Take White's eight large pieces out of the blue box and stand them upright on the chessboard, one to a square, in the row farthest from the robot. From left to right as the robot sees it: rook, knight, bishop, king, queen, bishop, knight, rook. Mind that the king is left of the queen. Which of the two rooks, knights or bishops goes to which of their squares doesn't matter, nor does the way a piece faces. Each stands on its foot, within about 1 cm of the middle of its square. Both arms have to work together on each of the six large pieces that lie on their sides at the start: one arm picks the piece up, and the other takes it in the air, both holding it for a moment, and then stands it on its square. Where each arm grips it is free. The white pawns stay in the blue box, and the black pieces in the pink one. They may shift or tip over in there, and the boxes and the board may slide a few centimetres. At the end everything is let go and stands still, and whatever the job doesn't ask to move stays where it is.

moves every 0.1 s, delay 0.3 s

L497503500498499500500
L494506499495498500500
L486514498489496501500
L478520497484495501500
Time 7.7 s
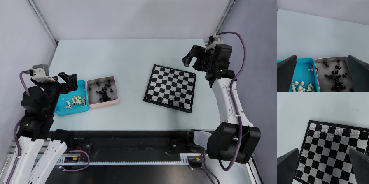C560 R567654385482544588594535502087 L420643354499505600598480502088

L473523495480494501500
L473525494477495500500
L476528493476497501500
L478529492475498501500
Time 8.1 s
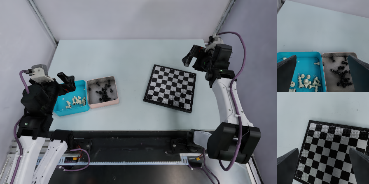C560 R567654385482544588594535502087 L414648353491515598597481511088

L477530492475498502500
L476528491475498502500
L475525492477498502500
L477521493479498502500
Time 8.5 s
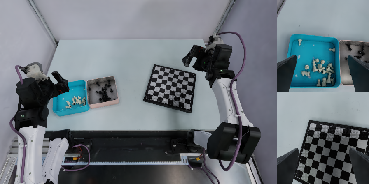C560 R567654385482544588594535502087 L403659351482542589595485527088

L482515494484499503500
L485510495487500503500
L486505496490500503500
L485502496492499503500
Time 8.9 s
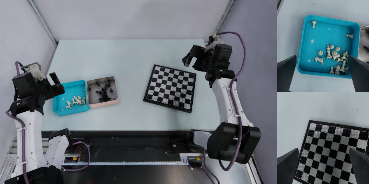C560 R567654385482544588594535502087 L396668349478561576593490535088

L487501498494499503500
L488500498495499503500
L490498498496499504500
L489497499496498504500
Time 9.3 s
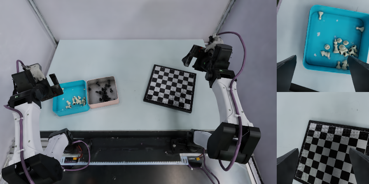C560 R567654385482544588594535502087 L393672348478570568593494536088

L488497498496498504500
L488497499496498503500
L490496499497499503500
L492494499499499503500
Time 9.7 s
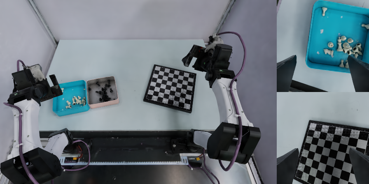C560 R567654385482544588594535502087 L391675348477574564593497538088

L494493499500500503500
L494491499501500503500
L494491499501500503500
L495491500501500503500
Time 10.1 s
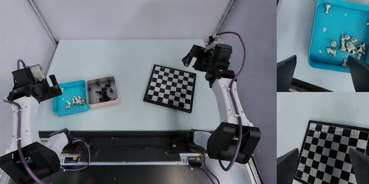C560 R567654385482544588594535502087 L390676348477576561592498538088

L496492500501500503500
L497494500
L498497499
hold
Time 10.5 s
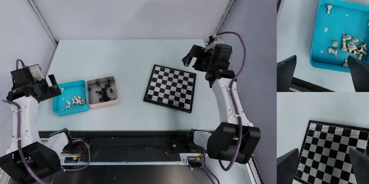C560 R567654385482544588594535502087 L389675348475575561592499539088

hold
hold
hold
hold
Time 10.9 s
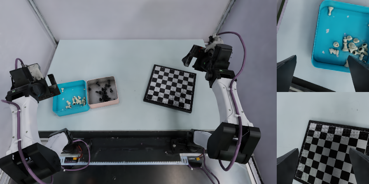C560 R567654385482544588594535502087 L388674347475575561592500538088

L505501502500501500500
L510503503500502500500
L523506506500506500500
L532509507500508499500
L531511506500507498500
L527515504499504498500
L521516503499502498500
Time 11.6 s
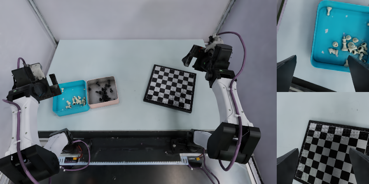C560 R567654385482544588594535502087 L391673348476574562594502535088

L519515503
L517513504500501498500
L514511504
L512511503500500498500
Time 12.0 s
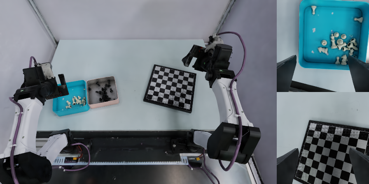C560 R567654385482544588594535502087 L399675350481575564596502527088

L511511503
L511512502500501498500
L511512503
L510512502
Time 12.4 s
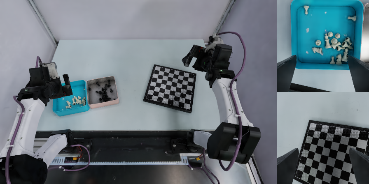C560 R567654385482544588594535502087 L403675351483574564597502524088

L507510502
L505510501
L503510501
L503510501
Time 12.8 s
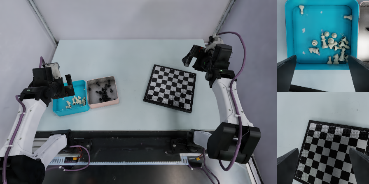C560 R567654385482544588594535502087 L406676351484574565597501522088

L503510501
L503510501
L503508500
L502505501
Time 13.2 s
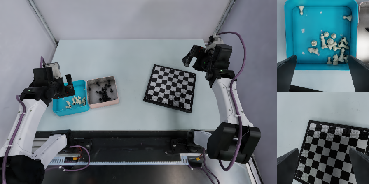C560 R567654385482544588594535502087 L406676352484574565597501523088

L501501501
hold
hold
hold
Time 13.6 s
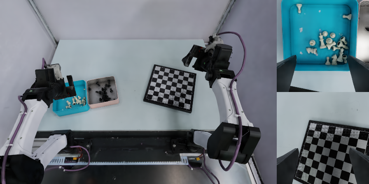C560 R567654385482544588594535502087 L407678352484575565597500523088

hold
L499503500498503501460
L498505500498505501460
L494511502496511501460
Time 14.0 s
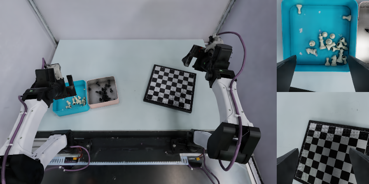C560 R567654385482544588594535502087 L407678352484574565597500524088

L492516503495518501470
L490520505494523501474
L493521506494529501486
L497519507495533500500
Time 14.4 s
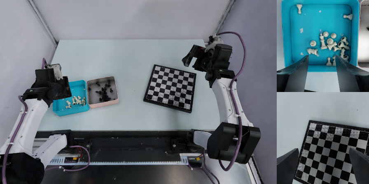C560 R567654385482544588594535502087 L405680352485576564598501521040

L499515507496533500500
L501509506498528500500
L503505506499526500500
L503501507500524500500
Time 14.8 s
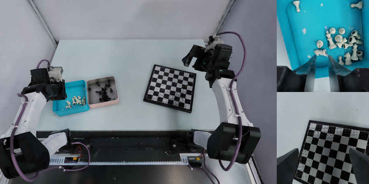C560 R567654385482544588594535502087 L401688352496582557600503503020

L502500507500523499500
L501496506501518499500
L502496505500519498500
L503496503499521498500
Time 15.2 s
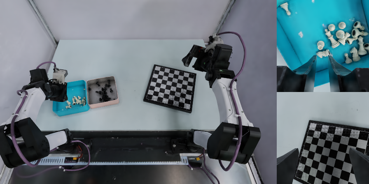C560 R567654385482544588594535502087 L400694353507586551598503482020

L504497502498520498500
L505497500498518497500
L506496499499515497500
L506494500500511496500
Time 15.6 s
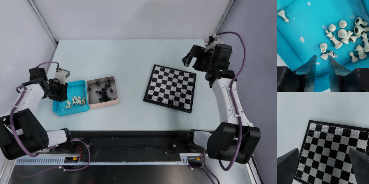C560 R567654385482544588594535502087 L399695354513587548594504467020

L505493500500508496500
L505492500501506496500
L505491500501504496500
L505492500501503496500
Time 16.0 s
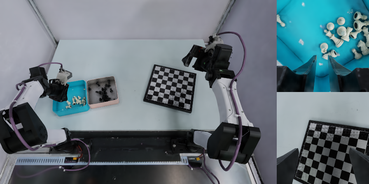C560 R567654385482544588594535502087 L399697354517588543590503457020

L505493501501503496500
L504495500501502497500
L503498499
hold
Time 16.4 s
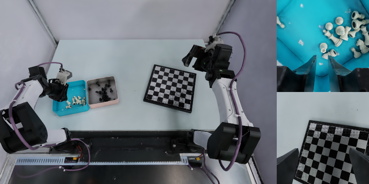C560 R567654385482544588594535502087 L400695354520588543589502455020

hold
hold
hold
hold
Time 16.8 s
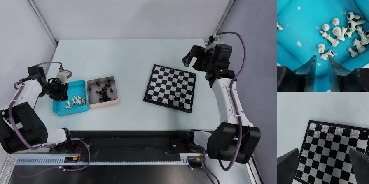C560 R567654385482544588594535502087 L401695354523587543588500453020

L498506500
L497511500
L497518500501499500500
L498525499
L499527498
L500522500
L499518502
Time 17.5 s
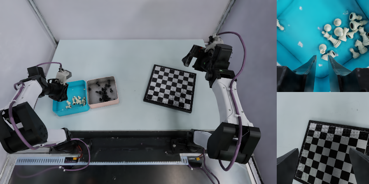C560 R567654385482544588594535502087 L400696354522587544589501454020

L500515502
L500516501
L501515499
L501515499
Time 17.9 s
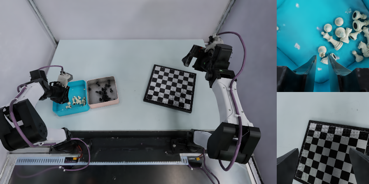C560 R567654385482544588594535502087 L400701354522587544589501454020

L501515498
L501514498
L501512498
L501510498
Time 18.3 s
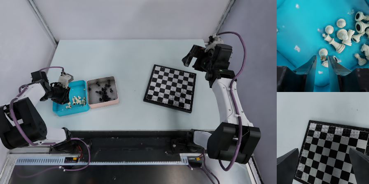C560 R567654385482544588594535502087 L400703354522587545589501454020

L501509498
L502508497
L502508496
L502507496
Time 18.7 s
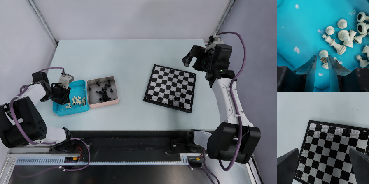C560 R567654385482544588594535502087 L399704354522586545589501454020

L501504498
hold
L500500501500500500486
L500501500500500500486
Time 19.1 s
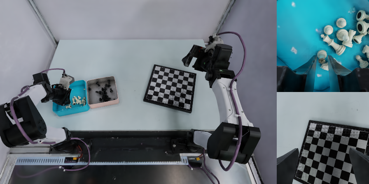C560 R567654385482544588594535502087 L400706353523587544589500454020

L500501500499500500490
hold
hold
hold
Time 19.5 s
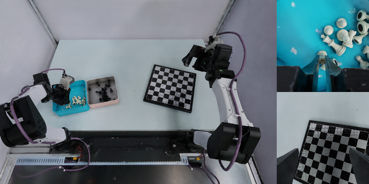C560 R567654385482544588594535502087 L400707354523587544589501454010

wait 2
L500495500
L500489500
L500473500
L500456500
L501440502
L505430501
L520448503500501500491
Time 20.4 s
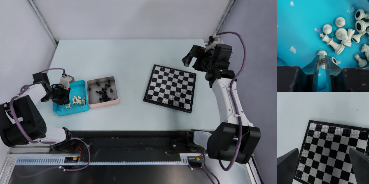C560 R567654385482544588594535502087 L400705353523587543589499454010

L534469504
L541488504496500499491
L540494507496497500491
L535494514499495501491
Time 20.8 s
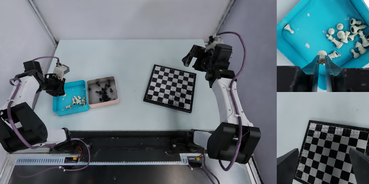C560 R567654385482544588594535502087 L401688358523586546588502452010

L534494520500494502491
L535493526503494502491
L534491530504493502491
L535490531505493502491
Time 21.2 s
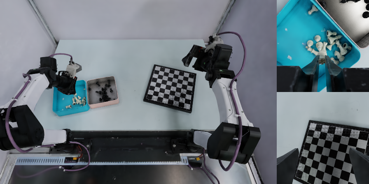C560 R567654385482544588594535502087 L416688359528587540585497447010

L523489527505493502491
L524489527506493502491
L526489527506494502491
L534489530506495502491
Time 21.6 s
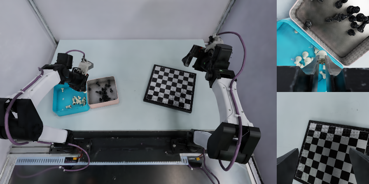C560 R567654385482544588594535502087 L428689365528588537584496446010

L528489526506496501491
L528489526506495501491
L528488527506494501491
L536487531507495501491
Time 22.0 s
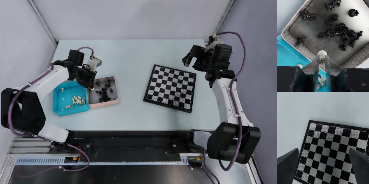C560 R567654385482544588594535502087 L438690370527589537584497446010

L530488526507496501491
L530488525506495500491
L529488526506495500491
L537487531506495500491
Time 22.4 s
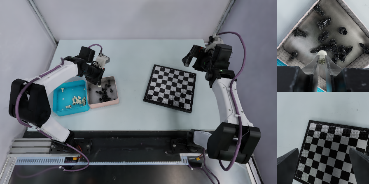C560 R567654385482544588594535502087 L448690375527589537584497445010

L529489524506496501491
L532489522505496500491
L531488523505496500491
L538487529506496500491
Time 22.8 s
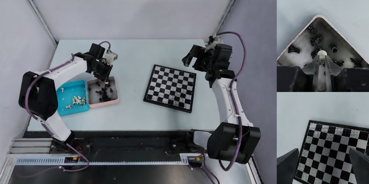C560 R567654385482544588594535502087 L457691381527588538583498445010

L527489522505496501491
L529491517504496501491
L529491517503496501491
L532489522504496501491
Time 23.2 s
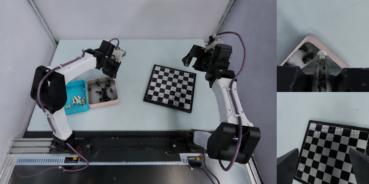C560 R567654385482544588594535502087 L470691388529587539583498444010

L530495521504496501491
L524499514503496502491
L518500511503496502491
L515498512503496501491
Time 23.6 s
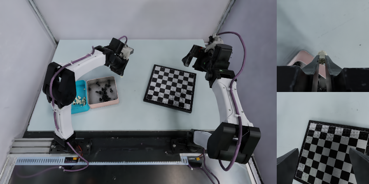C560 R567654385482544588594535502087 L478692393529587539582498443010

L513495512504496501491
L511493511504496501491
L508493509504496501491
L505495506504497501491
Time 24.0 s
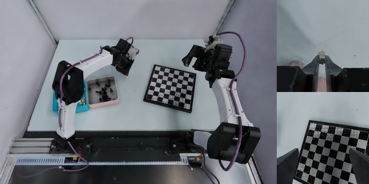C560 R567654385482544588594535502087 L484696395529588538582498443010

L503496506504497501491
L503497506504497500491
L503498506505497500491
L503497506505497500491
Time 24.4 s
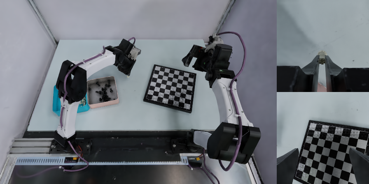C560 R567654385482544588594535502087 L486697396529588538582498443010

L502497506504497501491
L502495505504497501491
L502495505504497501491
L502493505504497501491
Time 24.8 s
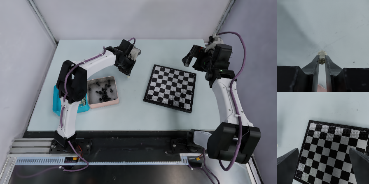C560 R567654385482544588594535502087 L486698397529588538582498443010

L502492505505497500491
L502492505504497500491
L502492505504498500491
L500493503
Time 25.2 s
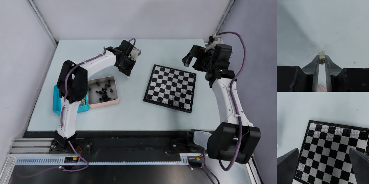C560 R567654385482544588594535502087 L486699397528588538583498444010

L500494503
L500494502
L501494501
L501494500
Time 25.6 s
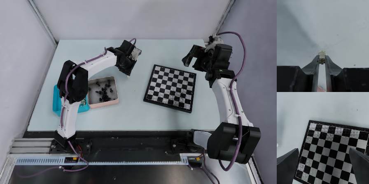C560 R567654385482544588594535502087 L487698398526587541584501445010

L501495500
L501495500
L501495500
L501495500
L501495500
L501495500
L501496500
L501497500
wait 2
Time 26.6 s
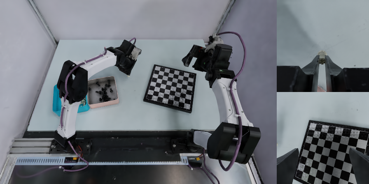C560 R567654385482544588594535502087 L487698398526587542584501445010

hold
L500505500
L500509500
L500519500501500500491
L500530499
L498534497
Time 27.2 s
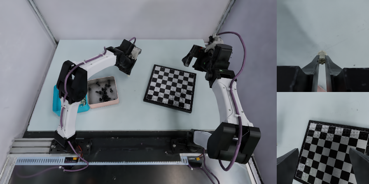C560 R567654385482544588594535502087 L487697398527587542584501445010

L498531497
L499526500
L499525500
L498524498
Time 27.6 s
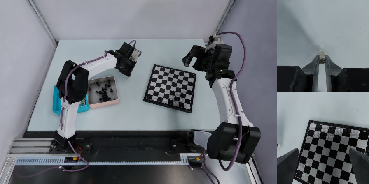C560 R567654385482544588594535502087 L487701398527586543584501445010

L497523497498499503491
L496523496497499503491
L495523495497499504491
L494524495496499504491
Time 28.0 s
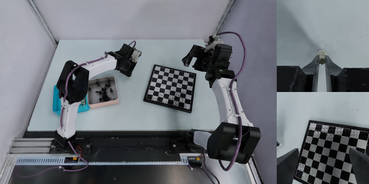C560 R567654385482544588594535502087 L488702399529584546584501445010

L493524495496499504491
L493523495496499504514
L495520496497499503510
L496514498498499502509
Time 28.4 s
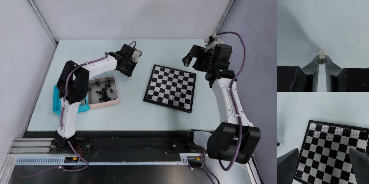C560 R567654385482544588594535502087 L488703399529584546584501445010

L498505500
R493503501499499499460 L500491501
R487506502497498498460 L501482501
R475513505495497496460 L500470500
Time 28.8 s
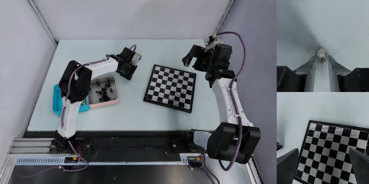C560 R567654385482544588594535502087 L487709397526587543584502446020

R464519507492495495471 L500458500
R461520508492495494475 L501449501
R463519508492496493487 L492447497502501498500
R465515509493497492500 L481449490
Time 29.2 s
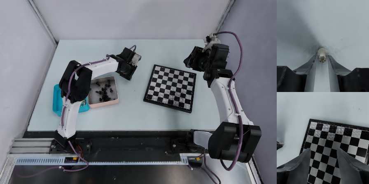C560 R563656386481546587594533503040 L486709397525587542584502446020

R463514510493497492500 L471451484
R473509508495499494500 L475460485
R473511507494499494500 L470471486500503499500
R472512507493499494500 L467482484500504500500
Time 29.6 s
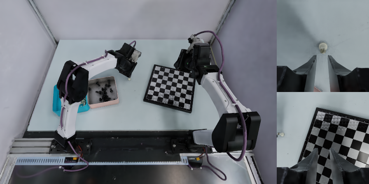C560 R550663387477555580596527509021 L485700396525587543584502446020

R464513509493497494500 L462488479499504500500
R470512507494498495500 L471485484500504499500
R471515505493498495500 L473478488503504497500
R471514505493498494500 L472477488504505496500
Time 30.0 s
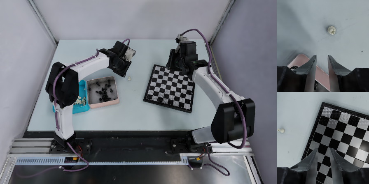C560 R540668390477562575597521512021 L477695392524588542585503447020

R462514508493497493500 L464481481503505496500
R469512505494497495500 L472482486502505496500
R470515503493498494500 L473481488503505496500
R471515504492498494500 L473483487503506496500
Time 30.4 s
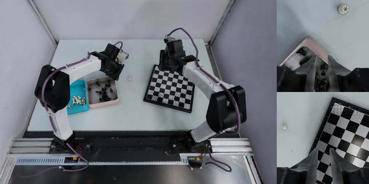C560 R530673392477568570597517516021 L467695386523588541584503447020

R463515507492497493500 L465487479502506497500
R469513504494497494500 L472485484502506497500
R472516500493498494500 L472483485503506497500
R475515499492498493500 L472485483502507497500
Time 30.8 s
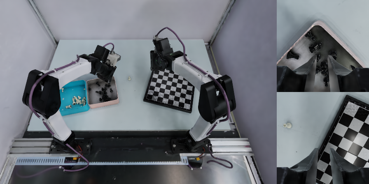C560 R519677394477574564597513520021 L456694381523588541584502446020

R469514504493498493500 L464490476501507497500
R474512502494498494500 L472490481501506497500
R477515497493498494500 L473489481501506497500
R480514497493498494500 L474490479500507497500
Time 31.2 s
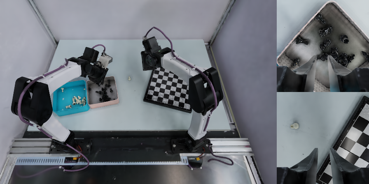C560 R510682396478578558597510524021 L446692377524588542584503446020

R475512501493498494500 L466493473499507498500
R480511499495499495500 L473492477499506498500
R481515496494498494500 L475492477500507498500
R483516494493498493500 L475493476499508497500
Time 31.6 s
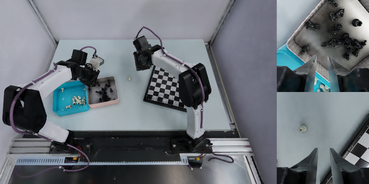C560 R501686398479582553596507527021 L436691373525587543584503446020

R479514499494498494500 L468496472499507497500
R483513498495499495500 L474495476499507497500
R487516493494499494500 L482498477499508497500
R492515492494499494500 L488501480499509497500
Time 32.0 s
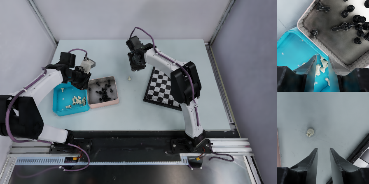C560 R494689399480585549595505530021 L425690368524587543584503445020

R492512496495499494500 L488503480499508496500
R492512495496499495500 L488502481499507496500
R494511494496499495500 L493499484500507496500
R495510493496499495500 L497498487501507496500
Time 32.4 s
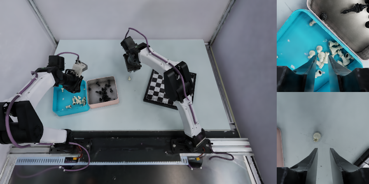C560 R490693400481587545595504532021 L417691363524588541583503444020

R497506494497499496500 L501498489500506496500
R497506494497499496500 L503499490500505496500
R499508493497498495500 L505501491500505496500
R498510494497498495500 L505504491500505496500
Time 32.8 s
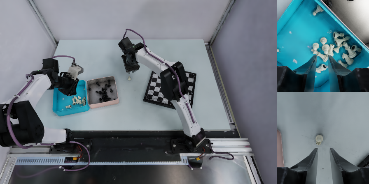C560 R488696400483589542594503533021 L412692360525588541582503443020

R498512493496497495500 L504505492501504496500
R498511493496497495500 L504502495502504496500
R498507493497498496500 L504499498502504496500
R498504493498498497500 L505495499503504496500
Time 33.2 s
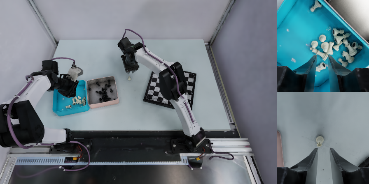C560 R487698400484590541594502533021 L411694359526589539581502442019

R499502492498498497500 L505495500503504496500
R498501493499498497500 L505495499502503496500
R498501493499498497500 L505495498502503495500
R498501494499498498500 L505495498501503496500
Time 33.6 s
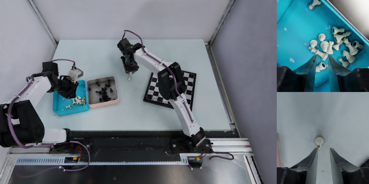C560 R487699400485591540594501533021 L411696358526589538581502441019

R500501496 L505496498501502497500
R502502499 L504498497
R503502501 L502499497
R503502501 L501500497
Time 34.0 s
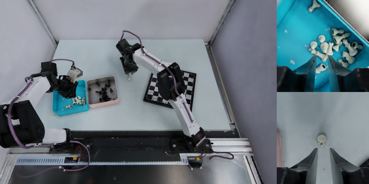C560 R486699398485591538594500535021 L412695358529587540580501440019

R502502501 L500501498
R502501501
R502501501
R502501501
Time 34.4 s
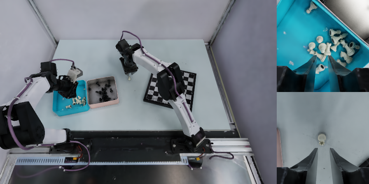C560 R487699398486591538593500536021 L412694358531586540579500439019

R501501501
R502502501
R501501501
hold
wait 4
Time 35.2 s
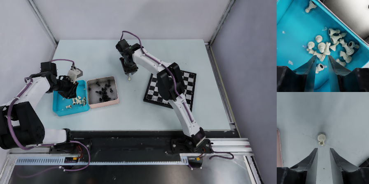C560 R487700398486591538593499536021 L412694358531587539579500439019

hold
R499504500 L499506500
R497508500 L499511501
R497514500 L499519500
R498518501 L500524500
R498520501 L500524500
R498517501 L499517503
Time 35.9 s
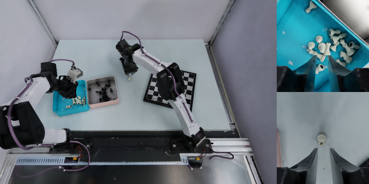C560 R487700398486591538593499536021 L412695358531587540579500439019

R498514501 L498514504
R498512501 L498512504
R498511500 L499513502
R498509501 L499511501
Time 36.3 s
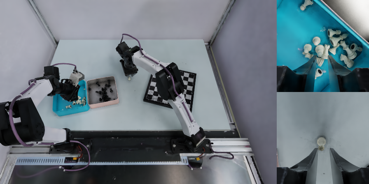C560 R487704398487592537593499536021 L413701357531587538579499439019

R498509501 L499510502
R498510500 L499511502
R499511500 L499510501
R499510499 L499509499
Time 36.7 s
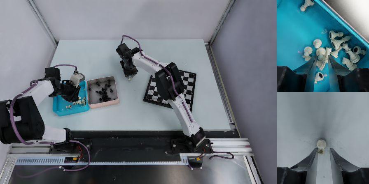C560 R487706398486592538593499536021 L413704357531587539579499439019

R499507499 L499506500
R499505500 L499504500
R499505499 L499504500
R499504499 L499504499
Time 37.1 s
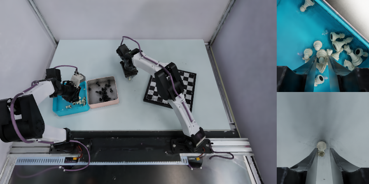C560 R486708398486592538593499536021 L413705358531587539579500439019

R499504499 L499504499
R499502500 L499503499
hold
R499499500500500500486 L499500500500500501486
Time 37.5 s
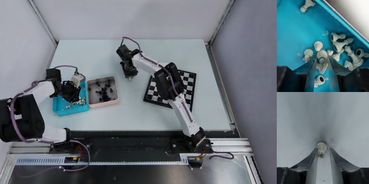C560 R487709398486592538593499536021 L413706358531587540579500439019

R499500499500500500486 L499500500500500501486
R499500499500500500490 L500500500500500500491
hold
hold
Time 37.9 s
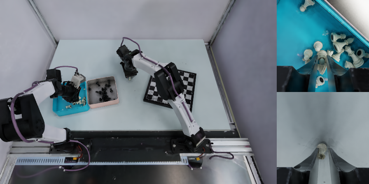C560 R486709398486591538593499536013 L412707358530587539579500439012

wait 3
R500495499 L500494500
R500491499 L500487500
R502485500 L500472500
R503480500 L500458500
R504477501 L500451502
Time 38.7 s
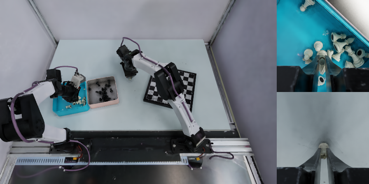C560 R486709399486591538593499536009 L412707358530587539579500439009

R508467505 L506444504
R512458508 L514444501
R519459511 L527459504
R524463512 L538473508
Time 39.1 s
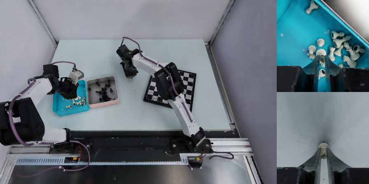C560 R487708398487592537593499536009 L412697359530586540579501439005

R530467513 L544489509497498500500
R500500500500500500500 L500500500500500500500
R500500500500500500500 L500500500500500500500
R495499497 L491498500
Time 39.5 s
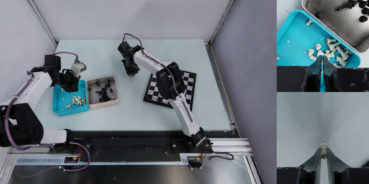C560 R491705400489592536594498535009 L420687362531586540577501437002

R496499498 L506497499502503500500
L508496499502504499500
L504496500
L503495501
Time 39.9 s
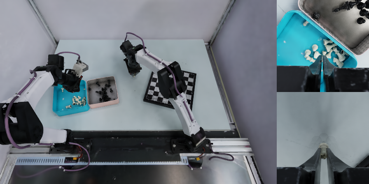C560 R493705401490593537594497534009 L420688362530587538579500438002

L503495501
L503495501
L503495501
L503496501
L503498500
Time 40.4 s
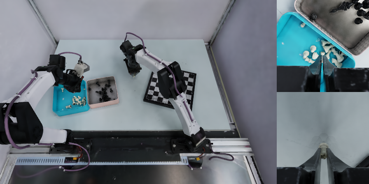C560 R492705401490593537594497534009 L421688362530588538578500437002

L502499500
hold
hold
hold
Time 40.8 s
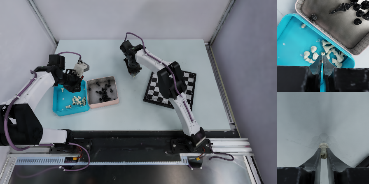C560 R492705401490593537594497534009 L421687362531587539577501437002

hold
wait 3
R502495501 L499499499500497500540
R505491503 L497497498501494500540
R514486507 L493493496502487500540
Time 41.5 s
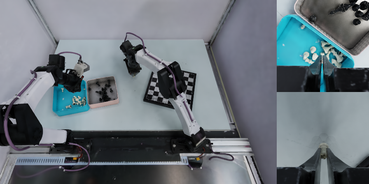C560 R492705400490593536594497534009 L422687362532587539577501436002

R522481510 L489491493503480499540
R533477515 L484489492504474499536
R540473517502498500500 L480489491504470499522
R529473512503498501500 L482494495502476500500
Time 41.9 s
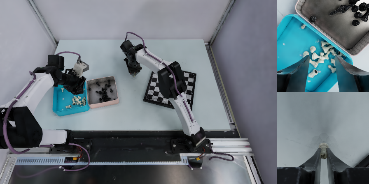C560 R494704401489593536594498534009 L422685361531585542579501439051

R528469512504497501500 L480495496502474500500
R529465511505496502500 L479495496502473500500
R524466507504495502500 L481497496501476500500
R530466509504496501500 L479493495503474500500
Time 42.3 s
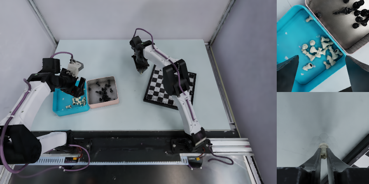C560 R505704407492594534595497531009 L420681358524582552589503455080

R536468510504497501500 L478492496503472500500
R531472507503497500500 L479496496502475500500
R531472508504497501500 L479494495502474500500
R527472506504496501500 L479496495502475500500
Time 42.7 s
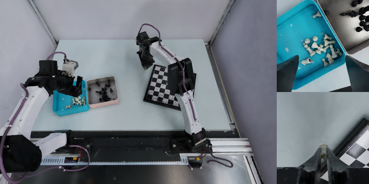C560 R513700411490593536594498533009 L417678356515580558596503471080

R524471506504496501500 L479497494501476500500
R516473503504496501500 L482499495500480501500
R514475502504496501500 L483499495500481501500
R511474503504496501500 L483500495499481501500
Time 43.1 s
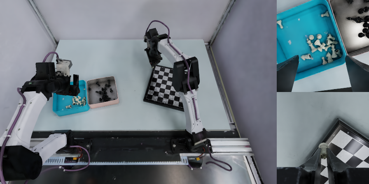C560 R524698415491593536595497532009 L414675355506577564599502489080

R510474503504497502500 L484500494499482501500
R509474503504497502500 L485500495499484501500
R509474504505498502500 L486500495499485501500
R508474504505498501500 L487501496499487501500
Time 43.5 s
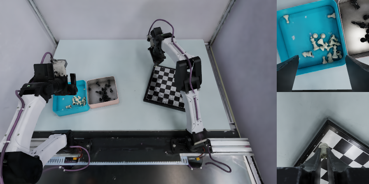C560 R528698416490593536594497534009 L412673354498575566600501502080

R506476504506498501500 L487500496500487501500
R504478504506498501500 L487499496500487501500
R504479504506498502500 L488500496500488501500
R502479504506498502500 L489502497499490502500
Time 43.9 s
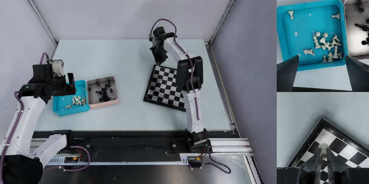C560 R531698417490593535594497534009 L411673353493575566599500510080

R501479503505498502500 L490503498498491502500
R501478502505498502500 L490504498498492502500
R499478501505498501500 L490504498498493502500
R499478501505498501500 L491504499498494502500
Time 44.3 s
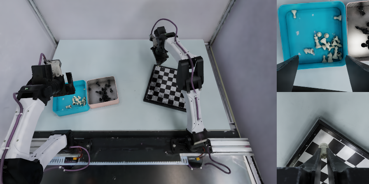C560 R532698418489593535594497535009 L410671352490573567599499515080

R499478501505499501500 L493503499498495502500
R500480501505499501500 L495503499498496501500
R500485501504499501500 L497503499
R500494500 L498501500
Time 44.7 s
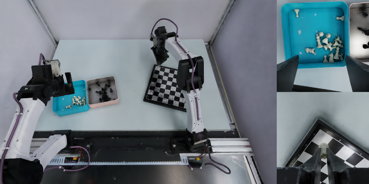C560 R532697418489593536593497536009 L408671352488573567598500519080

R500503500
R500509499
R500509499
R499507500
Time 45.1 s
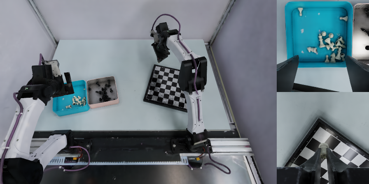C560 R532690418487590541593497536009 L407672351485574566598501522080

R500507500
R500507500
R500507500
R500506500
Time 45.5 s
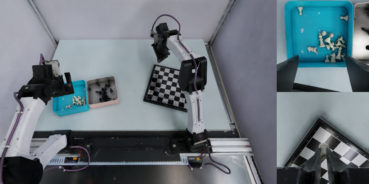C560 R532691418487590541593497537009 L407672352485575565598501522080

R500506500
R500506500 L500501500499503501460
R500505500 L500502500499505501460
R500505500 L500505499497512503460
R500504500 L500508498495518504487
L501511498493524505491
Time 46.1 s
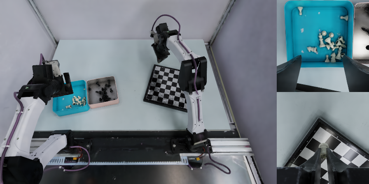C560 R532691418487590541593497537009 L407672351485575565598501522056

L502513497492528506500
R500498500 L503516497491530506500
R500498500 L503517496491532506500
R500498500 L503517496492532506500
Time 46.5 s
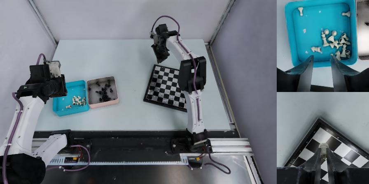C560 R532693418487591539593497537009 L406674351489577563599505511029

R500498500 L503517495493532506500
L504517495493533505500
R500498500 L504518495492533505500
R500498500 L505519494491533505500
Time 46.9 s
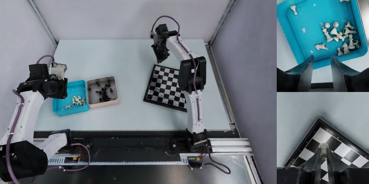C560 R532693418487591539593497537009 L404679350499583556598511486029

L505518494491532505500
R500498500 L505515494492532505500
L504513495492532504500
L503511495493532504500
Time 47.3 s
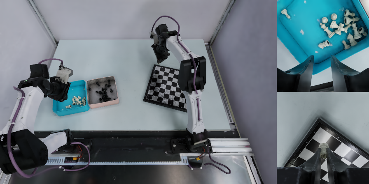C560 R532693418487591539593497537009 L404685349508588547590513459029

L503508497493531504500
L503505498494531504500
L504504499494531504500
L505505498493531503500
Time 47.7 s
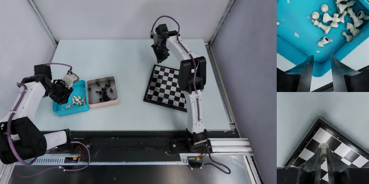C560 R532693418487591539593497537009 L403691347515593533573512433029

L505505497492532504500
L504504497492531504500
L504503497492532505500
L503503496491530505500
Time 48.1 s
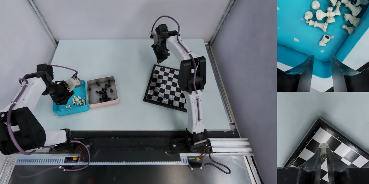C560 R532693418487591539593497537009 L403693347518596522554509416029

L503502495491529505500
L502501494492524504500
L502500494494520504500
L502498494495513502500
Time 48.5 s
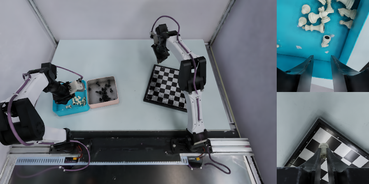C560 R532693418487591539593497537009 L403696348518598511530505405029

L503497494496509501500
L503497495496506500500
L503497495497505500500
L504497495497504500500
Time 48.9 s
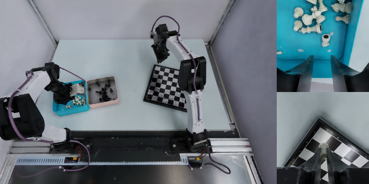C560 R532693418487591539593497537009 L403696348516599506518503402029

L504498495497503500500
L503499496
L501499497
hold
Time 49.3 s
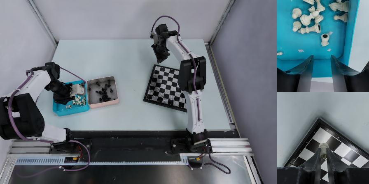C560 R532693418487591539593497537009 L403696347516599504515502401029

hold
hold
hold
hold
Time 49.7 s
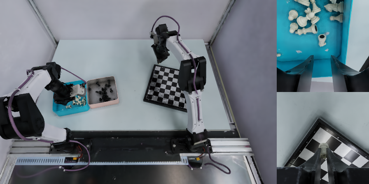C560 R532693418487591539593497537009 L404695346516599502513500401029

R500502500500500501500 L500507501501501500500
R499505500500501503500 L500513501
R498513500500501503500 L500523501
R498520500500501504500 L501530499500502500500
R498518501500501503500 L501529498
R497513503502501503500 L500525501
R497508505503501503500 L500521503
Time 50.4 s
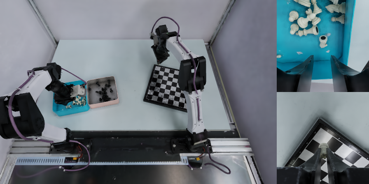C560 R532696418487591538593498537009 L404698346516599502513500401029

R497508504502501502500 L500517502
R498506502 L500516500
R498504503 L500515499
R498507502 L500515498
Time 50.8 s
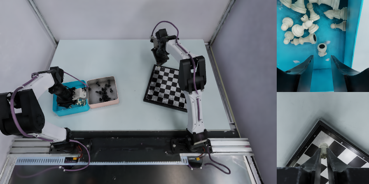C560 R532701417486591538593499537009 L404704346516599501512499401029

R498506501 L500516497
R498504501 L500516498
R498503501 L500514497
R498503500 L500511497
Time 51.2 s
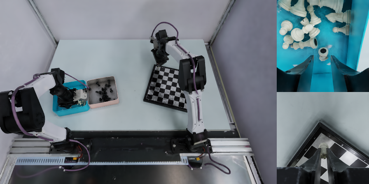C560 R532702418486591539593499537009 L404707347516599502512500401029

R499503500 L500508497
R499503499 L501507497
L501507496
L501505496
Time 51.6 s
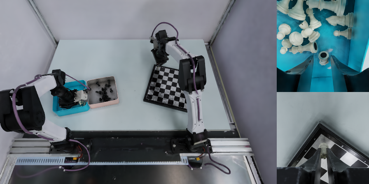C560 R532702418485591539593499537009 L404709347516599502511501401029

L500503498
hold
hold
R500499500500500500511 L500501499499500500480
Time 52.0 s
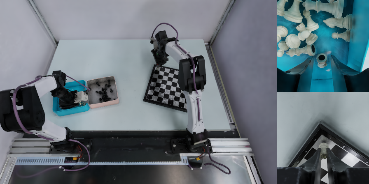C560 R532703418485591539593500536009 L404711346516599502511500401029

R500500500500499500511 L500501499499500499480
R500500500500499500509 L500501499499500499485
L501500499499500500493
L501500499499500500493
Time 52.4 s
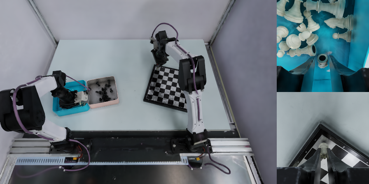C560 R532703418485591539593500536014 L404711346516599502511501401020

L501500499499500500493
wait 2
R501494500 L500494499
R501489499 L500487499
R501482499501501501500 L500472499
R501475499502502502500 L500458501
R500471501503502503500 L500454503
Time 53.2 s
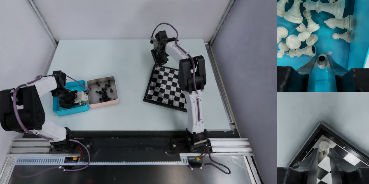C560 R532703418484591539593501536019 L404711346516599502511500401016

R499464500505504505506 L500449501501495500490
R498460499506506507506 L501449497497491499490
R494463494507509509505 L507458497493484498490
R492468488507510510500 L513467498490478498490
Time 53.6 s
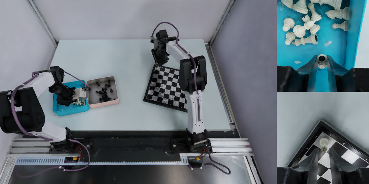C560 R532700417484590539593501536020 L404702347516599501511499401016

R487479483507511510500 L524482498487475497490
R484484484507510510500 L532489500486474497490
R479488484508510510500 L537491503487472496490
R475488484509509510500 L539490506488470496490
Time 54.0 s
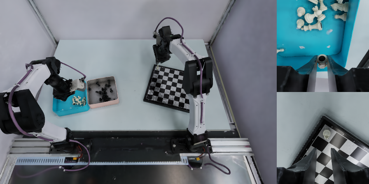C560 R532690414481587546595505530025 L405691349516599499522495403016

R473487483510510511500 L539490508488468496490
R474485484511511511500 L539490508488468496490
R475484484512512511500 L540490508488468496490
R475484484512513511500 L541489508488468495490
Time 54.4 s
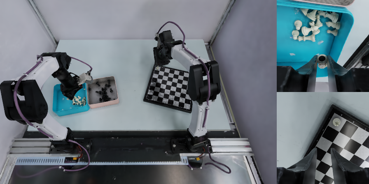C560 R528688406477583551597513523025 L414690351519598489541482411016

R473484481512514512500 L542489508487468495490
R473483480513515513500 L542489509487468495490
R473483478513516514500 L542488509487468495490
R473483478514517515500 L543488509487468495490
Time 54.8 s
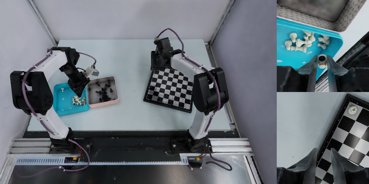C560 R522685397474577559597520516025 L423690355524596483562472427016

R473482479514518515500 L543487509487468495490
R473482479514518515500 L544487509486468495490
R474483479513519515500 L544487510486468495490
R476483479513519515500 L544487511486469495490
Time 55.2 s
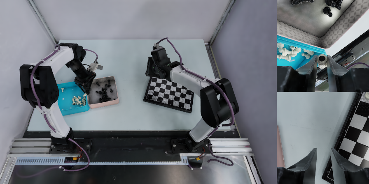C560 R514682386472568568595530509025 L434690358531593479578463450016

R479484479513519515500 L544487511487469494490
R481485480512519515500 L544486512487469494490
R483485481512519514500 L544486513487469494490
R483485483512519514500 L545487517488469494490
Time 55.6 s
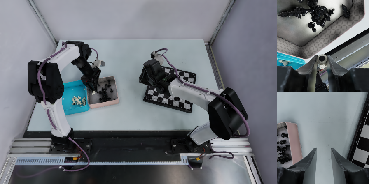C560 R505679375472557577591541503025 L444690361538589476587457477016

R484487483511519513500 L545487519489469494490
R486489484511519513500 L545487519489469494490
R487493490511520514500 L545486520489469494490
R487497495512520514500 L545486522490470494490
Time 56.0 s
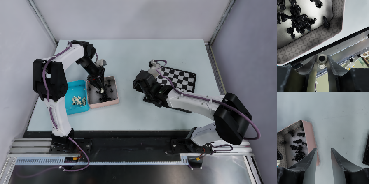C560 R498675366474546585586552498025 L454689363546585475589455507016

R488503503511520513500 L543486521490471494490
R490510508509518510500 L539487520491474494490
R494511510507515507500 L533487518493478494490
R497509510506512506500 L528488516494481494490
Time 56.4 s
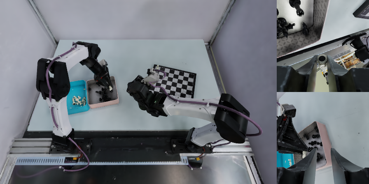C560 R491672361479535591577564494025 L464688367552582478583456535016

R497507508506510505500 L524490513495484494490
R496509507505508503500 L521491511496487494490
R496512505504507501500 L519491508496489494490
R497513504502506500500 L517491506497491495490
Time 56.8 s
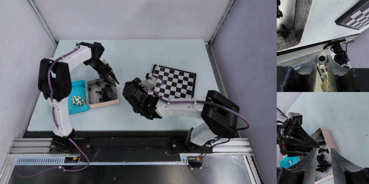C560 R489673363486528595570570490025 L472687370557580483574458553016

R498513504502506500500 L516491506497491495490
R498513504502506500500 L516492505497491495490
R498513504502505499500 L514491505498493495490
R498513503501504499500 L512491504499495495490
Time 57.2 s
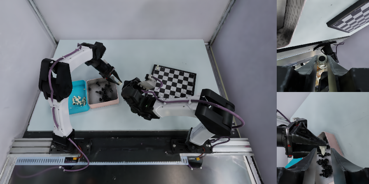C560 R487673364488524596567574490025 L475687372559579485568460562016

R499511502501504498500 L510489504501497495490
R500510501501504498500 L508490503501498495490
R501512501500504497500 L507490502501498495490
R501512501500503497500 L507490502501499495490
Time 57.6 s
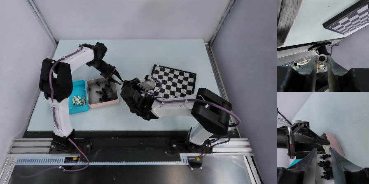C560 R487674365489523597565575489025 L477687373560579486564462567016

R500511500500503497500 L507490502502499495490
R499506499 L506490501502499496490
L505492501502499497490
R500497500 L503493500
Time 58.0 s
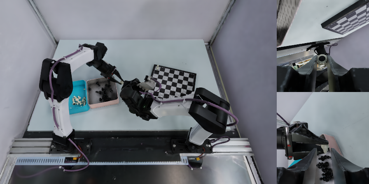C560 R487676366492523597566574488025 L478687373561578487563462567016

R500496501 L501492500
R500497501 L500493501
R499497501 L499493500
R499497501 L499496500
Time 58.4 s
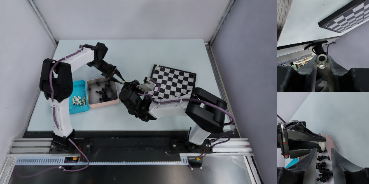C560 R487677365493523597567573487025 L479687373563576487562460568016

R499497501
R499497501
R499497501 L499502500
R499498501 L499502500
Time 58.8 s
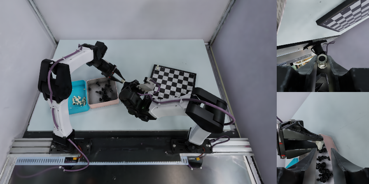C560 R487677365494523597567573487025 L479684374564576489561458567016

R499498501 L499502500
R499498501 L499502500
R499498501 L499502500
L499502500
L499502500
L499502500
hold
R499500501
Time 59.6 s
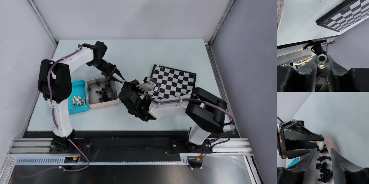C560 R487676365493522597566574488025 L479684374564576489561458567016

R497501502501499501500
R494502505503499502500 L500502500
R492504507505499503500
R492509508504499501500
R494513508503499499500
R497512506501499497500
R497512506500499497500
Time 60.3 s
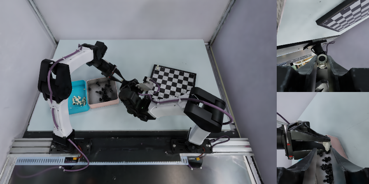C560 R485675366492519598563577490025 L479684374564576489561458567016

R496512506500499496500
R495513507499499496500
R496511505499499497500
R497508502499499497500
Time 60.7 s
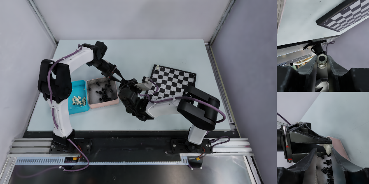C560 R483676369492516598562578492025 L479684374564576489561458567016

R498507500
R498507500500499497500
R499507500500499497500
R499507500500499497500
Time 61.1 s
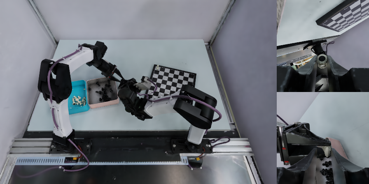C560 R482677370492517598562578492025 L479684374564576489561458567016

R500507500
R500506500
R501504499
R501503499
R501503499499500499481
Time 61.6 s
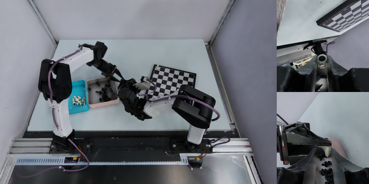C560 R482678370492516598563577492025 L479685374564576489561459567016

R502503500499500499481
R501503500499500500486
hold
hold
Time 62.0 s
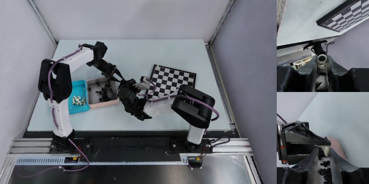C560 R482679370492517598565576492014 L479685374564576489561459568016

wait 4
L500500499500501500514
L500500499500501500512
L501500499500501500510
hold
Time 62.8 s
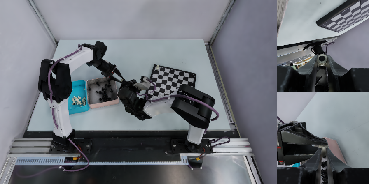C560 R482680371492517598565576492008 L479685374564576489561459568016

R503499500
R503499500
R503500500
R503499500
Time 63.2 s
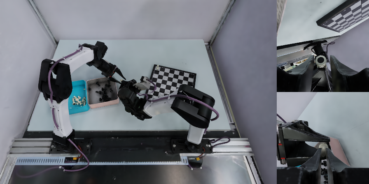C560 R482679370491518598563577492008 L479685374564576489561459567027

R506496495 L495498504
R510493490 L491496506
R518492492498501497500 L481495509500499501494
R523491495496500495500 L472495510500499502494
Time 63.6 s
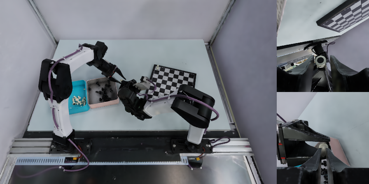C560 R482679370491518598563577492008 L479685374564576489562458567027

R528495507491499492500 L462498507501498505500
R533504518487498489500 L456501502502497508500
R530512520486498488500 L463503496502498509500
R527515520484496487500 L463502490503498511500
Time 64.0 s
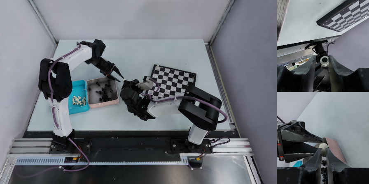C560 R487675369491519598564576491008 L474683377563577490562458566022

R522511519483493487500 L460500485505498512500
R520505520484492489500 L459497483506497513500
R524500524484493489500 L455496484507497514500
R525501524484492488500 L454499485508496515500
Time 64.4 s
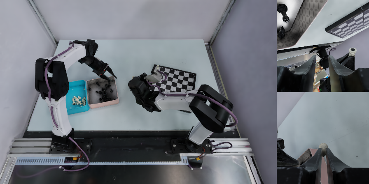C560 R498680377497531595571568480008 L465686377557581491564463567022

R522502522484492488500 L456502485507497514500
R523505522483491488500 L454504484506496515500
R525509523482492487500 L453504486508497515500
R524514522481492486500 L455504487508497515500
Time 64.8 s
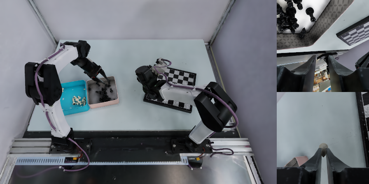C560 R507681386499545589577557472008 L454686372548588496566467568022

R526517522480492485500 L454504487508497515500
R527518521480491485500 L454504488509497516500
R526515520481492487500 L456505489508497515500
R526514521481492487500 L453506487508496516500
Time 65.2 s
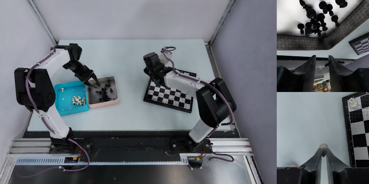C560 R518681396502558582583544466008 L441687367535594501568474569022

R528513522481492487500 L451506488508496516500
R523512518483493489500 L455506489507497514500
R523513516484493490500 L458507490507497514500
R521514512486494491500 L464507492507498513500
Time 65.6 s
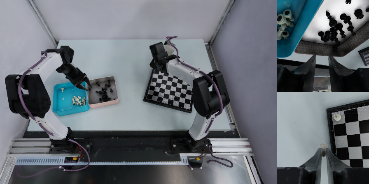C560 R526683404506568573588531464008 L431688363524597506569478569022

R519512512487494492500 L468508492507498512500
R516511511489494493500 L471506494506498511500
R509508506491495495500 L478504497506498509500
R507508504492496495500 L481505498505498508500
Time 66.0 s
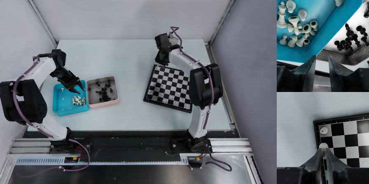C560 R535685411511575565591518463008 L420690360514599510569483570022

R505508504492496495500 L482506497505498508500
R506508506492497495500 L482506496505497508500
R506509506492497495500 L482505497505497509500
R507509504492498495500 L483504498505497508500
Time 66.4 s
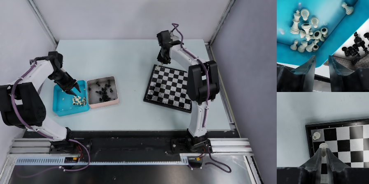C560 R538687413513579560593511465008 L416692359508599513570485570022

R506508503493498496500 L485503499505497508500
R505508502493498496500 L486505498505497508500
R504509501492498495500 L488506498505497508500
R503508500493498496500 L489505499505497507500
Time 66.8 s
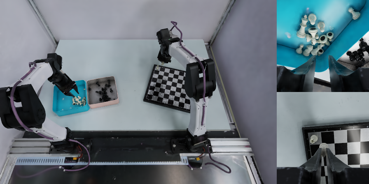C560 R540689415515582556594506466008 L413693358503599514570488570022

R502507500495498496500 L491502501505497506500
R503505498496499497500 L493501502504497505500
R502503499497499498500 L494500501504498504500
R502502500 L494500500503498503500
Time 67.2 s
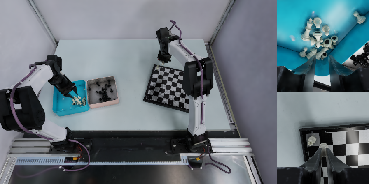C560 R540690416516584552594502467008 L411695357499599516570489571022

R501502501 L494500500503497503500
R501502502 L496500500503498503500
R501502501 L496500500502498502500
R501502500 L498500500
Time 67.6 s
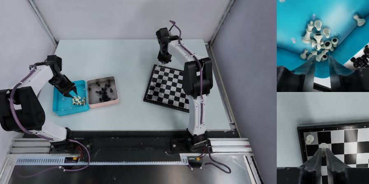C560 R540690415517585550595501467008 L410695357497598517570490571022

hold
hold
hold
hold
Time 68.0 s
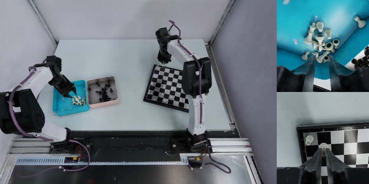C560 R540691415517585549595499468008 L409695357495598519570490571022

hold
R501501501502500500500 L499506500
R501504501 L499511500500499499500
R501512500504500500500 L499521500501498498500
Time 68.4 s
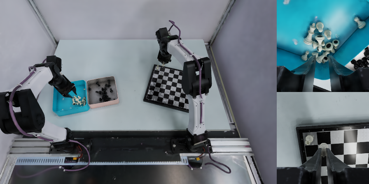C560 R541691415518585549595499468008 L409695357495598520569490571022

R501519499505500500500 L499526501
R501519498504500500500 L499523503
R499510502506500501500 L501520506
R497502507507500501500 L501517507
R497502505506500501500 L502516505
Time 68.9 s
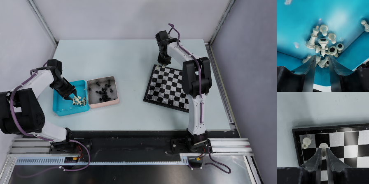C560 R542697414519585548595498468008 L409700356494598519568490573022

R499503502504500501500 L503515504
R500505500504500501500 L503514504
R500507499 L503514503
R499505498 L504514502
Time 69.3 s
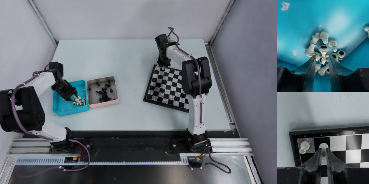C560 R542700415519584551594499467008 L408704357494598521568489573022

L504514502
L504512502
R499499498 L504510501
R499499498 L504507500
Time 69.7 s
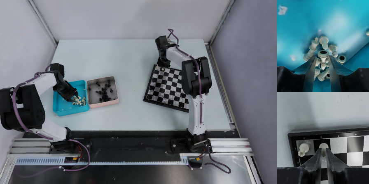C560 R542702416519583552594499467008 L408707357494598521567488573022

R499499498 L504506499
R500499498 L504505500
R500499498 L504505499
L504505499
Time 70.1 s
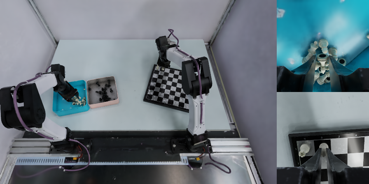C560 R542702416518583553594500467008 L408709358494597522567488573022

L504503499
L503501499
R500499499499500500518 L502501499500500499488
R500500499499500500518 L501500500500500499488
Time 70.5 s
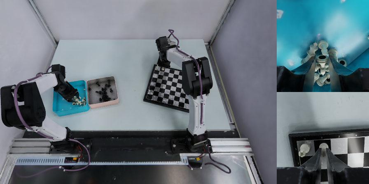C560 R542702416518582554594501467008 L409710358495598521567488573022

R500500499499500500516 L500500500500500500491
L500500500500500500492
L500500500500500500492
hold
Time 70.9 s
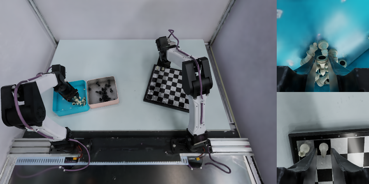C560 R542702416518582554594501467025 L409710358495598520567488573019

hold
R499498501
R499498502
R499498502
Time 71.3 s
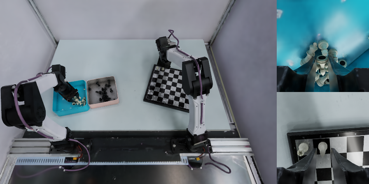C560 R542702415518583553594500467025 L409710358495598520567488573019

R499498502
R499498502
R499498502
R499498502
R499498502
R500498502
R499498502
R499490501 L500494499
R498483500 L500489499
R498468498502500503494 L500472499
R497456495504499506494 L500455499
R488455484506499509495 L501443502500500499490
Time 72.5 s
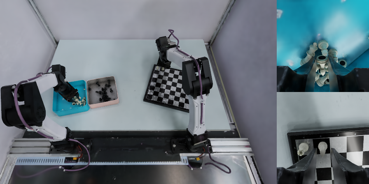C560 R542702415518583553594500467025 L409710358495598520567488573019

R478456477508499512500 L502440504502499498490
R469466469508499513500 L504447499499498497490
R473485472504499511500 L504464493497498497490
R466496472504499511500 L517474495496498496490
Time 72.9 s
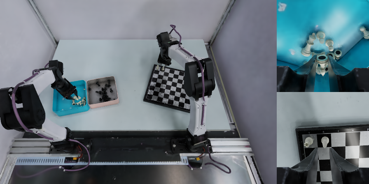C560 R541691414515581556595505468020 L409701359496598520567488573019

R465499473505499512500 L529482500497497494490
R463497467506500513500 L539483506497496493490
R467492474506500512500 L534485508499496494490
R466485477509500513500 L533488510498494494490
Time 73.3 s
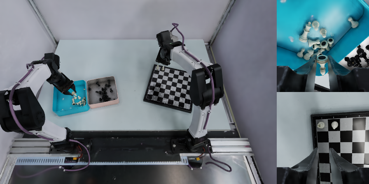C560 R534683407507579562594516469020 L411692359498598519565487574019

R466486478509500514500 L534490510497493494490
R464492470508500514500 L540490512497493493490
R469494475506500511500 L534491511498495494490
R468491476507501512500 L534491510498494493490
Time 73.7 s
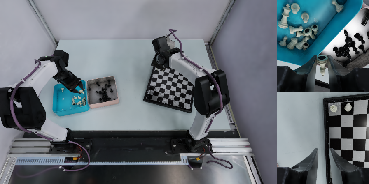C560 R526680398499575566592526471020 L422690361504599517564485576019

R469491476508502512500 L534490511498493493490
R468492470508502513500 L540489514498493493490
R473494475506502510500 L534490511499495494490
R474491477507502511500 L536490511498495493490
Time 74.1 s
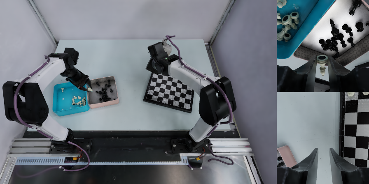C560 R517676390490571570589537475020 L433689364510599514560483578019

R474491478508503511500 L536489511498494493490
R471494472508503512500 L541489515498493492490
R475495476507502510500 L535490512499494494490
R474496483508503512500 L537490511498494493490
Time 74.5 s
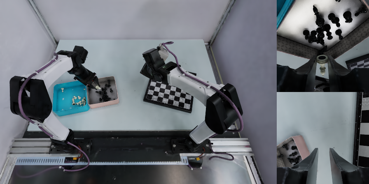C560 R508673381483565574585547478020 L443689367515598512556481581019

R474499488508504512500 L538489514499494492490
R470504486508503513500 L544488517499494491490
R475504489507502510500 L535489513499495493490
R481506497506503510500 L533489512499495493490
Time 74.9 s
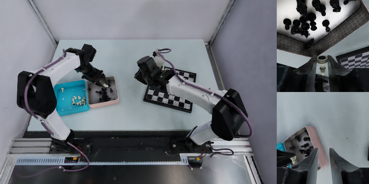C560 R499670373476557578580558483020 L455688370521597510550481584019

R487507504505504508500 L528489512500495494490
R488511506505503507500 L528489513500496494490
R488516503503502505500 L525490512500496495490
R489520502502501503500 L523490509500497495490
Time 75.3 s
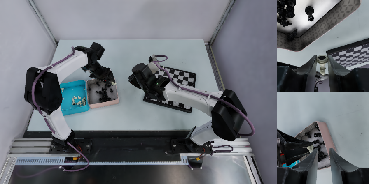C560 R492669370471550581574566486020 L465687373526596509546480586019

R490520501 L519490508501498496490
R493518500 L513490507502498496490
R494518500500500501500 L512490508502499497490
R495519500 L512491508502499497490
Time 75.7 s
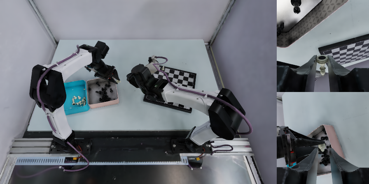C560 R490669372469546583570570487020 L471687375528596508543480588019

R494521500500500501500 L514491508501499497490
R494523500 L515491507501499497490
R495523499 L513491506501499497490
R496521498 L510491505502499497490
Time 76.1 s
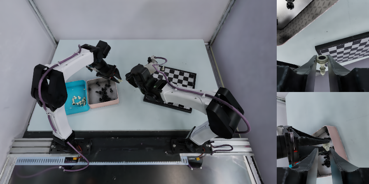C560 R488669373468544584569572489020 L473687376530595509542479588019

R497519497 L507491505502500498490
R498519497 L506491505
R498520497 L505491504
R499520496 L505491504
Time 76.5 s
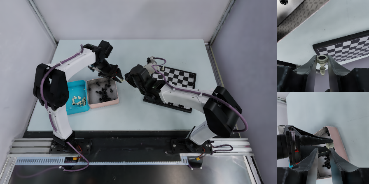C560 R487670373468543584568572489020 L475687376531595508541479589019

R499519496 L504492503
R499511497 L502496501
hold
R500496502 L499501498
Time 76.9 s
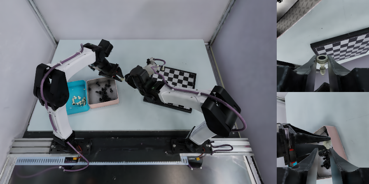C560 R487673373468544584569572488020 L476685378532594510541477588019

R500497501 L499501498
R501498501
hold
hold
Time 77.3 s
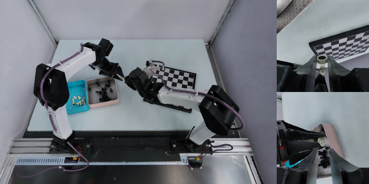C560 R487675372468545584569571488020 L477685378532594510541476588019

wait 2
R498501503501499499500
R494502506501498498500
R494502506
R493504507501498498500
R492500508
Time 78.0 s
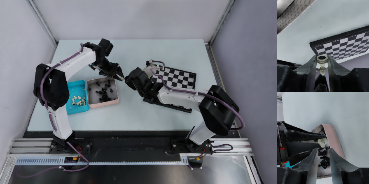C560 R487675372468545584569571488020 L477685377532594510541477588019

R490497509503498500500
R491495509503498501500
R490495509503498501500
R490496509
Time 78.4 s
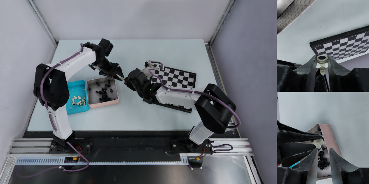C560 R486679373469546583571570488020 L477685378532594510541477588019

R490497509
R492496507
R494495506
R495494505
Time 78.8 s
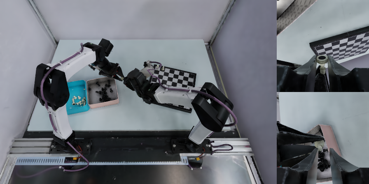C560 R484679374469545584570570489020 L477685378532594510540477589019

R496494504
R496494505
R496495504
R497496503
R498499501
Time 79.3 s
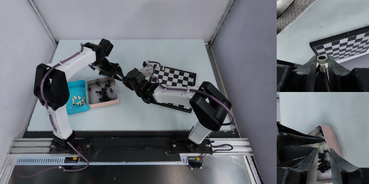C560 R484679375468545584570570489020 L477685378532594510540477589019

hold
hold
R499500500499500500486
R499500500500500500486
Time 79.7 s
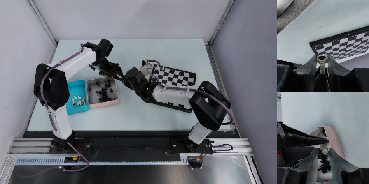C560 R482678375467544584571570491020 L477685377532594510540477589019

R500500500500500500491
R499498501
R500498501
R499498501
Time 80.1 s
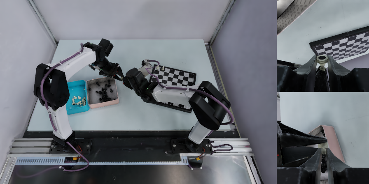C560 R483679375467545583571569491009 L477685378532594510540477589019

R499498501
R499498501
R499498500
R499498501
R499498501
R499498501
R499498501
R499498500
R499498501
R499498500
R500498501
R500498501 L500500500500500499514
R500498501 L500500500500500499512
R499498500 L500500500500500499510
R501502498
R503506497497500498500
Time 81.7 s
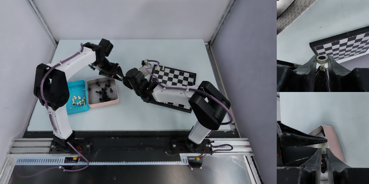C560 R482678376467544584571570491009 L477685378532594510540477589024

R504507497497500497500
R504507497497500497500
R503507497498500497500
R507501495 L495496503
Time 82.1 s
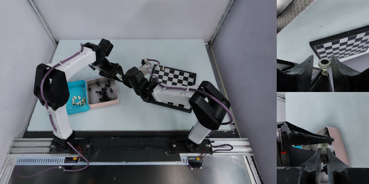C560 R481677376466542584569572493009 L477685377533594509540477589030

R510495493 L489492504
R522492498498500497500 L476489504501501502492
R532489502496500494500 L463485503501502503492
R541492510495499491500 L453487496503505506494
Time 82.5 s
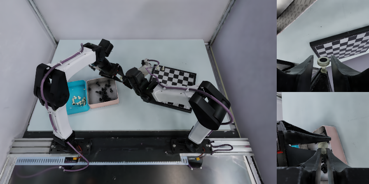C560 R482678376467544583571570491009 L477685377533594509541477588030

R546498516494499488500 L449490488505509510500
R539502515494496487500 L453495482506511512500
R535504513493494486500 L453502477506513514500
R535504514493493486500 L451508477505513515500
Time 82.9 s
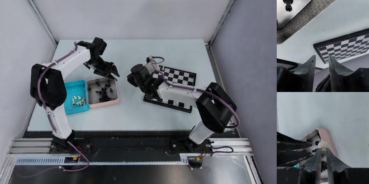C560 R491677378470549582573567487009 L468683378532594509542477588022

R535505515493493486500 L449510479505513516500
R535508516492493485500 L448509480506513516500
R537514517491494484500 L448508481507513516500
R535518516490493483500 L449507481507513516500
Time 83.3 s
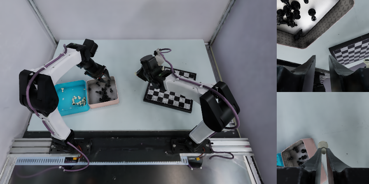C560 R503677385476557579580557483009 L457683371525596511554476581022

R536519515489493483500 L449507484508513516500
R538517516489493483500 L449507485508513516500
R536515516490493484500 L451508486508513516500
R537515516490493484500 L451508486507513516500
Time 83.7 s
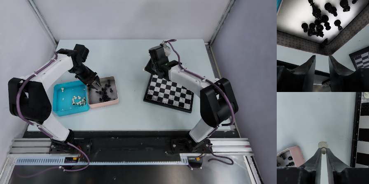C560 R514678393482565574587546481009 L444685364515598513566480573022

R538516515490493484500 L452507487507513516500
R537516515490494485500 L454507489507512515500
R538516516490494485500 L453508488506511514500
R536516515491494486500 L455508489506510513500
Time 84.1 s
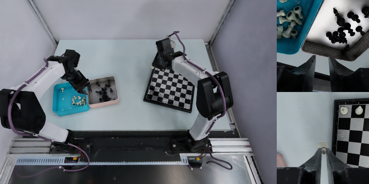C560 R526680401489572568592533480009 L431687357507598518576483563022

R532515513491494487500 L458508490505509513500
R524513507492495490500 L468506494504507511500
R519512504493495491500 L474506497504507510500
R516512503494495492500 L478506499504507510500
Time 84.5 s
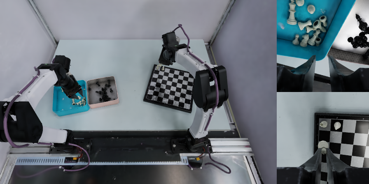C560 R537683408497578563596520480009 L420690352500597523582487555022

R515512503494496492500 L479507499503506510500
R513511504495497492500 L480506500503505509500
R512510503495497493500 L482504501503503508500
R513509502496498493500 L482504501503502508500
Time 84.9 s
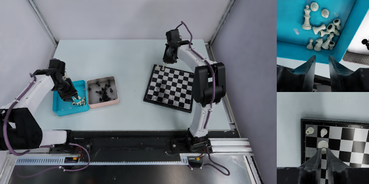C560 R543685411501581559597512481009 L414692349496596526587491548022

R514508502496499493500 L484503501503502507500
R512510501496499492500 L486505502503502508500
R510512501495499492500 L487507503503502508500
R508511499496499493500 L488506503502501508500
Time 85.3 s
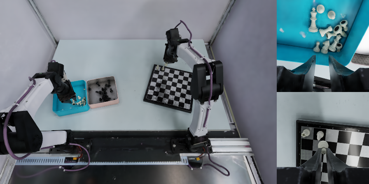C560 R545687413503582557598508483009 L412693348493596529590493544022

R507509498497499494500 L490503504502501506500
R506506497498499495500 L491499505502500505500
R506504498498499496500 L492499505502499505500
R506504498498500496500 L493499504501499504500
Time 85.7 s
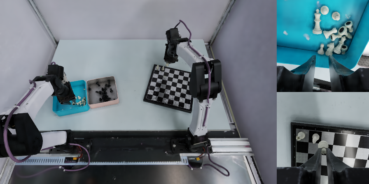C560 R547689414506584555599504484009 L410695347491595530591496541022

R505504498498500497500 L493500503501499504500
R504504499499500497500 L494500503500499503500
R503504499 L496500502
R502502500 L497500501
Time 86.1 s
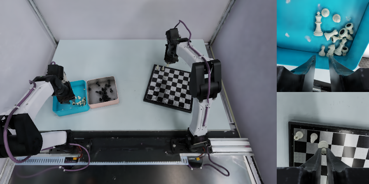C560 R547689413507584554599502484009 L409695348489594531591497541022

hold
hold
hold
hold
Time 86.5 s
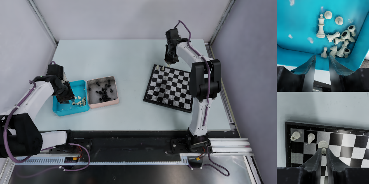C560 R548689413509584554599499484009 L408695348487594532591499541022

hold
hold
L500499502
L500499502
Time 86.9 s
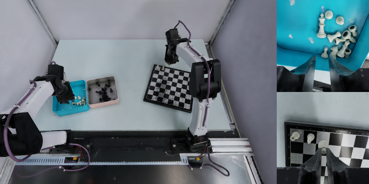C560 R549690413509584553599499484009 L408695348487594531591499541022

L500499501
L501498502
L501498502
R499506500 L500503502501501500491
R499511500 L500508501501503501491
R499520500 L500519500501504501493
R499529500499500500500 L499529497500504501500
R499529500 L500534494498503500500
R499525501 L500532495
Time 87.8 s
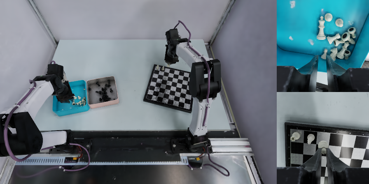C560 R549690414509584554599499484009 L408695349486594533591499540014

R500517502 L501525499
R500511503 L501522499
R500507503 L502520498
R499506502 L502519497
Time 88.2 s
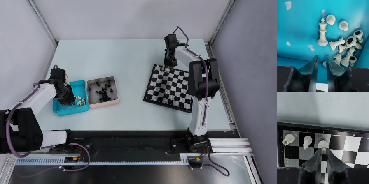C560 R549699413510585551599498484009 L407703349486594532592501538014

R499505500 L502515496
R500504499 L502511495
R500504499 L503508494
R500504498 L503508492
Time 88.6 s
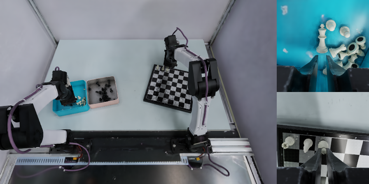C560 R549700414509584553599499484008 L407707350486593533592500538014

R500504498 L503508491498501499511
R500502499 L503508491498501499511
L503507492498501499509
L502503496
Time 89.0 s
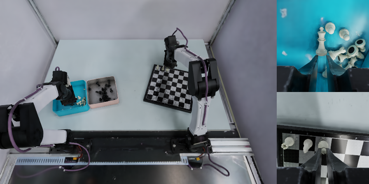C560 R549701413509584553599499484009 L407707350486593534593500538016

hold
hold
hold
hold
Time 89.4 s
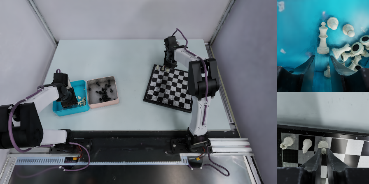C560 R549701413509584553599499484008 L407709348486594532593501538024

L499499503
L498499506
L497499509
L496499511
L496498511
L496498513
L496497515
L496497514
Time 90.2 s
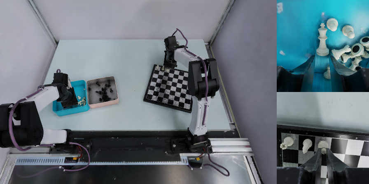C560 R549701413509584553599499484008 L407710348487594531593501537024

L496497512
L497497510
L497497509
L498497509
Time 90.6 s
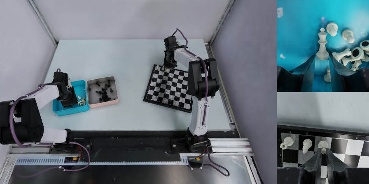C560 R549701413509584553599499484008 L407711350487594531593500537024

L498497509
L498497508
L498497505
R500500500500500500511 L499498502500499500486
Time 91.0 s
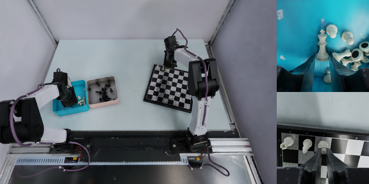C560 R549701413509584553599499484008 L407711350487594531593500537024

R500500500500500500511 L500500500500499500486
R500500500500500500509 L500501499500500500489
L501501498499500500493
L501501498499500500493
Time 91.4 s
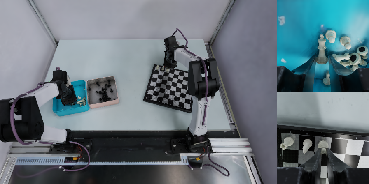C560 R549701413509584553599499484013 L406710352487594533593500537020

L500501498499500500493
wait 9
R500494500 L500495499
R500489499 L500490499
R499480498499500501500 L500474499
R499472499498500502500 L500459501
R495465499498499504500 L500448502503501500490
R491463498497498506500 L501444500505502501490
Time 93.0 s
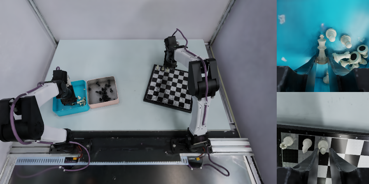C560 R549701413509585552599499484018 L406709352487594531593500537018

R490471493496497506500 L501455495503503501490
R481474486492497509500 L513468494505509501490
R472475482490496511500 L524478497508515502490
R462475478488496513500 L537486502511518503490
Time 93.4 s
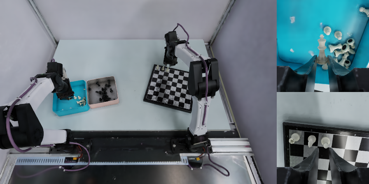C560 R547694414507586551599501485018 L406695354487593535593499537018

R456480476487495514500 L545490506514519503490
R459492474486495512500 L536497506511514503490
R456497471485494512500 L533499510512512504490
R455495470484494513500 L533497514515511503490
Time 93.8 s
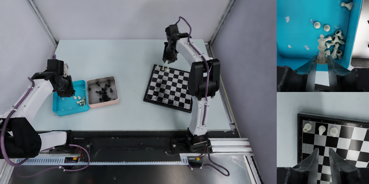C560 R542685412498588547599509486018 L413687354491590543597498524018

R461492476487495512500 L528496514515508503490
R457488476488495513500 L533494515517509502490
R455488473487495513500 L534492518518509502490
R461490476488495511500 L529493517517508501490
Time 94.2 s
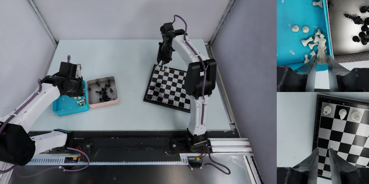C560 R531683406487592536598518488018 L425688355497586551600500506018

R458489474487495512500 L534492517517509501490
R456489472486495513500 L535492518518510501490
R462489475487496512500 L531492517517508501490
R458488473486495513500 L535494517517511501490
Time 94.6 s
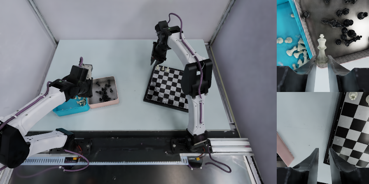C560 R521680401476593528596528490018 L436687357503580560600503492018

R456487472486494514500 L536494518517511502490
R461488475487495512500 L531494517516510502490
R458489471486494513500 L537493517517512502490
R456490468485494514500 L539492518519513501490
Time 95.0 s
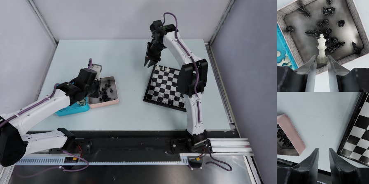C560 R511677397466592518593536490018 L446686360510573568598505480018

R463492471487495512500 L533492516517510501490
R463495471487495512500 L537491516518512501490
R466496473488495512500 L535488516518511501490
R469498475488495512500 L534488516517511500490
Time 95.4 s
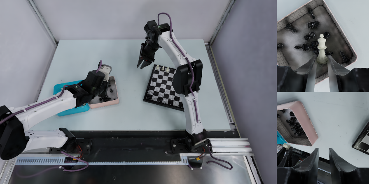C560 R500675391456589508589545489018 L457686363518565573594510468018

R472502477489496511500 L532490514516510500490
R476506479490496509500 L526489513514508499490
R479507481491496508500 L523489511513507499490
R482502484494496508500 L520490509512506499490
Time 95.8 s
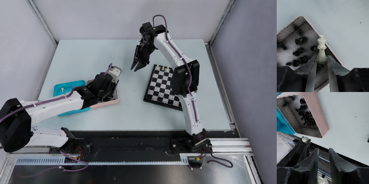C560 R493674386448585499585552487018 L467686366526558577589517457018

R483500486495496507500 L518490508511505498490
R486500487496497506500 L515490507510504498490
R486497488496497506500 L513491506509503498490
R487499487496497506500 L512491506508503498490
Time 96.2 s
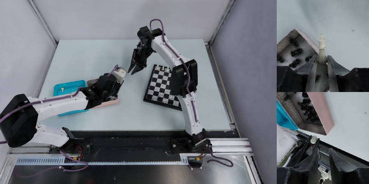C560 R489677383444583493582554485018 L473685368532553579585521452018

R487497486496497506500 L513492505508503498490
R488497486497497506500 L511492505507503498490
R489494488498497505500 L510492504506502498490
R491490490499497505500 L507491504506501497490
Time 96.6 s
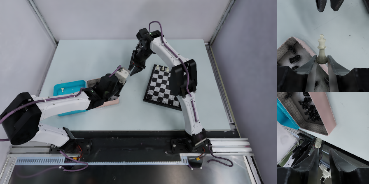C560 R487679382442581491581556484018 L476685369535550580583524449018

R492487491500497505500 L507491503505501497490
R492487490500497505500 L506491503505501497490
R492488491500497504500 L506491503505501497490
R493488491500497504500 L505493502504500497490
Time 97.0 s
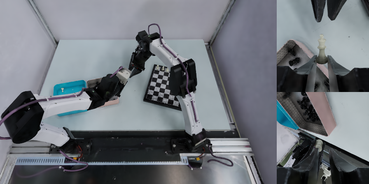C560 R486681381442581489581556483018 L477685369535549580582525448018

R496489493500498503500 L503495501503500498490
R499490496
R501491498 L498501500
R502494499 L497502500
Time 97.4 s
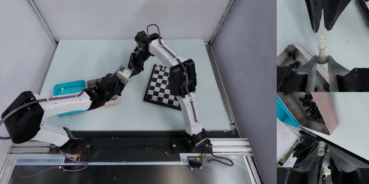C560 R484680379440579487580558483018 L479683370538545581582525448018

R502498499 L498501500
R502502500 L498501500
R502503500
R502503500
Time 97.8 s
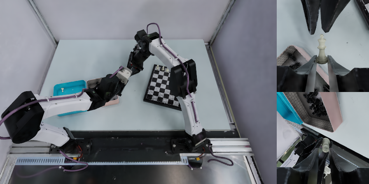C560 R484677378438578488578560485018 L479683370538544582582525449018

R502503500
R501503501
R501503501
R501503501
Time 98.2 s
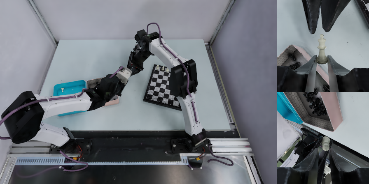C560 R484677378438578487579560484018 L479683370537544582582525449018

R501503501
R501503501
R500503500
R500504498501500499500
R497506495503499499500
R495505493505499500500
R493498496507499501500
R492496496507499501500 L501497501
R490497497506499500500 L502496502
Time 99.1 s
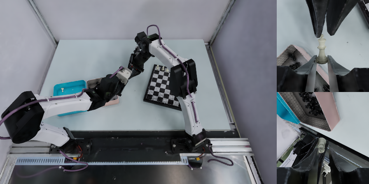C560 R485680377440578485579558483018 L479683370537545581582526448018

R490500497505500500500 L502496502
R490501497504500500500 L502496502
R490500497504500501500 L502496502
R492499498504500501500 L502496502
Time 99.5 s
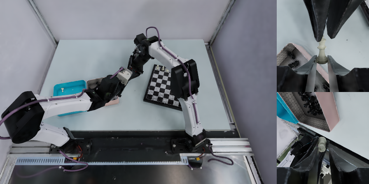C560 R484681375440579487580559486018 L479684369537546581581526448018

R493497499504501501500 L501496502
R494496500504501501500 L501496502
R495495501503500500500 L501496501
R495495501503500500500 L501496501
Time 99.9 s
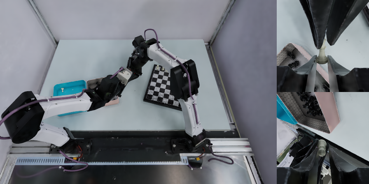C560 R482682373440579487580559486018 L479684369537546581581526448018

R495495501 L501496501
R495495501 L501497501
R495495501 L501497501
R496495501 L501497501
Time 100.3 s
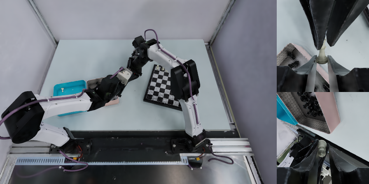C560 R482682373439579488579559486018 L479684369537545581581526448018

R496495501 L501497501
R498495503 L501498501
R500495505502501501489
R501496505501501501489
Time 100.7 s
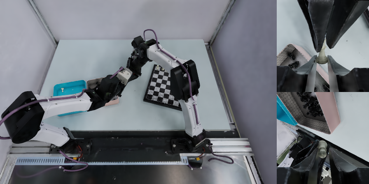C560 R481682372440579488580558487018 L479683369538545581582525448018

R501498503500501501493
R501498503
R501498502
R501498502
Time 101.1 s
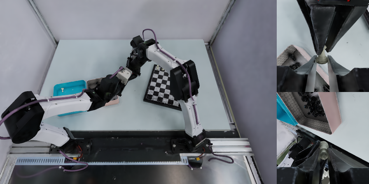C560 R480682372440579489580559488012 L479683370537544582582526449018

hold
hold
L500501499
L500501499
L500502499
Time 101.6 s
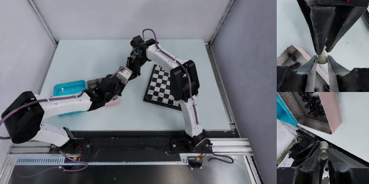C560 R480682373440579489580559488012 L479683370537544582582526449018

L500502499
L500502499
hold
hold
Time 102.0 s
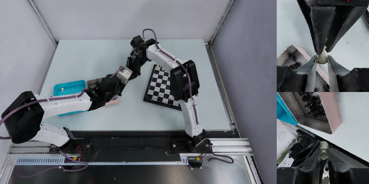C560 R480682373440579489580559488012 L479682370537544582582526449018

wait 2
L499501499500500500514
L499501499500500500512
L499502499499500500510
L499502499
R501502498 L499502499
R501502499 L498502500
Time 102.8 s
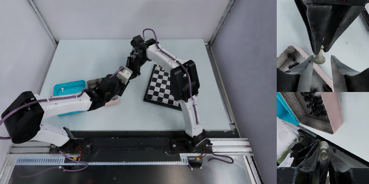C560 R480681373439578489579560487012 L480682370538544581582525448030

R501502499 L498501500
R501502499 L499502499
R505499502 L496500494
R508496505 L493497489
R520494513502500496490 L484495481499500501500
R532495519504500494490 L476495474498500501500
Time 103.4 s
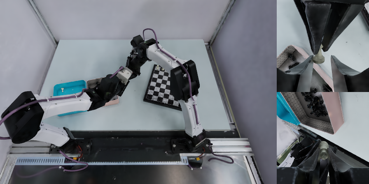C560 R480681373439578489579560487012 L480683370538545581582525448030

R529502514503500493504 L479501478497499502500
R536513513504500489500 L476507483493500503500
R539520510505499486500 L474514488489500504500
R544521512507499484500 L468519488485501506500
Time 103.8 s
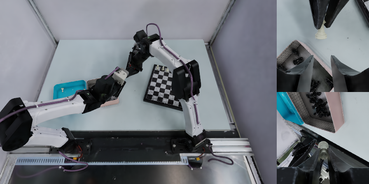C560 R484675378437578494578562489012 L475678365538543582582525448030

R549519515509499483500 L462518489484501505500
R553518516510500483500 L461519488483502505500
R555518516510500482500 L462519487482504505500
R541518508506500486500 L475516488486505505500
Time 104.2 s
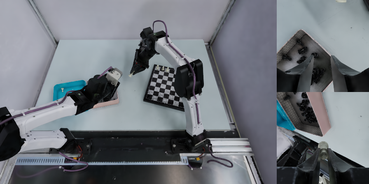C560 R493677383444583500582556492012 L467678363537549579582522447030

R539519509506499486500 L477514488487506505500
R541521510507499485500 L477510489487507504500
R546522514509499484500 L469507492486506504500
R536518511507499486500 L478502495490505502500
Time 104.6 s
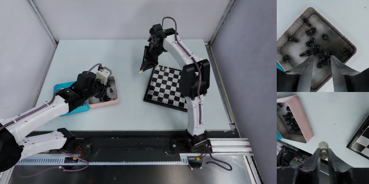C560 R507677390453588511588548495012 L455682360534561571583517446030

R539516515508500486500 L481502493490507502500
R541516517509500486500 L480504491489508502500
R546518519510500484500 L472504492487508503500
R537517513508500487500 L479503495490506502500
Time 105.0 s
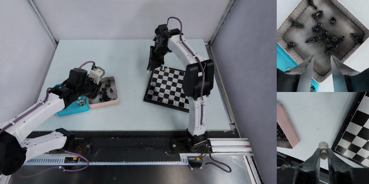C560 R517680393462591517592539498012 L445685359532570563583512445030

R539516516509500486500 L481506492489508502500
R541516517509500486500 L479510489487509502500
R548517520510501484500 L470509490485508502500
R537515515508500487500 L477507493488506502500
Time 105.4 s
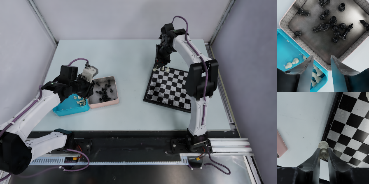C560 R528682398471592527595530500012 L436685357532577555581508442030

R540516516508500487500 L480507491488508501500
R539516517508500487500 L480508490489509501500
R541516517508500487500 L476508491488508500500
R536516515506500488500 L477508493490506501500
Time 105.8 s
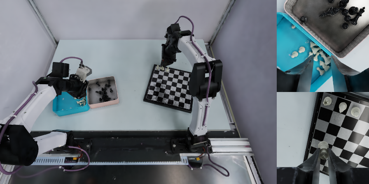C560 R537683403478591534597523501012 L427687356530583547581504442030

R532516513506500488500 L483509492489507500500
R526516511506500489500 L488509492489508500500
R522517508505500489500 L489509493489507499500
R519516506505501490500 L491509494490506499500
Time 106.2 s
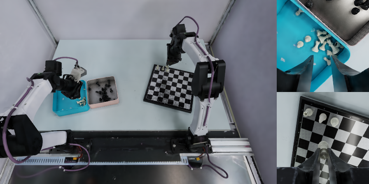C560 R546685407485590541599515502012 L419689354529587539580500440030

R517513506505501491500 L494507494492505499500
R516512505504501492500 L495506494493505498500
R515511506504501492500 L496505495493504498500
R513512504504501492500 L496507496492504499500
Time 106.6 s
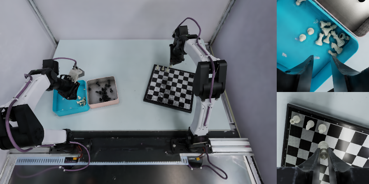C560 R551687410491589545600510502012 L414691353529591531579496438030

R512515502504501492500 L499509496491504499500
R511514501503501492500 L501508496492503499500
R510511502502501493500 L501506495493503499500
R509508502501501494500 L501504496495502499500
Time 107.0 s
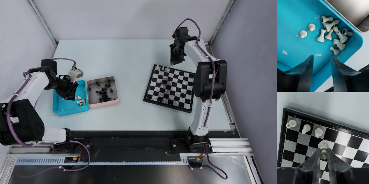C560 R553688411493587549600506503012 L412692353529592526578494437030

R508508501500501495500 L501503497496502499500
R508509500500501495500 L501503497496502499500
R507509500500501495500 L501503496496502499500
R507509499499501496500 L501503497497502499500
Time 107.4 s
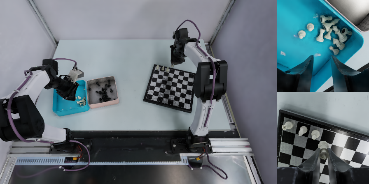C560 R554689411495586551600504502012 L412693352529593523577491437030

R505508498499501497500 L501501497
R503505499
R501505499
R500503499
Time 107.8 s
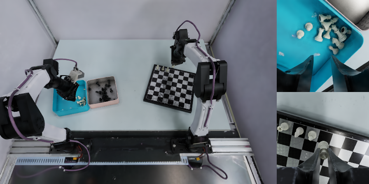C560 R555690411498586551600501502012 L412694352530593520576489436030

hold
hold
R499502499
hold
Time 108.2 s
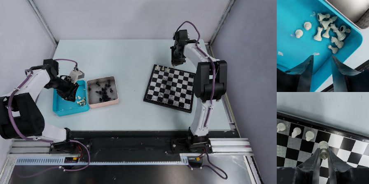C560 R556691411500586551600499501012 L412694351530593519576489436030

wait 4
R499505500 L500500501501502500500
R499509500500500499500 L500501501503504500500
R498519500 L501502502507509499500
R498526501500500498500 L502503503511514498500
R498525502 L503504503514518497500
R498522504 L504505502516520497500
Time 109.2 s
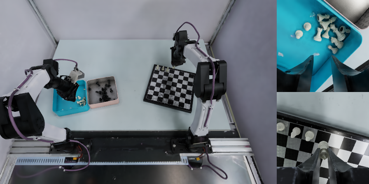C560 R556693411500586551600499501012 L412694352531593520575489434030

R497519505 L505504502514518497500
R497520504 L505503503512515498500
R497519502 L504502502508510499500
R497517501 L503503500505506499500
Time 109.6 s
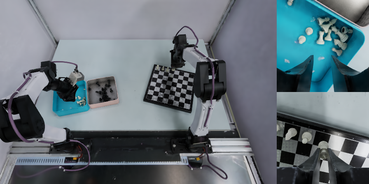C560 R557697410501586552600499501012 L412695352537590525565495424030

R497514501 L503503498503503499500
R497512500 L503503497
R497512500 L503503497
R497512499 L502502497
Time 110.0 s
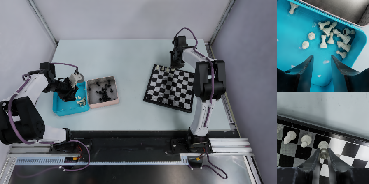C560 R557699411501585553600499501012 L413695354540587527557500418030

R497511499
R497507499
R498502500
hold
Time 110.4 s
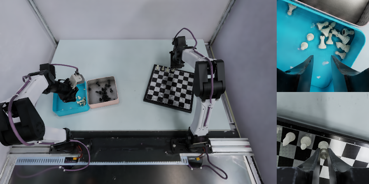C560 R556701411501585552600498501012 L413695353541587528556500417030

R500498501
R500498501
L500506499
R500498501 L500511499
L500520500
R500498501 L499523501
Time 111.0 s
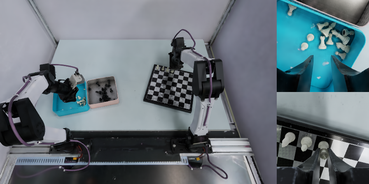C560 R556702411502586551600497501012 L413695353541587528556501417030

R500498501 L499522503
L499521504
L498518505
L498514505
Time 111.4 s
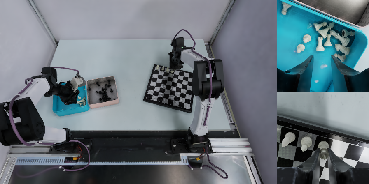C560 R556702411502586551600497501012 L414700352541587528556500417030

L499512504
L499512503
L499512501
L500513500
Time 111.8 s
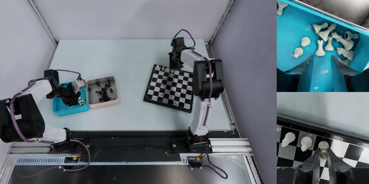C560 R556702411502586551600497501012 L414705352541587529556501417030

L499513501
L499511501
L499509501
L500506500
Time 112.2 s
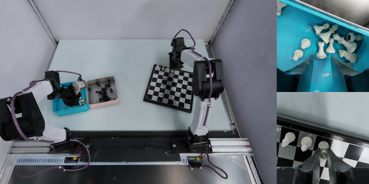C560 R556702411502586551600497501012 L414707353541587529556501417030

L500504500
L500504500
L500504499
L500504499
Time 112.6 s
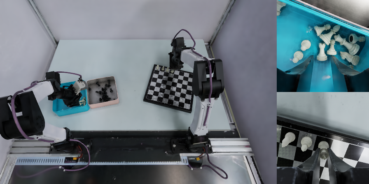C560 R556702411502586551600497501012 L413709353541586530556502417030

L500504499
L500502500
R500499500501500500514 L500501500500500500480
R500499500501500500511 L499501500500500500480
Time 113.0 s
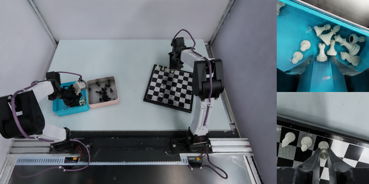C560 R556702411502586551600497501012 L413709353541587529556501417030

R500499500501500500509 L499500500500500500485
L500500500500500500493
L500500500500500500493
L500500500500500500493
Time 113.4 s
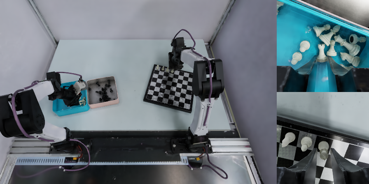C560 R556702411502586551600497501024 L413710353541587528556500417017

hold
hold
R500501498
R500501498
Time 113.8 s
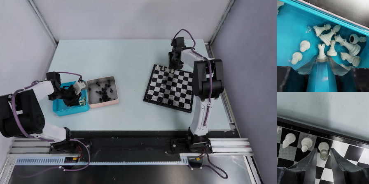C560 R556702412501586552600498501024 L413710353541587528556500417017

R500501498
R500501498
R500500498
hold
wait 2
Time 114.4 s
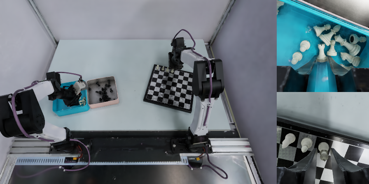C560 R556703411502586552600497501024 L413710353541587528556500417017

hold
R500493500 L500494500
R500488499 L500488500
R500482498 L500474500
R500477498 L500459501
R500478499 L499456503
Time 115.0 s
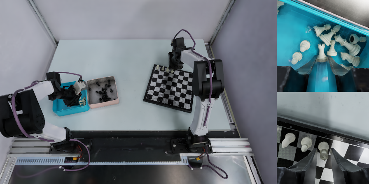C560 R556702411502586552600497501024 L413710353541587528556500417017

R499474500499500501500 L502451502503499499490
R498473500 L505452497501499496490
R497474499 L507456494500498495490
R494476496496499504500 L520464497502497492490
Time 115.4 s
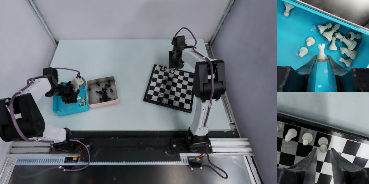C560 R556698410502586552600497501024 L413701355541586530556502417016

R490478494493498506500 L534475498503496490490
R489483493492498507500 L537483499503496490490
R480485488490498509500 L544488501504495489490
R473491481487498511500 L545492505504493488490
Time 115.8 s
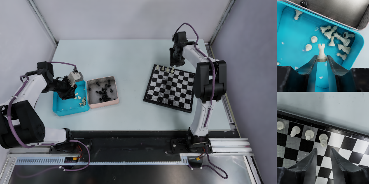C560 R555692410501586551600498502024 L415690355543584533557503418016

R474496481487498510500 L537493506504493490490
R468496479486497511500 L539491510506493489490
R465497476484497512500 L540489513507492488490
R471500479486498511500 L533490511507493490490
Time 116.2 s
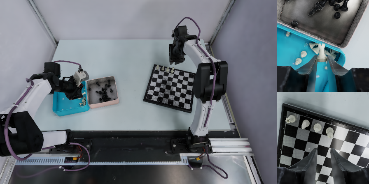C560 R551685408495588547600503504024 L427688354550579535558500419016

R467500478484498512500 L538489512508493489490
R466503476482498512500 L539488515509492488490
R471503480484499511500 L533489514508492490490
R467502478483498512500 L536487516508492490490
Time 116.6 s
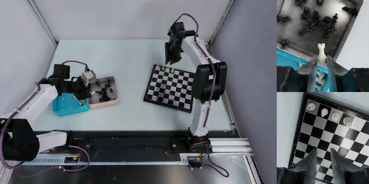C560 R543680403486590541599512507024 L438688355556573539560497420016

R465502475481498513500 L536486520510489490490
R470503479483499511500 L529487518509490492490
R466502478482498512500 L533487518510490491490
R464501474480497512500 L535484521511489489490
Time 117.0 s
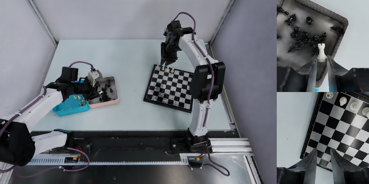C560 R535676398477592532597521509024 L449688356562566543561494421016

R470503479482498510500 L528485520510489491490
R467502477481498511500 L534486519510490490490
R466501474480498512500 L536485522510488489490
R472502478482499511500 L530487521509489490490
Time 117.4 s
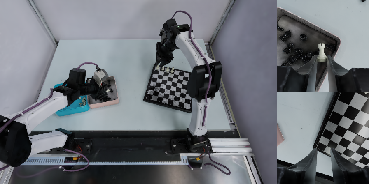C560 R526673393468592523595530509024 L460687357565559548563493423016

R469503477481498512500 L535486519510489489490
R467504474480498512500 L536482522511488487490
R471505479482498511500 L531482521511488488490
R471509477482498511500 L536481520511489487490
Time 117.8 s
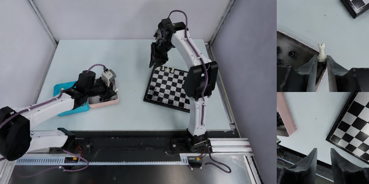C560 R518671388460591513592539509024 L471687359568553551564492424016

R473511477482498511500 L535479521511488486490
R477512480483499510500 L533478521511489486490
R480516480483499509500 L532477519510490486490
R483516484485499508500 L528473520511490486490
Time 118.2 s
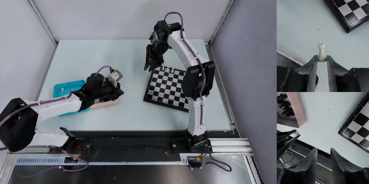C560 R511670383453588504588547508024 L480688361569546556567491426016

R485515487487499507500 L526471520511490486490
R486512490489499507500 L525471518510491487490
R487511491490499506500 L522470518510491488490
R489510492490500505500 L518468518509491488490
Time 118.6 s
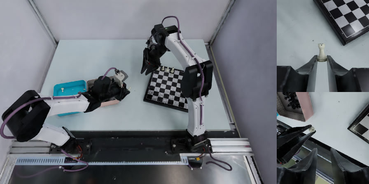C560 R507671378448585495585553505024 L488689362569540560569489428016

R490510492490500505500 L517468518509492489490
R491511492490500505500 L516469517508492489490
R491512491490500505500 L517471516508493490490
R491512491490500505500 L517472514508493490490
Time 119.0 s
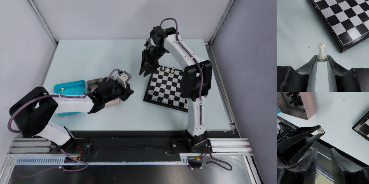C560 R505672377445583493583555505024 L493689363569536563570489429016

R492509492491500504500 L514472514507494490490
R493506494492500504500 L511472513507494491490
R494505495493500504500 L509472513507494491490
R494505495493500503500 L508473513506494491490
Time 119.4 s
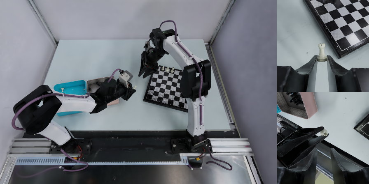C560 R504674375444582490582557503024 L496688364569533564571489430016

R495505495492500503500 L508474512506494492490
R496505495493500502500 L507475512506494492490
R497506496494500501500 L506477510505495493490
R499506497495501500500 L504484507504496495490
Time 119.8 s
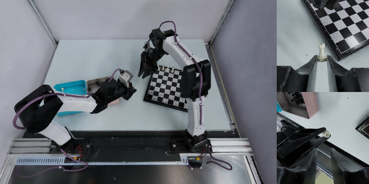C560 R503674375443581489581558503024 L496687365569532565571488431016

R500504498496500500500 L501492504502498498490
L500498501
hold
hold
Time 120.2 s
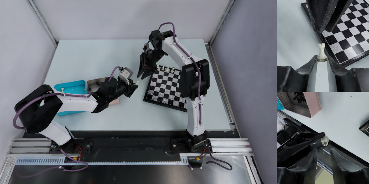C560 R502676374441579486580560500024 L498682367568524570573487433016

R501497502
R500497503
R500497503
R500497503
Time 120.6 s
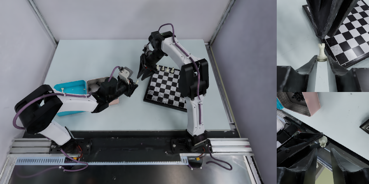C560 R502676373441579483580559498024 L498681368567523570574487434016

R501499502
hold
hold
hold
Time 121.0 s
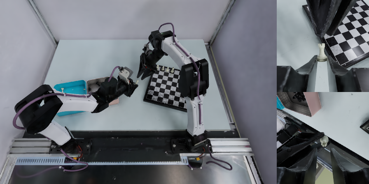C560 R502676374441579484580560499024 L498681368567523570574487434016

R498504500500499499500
R495507499498498498500
R496507499498499498500
R494509496498498497500
R495509493498498497500
R494509492498499498500
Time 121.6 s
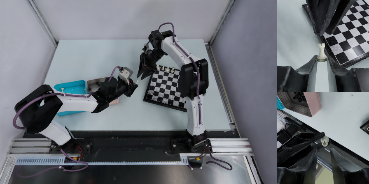C560 R502676374441579484580560499024 L498682368567524570574488434016

R495510493498499497500
R496511492498500497500
R497513491498500497500
R497513491498501497500
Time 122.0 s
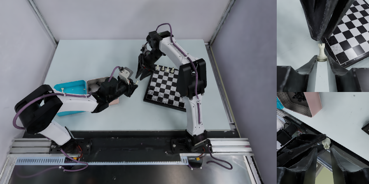C560 R500677374442579482580559500024 L498682368567524570574488434016

R498510494
R499505497
R499503498
R500502498
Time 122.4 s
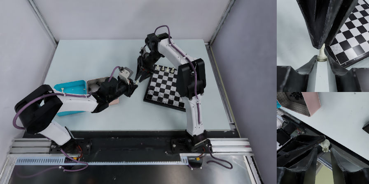C560 R499679372443579480581559499024 L498682368567524570574488434016

R500502497
R501500497
R500498498
R500495500
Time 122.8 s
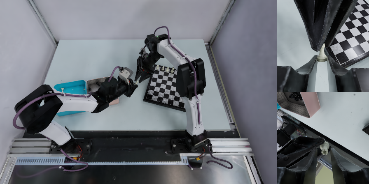C560 R499680371443580480581558499024 L498682368567524570574488434016

R500493501
R500494500
R500496500501500501483
R500499500500499501483
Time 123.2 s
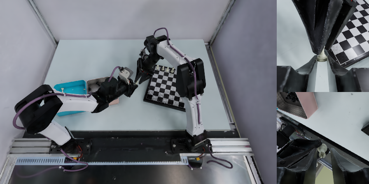C560 R499682371444581480582557498024 L498682368567524570574488434016

R500501500500499500489
hold
hold
hold
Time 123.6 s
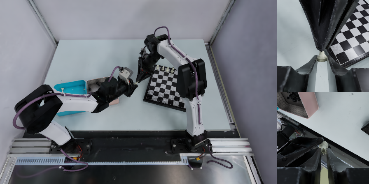C560 R499680371444581482582557499009 L498682368567524570574488434016

hold
hold
L500500500500500499514
L500500500500500499512
L500500500499500499510
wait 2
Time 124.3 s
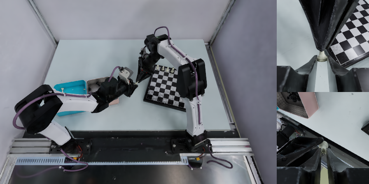C560 R499680371444581482582557499009 L498682368567524570574488434022

hold
hold
hold
R501500502 L495499496
R503498504 L490498491
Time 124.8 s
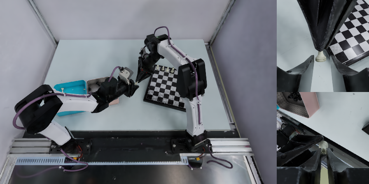C560 R499680371443580482582557500009 L498682367568524570573488433028

R511496509500501499500 L479497484499499500494
R520496513500501498500 L468500478497498502494
R534500517503502495500 L462507479492496504500
R545504520506502493500 L461513483486494506500
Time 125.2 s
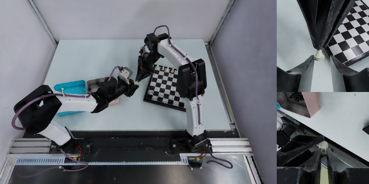C560 R499678372443580482582558501009 L498680367568523570573487433027

R541507514505502492500 L469520490486494507500
R543509512507501490500 L467529493483493509500
R545508511509501489500 L466532492481493509500
R544507509509500490500 L466530492482493509500
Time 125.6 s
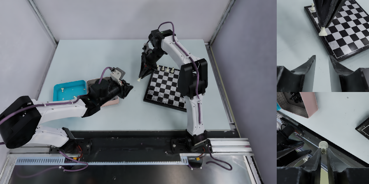C560 R506677377444582487582557502009 L489674362566523571575483436022

R550506510511501489500 L465524492482493508500
R554502512513501489500 L465522491482493507500
R551500512514501489500 L468521492482494507500
R551500514516501489500 L467518492482493507500
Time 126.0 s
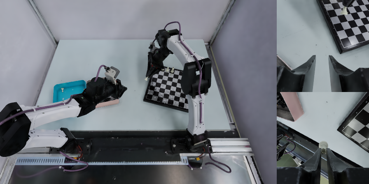C560 R514680380449585489585552505009 L482678361561534572579480442022

R552502515516501489500 L467515492482493506500
R549504514515501489500 L468514491483494506500
R550504516515501489500 L465515490481493506500
R553504517516501488500 L463516489480493506500
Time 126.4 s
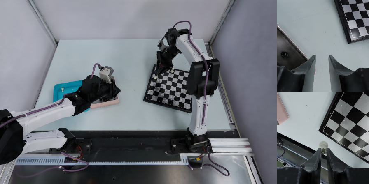C560 R527681383455589498589545509009 L473681360554546571584476451022

R550503516515501489500 L466515489480494506500
R552502516515501488500 L463515487479493506500
R553501517516501488500 L462516485478493506500
R549501515515501488500 L464515485479494506500
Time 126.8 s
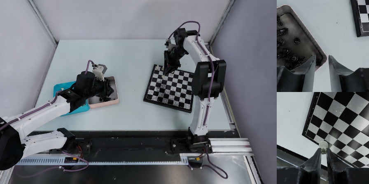C560 R539683387461592508592538513009 L463682360547557568588473462022

R551501516515501488500 L462516484478494506500
R553501517516502488500 L462516482477494506500
R550501516515502488500 L464517483478495506500
R552501516515502488500 L462519481477495507500
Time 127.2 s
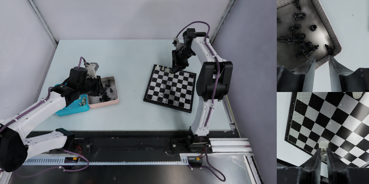C560 R551685391467593518594530516009 L453683359539568562592470475022

R553500517515502488500 L460519479476496507500
R550500517515502489500 L462517480477497506500
R546500515514502489500 L463517480478497506500
R542500513513502490500 L467517479479498505500
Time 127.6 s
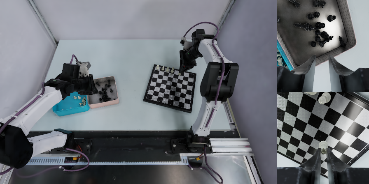C560 R564687395474593527596522518009 L442685358531578554595470489022

R537498512512502490500 L471516479481499504500
R533497510511502491500 L474514480482499503500
R527496508509502492500 L482511482486501502500
R525496507509502492500 L487511483485500502500
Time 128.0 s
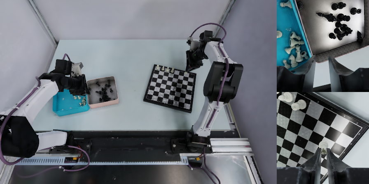C560 R574689399479591535597515519009 L431688356524587543596473501022

R523496506509502492500 L490512484485500502500
R522498505509503492500 L490512485485499502500
R523497504509504492500 L489512485485498502500
R523496505509504492500 L488512484486498503500
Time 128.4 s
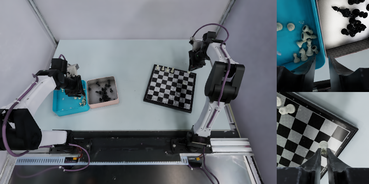C560 R579690401481590540597511521009 L425690355520591536597476507022

R520494505508504493500 L489510485488499503500
R518494504508504493500 L491511485487498503500
R516495503508504493500 L492511485487498503500
R515495501507504494500 L493510486488498503500
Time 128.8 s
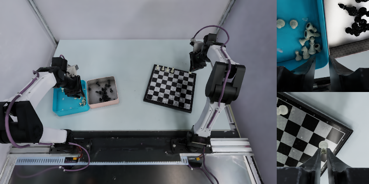C560 R581692401484589543597507522009 L423692354520594529597476511022

R515493502507504495500 L494508486489498503500
R514491503506504495500 L495506486491498502500
R514491502506504495500 L495505487492499502500
R513492501505504495500 L496505487492499501500
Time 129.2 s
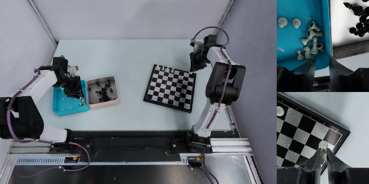C560 R582693402485588545597505522009 L422693354518595525597478513022

R513492500505504496500 L496505486492499501500
R512492500504503496500 L496505488493499501500
R509494502503502497500 L497503491495499501500
R505498502 L498502495497500501500
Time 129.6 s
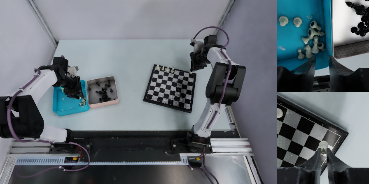C560 R583693402487587547598503522009 L422694353518596523597479514022

R500502500 L499501497
R499504499
R498504499
R499504499
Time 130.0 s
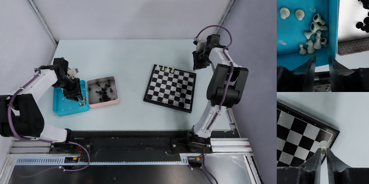C560 R586690403491585551598499519009 L421695351516597518597481516022

R499503499
R499503499
R499503499
R499503499
R499503499
R499503499
R499503499
R499507499 L500505502501500499493
R499511499 L501511502501500498493
R499520499500500501500 L501521501501500498495
R499526500 L502529498
R500524502 L503530496
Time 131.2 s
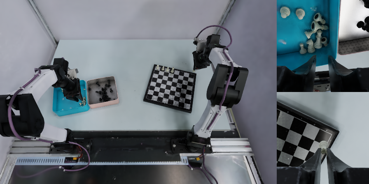C560 R586690403491586551598499519009 L421695351516597518597481516018

R500519506 L504526498
R501515508503500500500 L504522501
R500512508503500500500 L504518500
R500512506 L505517498
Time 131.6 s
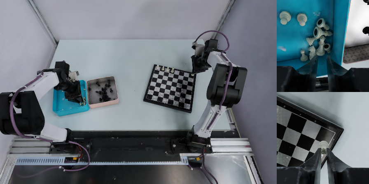C560 R586697400491587549598500519009 L420701351516597518597481517016

R500511505 L505515497
R500511505 L506515497
R500509504 L507515496
R500507504 L507516495
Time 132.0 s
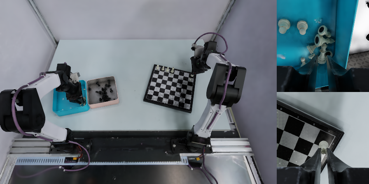C560 R586700401491586550598499519009 L420705352516597519597481516016

R500505503 L507514495
R500505503 L507511494
R500505503 L506508495
R499505502 L506507494
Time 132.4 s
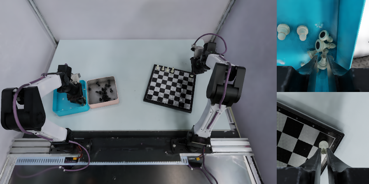C560 R586701401491586551598499519009 L420708352516597520597481516016

R499505502 L506507493
R499503501 L506507492498500498500
L506506492498500498500
L505506493
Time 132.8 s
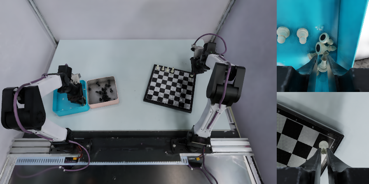C560 R586702402491585551598499519009 L420709353516597521597481516016

L503505494
R499500500500500500511 L500503496499500500491
R499501500500500500511 L499502498499500501491
R500501500500500500509 L498501501500500501494
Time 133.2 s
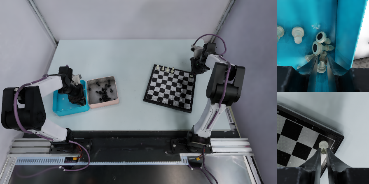C560 R586702402491585551598499519009 L422710352518596520596478516016

L498500501
L498500501
hold
hold
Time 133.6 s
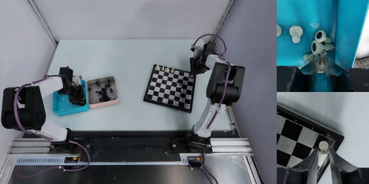C560 R586702402491585552598499519019 L422710351519596519596478516012

hold
R500494499 L499495501
R500488499 L498490501
R500473498 L496478501
R500458498 L494466501
R500444494 L484467504501501505490
R501434490503500500500 L474472506502502509490
R500441487503500500500 L474481503501502510490
R499449486503500499500 L469487503501502512490
R500458488503500499500 L465489505501503513490
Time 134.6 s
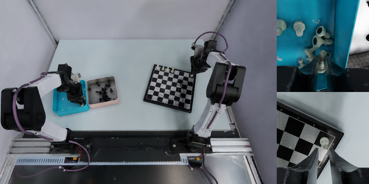C560 R586698401490587549598500519019 L420705352517597518597480517012

R499469490 L465496506502503513490
R500473494 L467503507502503512490
R501474497504499499500 L479510505501503508490
R501475500504499499500 L487514505502502505490
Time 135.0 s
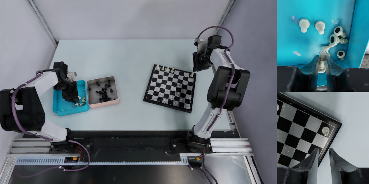C560 R585689398490586549598501519019 L412704352507598517598490517012

R501474501505499498500 L493515503502502503490
R501474501505500498500 L495513502
R501475502505500498500 L495507504
R502482502504500498500 L496502505
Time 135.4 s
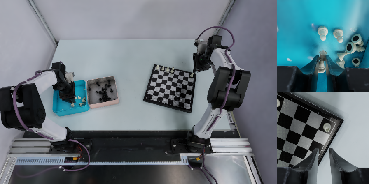C560 R585688397490587548598502518019 L407707353500599516599498515012

R501493501 L496499504
R501504499 L496498503
R500508498 L497498501
R501508498 L497498501
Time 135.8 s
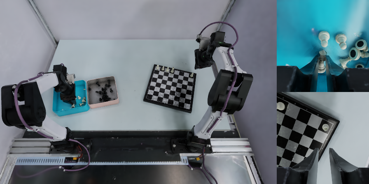C560 R586680397491584553598499519019 L407710353499599517599498515012

R501508499 L497498500500501500521
R501507499 L498499500500500500521
R501507499 L499499501500500500519
R501507499
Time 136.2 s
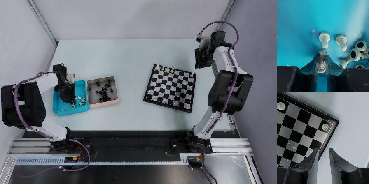C560 R586680397491584553598499519019 L406710353499598518599499514012

R501507499 L500495501
R500507499 L500491501
R500506499 L500482498
R500505499 L500475497501499500500
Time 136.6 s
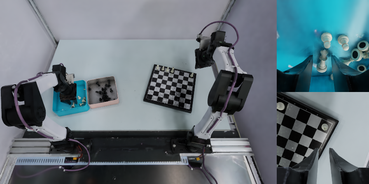C560 R586680397491584553598498518019 L406710353499598518599499514032

R500504499 L500473498
R499502500 L499476495502497500500
L499482492501495500500
L500486489500494500500
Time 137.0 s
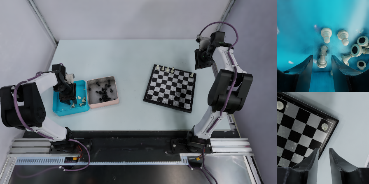C560 R586681397491585552598499518019 L406708352499599516599499514032

L500488490500494500500
L501489489500494500500
L501496490500494500500
L501501490500495499500
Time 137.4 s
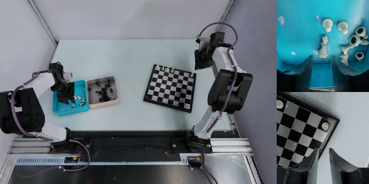C560 R586682397491585551598499518019 L405703350498598518599499515032

L501505491499496499500
L501503495500496499500
L501500499501497500500
L501499501502497500500
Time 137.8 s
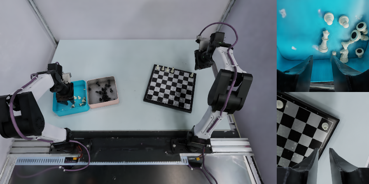C560 R586682397491585551598499518019 L405702348498598518598499518032

L501499501501497500500
L501499500501497500500
L501499501501497500500
hold
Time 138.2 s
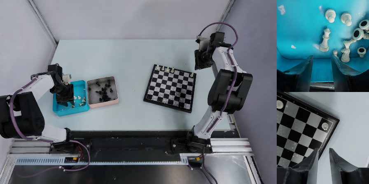C560 R586682397491585551598499518019 L405703347498599517598499518032

hold
hold
hold
hold
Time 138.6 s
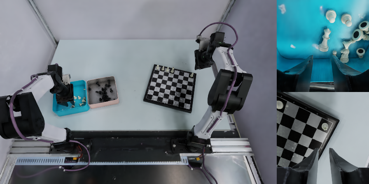C560 R586682397491585552598499518019 L405703347497598517598499521032

L501501499500503500500
L502503499500505500500
L502504499500507500500
L502505500500509500500
L502503501500508500500
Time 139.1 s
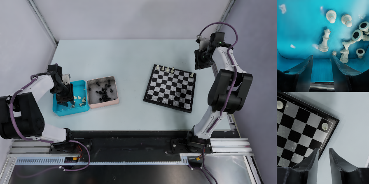C560 R586682397491585552598499518019 L405703347497598518598499522032

L502502501500506500500
L502501501500505499500
L502501501500504499500
L502505500499504499500
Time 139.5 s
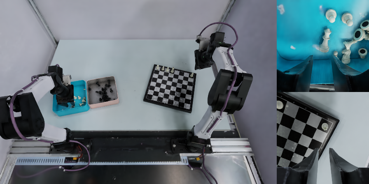C560 R586682397491585552598499518019 L405704347497598518598500518032

L502509500499503499500
L502512500499503499500
L502514500
L502514501
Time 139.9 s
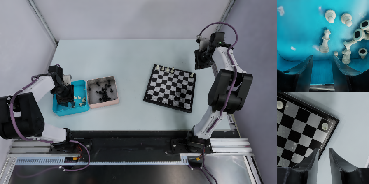C560 R586682397491585552598499518019 L405704347497598518599500517032

L502514501
L502514502
L502512501
L502509501
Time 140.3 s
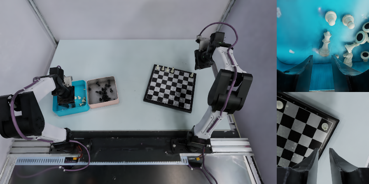C560 R586682397491585552598499518019 L405707347497598518599500516032

L502506501
L502504501
L502504500
L502504499
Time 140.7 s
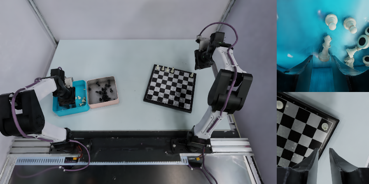C560 R586682397491585552598499518019 L405709347497598518599500516032

L501502500
hold
hold
L501500500500500499479
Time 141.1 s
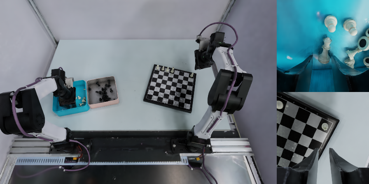C560 R586682397491585552598499518019 L405711347497598517599500515032

L501500500500500500479
L501500501500500500484
L500500500500499500493
L500500500500499500493
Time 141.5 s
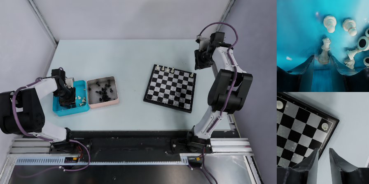C560 R586682397491585552598499518019 L406711347498598517599500514022

L500500500500499500493
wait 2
R493498499499498502500 L500494500
R485497498498497503500 L500487500
R471496495495495505500 L500474500
R456496491492493508500 L500461501
R448498488491492510500 L499454503
R444498485489492511500 L501452501504501500490
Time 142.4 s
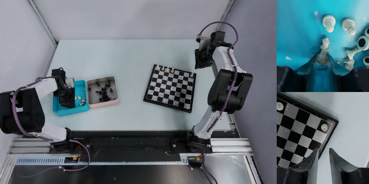C560 R585680398491585552598498519019 L406710346498599516599500514018

R445499483488492512500 L504455496504502500490
R444497483488493512500 L506457493505503500490
R455499484489494510500 L506466494504503500490
R454499482489494510500 L516475499507504500490
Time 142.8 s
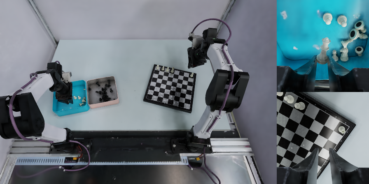C560 R573679397483586547596504526019 L405699349498598520599500514018

R454498482488494510500 L527484502508505500490
R448497482488493511500 L537487506511506501490
R455497483489494510500 L528490505509502501490
R454498481488494510500 L525494506511500501490
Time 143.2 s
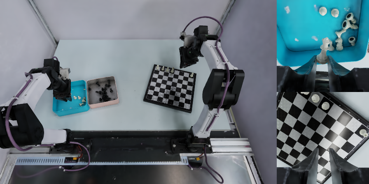C560 R561677396474588540594512532019 L408691349498597525600499510018

R454497481488494510500 L524496509512499501490
R448495481487493511500 L529496511514500502490
R456497482489494510500 L524494511513500502490
R455496480488494510500 L523492514514499502490
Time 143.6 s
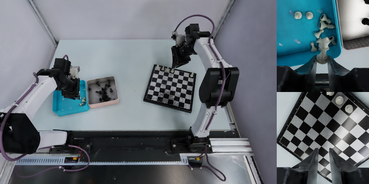C560 R550676394466588533590521537019 L420689350502595532600498501018

R455496479487494510500 L523493515515498502490
R449494480486493511500 L529493516517499502490
R456496480488494509500 L523493514514499501490
R456496478487494509500 L524491517516498500490
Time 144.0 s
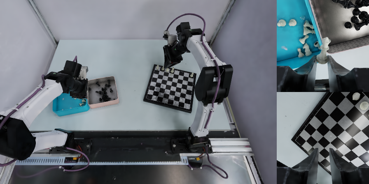C560 R538674392459587525586529542019 L430688351503591541600499495018

R457495477486494509500 L527490519517498500490
R450492479486493510500 L534491519519500501490
R458495480487494509500 L528492516516500501490
R458496477486494509500 L527493519517499501490
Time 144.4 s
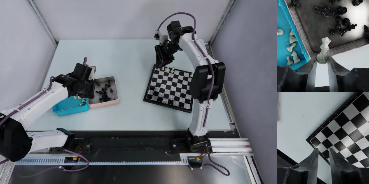C560 R526673391452586517581537545019 L439688353505587549599500490018

R460494476486494509500 L528493521517498501490
R455491478486493509500 L536492522520500501490
R461493478488494508500 L531492519517500500490
R460496475486493508500 L531489521518499499490
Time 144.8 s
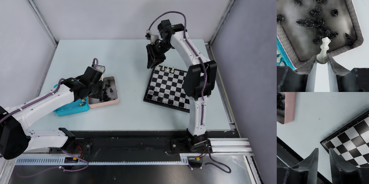C560 R514672389445583509576545547019 L450687356508580559599503483018

R462498472485493508500 L532488523519498499490
R458497474485493509500 L538488523521499499490
R464498475487494508500 L533487520518500498490
R469502471486494507500 L530482522518499497490
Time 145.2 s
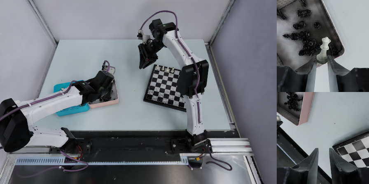C560 R503670387440580501570552549019 L461687358511573567597506477018

R476504471487494507500 L525479523518498496490
R479505473488494507500 L524480522517498497490
R480509474488494506500 L525480519516500498490
R482511476489495505500 L522479518515499498490
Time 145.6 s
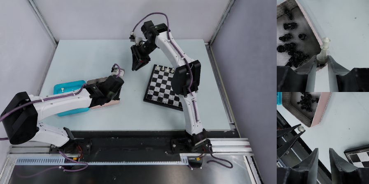C560 R493671384436576493564559550019 L471689361514566574596510474018

R483511478490496505500 L518478518514499497490
R487509481491497504500 L512478517512498497490
R490506483492497504500 L511478515511498497490
R491502484493497504500 L510479514510497498490
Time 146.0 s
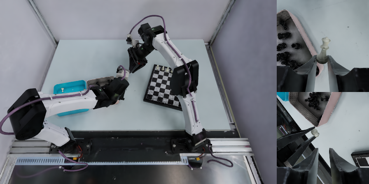C560 R489672380433573487559564549019 L477689363515560578595512472018

R491503483492497504500 L512481513510498498490
R492505481492497503500 L513481513510498498490
R492506481492497503500 L511482513510498498490
R493504482493497502500 L508481513509498498490
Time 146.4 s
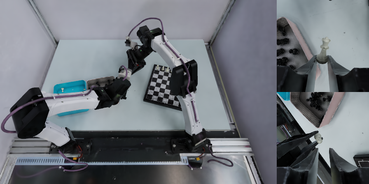C560 R488674379432571484558566549019 L480688364517557581595513471018

R493500484494497503500 L506481512508497497490
R494498485494498503500 L504481512507497497490
R495498485494498503500 L503481511507497497490
R495498485494498502500 L503482511507497498490
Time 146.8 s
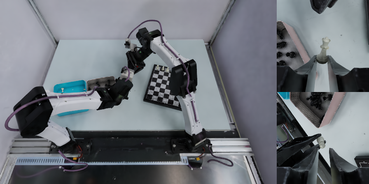C560 R487676378432571482557567548019 L482688365517555582594514470018

R496498486495498502500 L503482511507497498490
R497495490497499501500 L503483510506497498490
R499496493 L502489506504498498490
R501494497 L500495503
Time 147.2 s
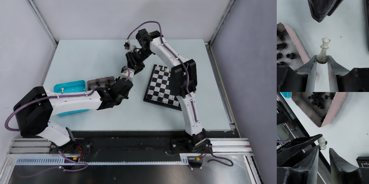C560 R486676377431569480556569547019 L483687366517553583595514471018

R502494498 L498500500
R502495499 L498501499
R502495499 L499502499
R502495499 L499502498
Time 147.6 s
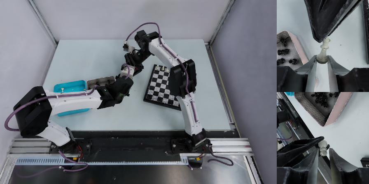C560 R485677375431568477555570545019 L483683368517549586596514474018

R502495500 L499502498
R501497500 L499502498
L499502499
R501502501 L499502499
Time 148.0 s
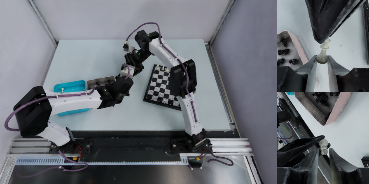C560 R485676374431568477555571545019 L483683368516549586596514474018

R501503502 L499502498
R501503502 L500502498
R500503502 L500502498
R500502502 L499502499
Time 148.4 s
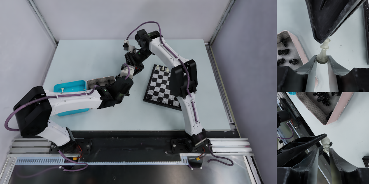C560 R485675374430568478554570545019 L483683368516549586595514474018

R501503502 L499502499
R500502502 L499502499
R500502502 L500501498
R500502502
R500502501
R500502502
R500505499499499501500
R500507497498498503500
R499509495497498503500
R498511493497498503500
R496509494499498504500
R495505495500498505500
R493501495501498505500
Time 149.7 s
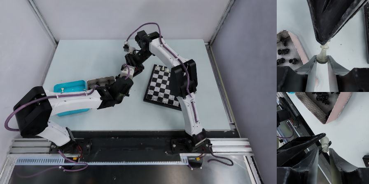C560 R486676373431568476555571544019 L483683368517549586595514473018

R493499495503498504500 L501498502
R493498495503498504500 L502496503
R494497496503498503500 L502495503
R495496497503499503500 L502496503
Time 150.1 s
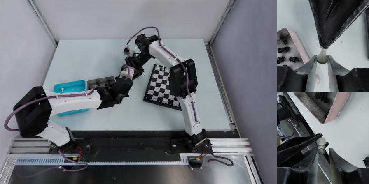C560 R485680372430567473554573542019 L483684367516551585595515473018

R496495497503499502500 L502496503
R496495497502499502500 L501496502
R496495497502499502500 L502496502
R497495497 L501497501
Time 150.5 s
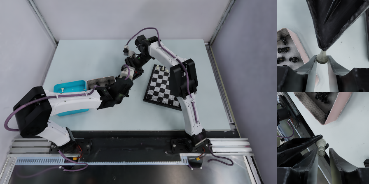C560 R485681371430566474553573542019 L483684367517550585595515473018

R497495497 L501498501
R498496498 L499498501
R499497500
hold
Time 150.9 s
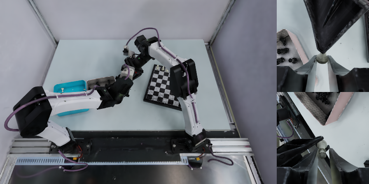C560 R484680371429566474552573544019 L483684367517549585595514473018

R501500500499500500488
R500501500499500500488
R500501500499500500492
hold
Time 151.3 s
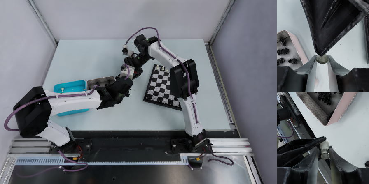C560 R484679371429566475551573545018 L483683368517549586595514473018

hold
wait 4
L500501500499500501514
L500502500499500501512
L500502500500500501510
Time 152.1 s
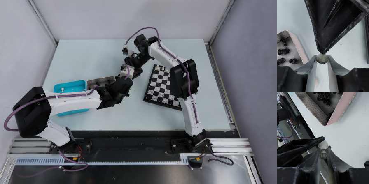C560 R484679371429566475552573545012 L483683368517549586595514474018

R500501501
R500502502
R500502503
R500502503
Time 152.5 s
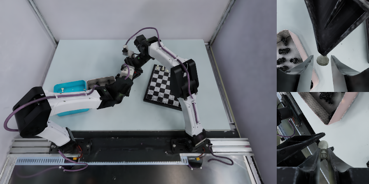C560 R484679370429565474551574544012 L483683367516549585595514473029

R500502503
R502500505 L499498494
R503498507 L497496486
R512493514502501498490 L489494477498499499493
R522493521503501496490 L479493470495497499493
R534498525506501494504 L471500472490495499494
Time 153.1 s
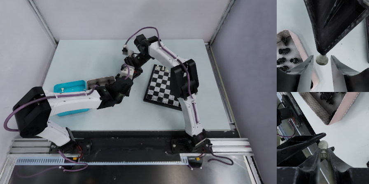C560 R483678370428565474550574545012 L483683367516549586595515473029

R547506525507501491500 L464507479486493501500
R554513521507501488500 L461516484483492502500
R542514513506500490490 L468519487485494503500
R540512513508499490490 L469516487484494501500
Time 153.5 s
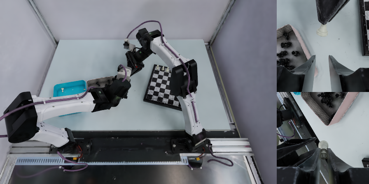C560 R487673376428565478550572548012 L481678361517549585596510474022

R542511515509499490504 L469514486483495500500
R546509516511499489500 L465514486481493499500
R539507512509499490500 L471511487484495498500
R544505515510500490490 L473510486483495498500
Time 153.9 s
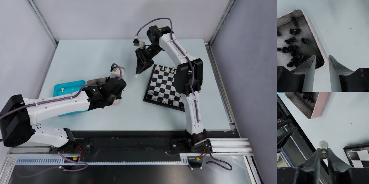C560 R499675382432571484557565550012 L472681359510559580598509481022

R545502514511500490490 L473509485482495497500
R550501516512500489504 L468510485480494497500
R540499511510499491500 L475507487484495497500
R543497511511499490500 L476506485484496497500
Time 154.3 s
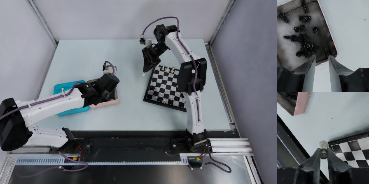C560 R510677387437577490561558554012 L463683357505569573599506487022

R545496511512499490490 L477506484483496497500
R551495514513500489490 L471506485481494497500
R541494510511499491504 L477505486484496497500
R543495511511500490500 L477505484484497497500
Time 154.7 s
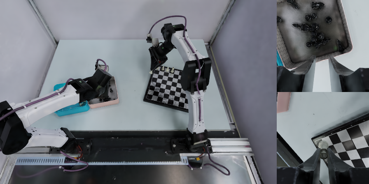C560 R522680393442582497566548558012 L453685355501579562600503494022

R545497513511499490500 L476506483483497496500
R550498516513500489490 L471505483481496496500
R540496513511499490490 L477503485485498497500
R542496515512500490504 L479504483484499497500
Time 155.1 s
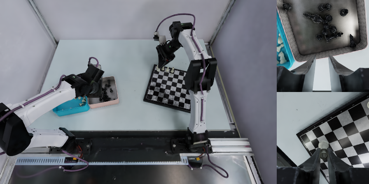C560 R531679397447585503569541560012 L446687354498585553600501502022

R544496516513499489500 L478507482483499497500
R549497519515500489500 L471507483481497497500
R540496515513499490490 L477507484483498497500
R539501514513500490490 L477509482482499497500
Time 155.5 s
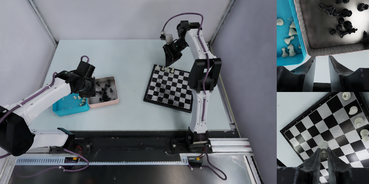C560 R542681401452587510572532562012 L438688353497590543600499509022

R534505513513500489504 L478510481482500496500
R531508512513500489500 L475510482482499496500
R527505513513500490500 L479509483483499496500
R523504513513500491490 L486509484484500496500
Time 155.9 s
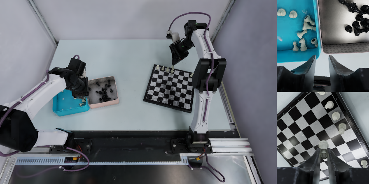C560 R553682405458589517574523564012 L429689351496595531599499516022

R519503512512500491490 L491508485484500495500
R517503509511501492504 L494508486485499495500
R515502508511501492500 L495507486486499495500
R514501507510501493500 L497505486487499495500
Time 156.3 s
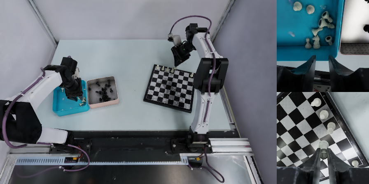C560 R557687407462590522574515565012 L420692349495598520598501521022

R513497507509501494490 L499503487489500495500
R512496508509501494490 L501504487489499495500
R511498506508501494504 L502505487489499495500
R510499503507501494500 L503505487489499496500
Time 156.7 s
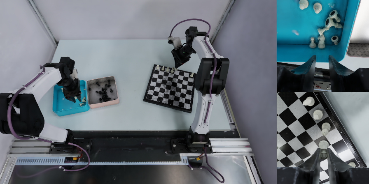C560 R558691407465590526575510566012 L417694349496599511597501524022

R511496503507501495500 L503503488491499496500
R510493504506501495490 L504500488493499496500
R510491504506501496490 L504499489494499496500
R510491503505501496504 L504499489494499496500
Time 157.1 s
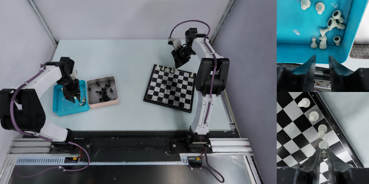C560 R559693408467590529575507566012 L417696348496600507597502525022

R510491503505501496500 L504499489494499496500
R508491502505500496500 L504499490494500496500
R505494501503500497490 L503500492496500497500
R503499500 L502500495497500498500
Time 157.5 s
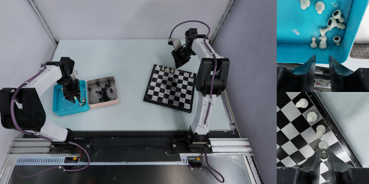C560 R560693409468590531575504566012 L417696348497600505597502526022

R502503500499500500504 L501500498
R501505499
R500505498
R499505498498500501490
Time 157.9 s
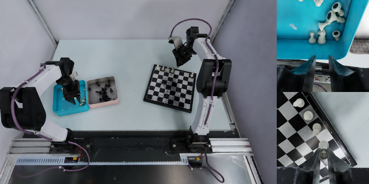C560 R561690409471589535575499566012 L418695346500600501596500526022

R498505498
R498505499498500501504
R498505498
R498505498
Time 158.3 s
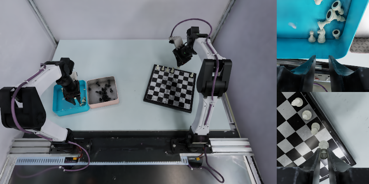C560 R562690409471589535575499566012 L418695345501600500596499526022

R498504499499500501490
R499508499 L500507500
R500512499499500501504 L501514499500500499500
R501520500 L501524498
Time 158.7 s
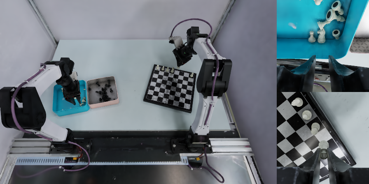C560 R562690409471589535575499566012 L418695345501600500597499526022

R501523502 L501531496
R501522504502500500490 L501529495
R500519506 L502525498
R500515508503500500504 L502521500
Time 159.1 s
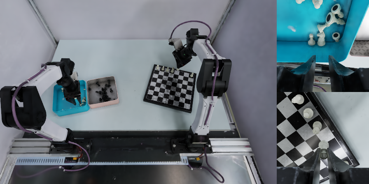C560 R562693408471590533575500566012 L418698346501600500597499526022

R500511508503500500500 L501518499
R500511507 L501517497
R500511505502500500490 L501516497
R500511505 L502515496
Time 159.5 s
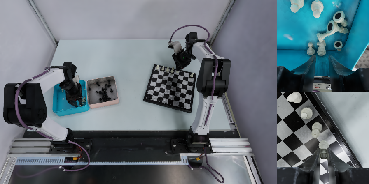C560 R562698408471590533575500566012 L418704346501600500597499526022

R500509504501500500504 L502515495
R500507505 L502515495
R500505504 L502514495
R500505504500500500490 L502511494
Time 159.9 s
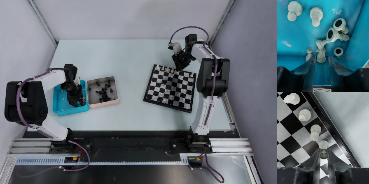C560 R562700408471589534575499566012 L418708346501600501597499526022

R500505503 L502508494
R500505503500500500504 L502506494
R500503503 L502506493
R500500503 L502505493
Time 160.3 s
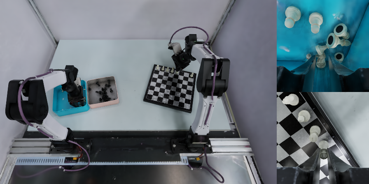C560 R562701408471589534575499566012 L418710346501600501597499526022

R500499503502500500490 L501504493
R500499503 L501502497
R500499503502500500504
R500499502501500500514 L501500500500499500486
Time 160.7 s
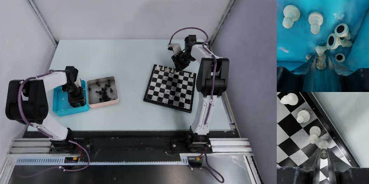C560 R562702408471590534575500566012 L418711345501600500597499526022

R500501499499500500511 L500501500500499500486
R500501497498500500508 L500501499500499500490
R500501497 L500501499500499500493
R500501497 L500501499500499500493
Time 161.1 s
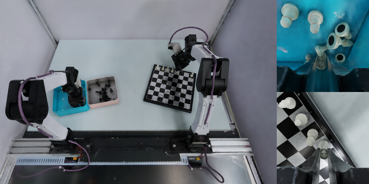C560 R562701410471589536575498566017 L418711345501600500597499526017

R500501497 L500501499500500500493
R500501497
R500500497
hold
hold
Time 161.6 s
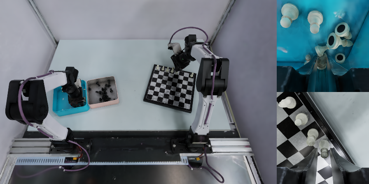C560 R562702409471589535575499566022 L418711345501600500597499526016

R500498501
R500498502
R500498502
R500498502
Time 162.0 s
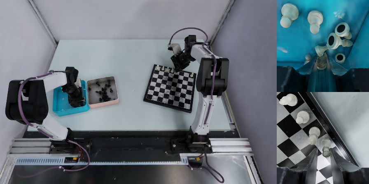C560 R562702408471590534575500566022 L418711345501600500597499526016

R501498502
R501498502
R500498502
R500492502 L500494500
R500486501 L500488501
R501472501 L496477506
R501461499 L493466513
R501453491 L482467519
R501450483 L473474521
R501459479 L475485512
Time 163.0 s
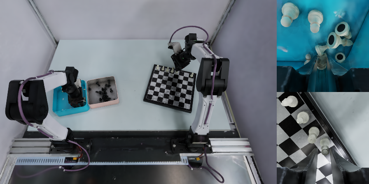C560 R562699410471589534575499566022 L418710345501600499596499526016

R501461480 L476497508498503500490
R501463484 L478504509498504500490
R501471488 L483509510499504500490
R501477491503499500500 L488513511501504500490
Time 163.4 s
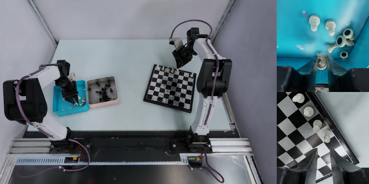C560 R562690407471590532576501566022 L412704350502600502595498530016

R501481495504499500500 L494512511502504501490
R500483497504499500500 L497512510503504501490
R500484497504500500500 L497508506502503500490
R500484497504500500500 L498504504501503500490
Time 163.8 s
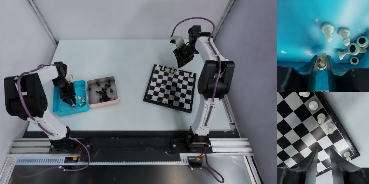C560 R562686405471590532576501566022 L407708350502600498596499530016

R500485497503500500500 L498500504
R500491497 L498499504
R500500497 L498499503
R500506498 L498499503
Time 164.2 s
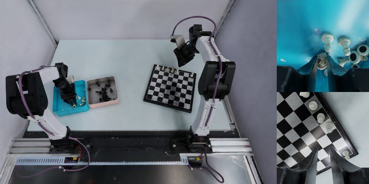C560 R562683405471589534575499566022 L407711351502600499596498529016

R500507499 L498499503500502500514
R500507499 L498499503500501500514
R500507500 L498499503501501501512
R500507500 L499498504
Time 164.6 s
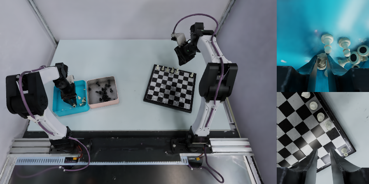C560 R562680404471589536575498566022 L407711351502600499596498527016

R500506500 L498491504
R500506500 L498484503
R500506500 L499478501503500501500
R500506500 L500475496504499502500
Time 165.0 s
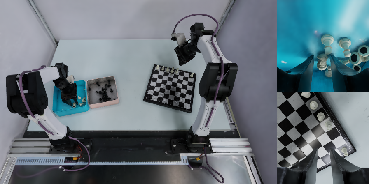C560 R562680404471589536575498566022 L407712351502600499596498526028

R500506500 L500475492505499502500
R500504500 L500477491508499503500
L501483489509499503500
L502489485508499503500
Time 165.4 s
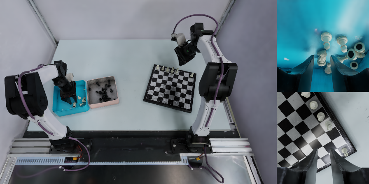C560 R562681404471589535575499566022 L407708353502600502597498526028

L502493486508499503500
L502499491507499503500
L501504494506499503500
L500507496504499502500
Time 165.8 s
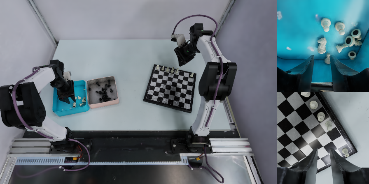C560 R562681404471589535575499566022 L407702351500599510597497526028

L500506498503498502500
L500503500503498502500
L500501500503499502500
L500501499502499502500
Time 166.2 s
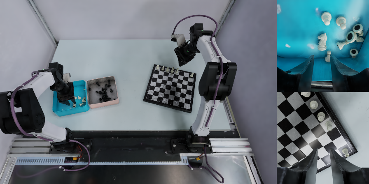C560 R562681404471589534575499566022 L407703349500599514597497526028

L500501497502499502500
L500500497
L500500498
hold
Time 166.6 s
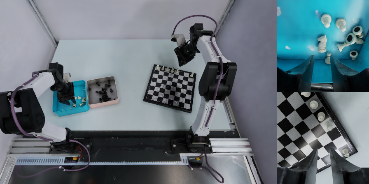C560 R562681404471589534575499566022 L407703349500599515597496526028

hold
hold
hold
hold
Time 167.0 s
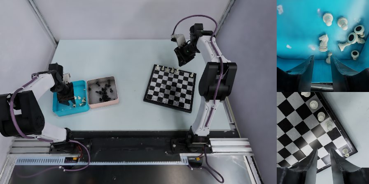C560 R562682404471589534575499566022 L407703349498599517596498526028

hold
L502502498500498500500
L503504497500496501500
L503508497500496501500
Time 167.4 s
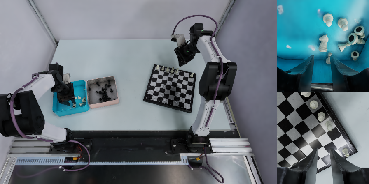C560 R562682404471589534575499566022 L407703349497599517596498527028

L502510499500497501500
L500508502
L499509503
L499509503
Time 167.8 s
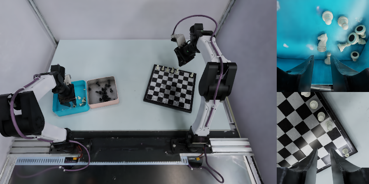C560 R562682404471589534575499566022 L408705347497599516596499529028

L499512501
L500513500
L500514500
L500511501
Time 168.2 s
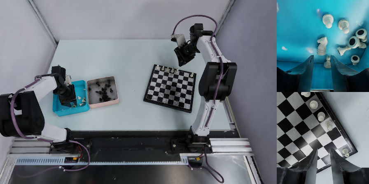C560 R562682404471589534575499566022 L408706348496598518595499530028

L499508501
L499505501
L499504500
L500504499
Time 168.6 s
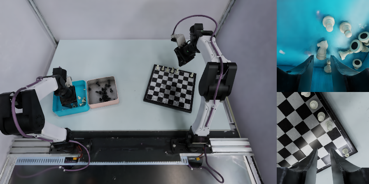C560 R562682404471589534575499566022 L408709348496598518595499530028

L500504499
L500504499
L500503499
hold
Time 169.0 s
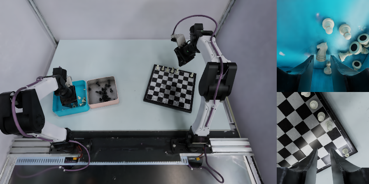C560 R562682404471589534575499566022 L408709348496598518595499530028

L500500500501500500481
L500500500501500500481
L500500500500500500486
L500500500500500500494
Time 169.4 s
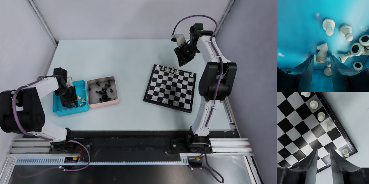C560 R562682404471589534575499566022 L408710348496599516595499530026

L500500500500500500494
L500500500500500500494
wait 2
R495499498499500502504 L500493500
R490498496497500503500 L499487500
R480496493494501506500 L500472500
R473495489490502508500 L500457500
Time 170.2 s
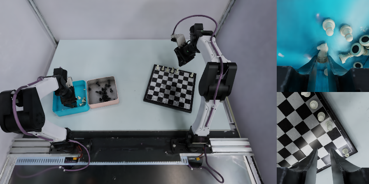C560 R562682404471589534575499566022 L408710348496599517595499530016

R471494489490503508500 L499453504
R462494488487503510500 L502449503504503499490
R456495484485503512500 L505451498503506498490
R461495485485503511500 L507458495502507497490
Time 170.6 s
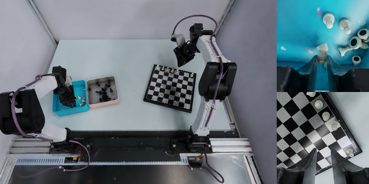C560 R560681402468589532576504565025 L408705348496599516595499530016

R462495483485503511500 L521466499504511496490
R463494482485503511500 L535477502506514495490
R461493482484504511500 L548484504507516494490
R468494486487503509500 L538487505507511494490
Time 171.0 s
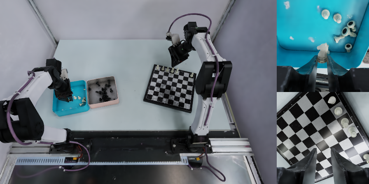C560 R550679400460589523576517563025 L408693349495598521596498529016

R467494486487503509500 L537488507508509493490
R467494485486503509500 L539489510509509492490
R463493484485503510500 L547490512511512492490
R468494486488502508500 L540491510509510493490
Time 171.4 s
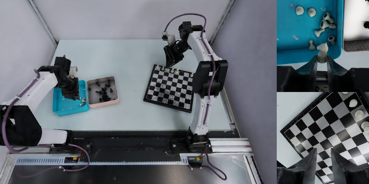C560 R542678396453587515575530559025 L419689350501597525599495513016

R467494484487502509500 L539492511509509492490
R467493484486503509500 L540491512510509492490
R463492484485503510500 L548491513511511491490
R468494487487502508500 L541492511509510492490
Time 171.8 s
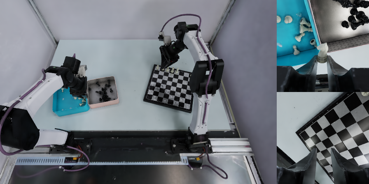C560 R534677393447585508574541554025 L430688352508595531600491500016

R467494485487502509500 L541492512509510492490
R466492484486503509500 L542492513509510492490
R463491484485503511500 L549493514510512492490
R468493486487502509500 L541494512509510493490
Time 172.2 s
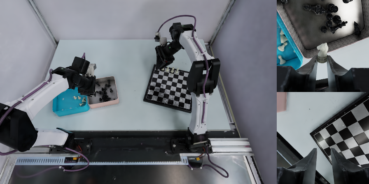C560 R526676390441581501571551548025 L442687354516591537599488488016

R467494485486502509500 L541492515509510492490
R467494485486503509500 L543490517510510492490
R464493483485503510500 L551490517511512491490
R469495485487502509500 L544489515510511492490
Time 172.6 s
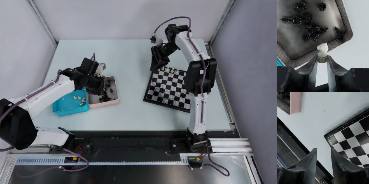C560 R519675387435576495568560542025 L453687356524588541596485476016

R470499483486502509500 L546484518511511491490
R471502483486502509500 L548481520512511490490
R469504481485502510500 L555480521513513490490
R473501484488501508500 L548481518512512491490
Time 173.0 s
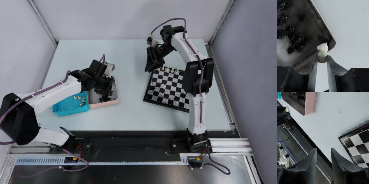C560 R511673384430570489564569534025 L463688357531585542592484465016

R475498485490501508500 L545481518512512491490
R479496488492502508500 L540480518512511491490
R481498487492502507500 L540480517511511492490
R483495488494501507500 L538480515510511492490
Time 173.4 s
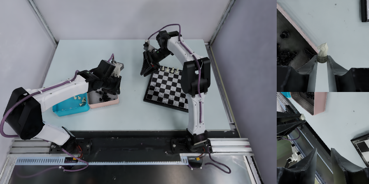C560 R505676379425564483560576524025 L474688360538581544588483456016

R484489490496500507500 L535480514509510492490
R485487491498500506500 L530481513509509493490
R487486491498500506500 L526482512508508493490
R489487490498500505500 L525482510507508494490
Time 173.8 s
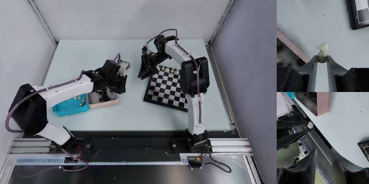C560 R502679377423560479558580517025 L482687362543577546584483449016

R489486490499500505500 L524482510507507493490
R490484490499500505500 L525482511507507493490
R490484490500499504500 L525482510507507493490
R490482491500499504500 L522483509506507494490
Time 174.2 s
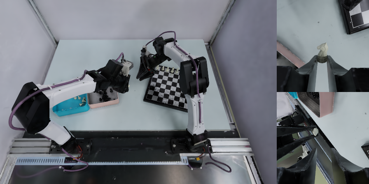C560 R500681376421557478556582514025 L486687363546575546582483445016

R491483492501499504500 L519483508506506494490
R493483492500499503500 L516482508506505495490
R494483493500499503500 L515483508505504495490
R494482493501499503500 L514483507505504495490
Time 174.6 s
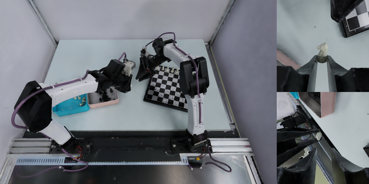C560 R499681375420556478555583513025 L488687364549574546580483443016

R494482493501499503500 L513483508505504495490
R494484494 L512486507504504495490
R496488495 L509491504503503497490
R498495497 L505496501
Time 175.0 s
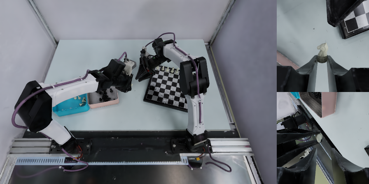C560 R498680375420555478554583513025 L490685365550573547579483442016

hold
R501504500
R501504500
R501504500
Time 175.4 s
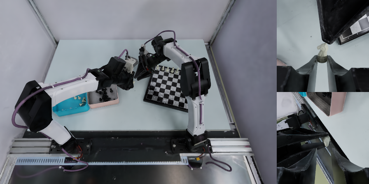C560 R497676373418554478551584515025 L492682366554569548577483439016

R501504500
R501504500
R501504500
R501504501
R501504501
R501503501
R498506500
R495509500499501498500
R493511497
R491511496
R491510497
R492506499503500499500
R493504500505501499500
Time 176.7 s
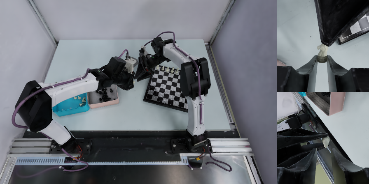C560 R496677372419554477552584511025 L493682366554569548577483438016

R493503499505501499500
R494502499505500499500
R495496501506500500500
R496492504507500500500
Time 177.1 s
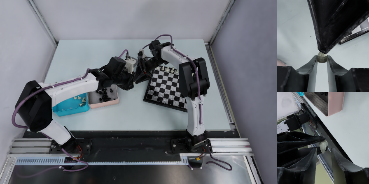C560 R495681370419554476553584509025 L492682366554569548577483438016

R498492504507500500500
R499492503507500500500
R499492503507500500500
R499493503506500500500
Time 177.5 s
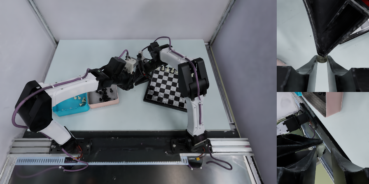C560 R494682369419554475553584508025 L492682366554570548577483438016

R499495502504500500500
hold
R500503500
R500503500
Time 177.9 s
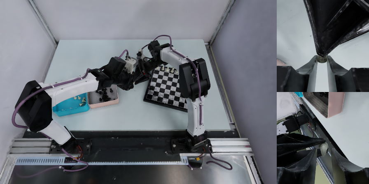C560 R493680370419554478553584513025 L492682366554570548577483438016

R500503500499500499476
R499502499499500500476
R499502499499500500484
R499501498498500501494
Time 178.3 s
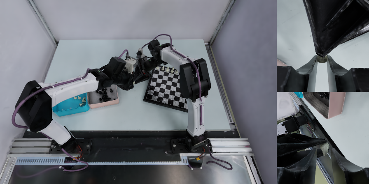C560 R493680370419555479553584514021 L492682366554570548577483438016

R499500499499500501494
R499500499499500501494
hold
hold
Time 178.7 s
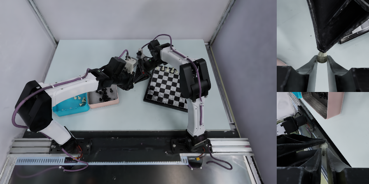C560 R493681370420556479554583514008 L492682366554570548577483438016

hold
hold
L500499501500500499514
L500499501500500499512
L501499501500500499511
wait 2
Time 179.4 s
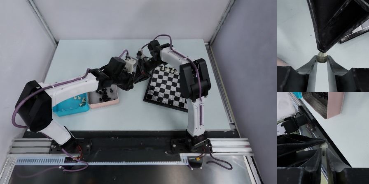C560 R493681370420556479554583513008 L492683366553570547577483439022

hold
hold
hold
R502499503 L496496495
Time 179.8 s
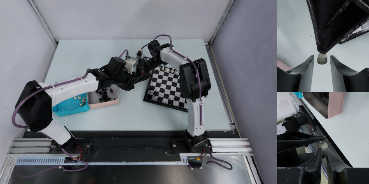C560 R493680370419555479553584513008 L492682366554570548577483438028

R504497505 L491492491
R511495511501500499494 L478488486500503501494
R518494516503500498494 L465485480500505502494
R517495516503500498494 L466489481500505502495
R526501518505500496494 L458500485500509506500
R534507518506499493494 L455512487499515509500
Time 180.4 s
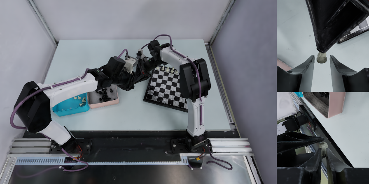C560 R493679370419555478553583514008 L492680365555569547576482438025

R530508516505499493494 L459519487498514510500
R537511518508499490494 L458518486498516510500
R543513517511498488494 L460514484500518508500
R541514515510498488494 L466512485500517507500
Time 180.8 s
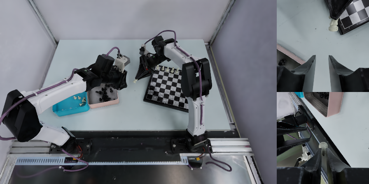C560 R498676374419556481553583518008 L482676364557568546573484433022

R544514516512498487494 L462513485500517507500
R548513518513498487494 L464513484499519507500
R543511516512498488494 L468513483498517506500
R546509517514498487494 L466513483498517506500
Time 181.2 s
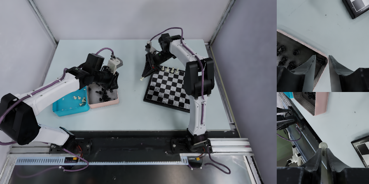C560 R508678379423562486557578526008 L471679363558571540566489426022

R548507518515498487494 L468512481498518506500
R543504516514498488494 L472511481498516505500
R546502516515497487494 L471510481498516505500
R549500516516497487494 L471510481498517505500
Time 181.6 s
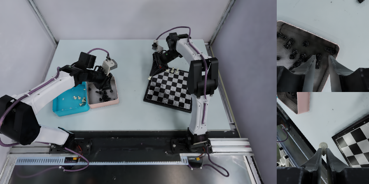C560 R519681383428569492563570534008 L462680363559573534557493418022

R545498514515498488494 L475508482498515504500
R548496516516498487494 L474508483498515504500
R550496516518498486494 L474507484498516503500
R545496513516498487494 L478506485497515503500
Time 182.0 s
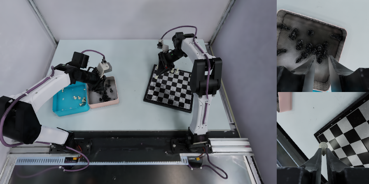C560 R529684387433574498567561542008 L454683362558576529548496413022

R547498515516497487494 L476506486497515503500
R550500516517497487494 L477507485497516503500
R545502515515498488494 L480507484496514502500
R549502516516498487494 L478507484496515502500
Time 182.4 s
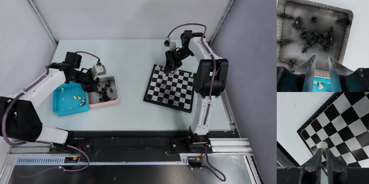C560 R540684391439579507571550549008 L446684361557578524540499408022

R550500517517498486494 L478507483496516502500
R545498516515498487494 L481505483496514501500
R547499516515498487494 L478506483496514501500
R550500517515498487494 L477506482495514501500
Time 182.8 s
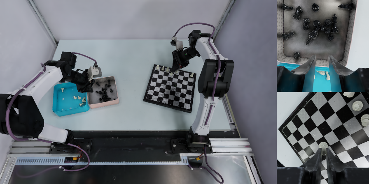C560 R552686395445582517574538556008 L438686361556581518529502404022

R547500515514499487494 L479505482495513500500
R546501515514499487494 L477507482495513500500
R541501514514498487494 L479507480495514500500
R537500513513498488494 L479507481495513500500
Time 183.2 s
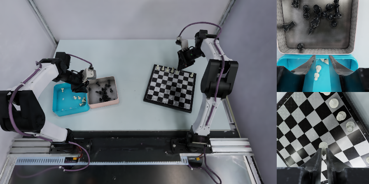C560 R561687399449583524574528561008 L431687361554583515521504402022

R529497510511499490494 L487505481494511500500
R525496509510500491494 L490506481494511501500
R522495508509500491494 L491506481494511501500
R521495507509500491494 L489507481494510502500
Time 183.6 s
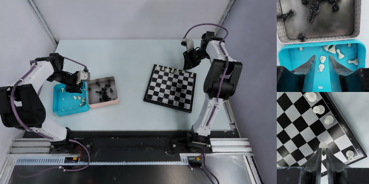C560 R570690402454583531575517564008 L423689361554584511512505401022

R522495507508501491494 L488508481493509502500
R521496506507501492494 L490507481493509502500
R520495506507502492494 L492506481493508502500
R519496505507502492494 L494507481493508502500
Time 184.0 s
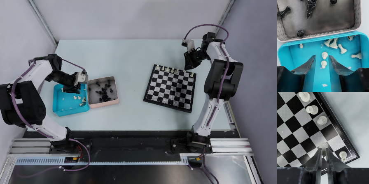C560 R572691403456583535574512566008 L420691361553584508504507400022

R517496503507502492494 L495508480493509502500
R516494504506502493494 L497507480493507501500
R516493505506502493494 L498505480492506501500
R516492505505502494494 L499503480492504500500
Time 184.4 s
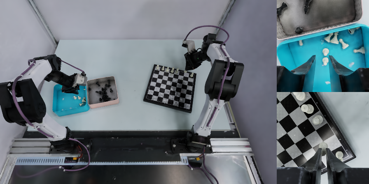C560 R573692404457582538574508567008 L418692361551586506498508400022

R515493504504502494494 L499503479491503500500
R515493502503502494494 L500503479491502499500
R513493502503502495494 L500502479491502499500
R509495501502501496494 L500502481492501499500
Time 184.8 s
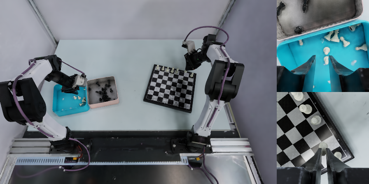C560 R574692404458582540574505567008 L418693361550586504494509401022

R504498501 L500501483493501499500
L501501487494500499500
R499502500 L501501491496500499500
R499502500 L501501495
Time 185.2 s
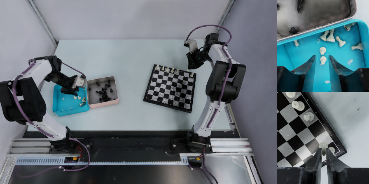C560 R577690405463582543575499566008 L417693358550586500492505400022

R499502500 L501501498
R499502500
R499502500
R499502500
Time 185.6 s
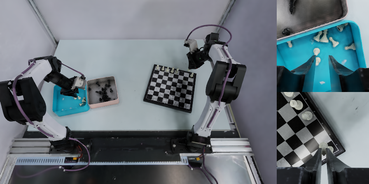C560 R578690405464583543575499566008 L418693356551586497492501400022

R499502500
hold
hold
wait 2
R499504500500501501494 L500505501500499501486
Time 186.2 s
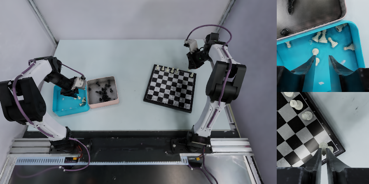C560 R578690405464583543575499566008 L418694356551586496492501400022

R499507500501501501494 L500511500499498501485
R499516500503501501494 L500521500499498501489
R499524500504501500494 L499528500
R498525501504501500494 L499529503
R499519505505501500494 L499526505
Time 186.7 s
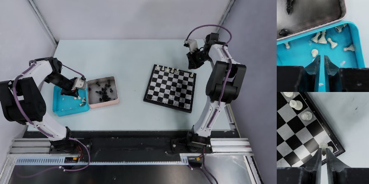C560 R578691405464583543575498566008 L418695355551586496492500400006

R500511509505501500494 L498519507
R501511507504501500494 L498516507502499502500
R500509505 L498514506
R500509502 L499513505
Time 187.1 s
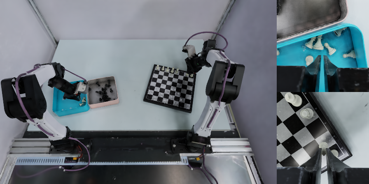C560 R577699403464582544575498566008 L418704354551586495493498400005

R499508500 L499509504
R499507500 L499505503
R499508499 L499502503
R499508498 L499502502
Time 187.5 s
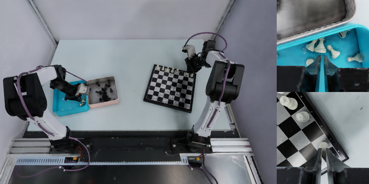C560 R578699405464581546575495566008 L418708355551586496493499400005

R499508498 L499502501500500502520
R498506499 L499502500499500501520
R499504500 L499501500499500501516
hold
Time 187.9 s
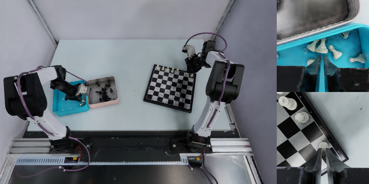C560 R578700405465581547575495566008 L418708355551586497494500400007

hold
hold
hold
hold
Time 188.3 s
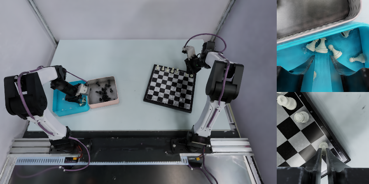C560 R578701405464581546576496565008 L417709355550586496494499400024

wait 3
L503499501
L506499501
L508499500
L510499500
L508499501
L507501501
L507502501
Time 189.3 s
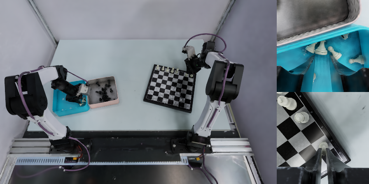C560 R578701405464581546576496565008 L418709355550587495494498400024

L505502501
L505502500
L503501500
L503501500
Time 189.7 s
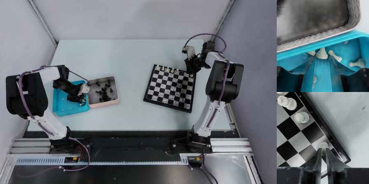C560 R578701405464581546576496565008 L420709355550587495494497400024

L503501500
L503501500
L503501500
L503501500
R500500499500500500519 L503501500501501499486
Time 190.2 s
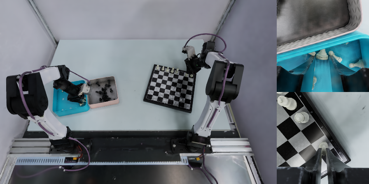C560 R578701405464581546576496565008 L420709355549587495495497400025

R500500499500500500519 L503502500501500499486
R500500500500500500517 L502501500500500499489
L501501499500500499492
L501501499500500499492
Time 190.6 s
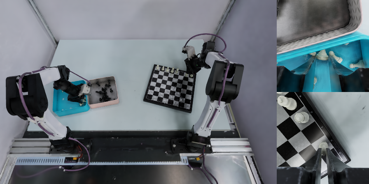C560 R578701405464581546576496565016 L420709355549587496494499400020

L501501499500500499492
L501501499
L501501499
L501500499
L501500499
L501501499
L501501499
L501500499
L501501499
L501500499
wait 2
R500495499 L501494499
R500491498 L500488499
R500485498 L496474498
R501479498500500501500 L492460498
R501477500 L490457499
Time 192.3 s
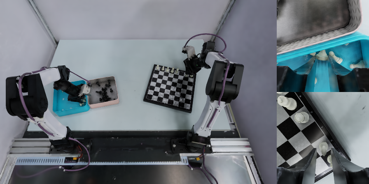C560 R578701405464581546576497565025 L421709355549587497494500400019

R501468504502501502500 L489449501502500498490
R501463505502501503500 L488447498502499496490
R501462505502501503500 L490451495501499496490
R492464500501501505493 L508459499503499492490
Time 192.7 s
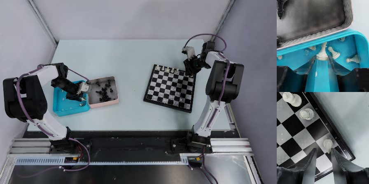C560 R577701403463582543576500565025 L420703355550586496494499400019

R483468493499502506493 L526469500503499488490
R477470490498502507494 L536476503504498486490
R474467489499502507500 L543479506505497485490
R468463490500501508500 L546482509505495484490
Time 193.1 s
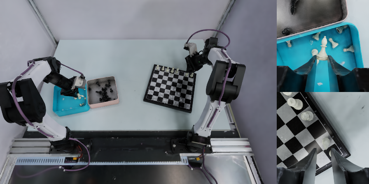C560 R577696403461581542576503565022 L419692356554584499496502400019

R465463490501501508500 L546485511506494484490
R460465486500502510500 L546486515506493483490
R457468482498502511500 L546486517507492483490
R465474483498502509500 L534485517507493487490
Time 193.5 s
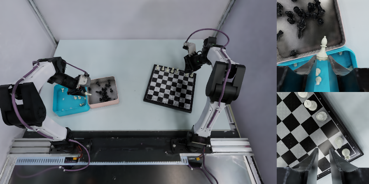C560 R571692400456581539577512563019 L432689356565576501496505400019

R463475482497502510500 L533484518507493487490
R461476481497502510500 L532483519508493487490
R467479483497502508500 L525485517507495489490
R462476483498502509500 L526484516507495489490
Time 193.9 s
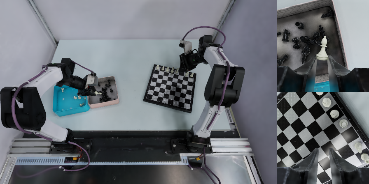C560 R561687396450578538577520561019 L445689357575566506501508400019

R461474483498502510500 L527482519508495489490
R469478485499502509500 L521484516507495491490
R464476485499502510500 L524483516507496491490
R462475486499503510500 L524482518508495490490
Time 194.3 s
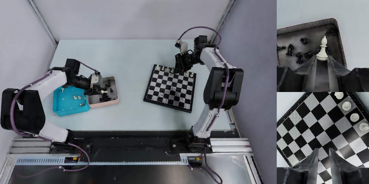C560 R552685392445576534576529558019 L453689359580559510505510401019

R468477489500502508500 L519483517507496491490
R464475488500502509500 L522482516508496491490
R462474487500502511500 L523480519509496490490
R457474483499503512500 L527481518509496489490
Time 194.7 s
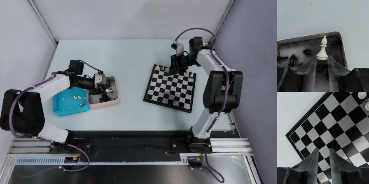C560 R543682386440573531574538555019 L459689360583554513509511401019

R453472481499503513500 L529481518509496488490
R453471483499503513500 L529479521509495488490
R455471485500503514500 L529478522510495488490
R456475488499504513500 L529479523509495488490
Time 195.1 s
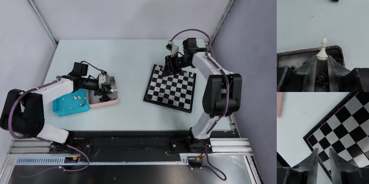C560 R533680381434570528572547551019 L466689361587547516511512401019

R457478489499504513500 L528482524509494488490
R457481491499504513500 L528484524508493489490
R459482493500503513500 L528483525509492489490
R470482497502503511500 L520482525509492491490
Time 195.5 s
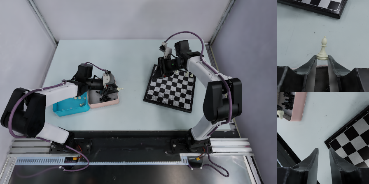C560 R520676375428564526567557547019 L475687362591538518513514402019

R474484501503503510500 L519481526510491491490
R477486503504503509500 L518481527510491491490
R479488503504502508500 L517483525509491492490
R481488502505501507500 L517484523508492492490
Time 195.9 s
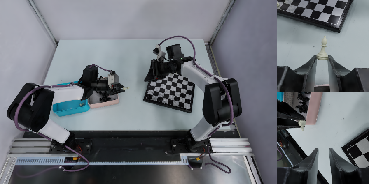C560 R510677371423560523563566541019 L483687363594530518515514402019

R485488503505501506500 L514483523508491493490
R487489503505501505500 L512483524508491493490
R488490503504500505500 L511483522508491494490
R488490503504500504500 L509484522508492494490
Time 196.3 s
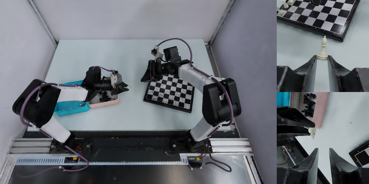C560 R506677371421556524561570538019 L488686365595524521517516403019

R489492502504500504500 L508484521507492494490
R488495502503500503500 L509485521507492494490
R489497501503499503500 L507485521507492495490
R491496502503499503500 L505485520507492495490
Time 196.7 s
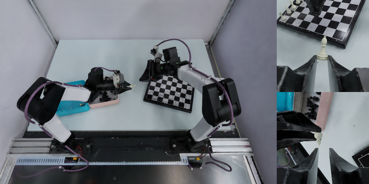C560 R504676372419553525559571538019 L491686366595520522519517403019

R493497502503499502500 L502484520507492496490
R494498502503500501500 L501484519506493496490
R495497502503500501500 L500486518506493497490
R494497502503500501500 L500487517505493497490
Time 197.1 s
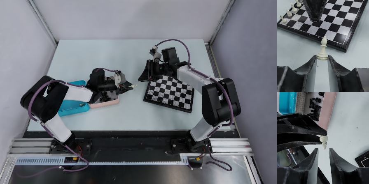C560 R502676371418552526558572538019 L493686367596518523520517404019

R495497502503500501500 L500488516505494498490
R495497502 L500490513504496498490
R497498502 L501492509503497499490
R499499502 L501493506
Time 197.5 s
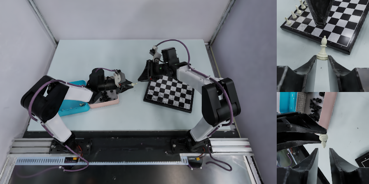C560 R502676371418551526557572538019 L493684369595516527524519405019

L502495503
L501497502
L500498500
hold
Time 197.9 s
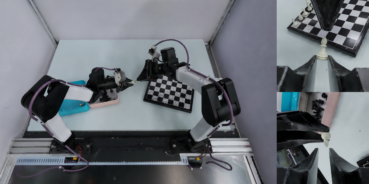C560 R501675372417550526556572540019 L493683371594514531527521406019

hold
L500500498
L500500498
hold
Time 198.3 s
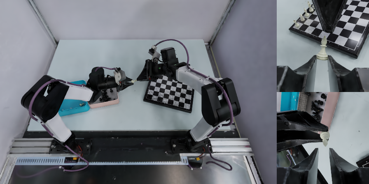C560 R501676372418550527557572540019 L493682372594514531528522406019

hold
hold
hold
hold
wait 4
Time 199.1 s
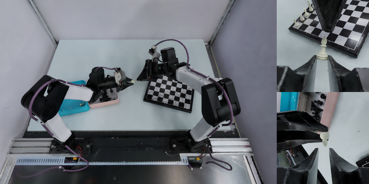C560 R501676372418550527557572540019 L493682372594514531528521406019

hold
R498502500499501501500
R496504501
R493506502499502502500
R491505504
R490506506500502502500
R490507507
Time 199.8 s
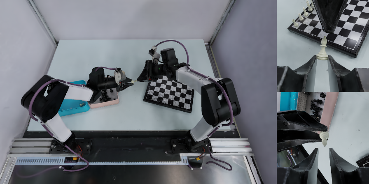C560 R501677371418550526557573538019 L493683371594515530527521406019

R491508507
R491509506
R493507505
R496505505
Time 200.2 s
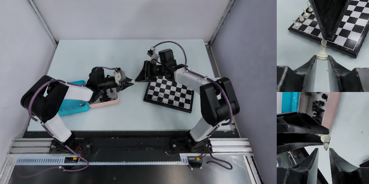C560 R498677371417549527556574538019 L493682371594514530527521406019

R498504505
R499504505
R499504505
R499504504
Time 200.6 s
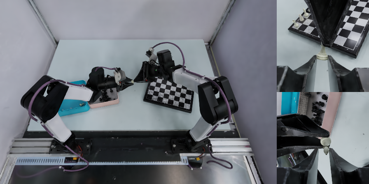C560 R497678372417549527556574537019 L493682371594514530527521406019

R499504504
R499502503
hold
hold
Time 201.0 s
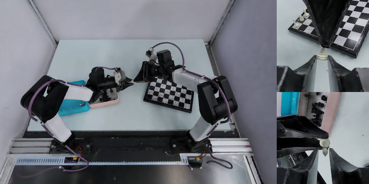C560 R496679372417549527556574537019 L493682371594514530527521406019

R500499500501500500487
R499499500500500500487
R499500500500500500492
hold
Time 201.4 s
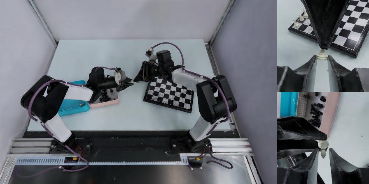C560 R496680373417549528556574537017 L493682371594514530527521406019

hold
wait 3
L500501500500500500514
L500501500500500500511
L500500500500500500510
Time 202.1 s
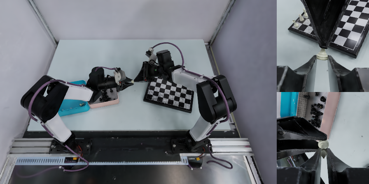C560 R496680373417549528556574537009 L493682371594514530527521406019

hold
hold
hold
hold
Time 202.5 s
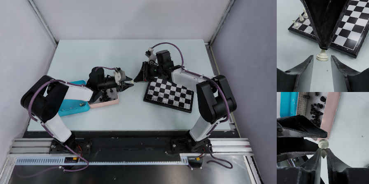C560 R496680373418549528557574537009 L493682371594514530527521406030

hold
R506495501 L498500499
R511491501 L495500499
R521488504500501498500 L493500498
R529484505499501496500 L492500496
R538482511499502493500 L489500496
R542479515500501491500 L488501497
R544481515500501489500 L486500497
R546488513498501487500 L484499496
R537496506496500488500 L486499496
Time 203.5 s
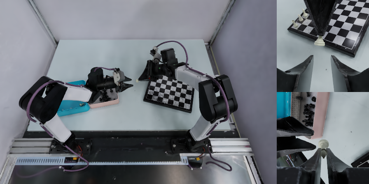C560 R505678378422555531563571532009 L492681370594514530527521406030

R538503506494501486500 L486499495
R541505507493501485500 L486501494
R540502508494502486500 L486504494
R543499510495502486500 L485504494
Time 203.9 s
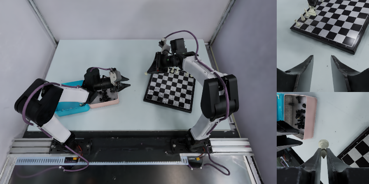C560 R516674383428560534569565531009 L489679369594512530527522406030

R547500510495503485500 L486504494
R547500511494503484500 L486505494
R548500512494503484500 L486503493
R549500510493503484500 L486502493
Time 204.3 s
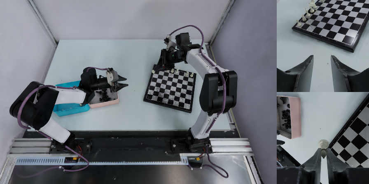C560 R526675389437570534577558526009 L486678368594512530527523406030

R547500507493503485500 L487502493498501502500
R548499507493503484500 L487502493497501502500
R549499507493503484500 L486503492497501502500
R543498505493502486500 L487505492496500502500
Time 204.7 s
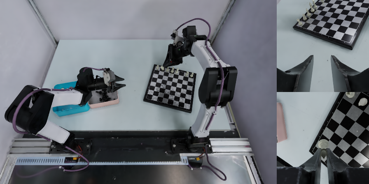C560 R539674396448578535586547521009 L482676367594512531527523407030

R544500504493503486500 L487504491497500502500
R545502503492503485500 L487503491497500502500
R538501501493503487500 L488504493497500502500
R539509502492504484500 L490506494497500502500
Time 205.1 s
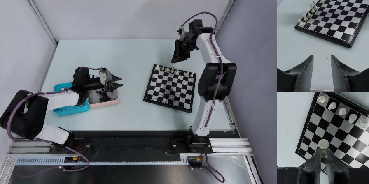C560 R551674403460585535592536516009 L479673365595511530527523407030

R539517500491505483500 L492508495496501502500
R536517500492504483500 L493510495496501502500
R529522498493504484500 L493510496496500502500
R521522495494504486500 L494508496497500502500
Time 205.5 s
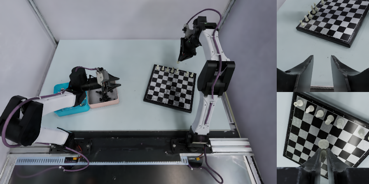C560 R561676407473590534596525511009 L477671364595511531527524407030

R517519494495503488500 L495508496497500502500
R514519495496503490500 L495508497497500502500
R510517496496503491500 L495509498497500502500
R507516496497502493500 L495509498497500502500
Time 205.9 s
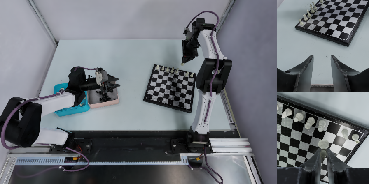C560 R568683409487595530599512506009 L476671363595511530527523407030

R503515496497502494500 L495508498497500502500
R502514495496502495500 L494507498497500502500
R501512495497502495500 L495506497
R501512495497502496500 L496504497
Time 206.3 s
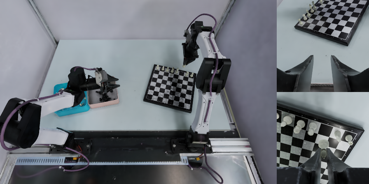C560 R571687409494596529600505504009 L476671363595512530526523406030

R501512494497502496500 L497503497
R501508494497501497500 L498503498
R502504495497501498500 L498504499
R501503494497501498500 L499504499
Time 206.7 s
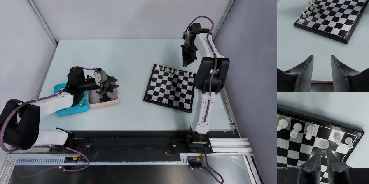C560 R571690409497596528600502503009 L475672362595513530526522406030

R501503494497501499500 L499504499
R501502494497501499500 L499503499
R500502494497501499500 L499503499
R500502494497500499500
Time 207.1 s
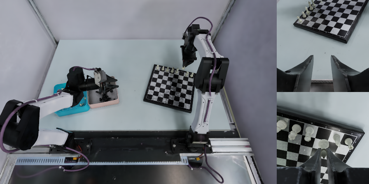C560 R571691409499596528600501502009 L474672362595513529526522406030

R500502494
R499502495
R500501496
R500501498
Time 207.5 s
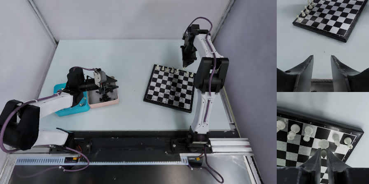C560 R571692409500596528600500502009 L474672362595514529526521406030

hold
hold
hold
hold
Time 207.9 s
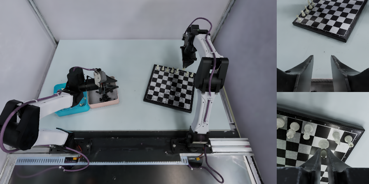C560 R571692408500597526600500502009 L474672362595514529526521406030

R499503500
R499507499
R498517499
R498523501
R498521505504500501500
R499515509506500500500
R500508513507500500500
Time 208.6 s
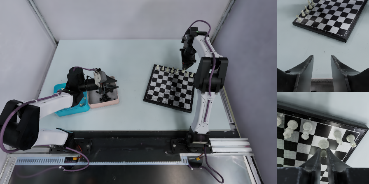C560 R571697405500598521600500502009 L474672362595514529526521406030

R500504514507500500500
R500500512506500500500
R500500512506500500500
R500500512506500500500
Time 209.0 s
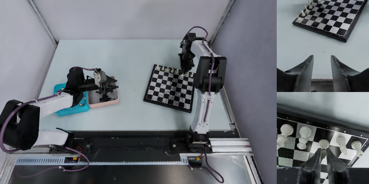C560 R571703404500598521600500502009 L474672362595514529526521406030

R500500512506500501500
R500500512506500501500
R500500512506500500500
R500500512506500500500
R500500512506500500500
R500500512506500500500
R500500512506500500500
R500499512506500500500
R500500512506500500500
R500500512506500501510
R500500512506500500510
R500500512506500500509
R500497508504500500500
R500488504
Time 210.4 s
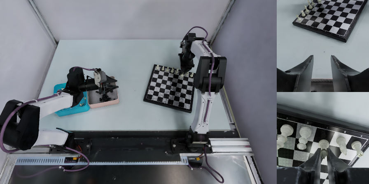C560 R571703404500598522600500502014 L474672362595514529526521406030

R499481499
R499468498501502500500
R500454498504504500500
R495449496511508499500
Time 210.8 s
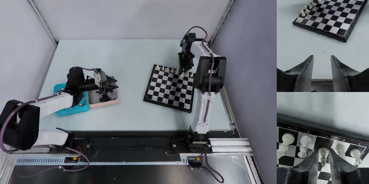C560 R571704407500596527600500502018 L474672362595514529526521406030

R490445492517512498500
R480439486522515497500
R471437487526516496500
R470442491528517496500
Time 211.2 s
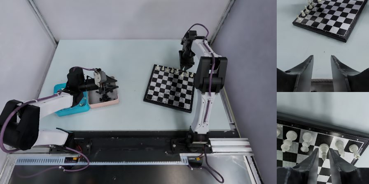C560 R570699407501596529600500499018 L474672362595514529526521406030

R473451493527518497500
R484463496522517498500
R493470500517516498500
R502477503512512498500
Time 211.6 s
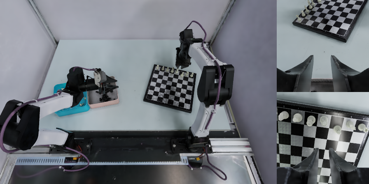C560 R560685401508588547599498488018 L474672362595514529526521406030

R505483503508509498500
R506486500506506499500
R506486499505504499500
R505486499504503499500
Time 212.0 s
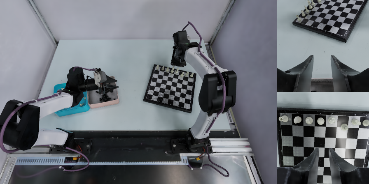C560 R556679400514581558597499478018 L474672362595514529526521406030

R504485499504502499500
R504485499504502499500
R503489499503501500500
R501495500
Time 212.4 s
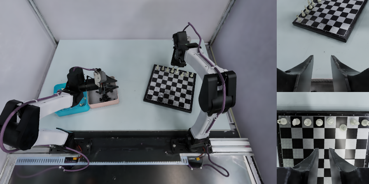C560 R556679400516580558597499475018 L474672362595514529526521406030

hold
R500504500
R500504500
R500504500
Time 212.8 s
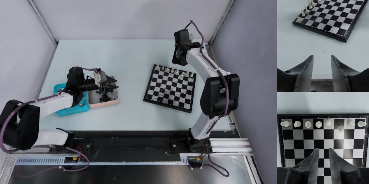C560 R557675400517577562596500474018 L474672362595514529526521406030

R500504500
R500504500
R500504500
R500504500
R500504500
R500504500
R503507501497499500500
R506509502495497500500
R515516504490493501500
R522520506486489502500
R527520508486487502500
R523519507487486503500
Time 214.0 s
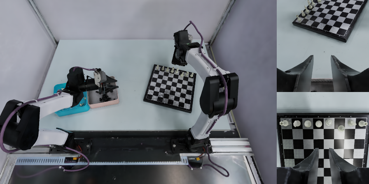C560 R557677400516579560597499475018 L474672362595514529526521406030

R514516503488485503500
R509511502490486503500
R503504502494488502500
R503503501494490502500
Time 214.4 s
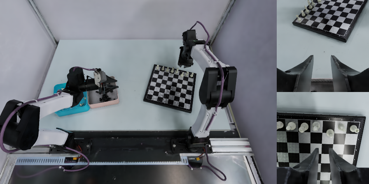C560 R567685403512586549598498480018 L474672362595514529526521406030

R502502500494490502500
R504503502494491502500
R505505500493492502500
R505505499492492502500
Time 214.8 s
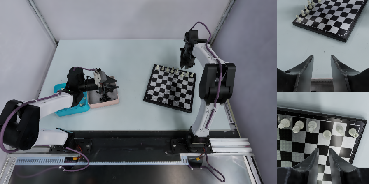C560 R569689403507590543599498490018 L474672362595514529526521406030

R502501499494493502500
R500500498495493502500
R499501497495493502500
R499499498496494502500
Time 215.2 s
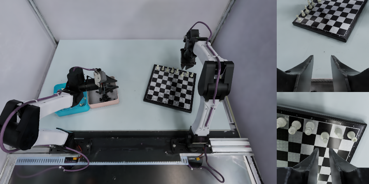C560 R570692405503593537600498496018 L474672362595514529526521406030

R500498499497495502500
R500497498498497501500
R500496498499498501500
R500495500
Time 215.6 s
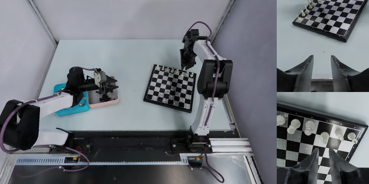C560 R570693404501594534600499499018 L474672362595514529526521406030

R500495500
R500495500
R500497500
hold
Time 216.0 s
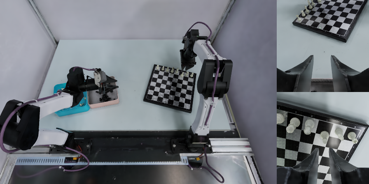C560 R570693404501594533600499500018 L474672362595514529526521406030

hold
hold
hold
hold
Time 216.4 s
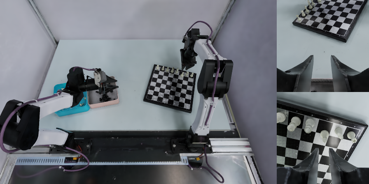C560 R570692404500594533600500502018 L474672362595514529526521406030

R501505500
R502510500
R502518500
R502524499
R501527498
R501523498
R500520500
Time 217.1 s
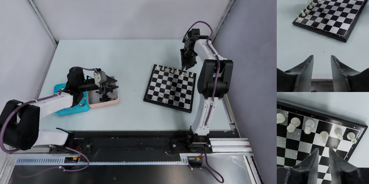C560 R571693404500594533600500502018 L474672362595514529526521406030

R500518500
R500519499
R500520499
R500521498
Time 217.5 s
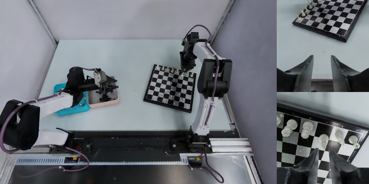C560 R571697404500594533600500502018 L474672362595514529526521406030

R500518498
R500515497
R500511498
R500510497
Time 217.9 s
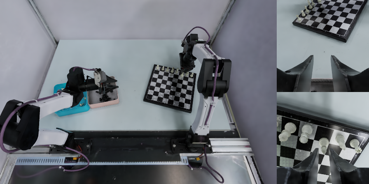C560 R571700404500594533600500502018 L474672362595514529526521406030

R500510497
R500510496
R500509496
R500506498
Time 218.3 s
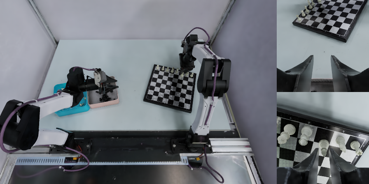C560 R571701404500594534600500502018 L474672362595514529526521406030

R500502500
hold
hold
hold
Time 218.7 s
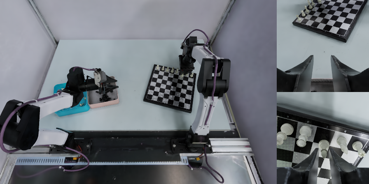C560 R571704403500594533600500502018 L474672362595514529526521406030

hold
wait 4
R500500499499500500488
R500501499499500500488
R500501499499500500491
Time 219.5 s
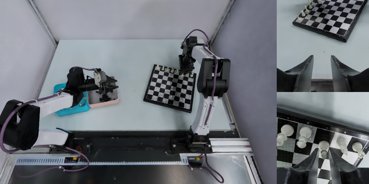C560 R571704403500594533600500502018 L474672362595514529526521406030

hold
hold
hold
hold
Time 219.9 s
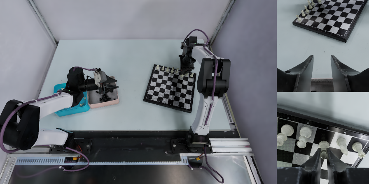C560 R571704403500594533600500502009 L474672362595514529526521406030

hold
R500497500
R500493501
R500492506
R500491511
R500493513
R500495514
R500498510
R500500509503500500500
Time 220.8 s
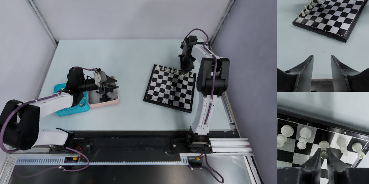C560 R571704404500595531600500502009 L474672362595514529526521406030

R500500509504500500500
R500500509504500500500
R500500509504500500500
R499500509504500500500
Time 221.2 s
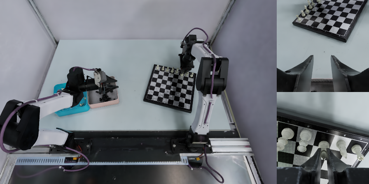C560 R571704405500596530600500502009 L474672362595514529526521406030

R500500509504500500500
R500500509504500500500
R500500508504500500500
R500500506
R500500502501500500510
R500501497499500500510
R499501496498500500509
R499501494
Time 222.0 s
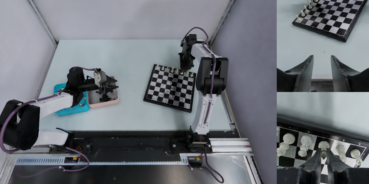C560 R571704408500594534600500502009 L474672362595514529526521406030

R500500494
R500500495
R500500495
R500500495
R500494494
R501488494
R500479495
R500469498
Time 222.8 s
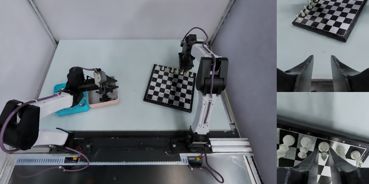C560 R571704408500594534600500502018 L474672362595514529526521406030

R500456501
R500447503504500500500
R501439500504500500500
R500433496504500500500
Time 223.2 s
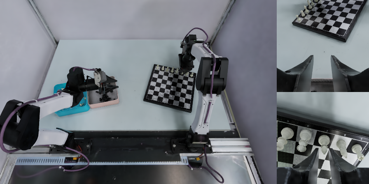C560 R571703405500596529600500502018 L474672362595514529526521406030

R500438495504500500500
R500445494504500500500
R500458494504500500500
R500467495504500500500
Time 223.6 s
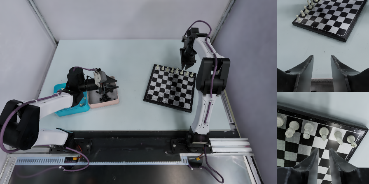C560 R571692406500596529600500502018 L474672362595514529526521406030

R500472497505500500500
R500472500506500500500
R500471502507500500500
R500473503507500500500
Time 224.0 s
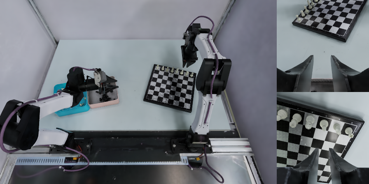C560 R571687405500596527600500502018 L474672362595514529526521406030

R500479504506500500500
R500490502
hold
R500508500
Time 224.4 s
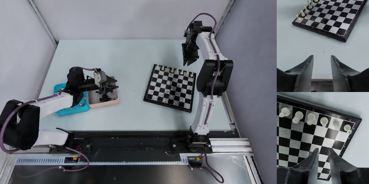C560 R571681405499595531600500502018 L474672362595514529526521406030

R500509500
R500509500
R500508500
R500508500
R500508500
R500508500
R500508500
R500506500
R500503500
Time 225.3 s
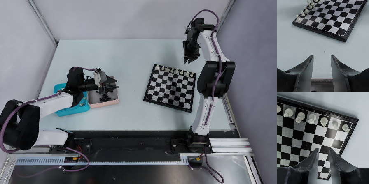C560 R571678405499594534600500502018 L474672362595514529526521406030

hold
hold
hold
hold
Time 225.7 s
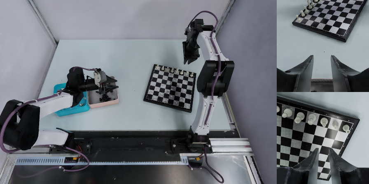C560 R571680405499594533600500502018 L474672362595514529526521406030

hold
hold
hold
hold
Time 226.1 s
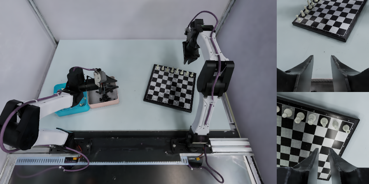C560 R571680405499594533600500502018 L474672362595514529526521406030

hold
hold
hold
hold
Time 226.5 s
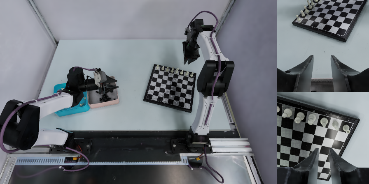C560 R571680405499594533600500502018 L474672362595514529526521406030

hold
hold
hold
hold
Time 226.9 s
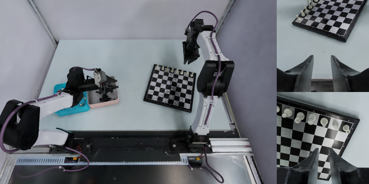C560 R571680405499594533600500502018 L474672362595514529526521406030

done
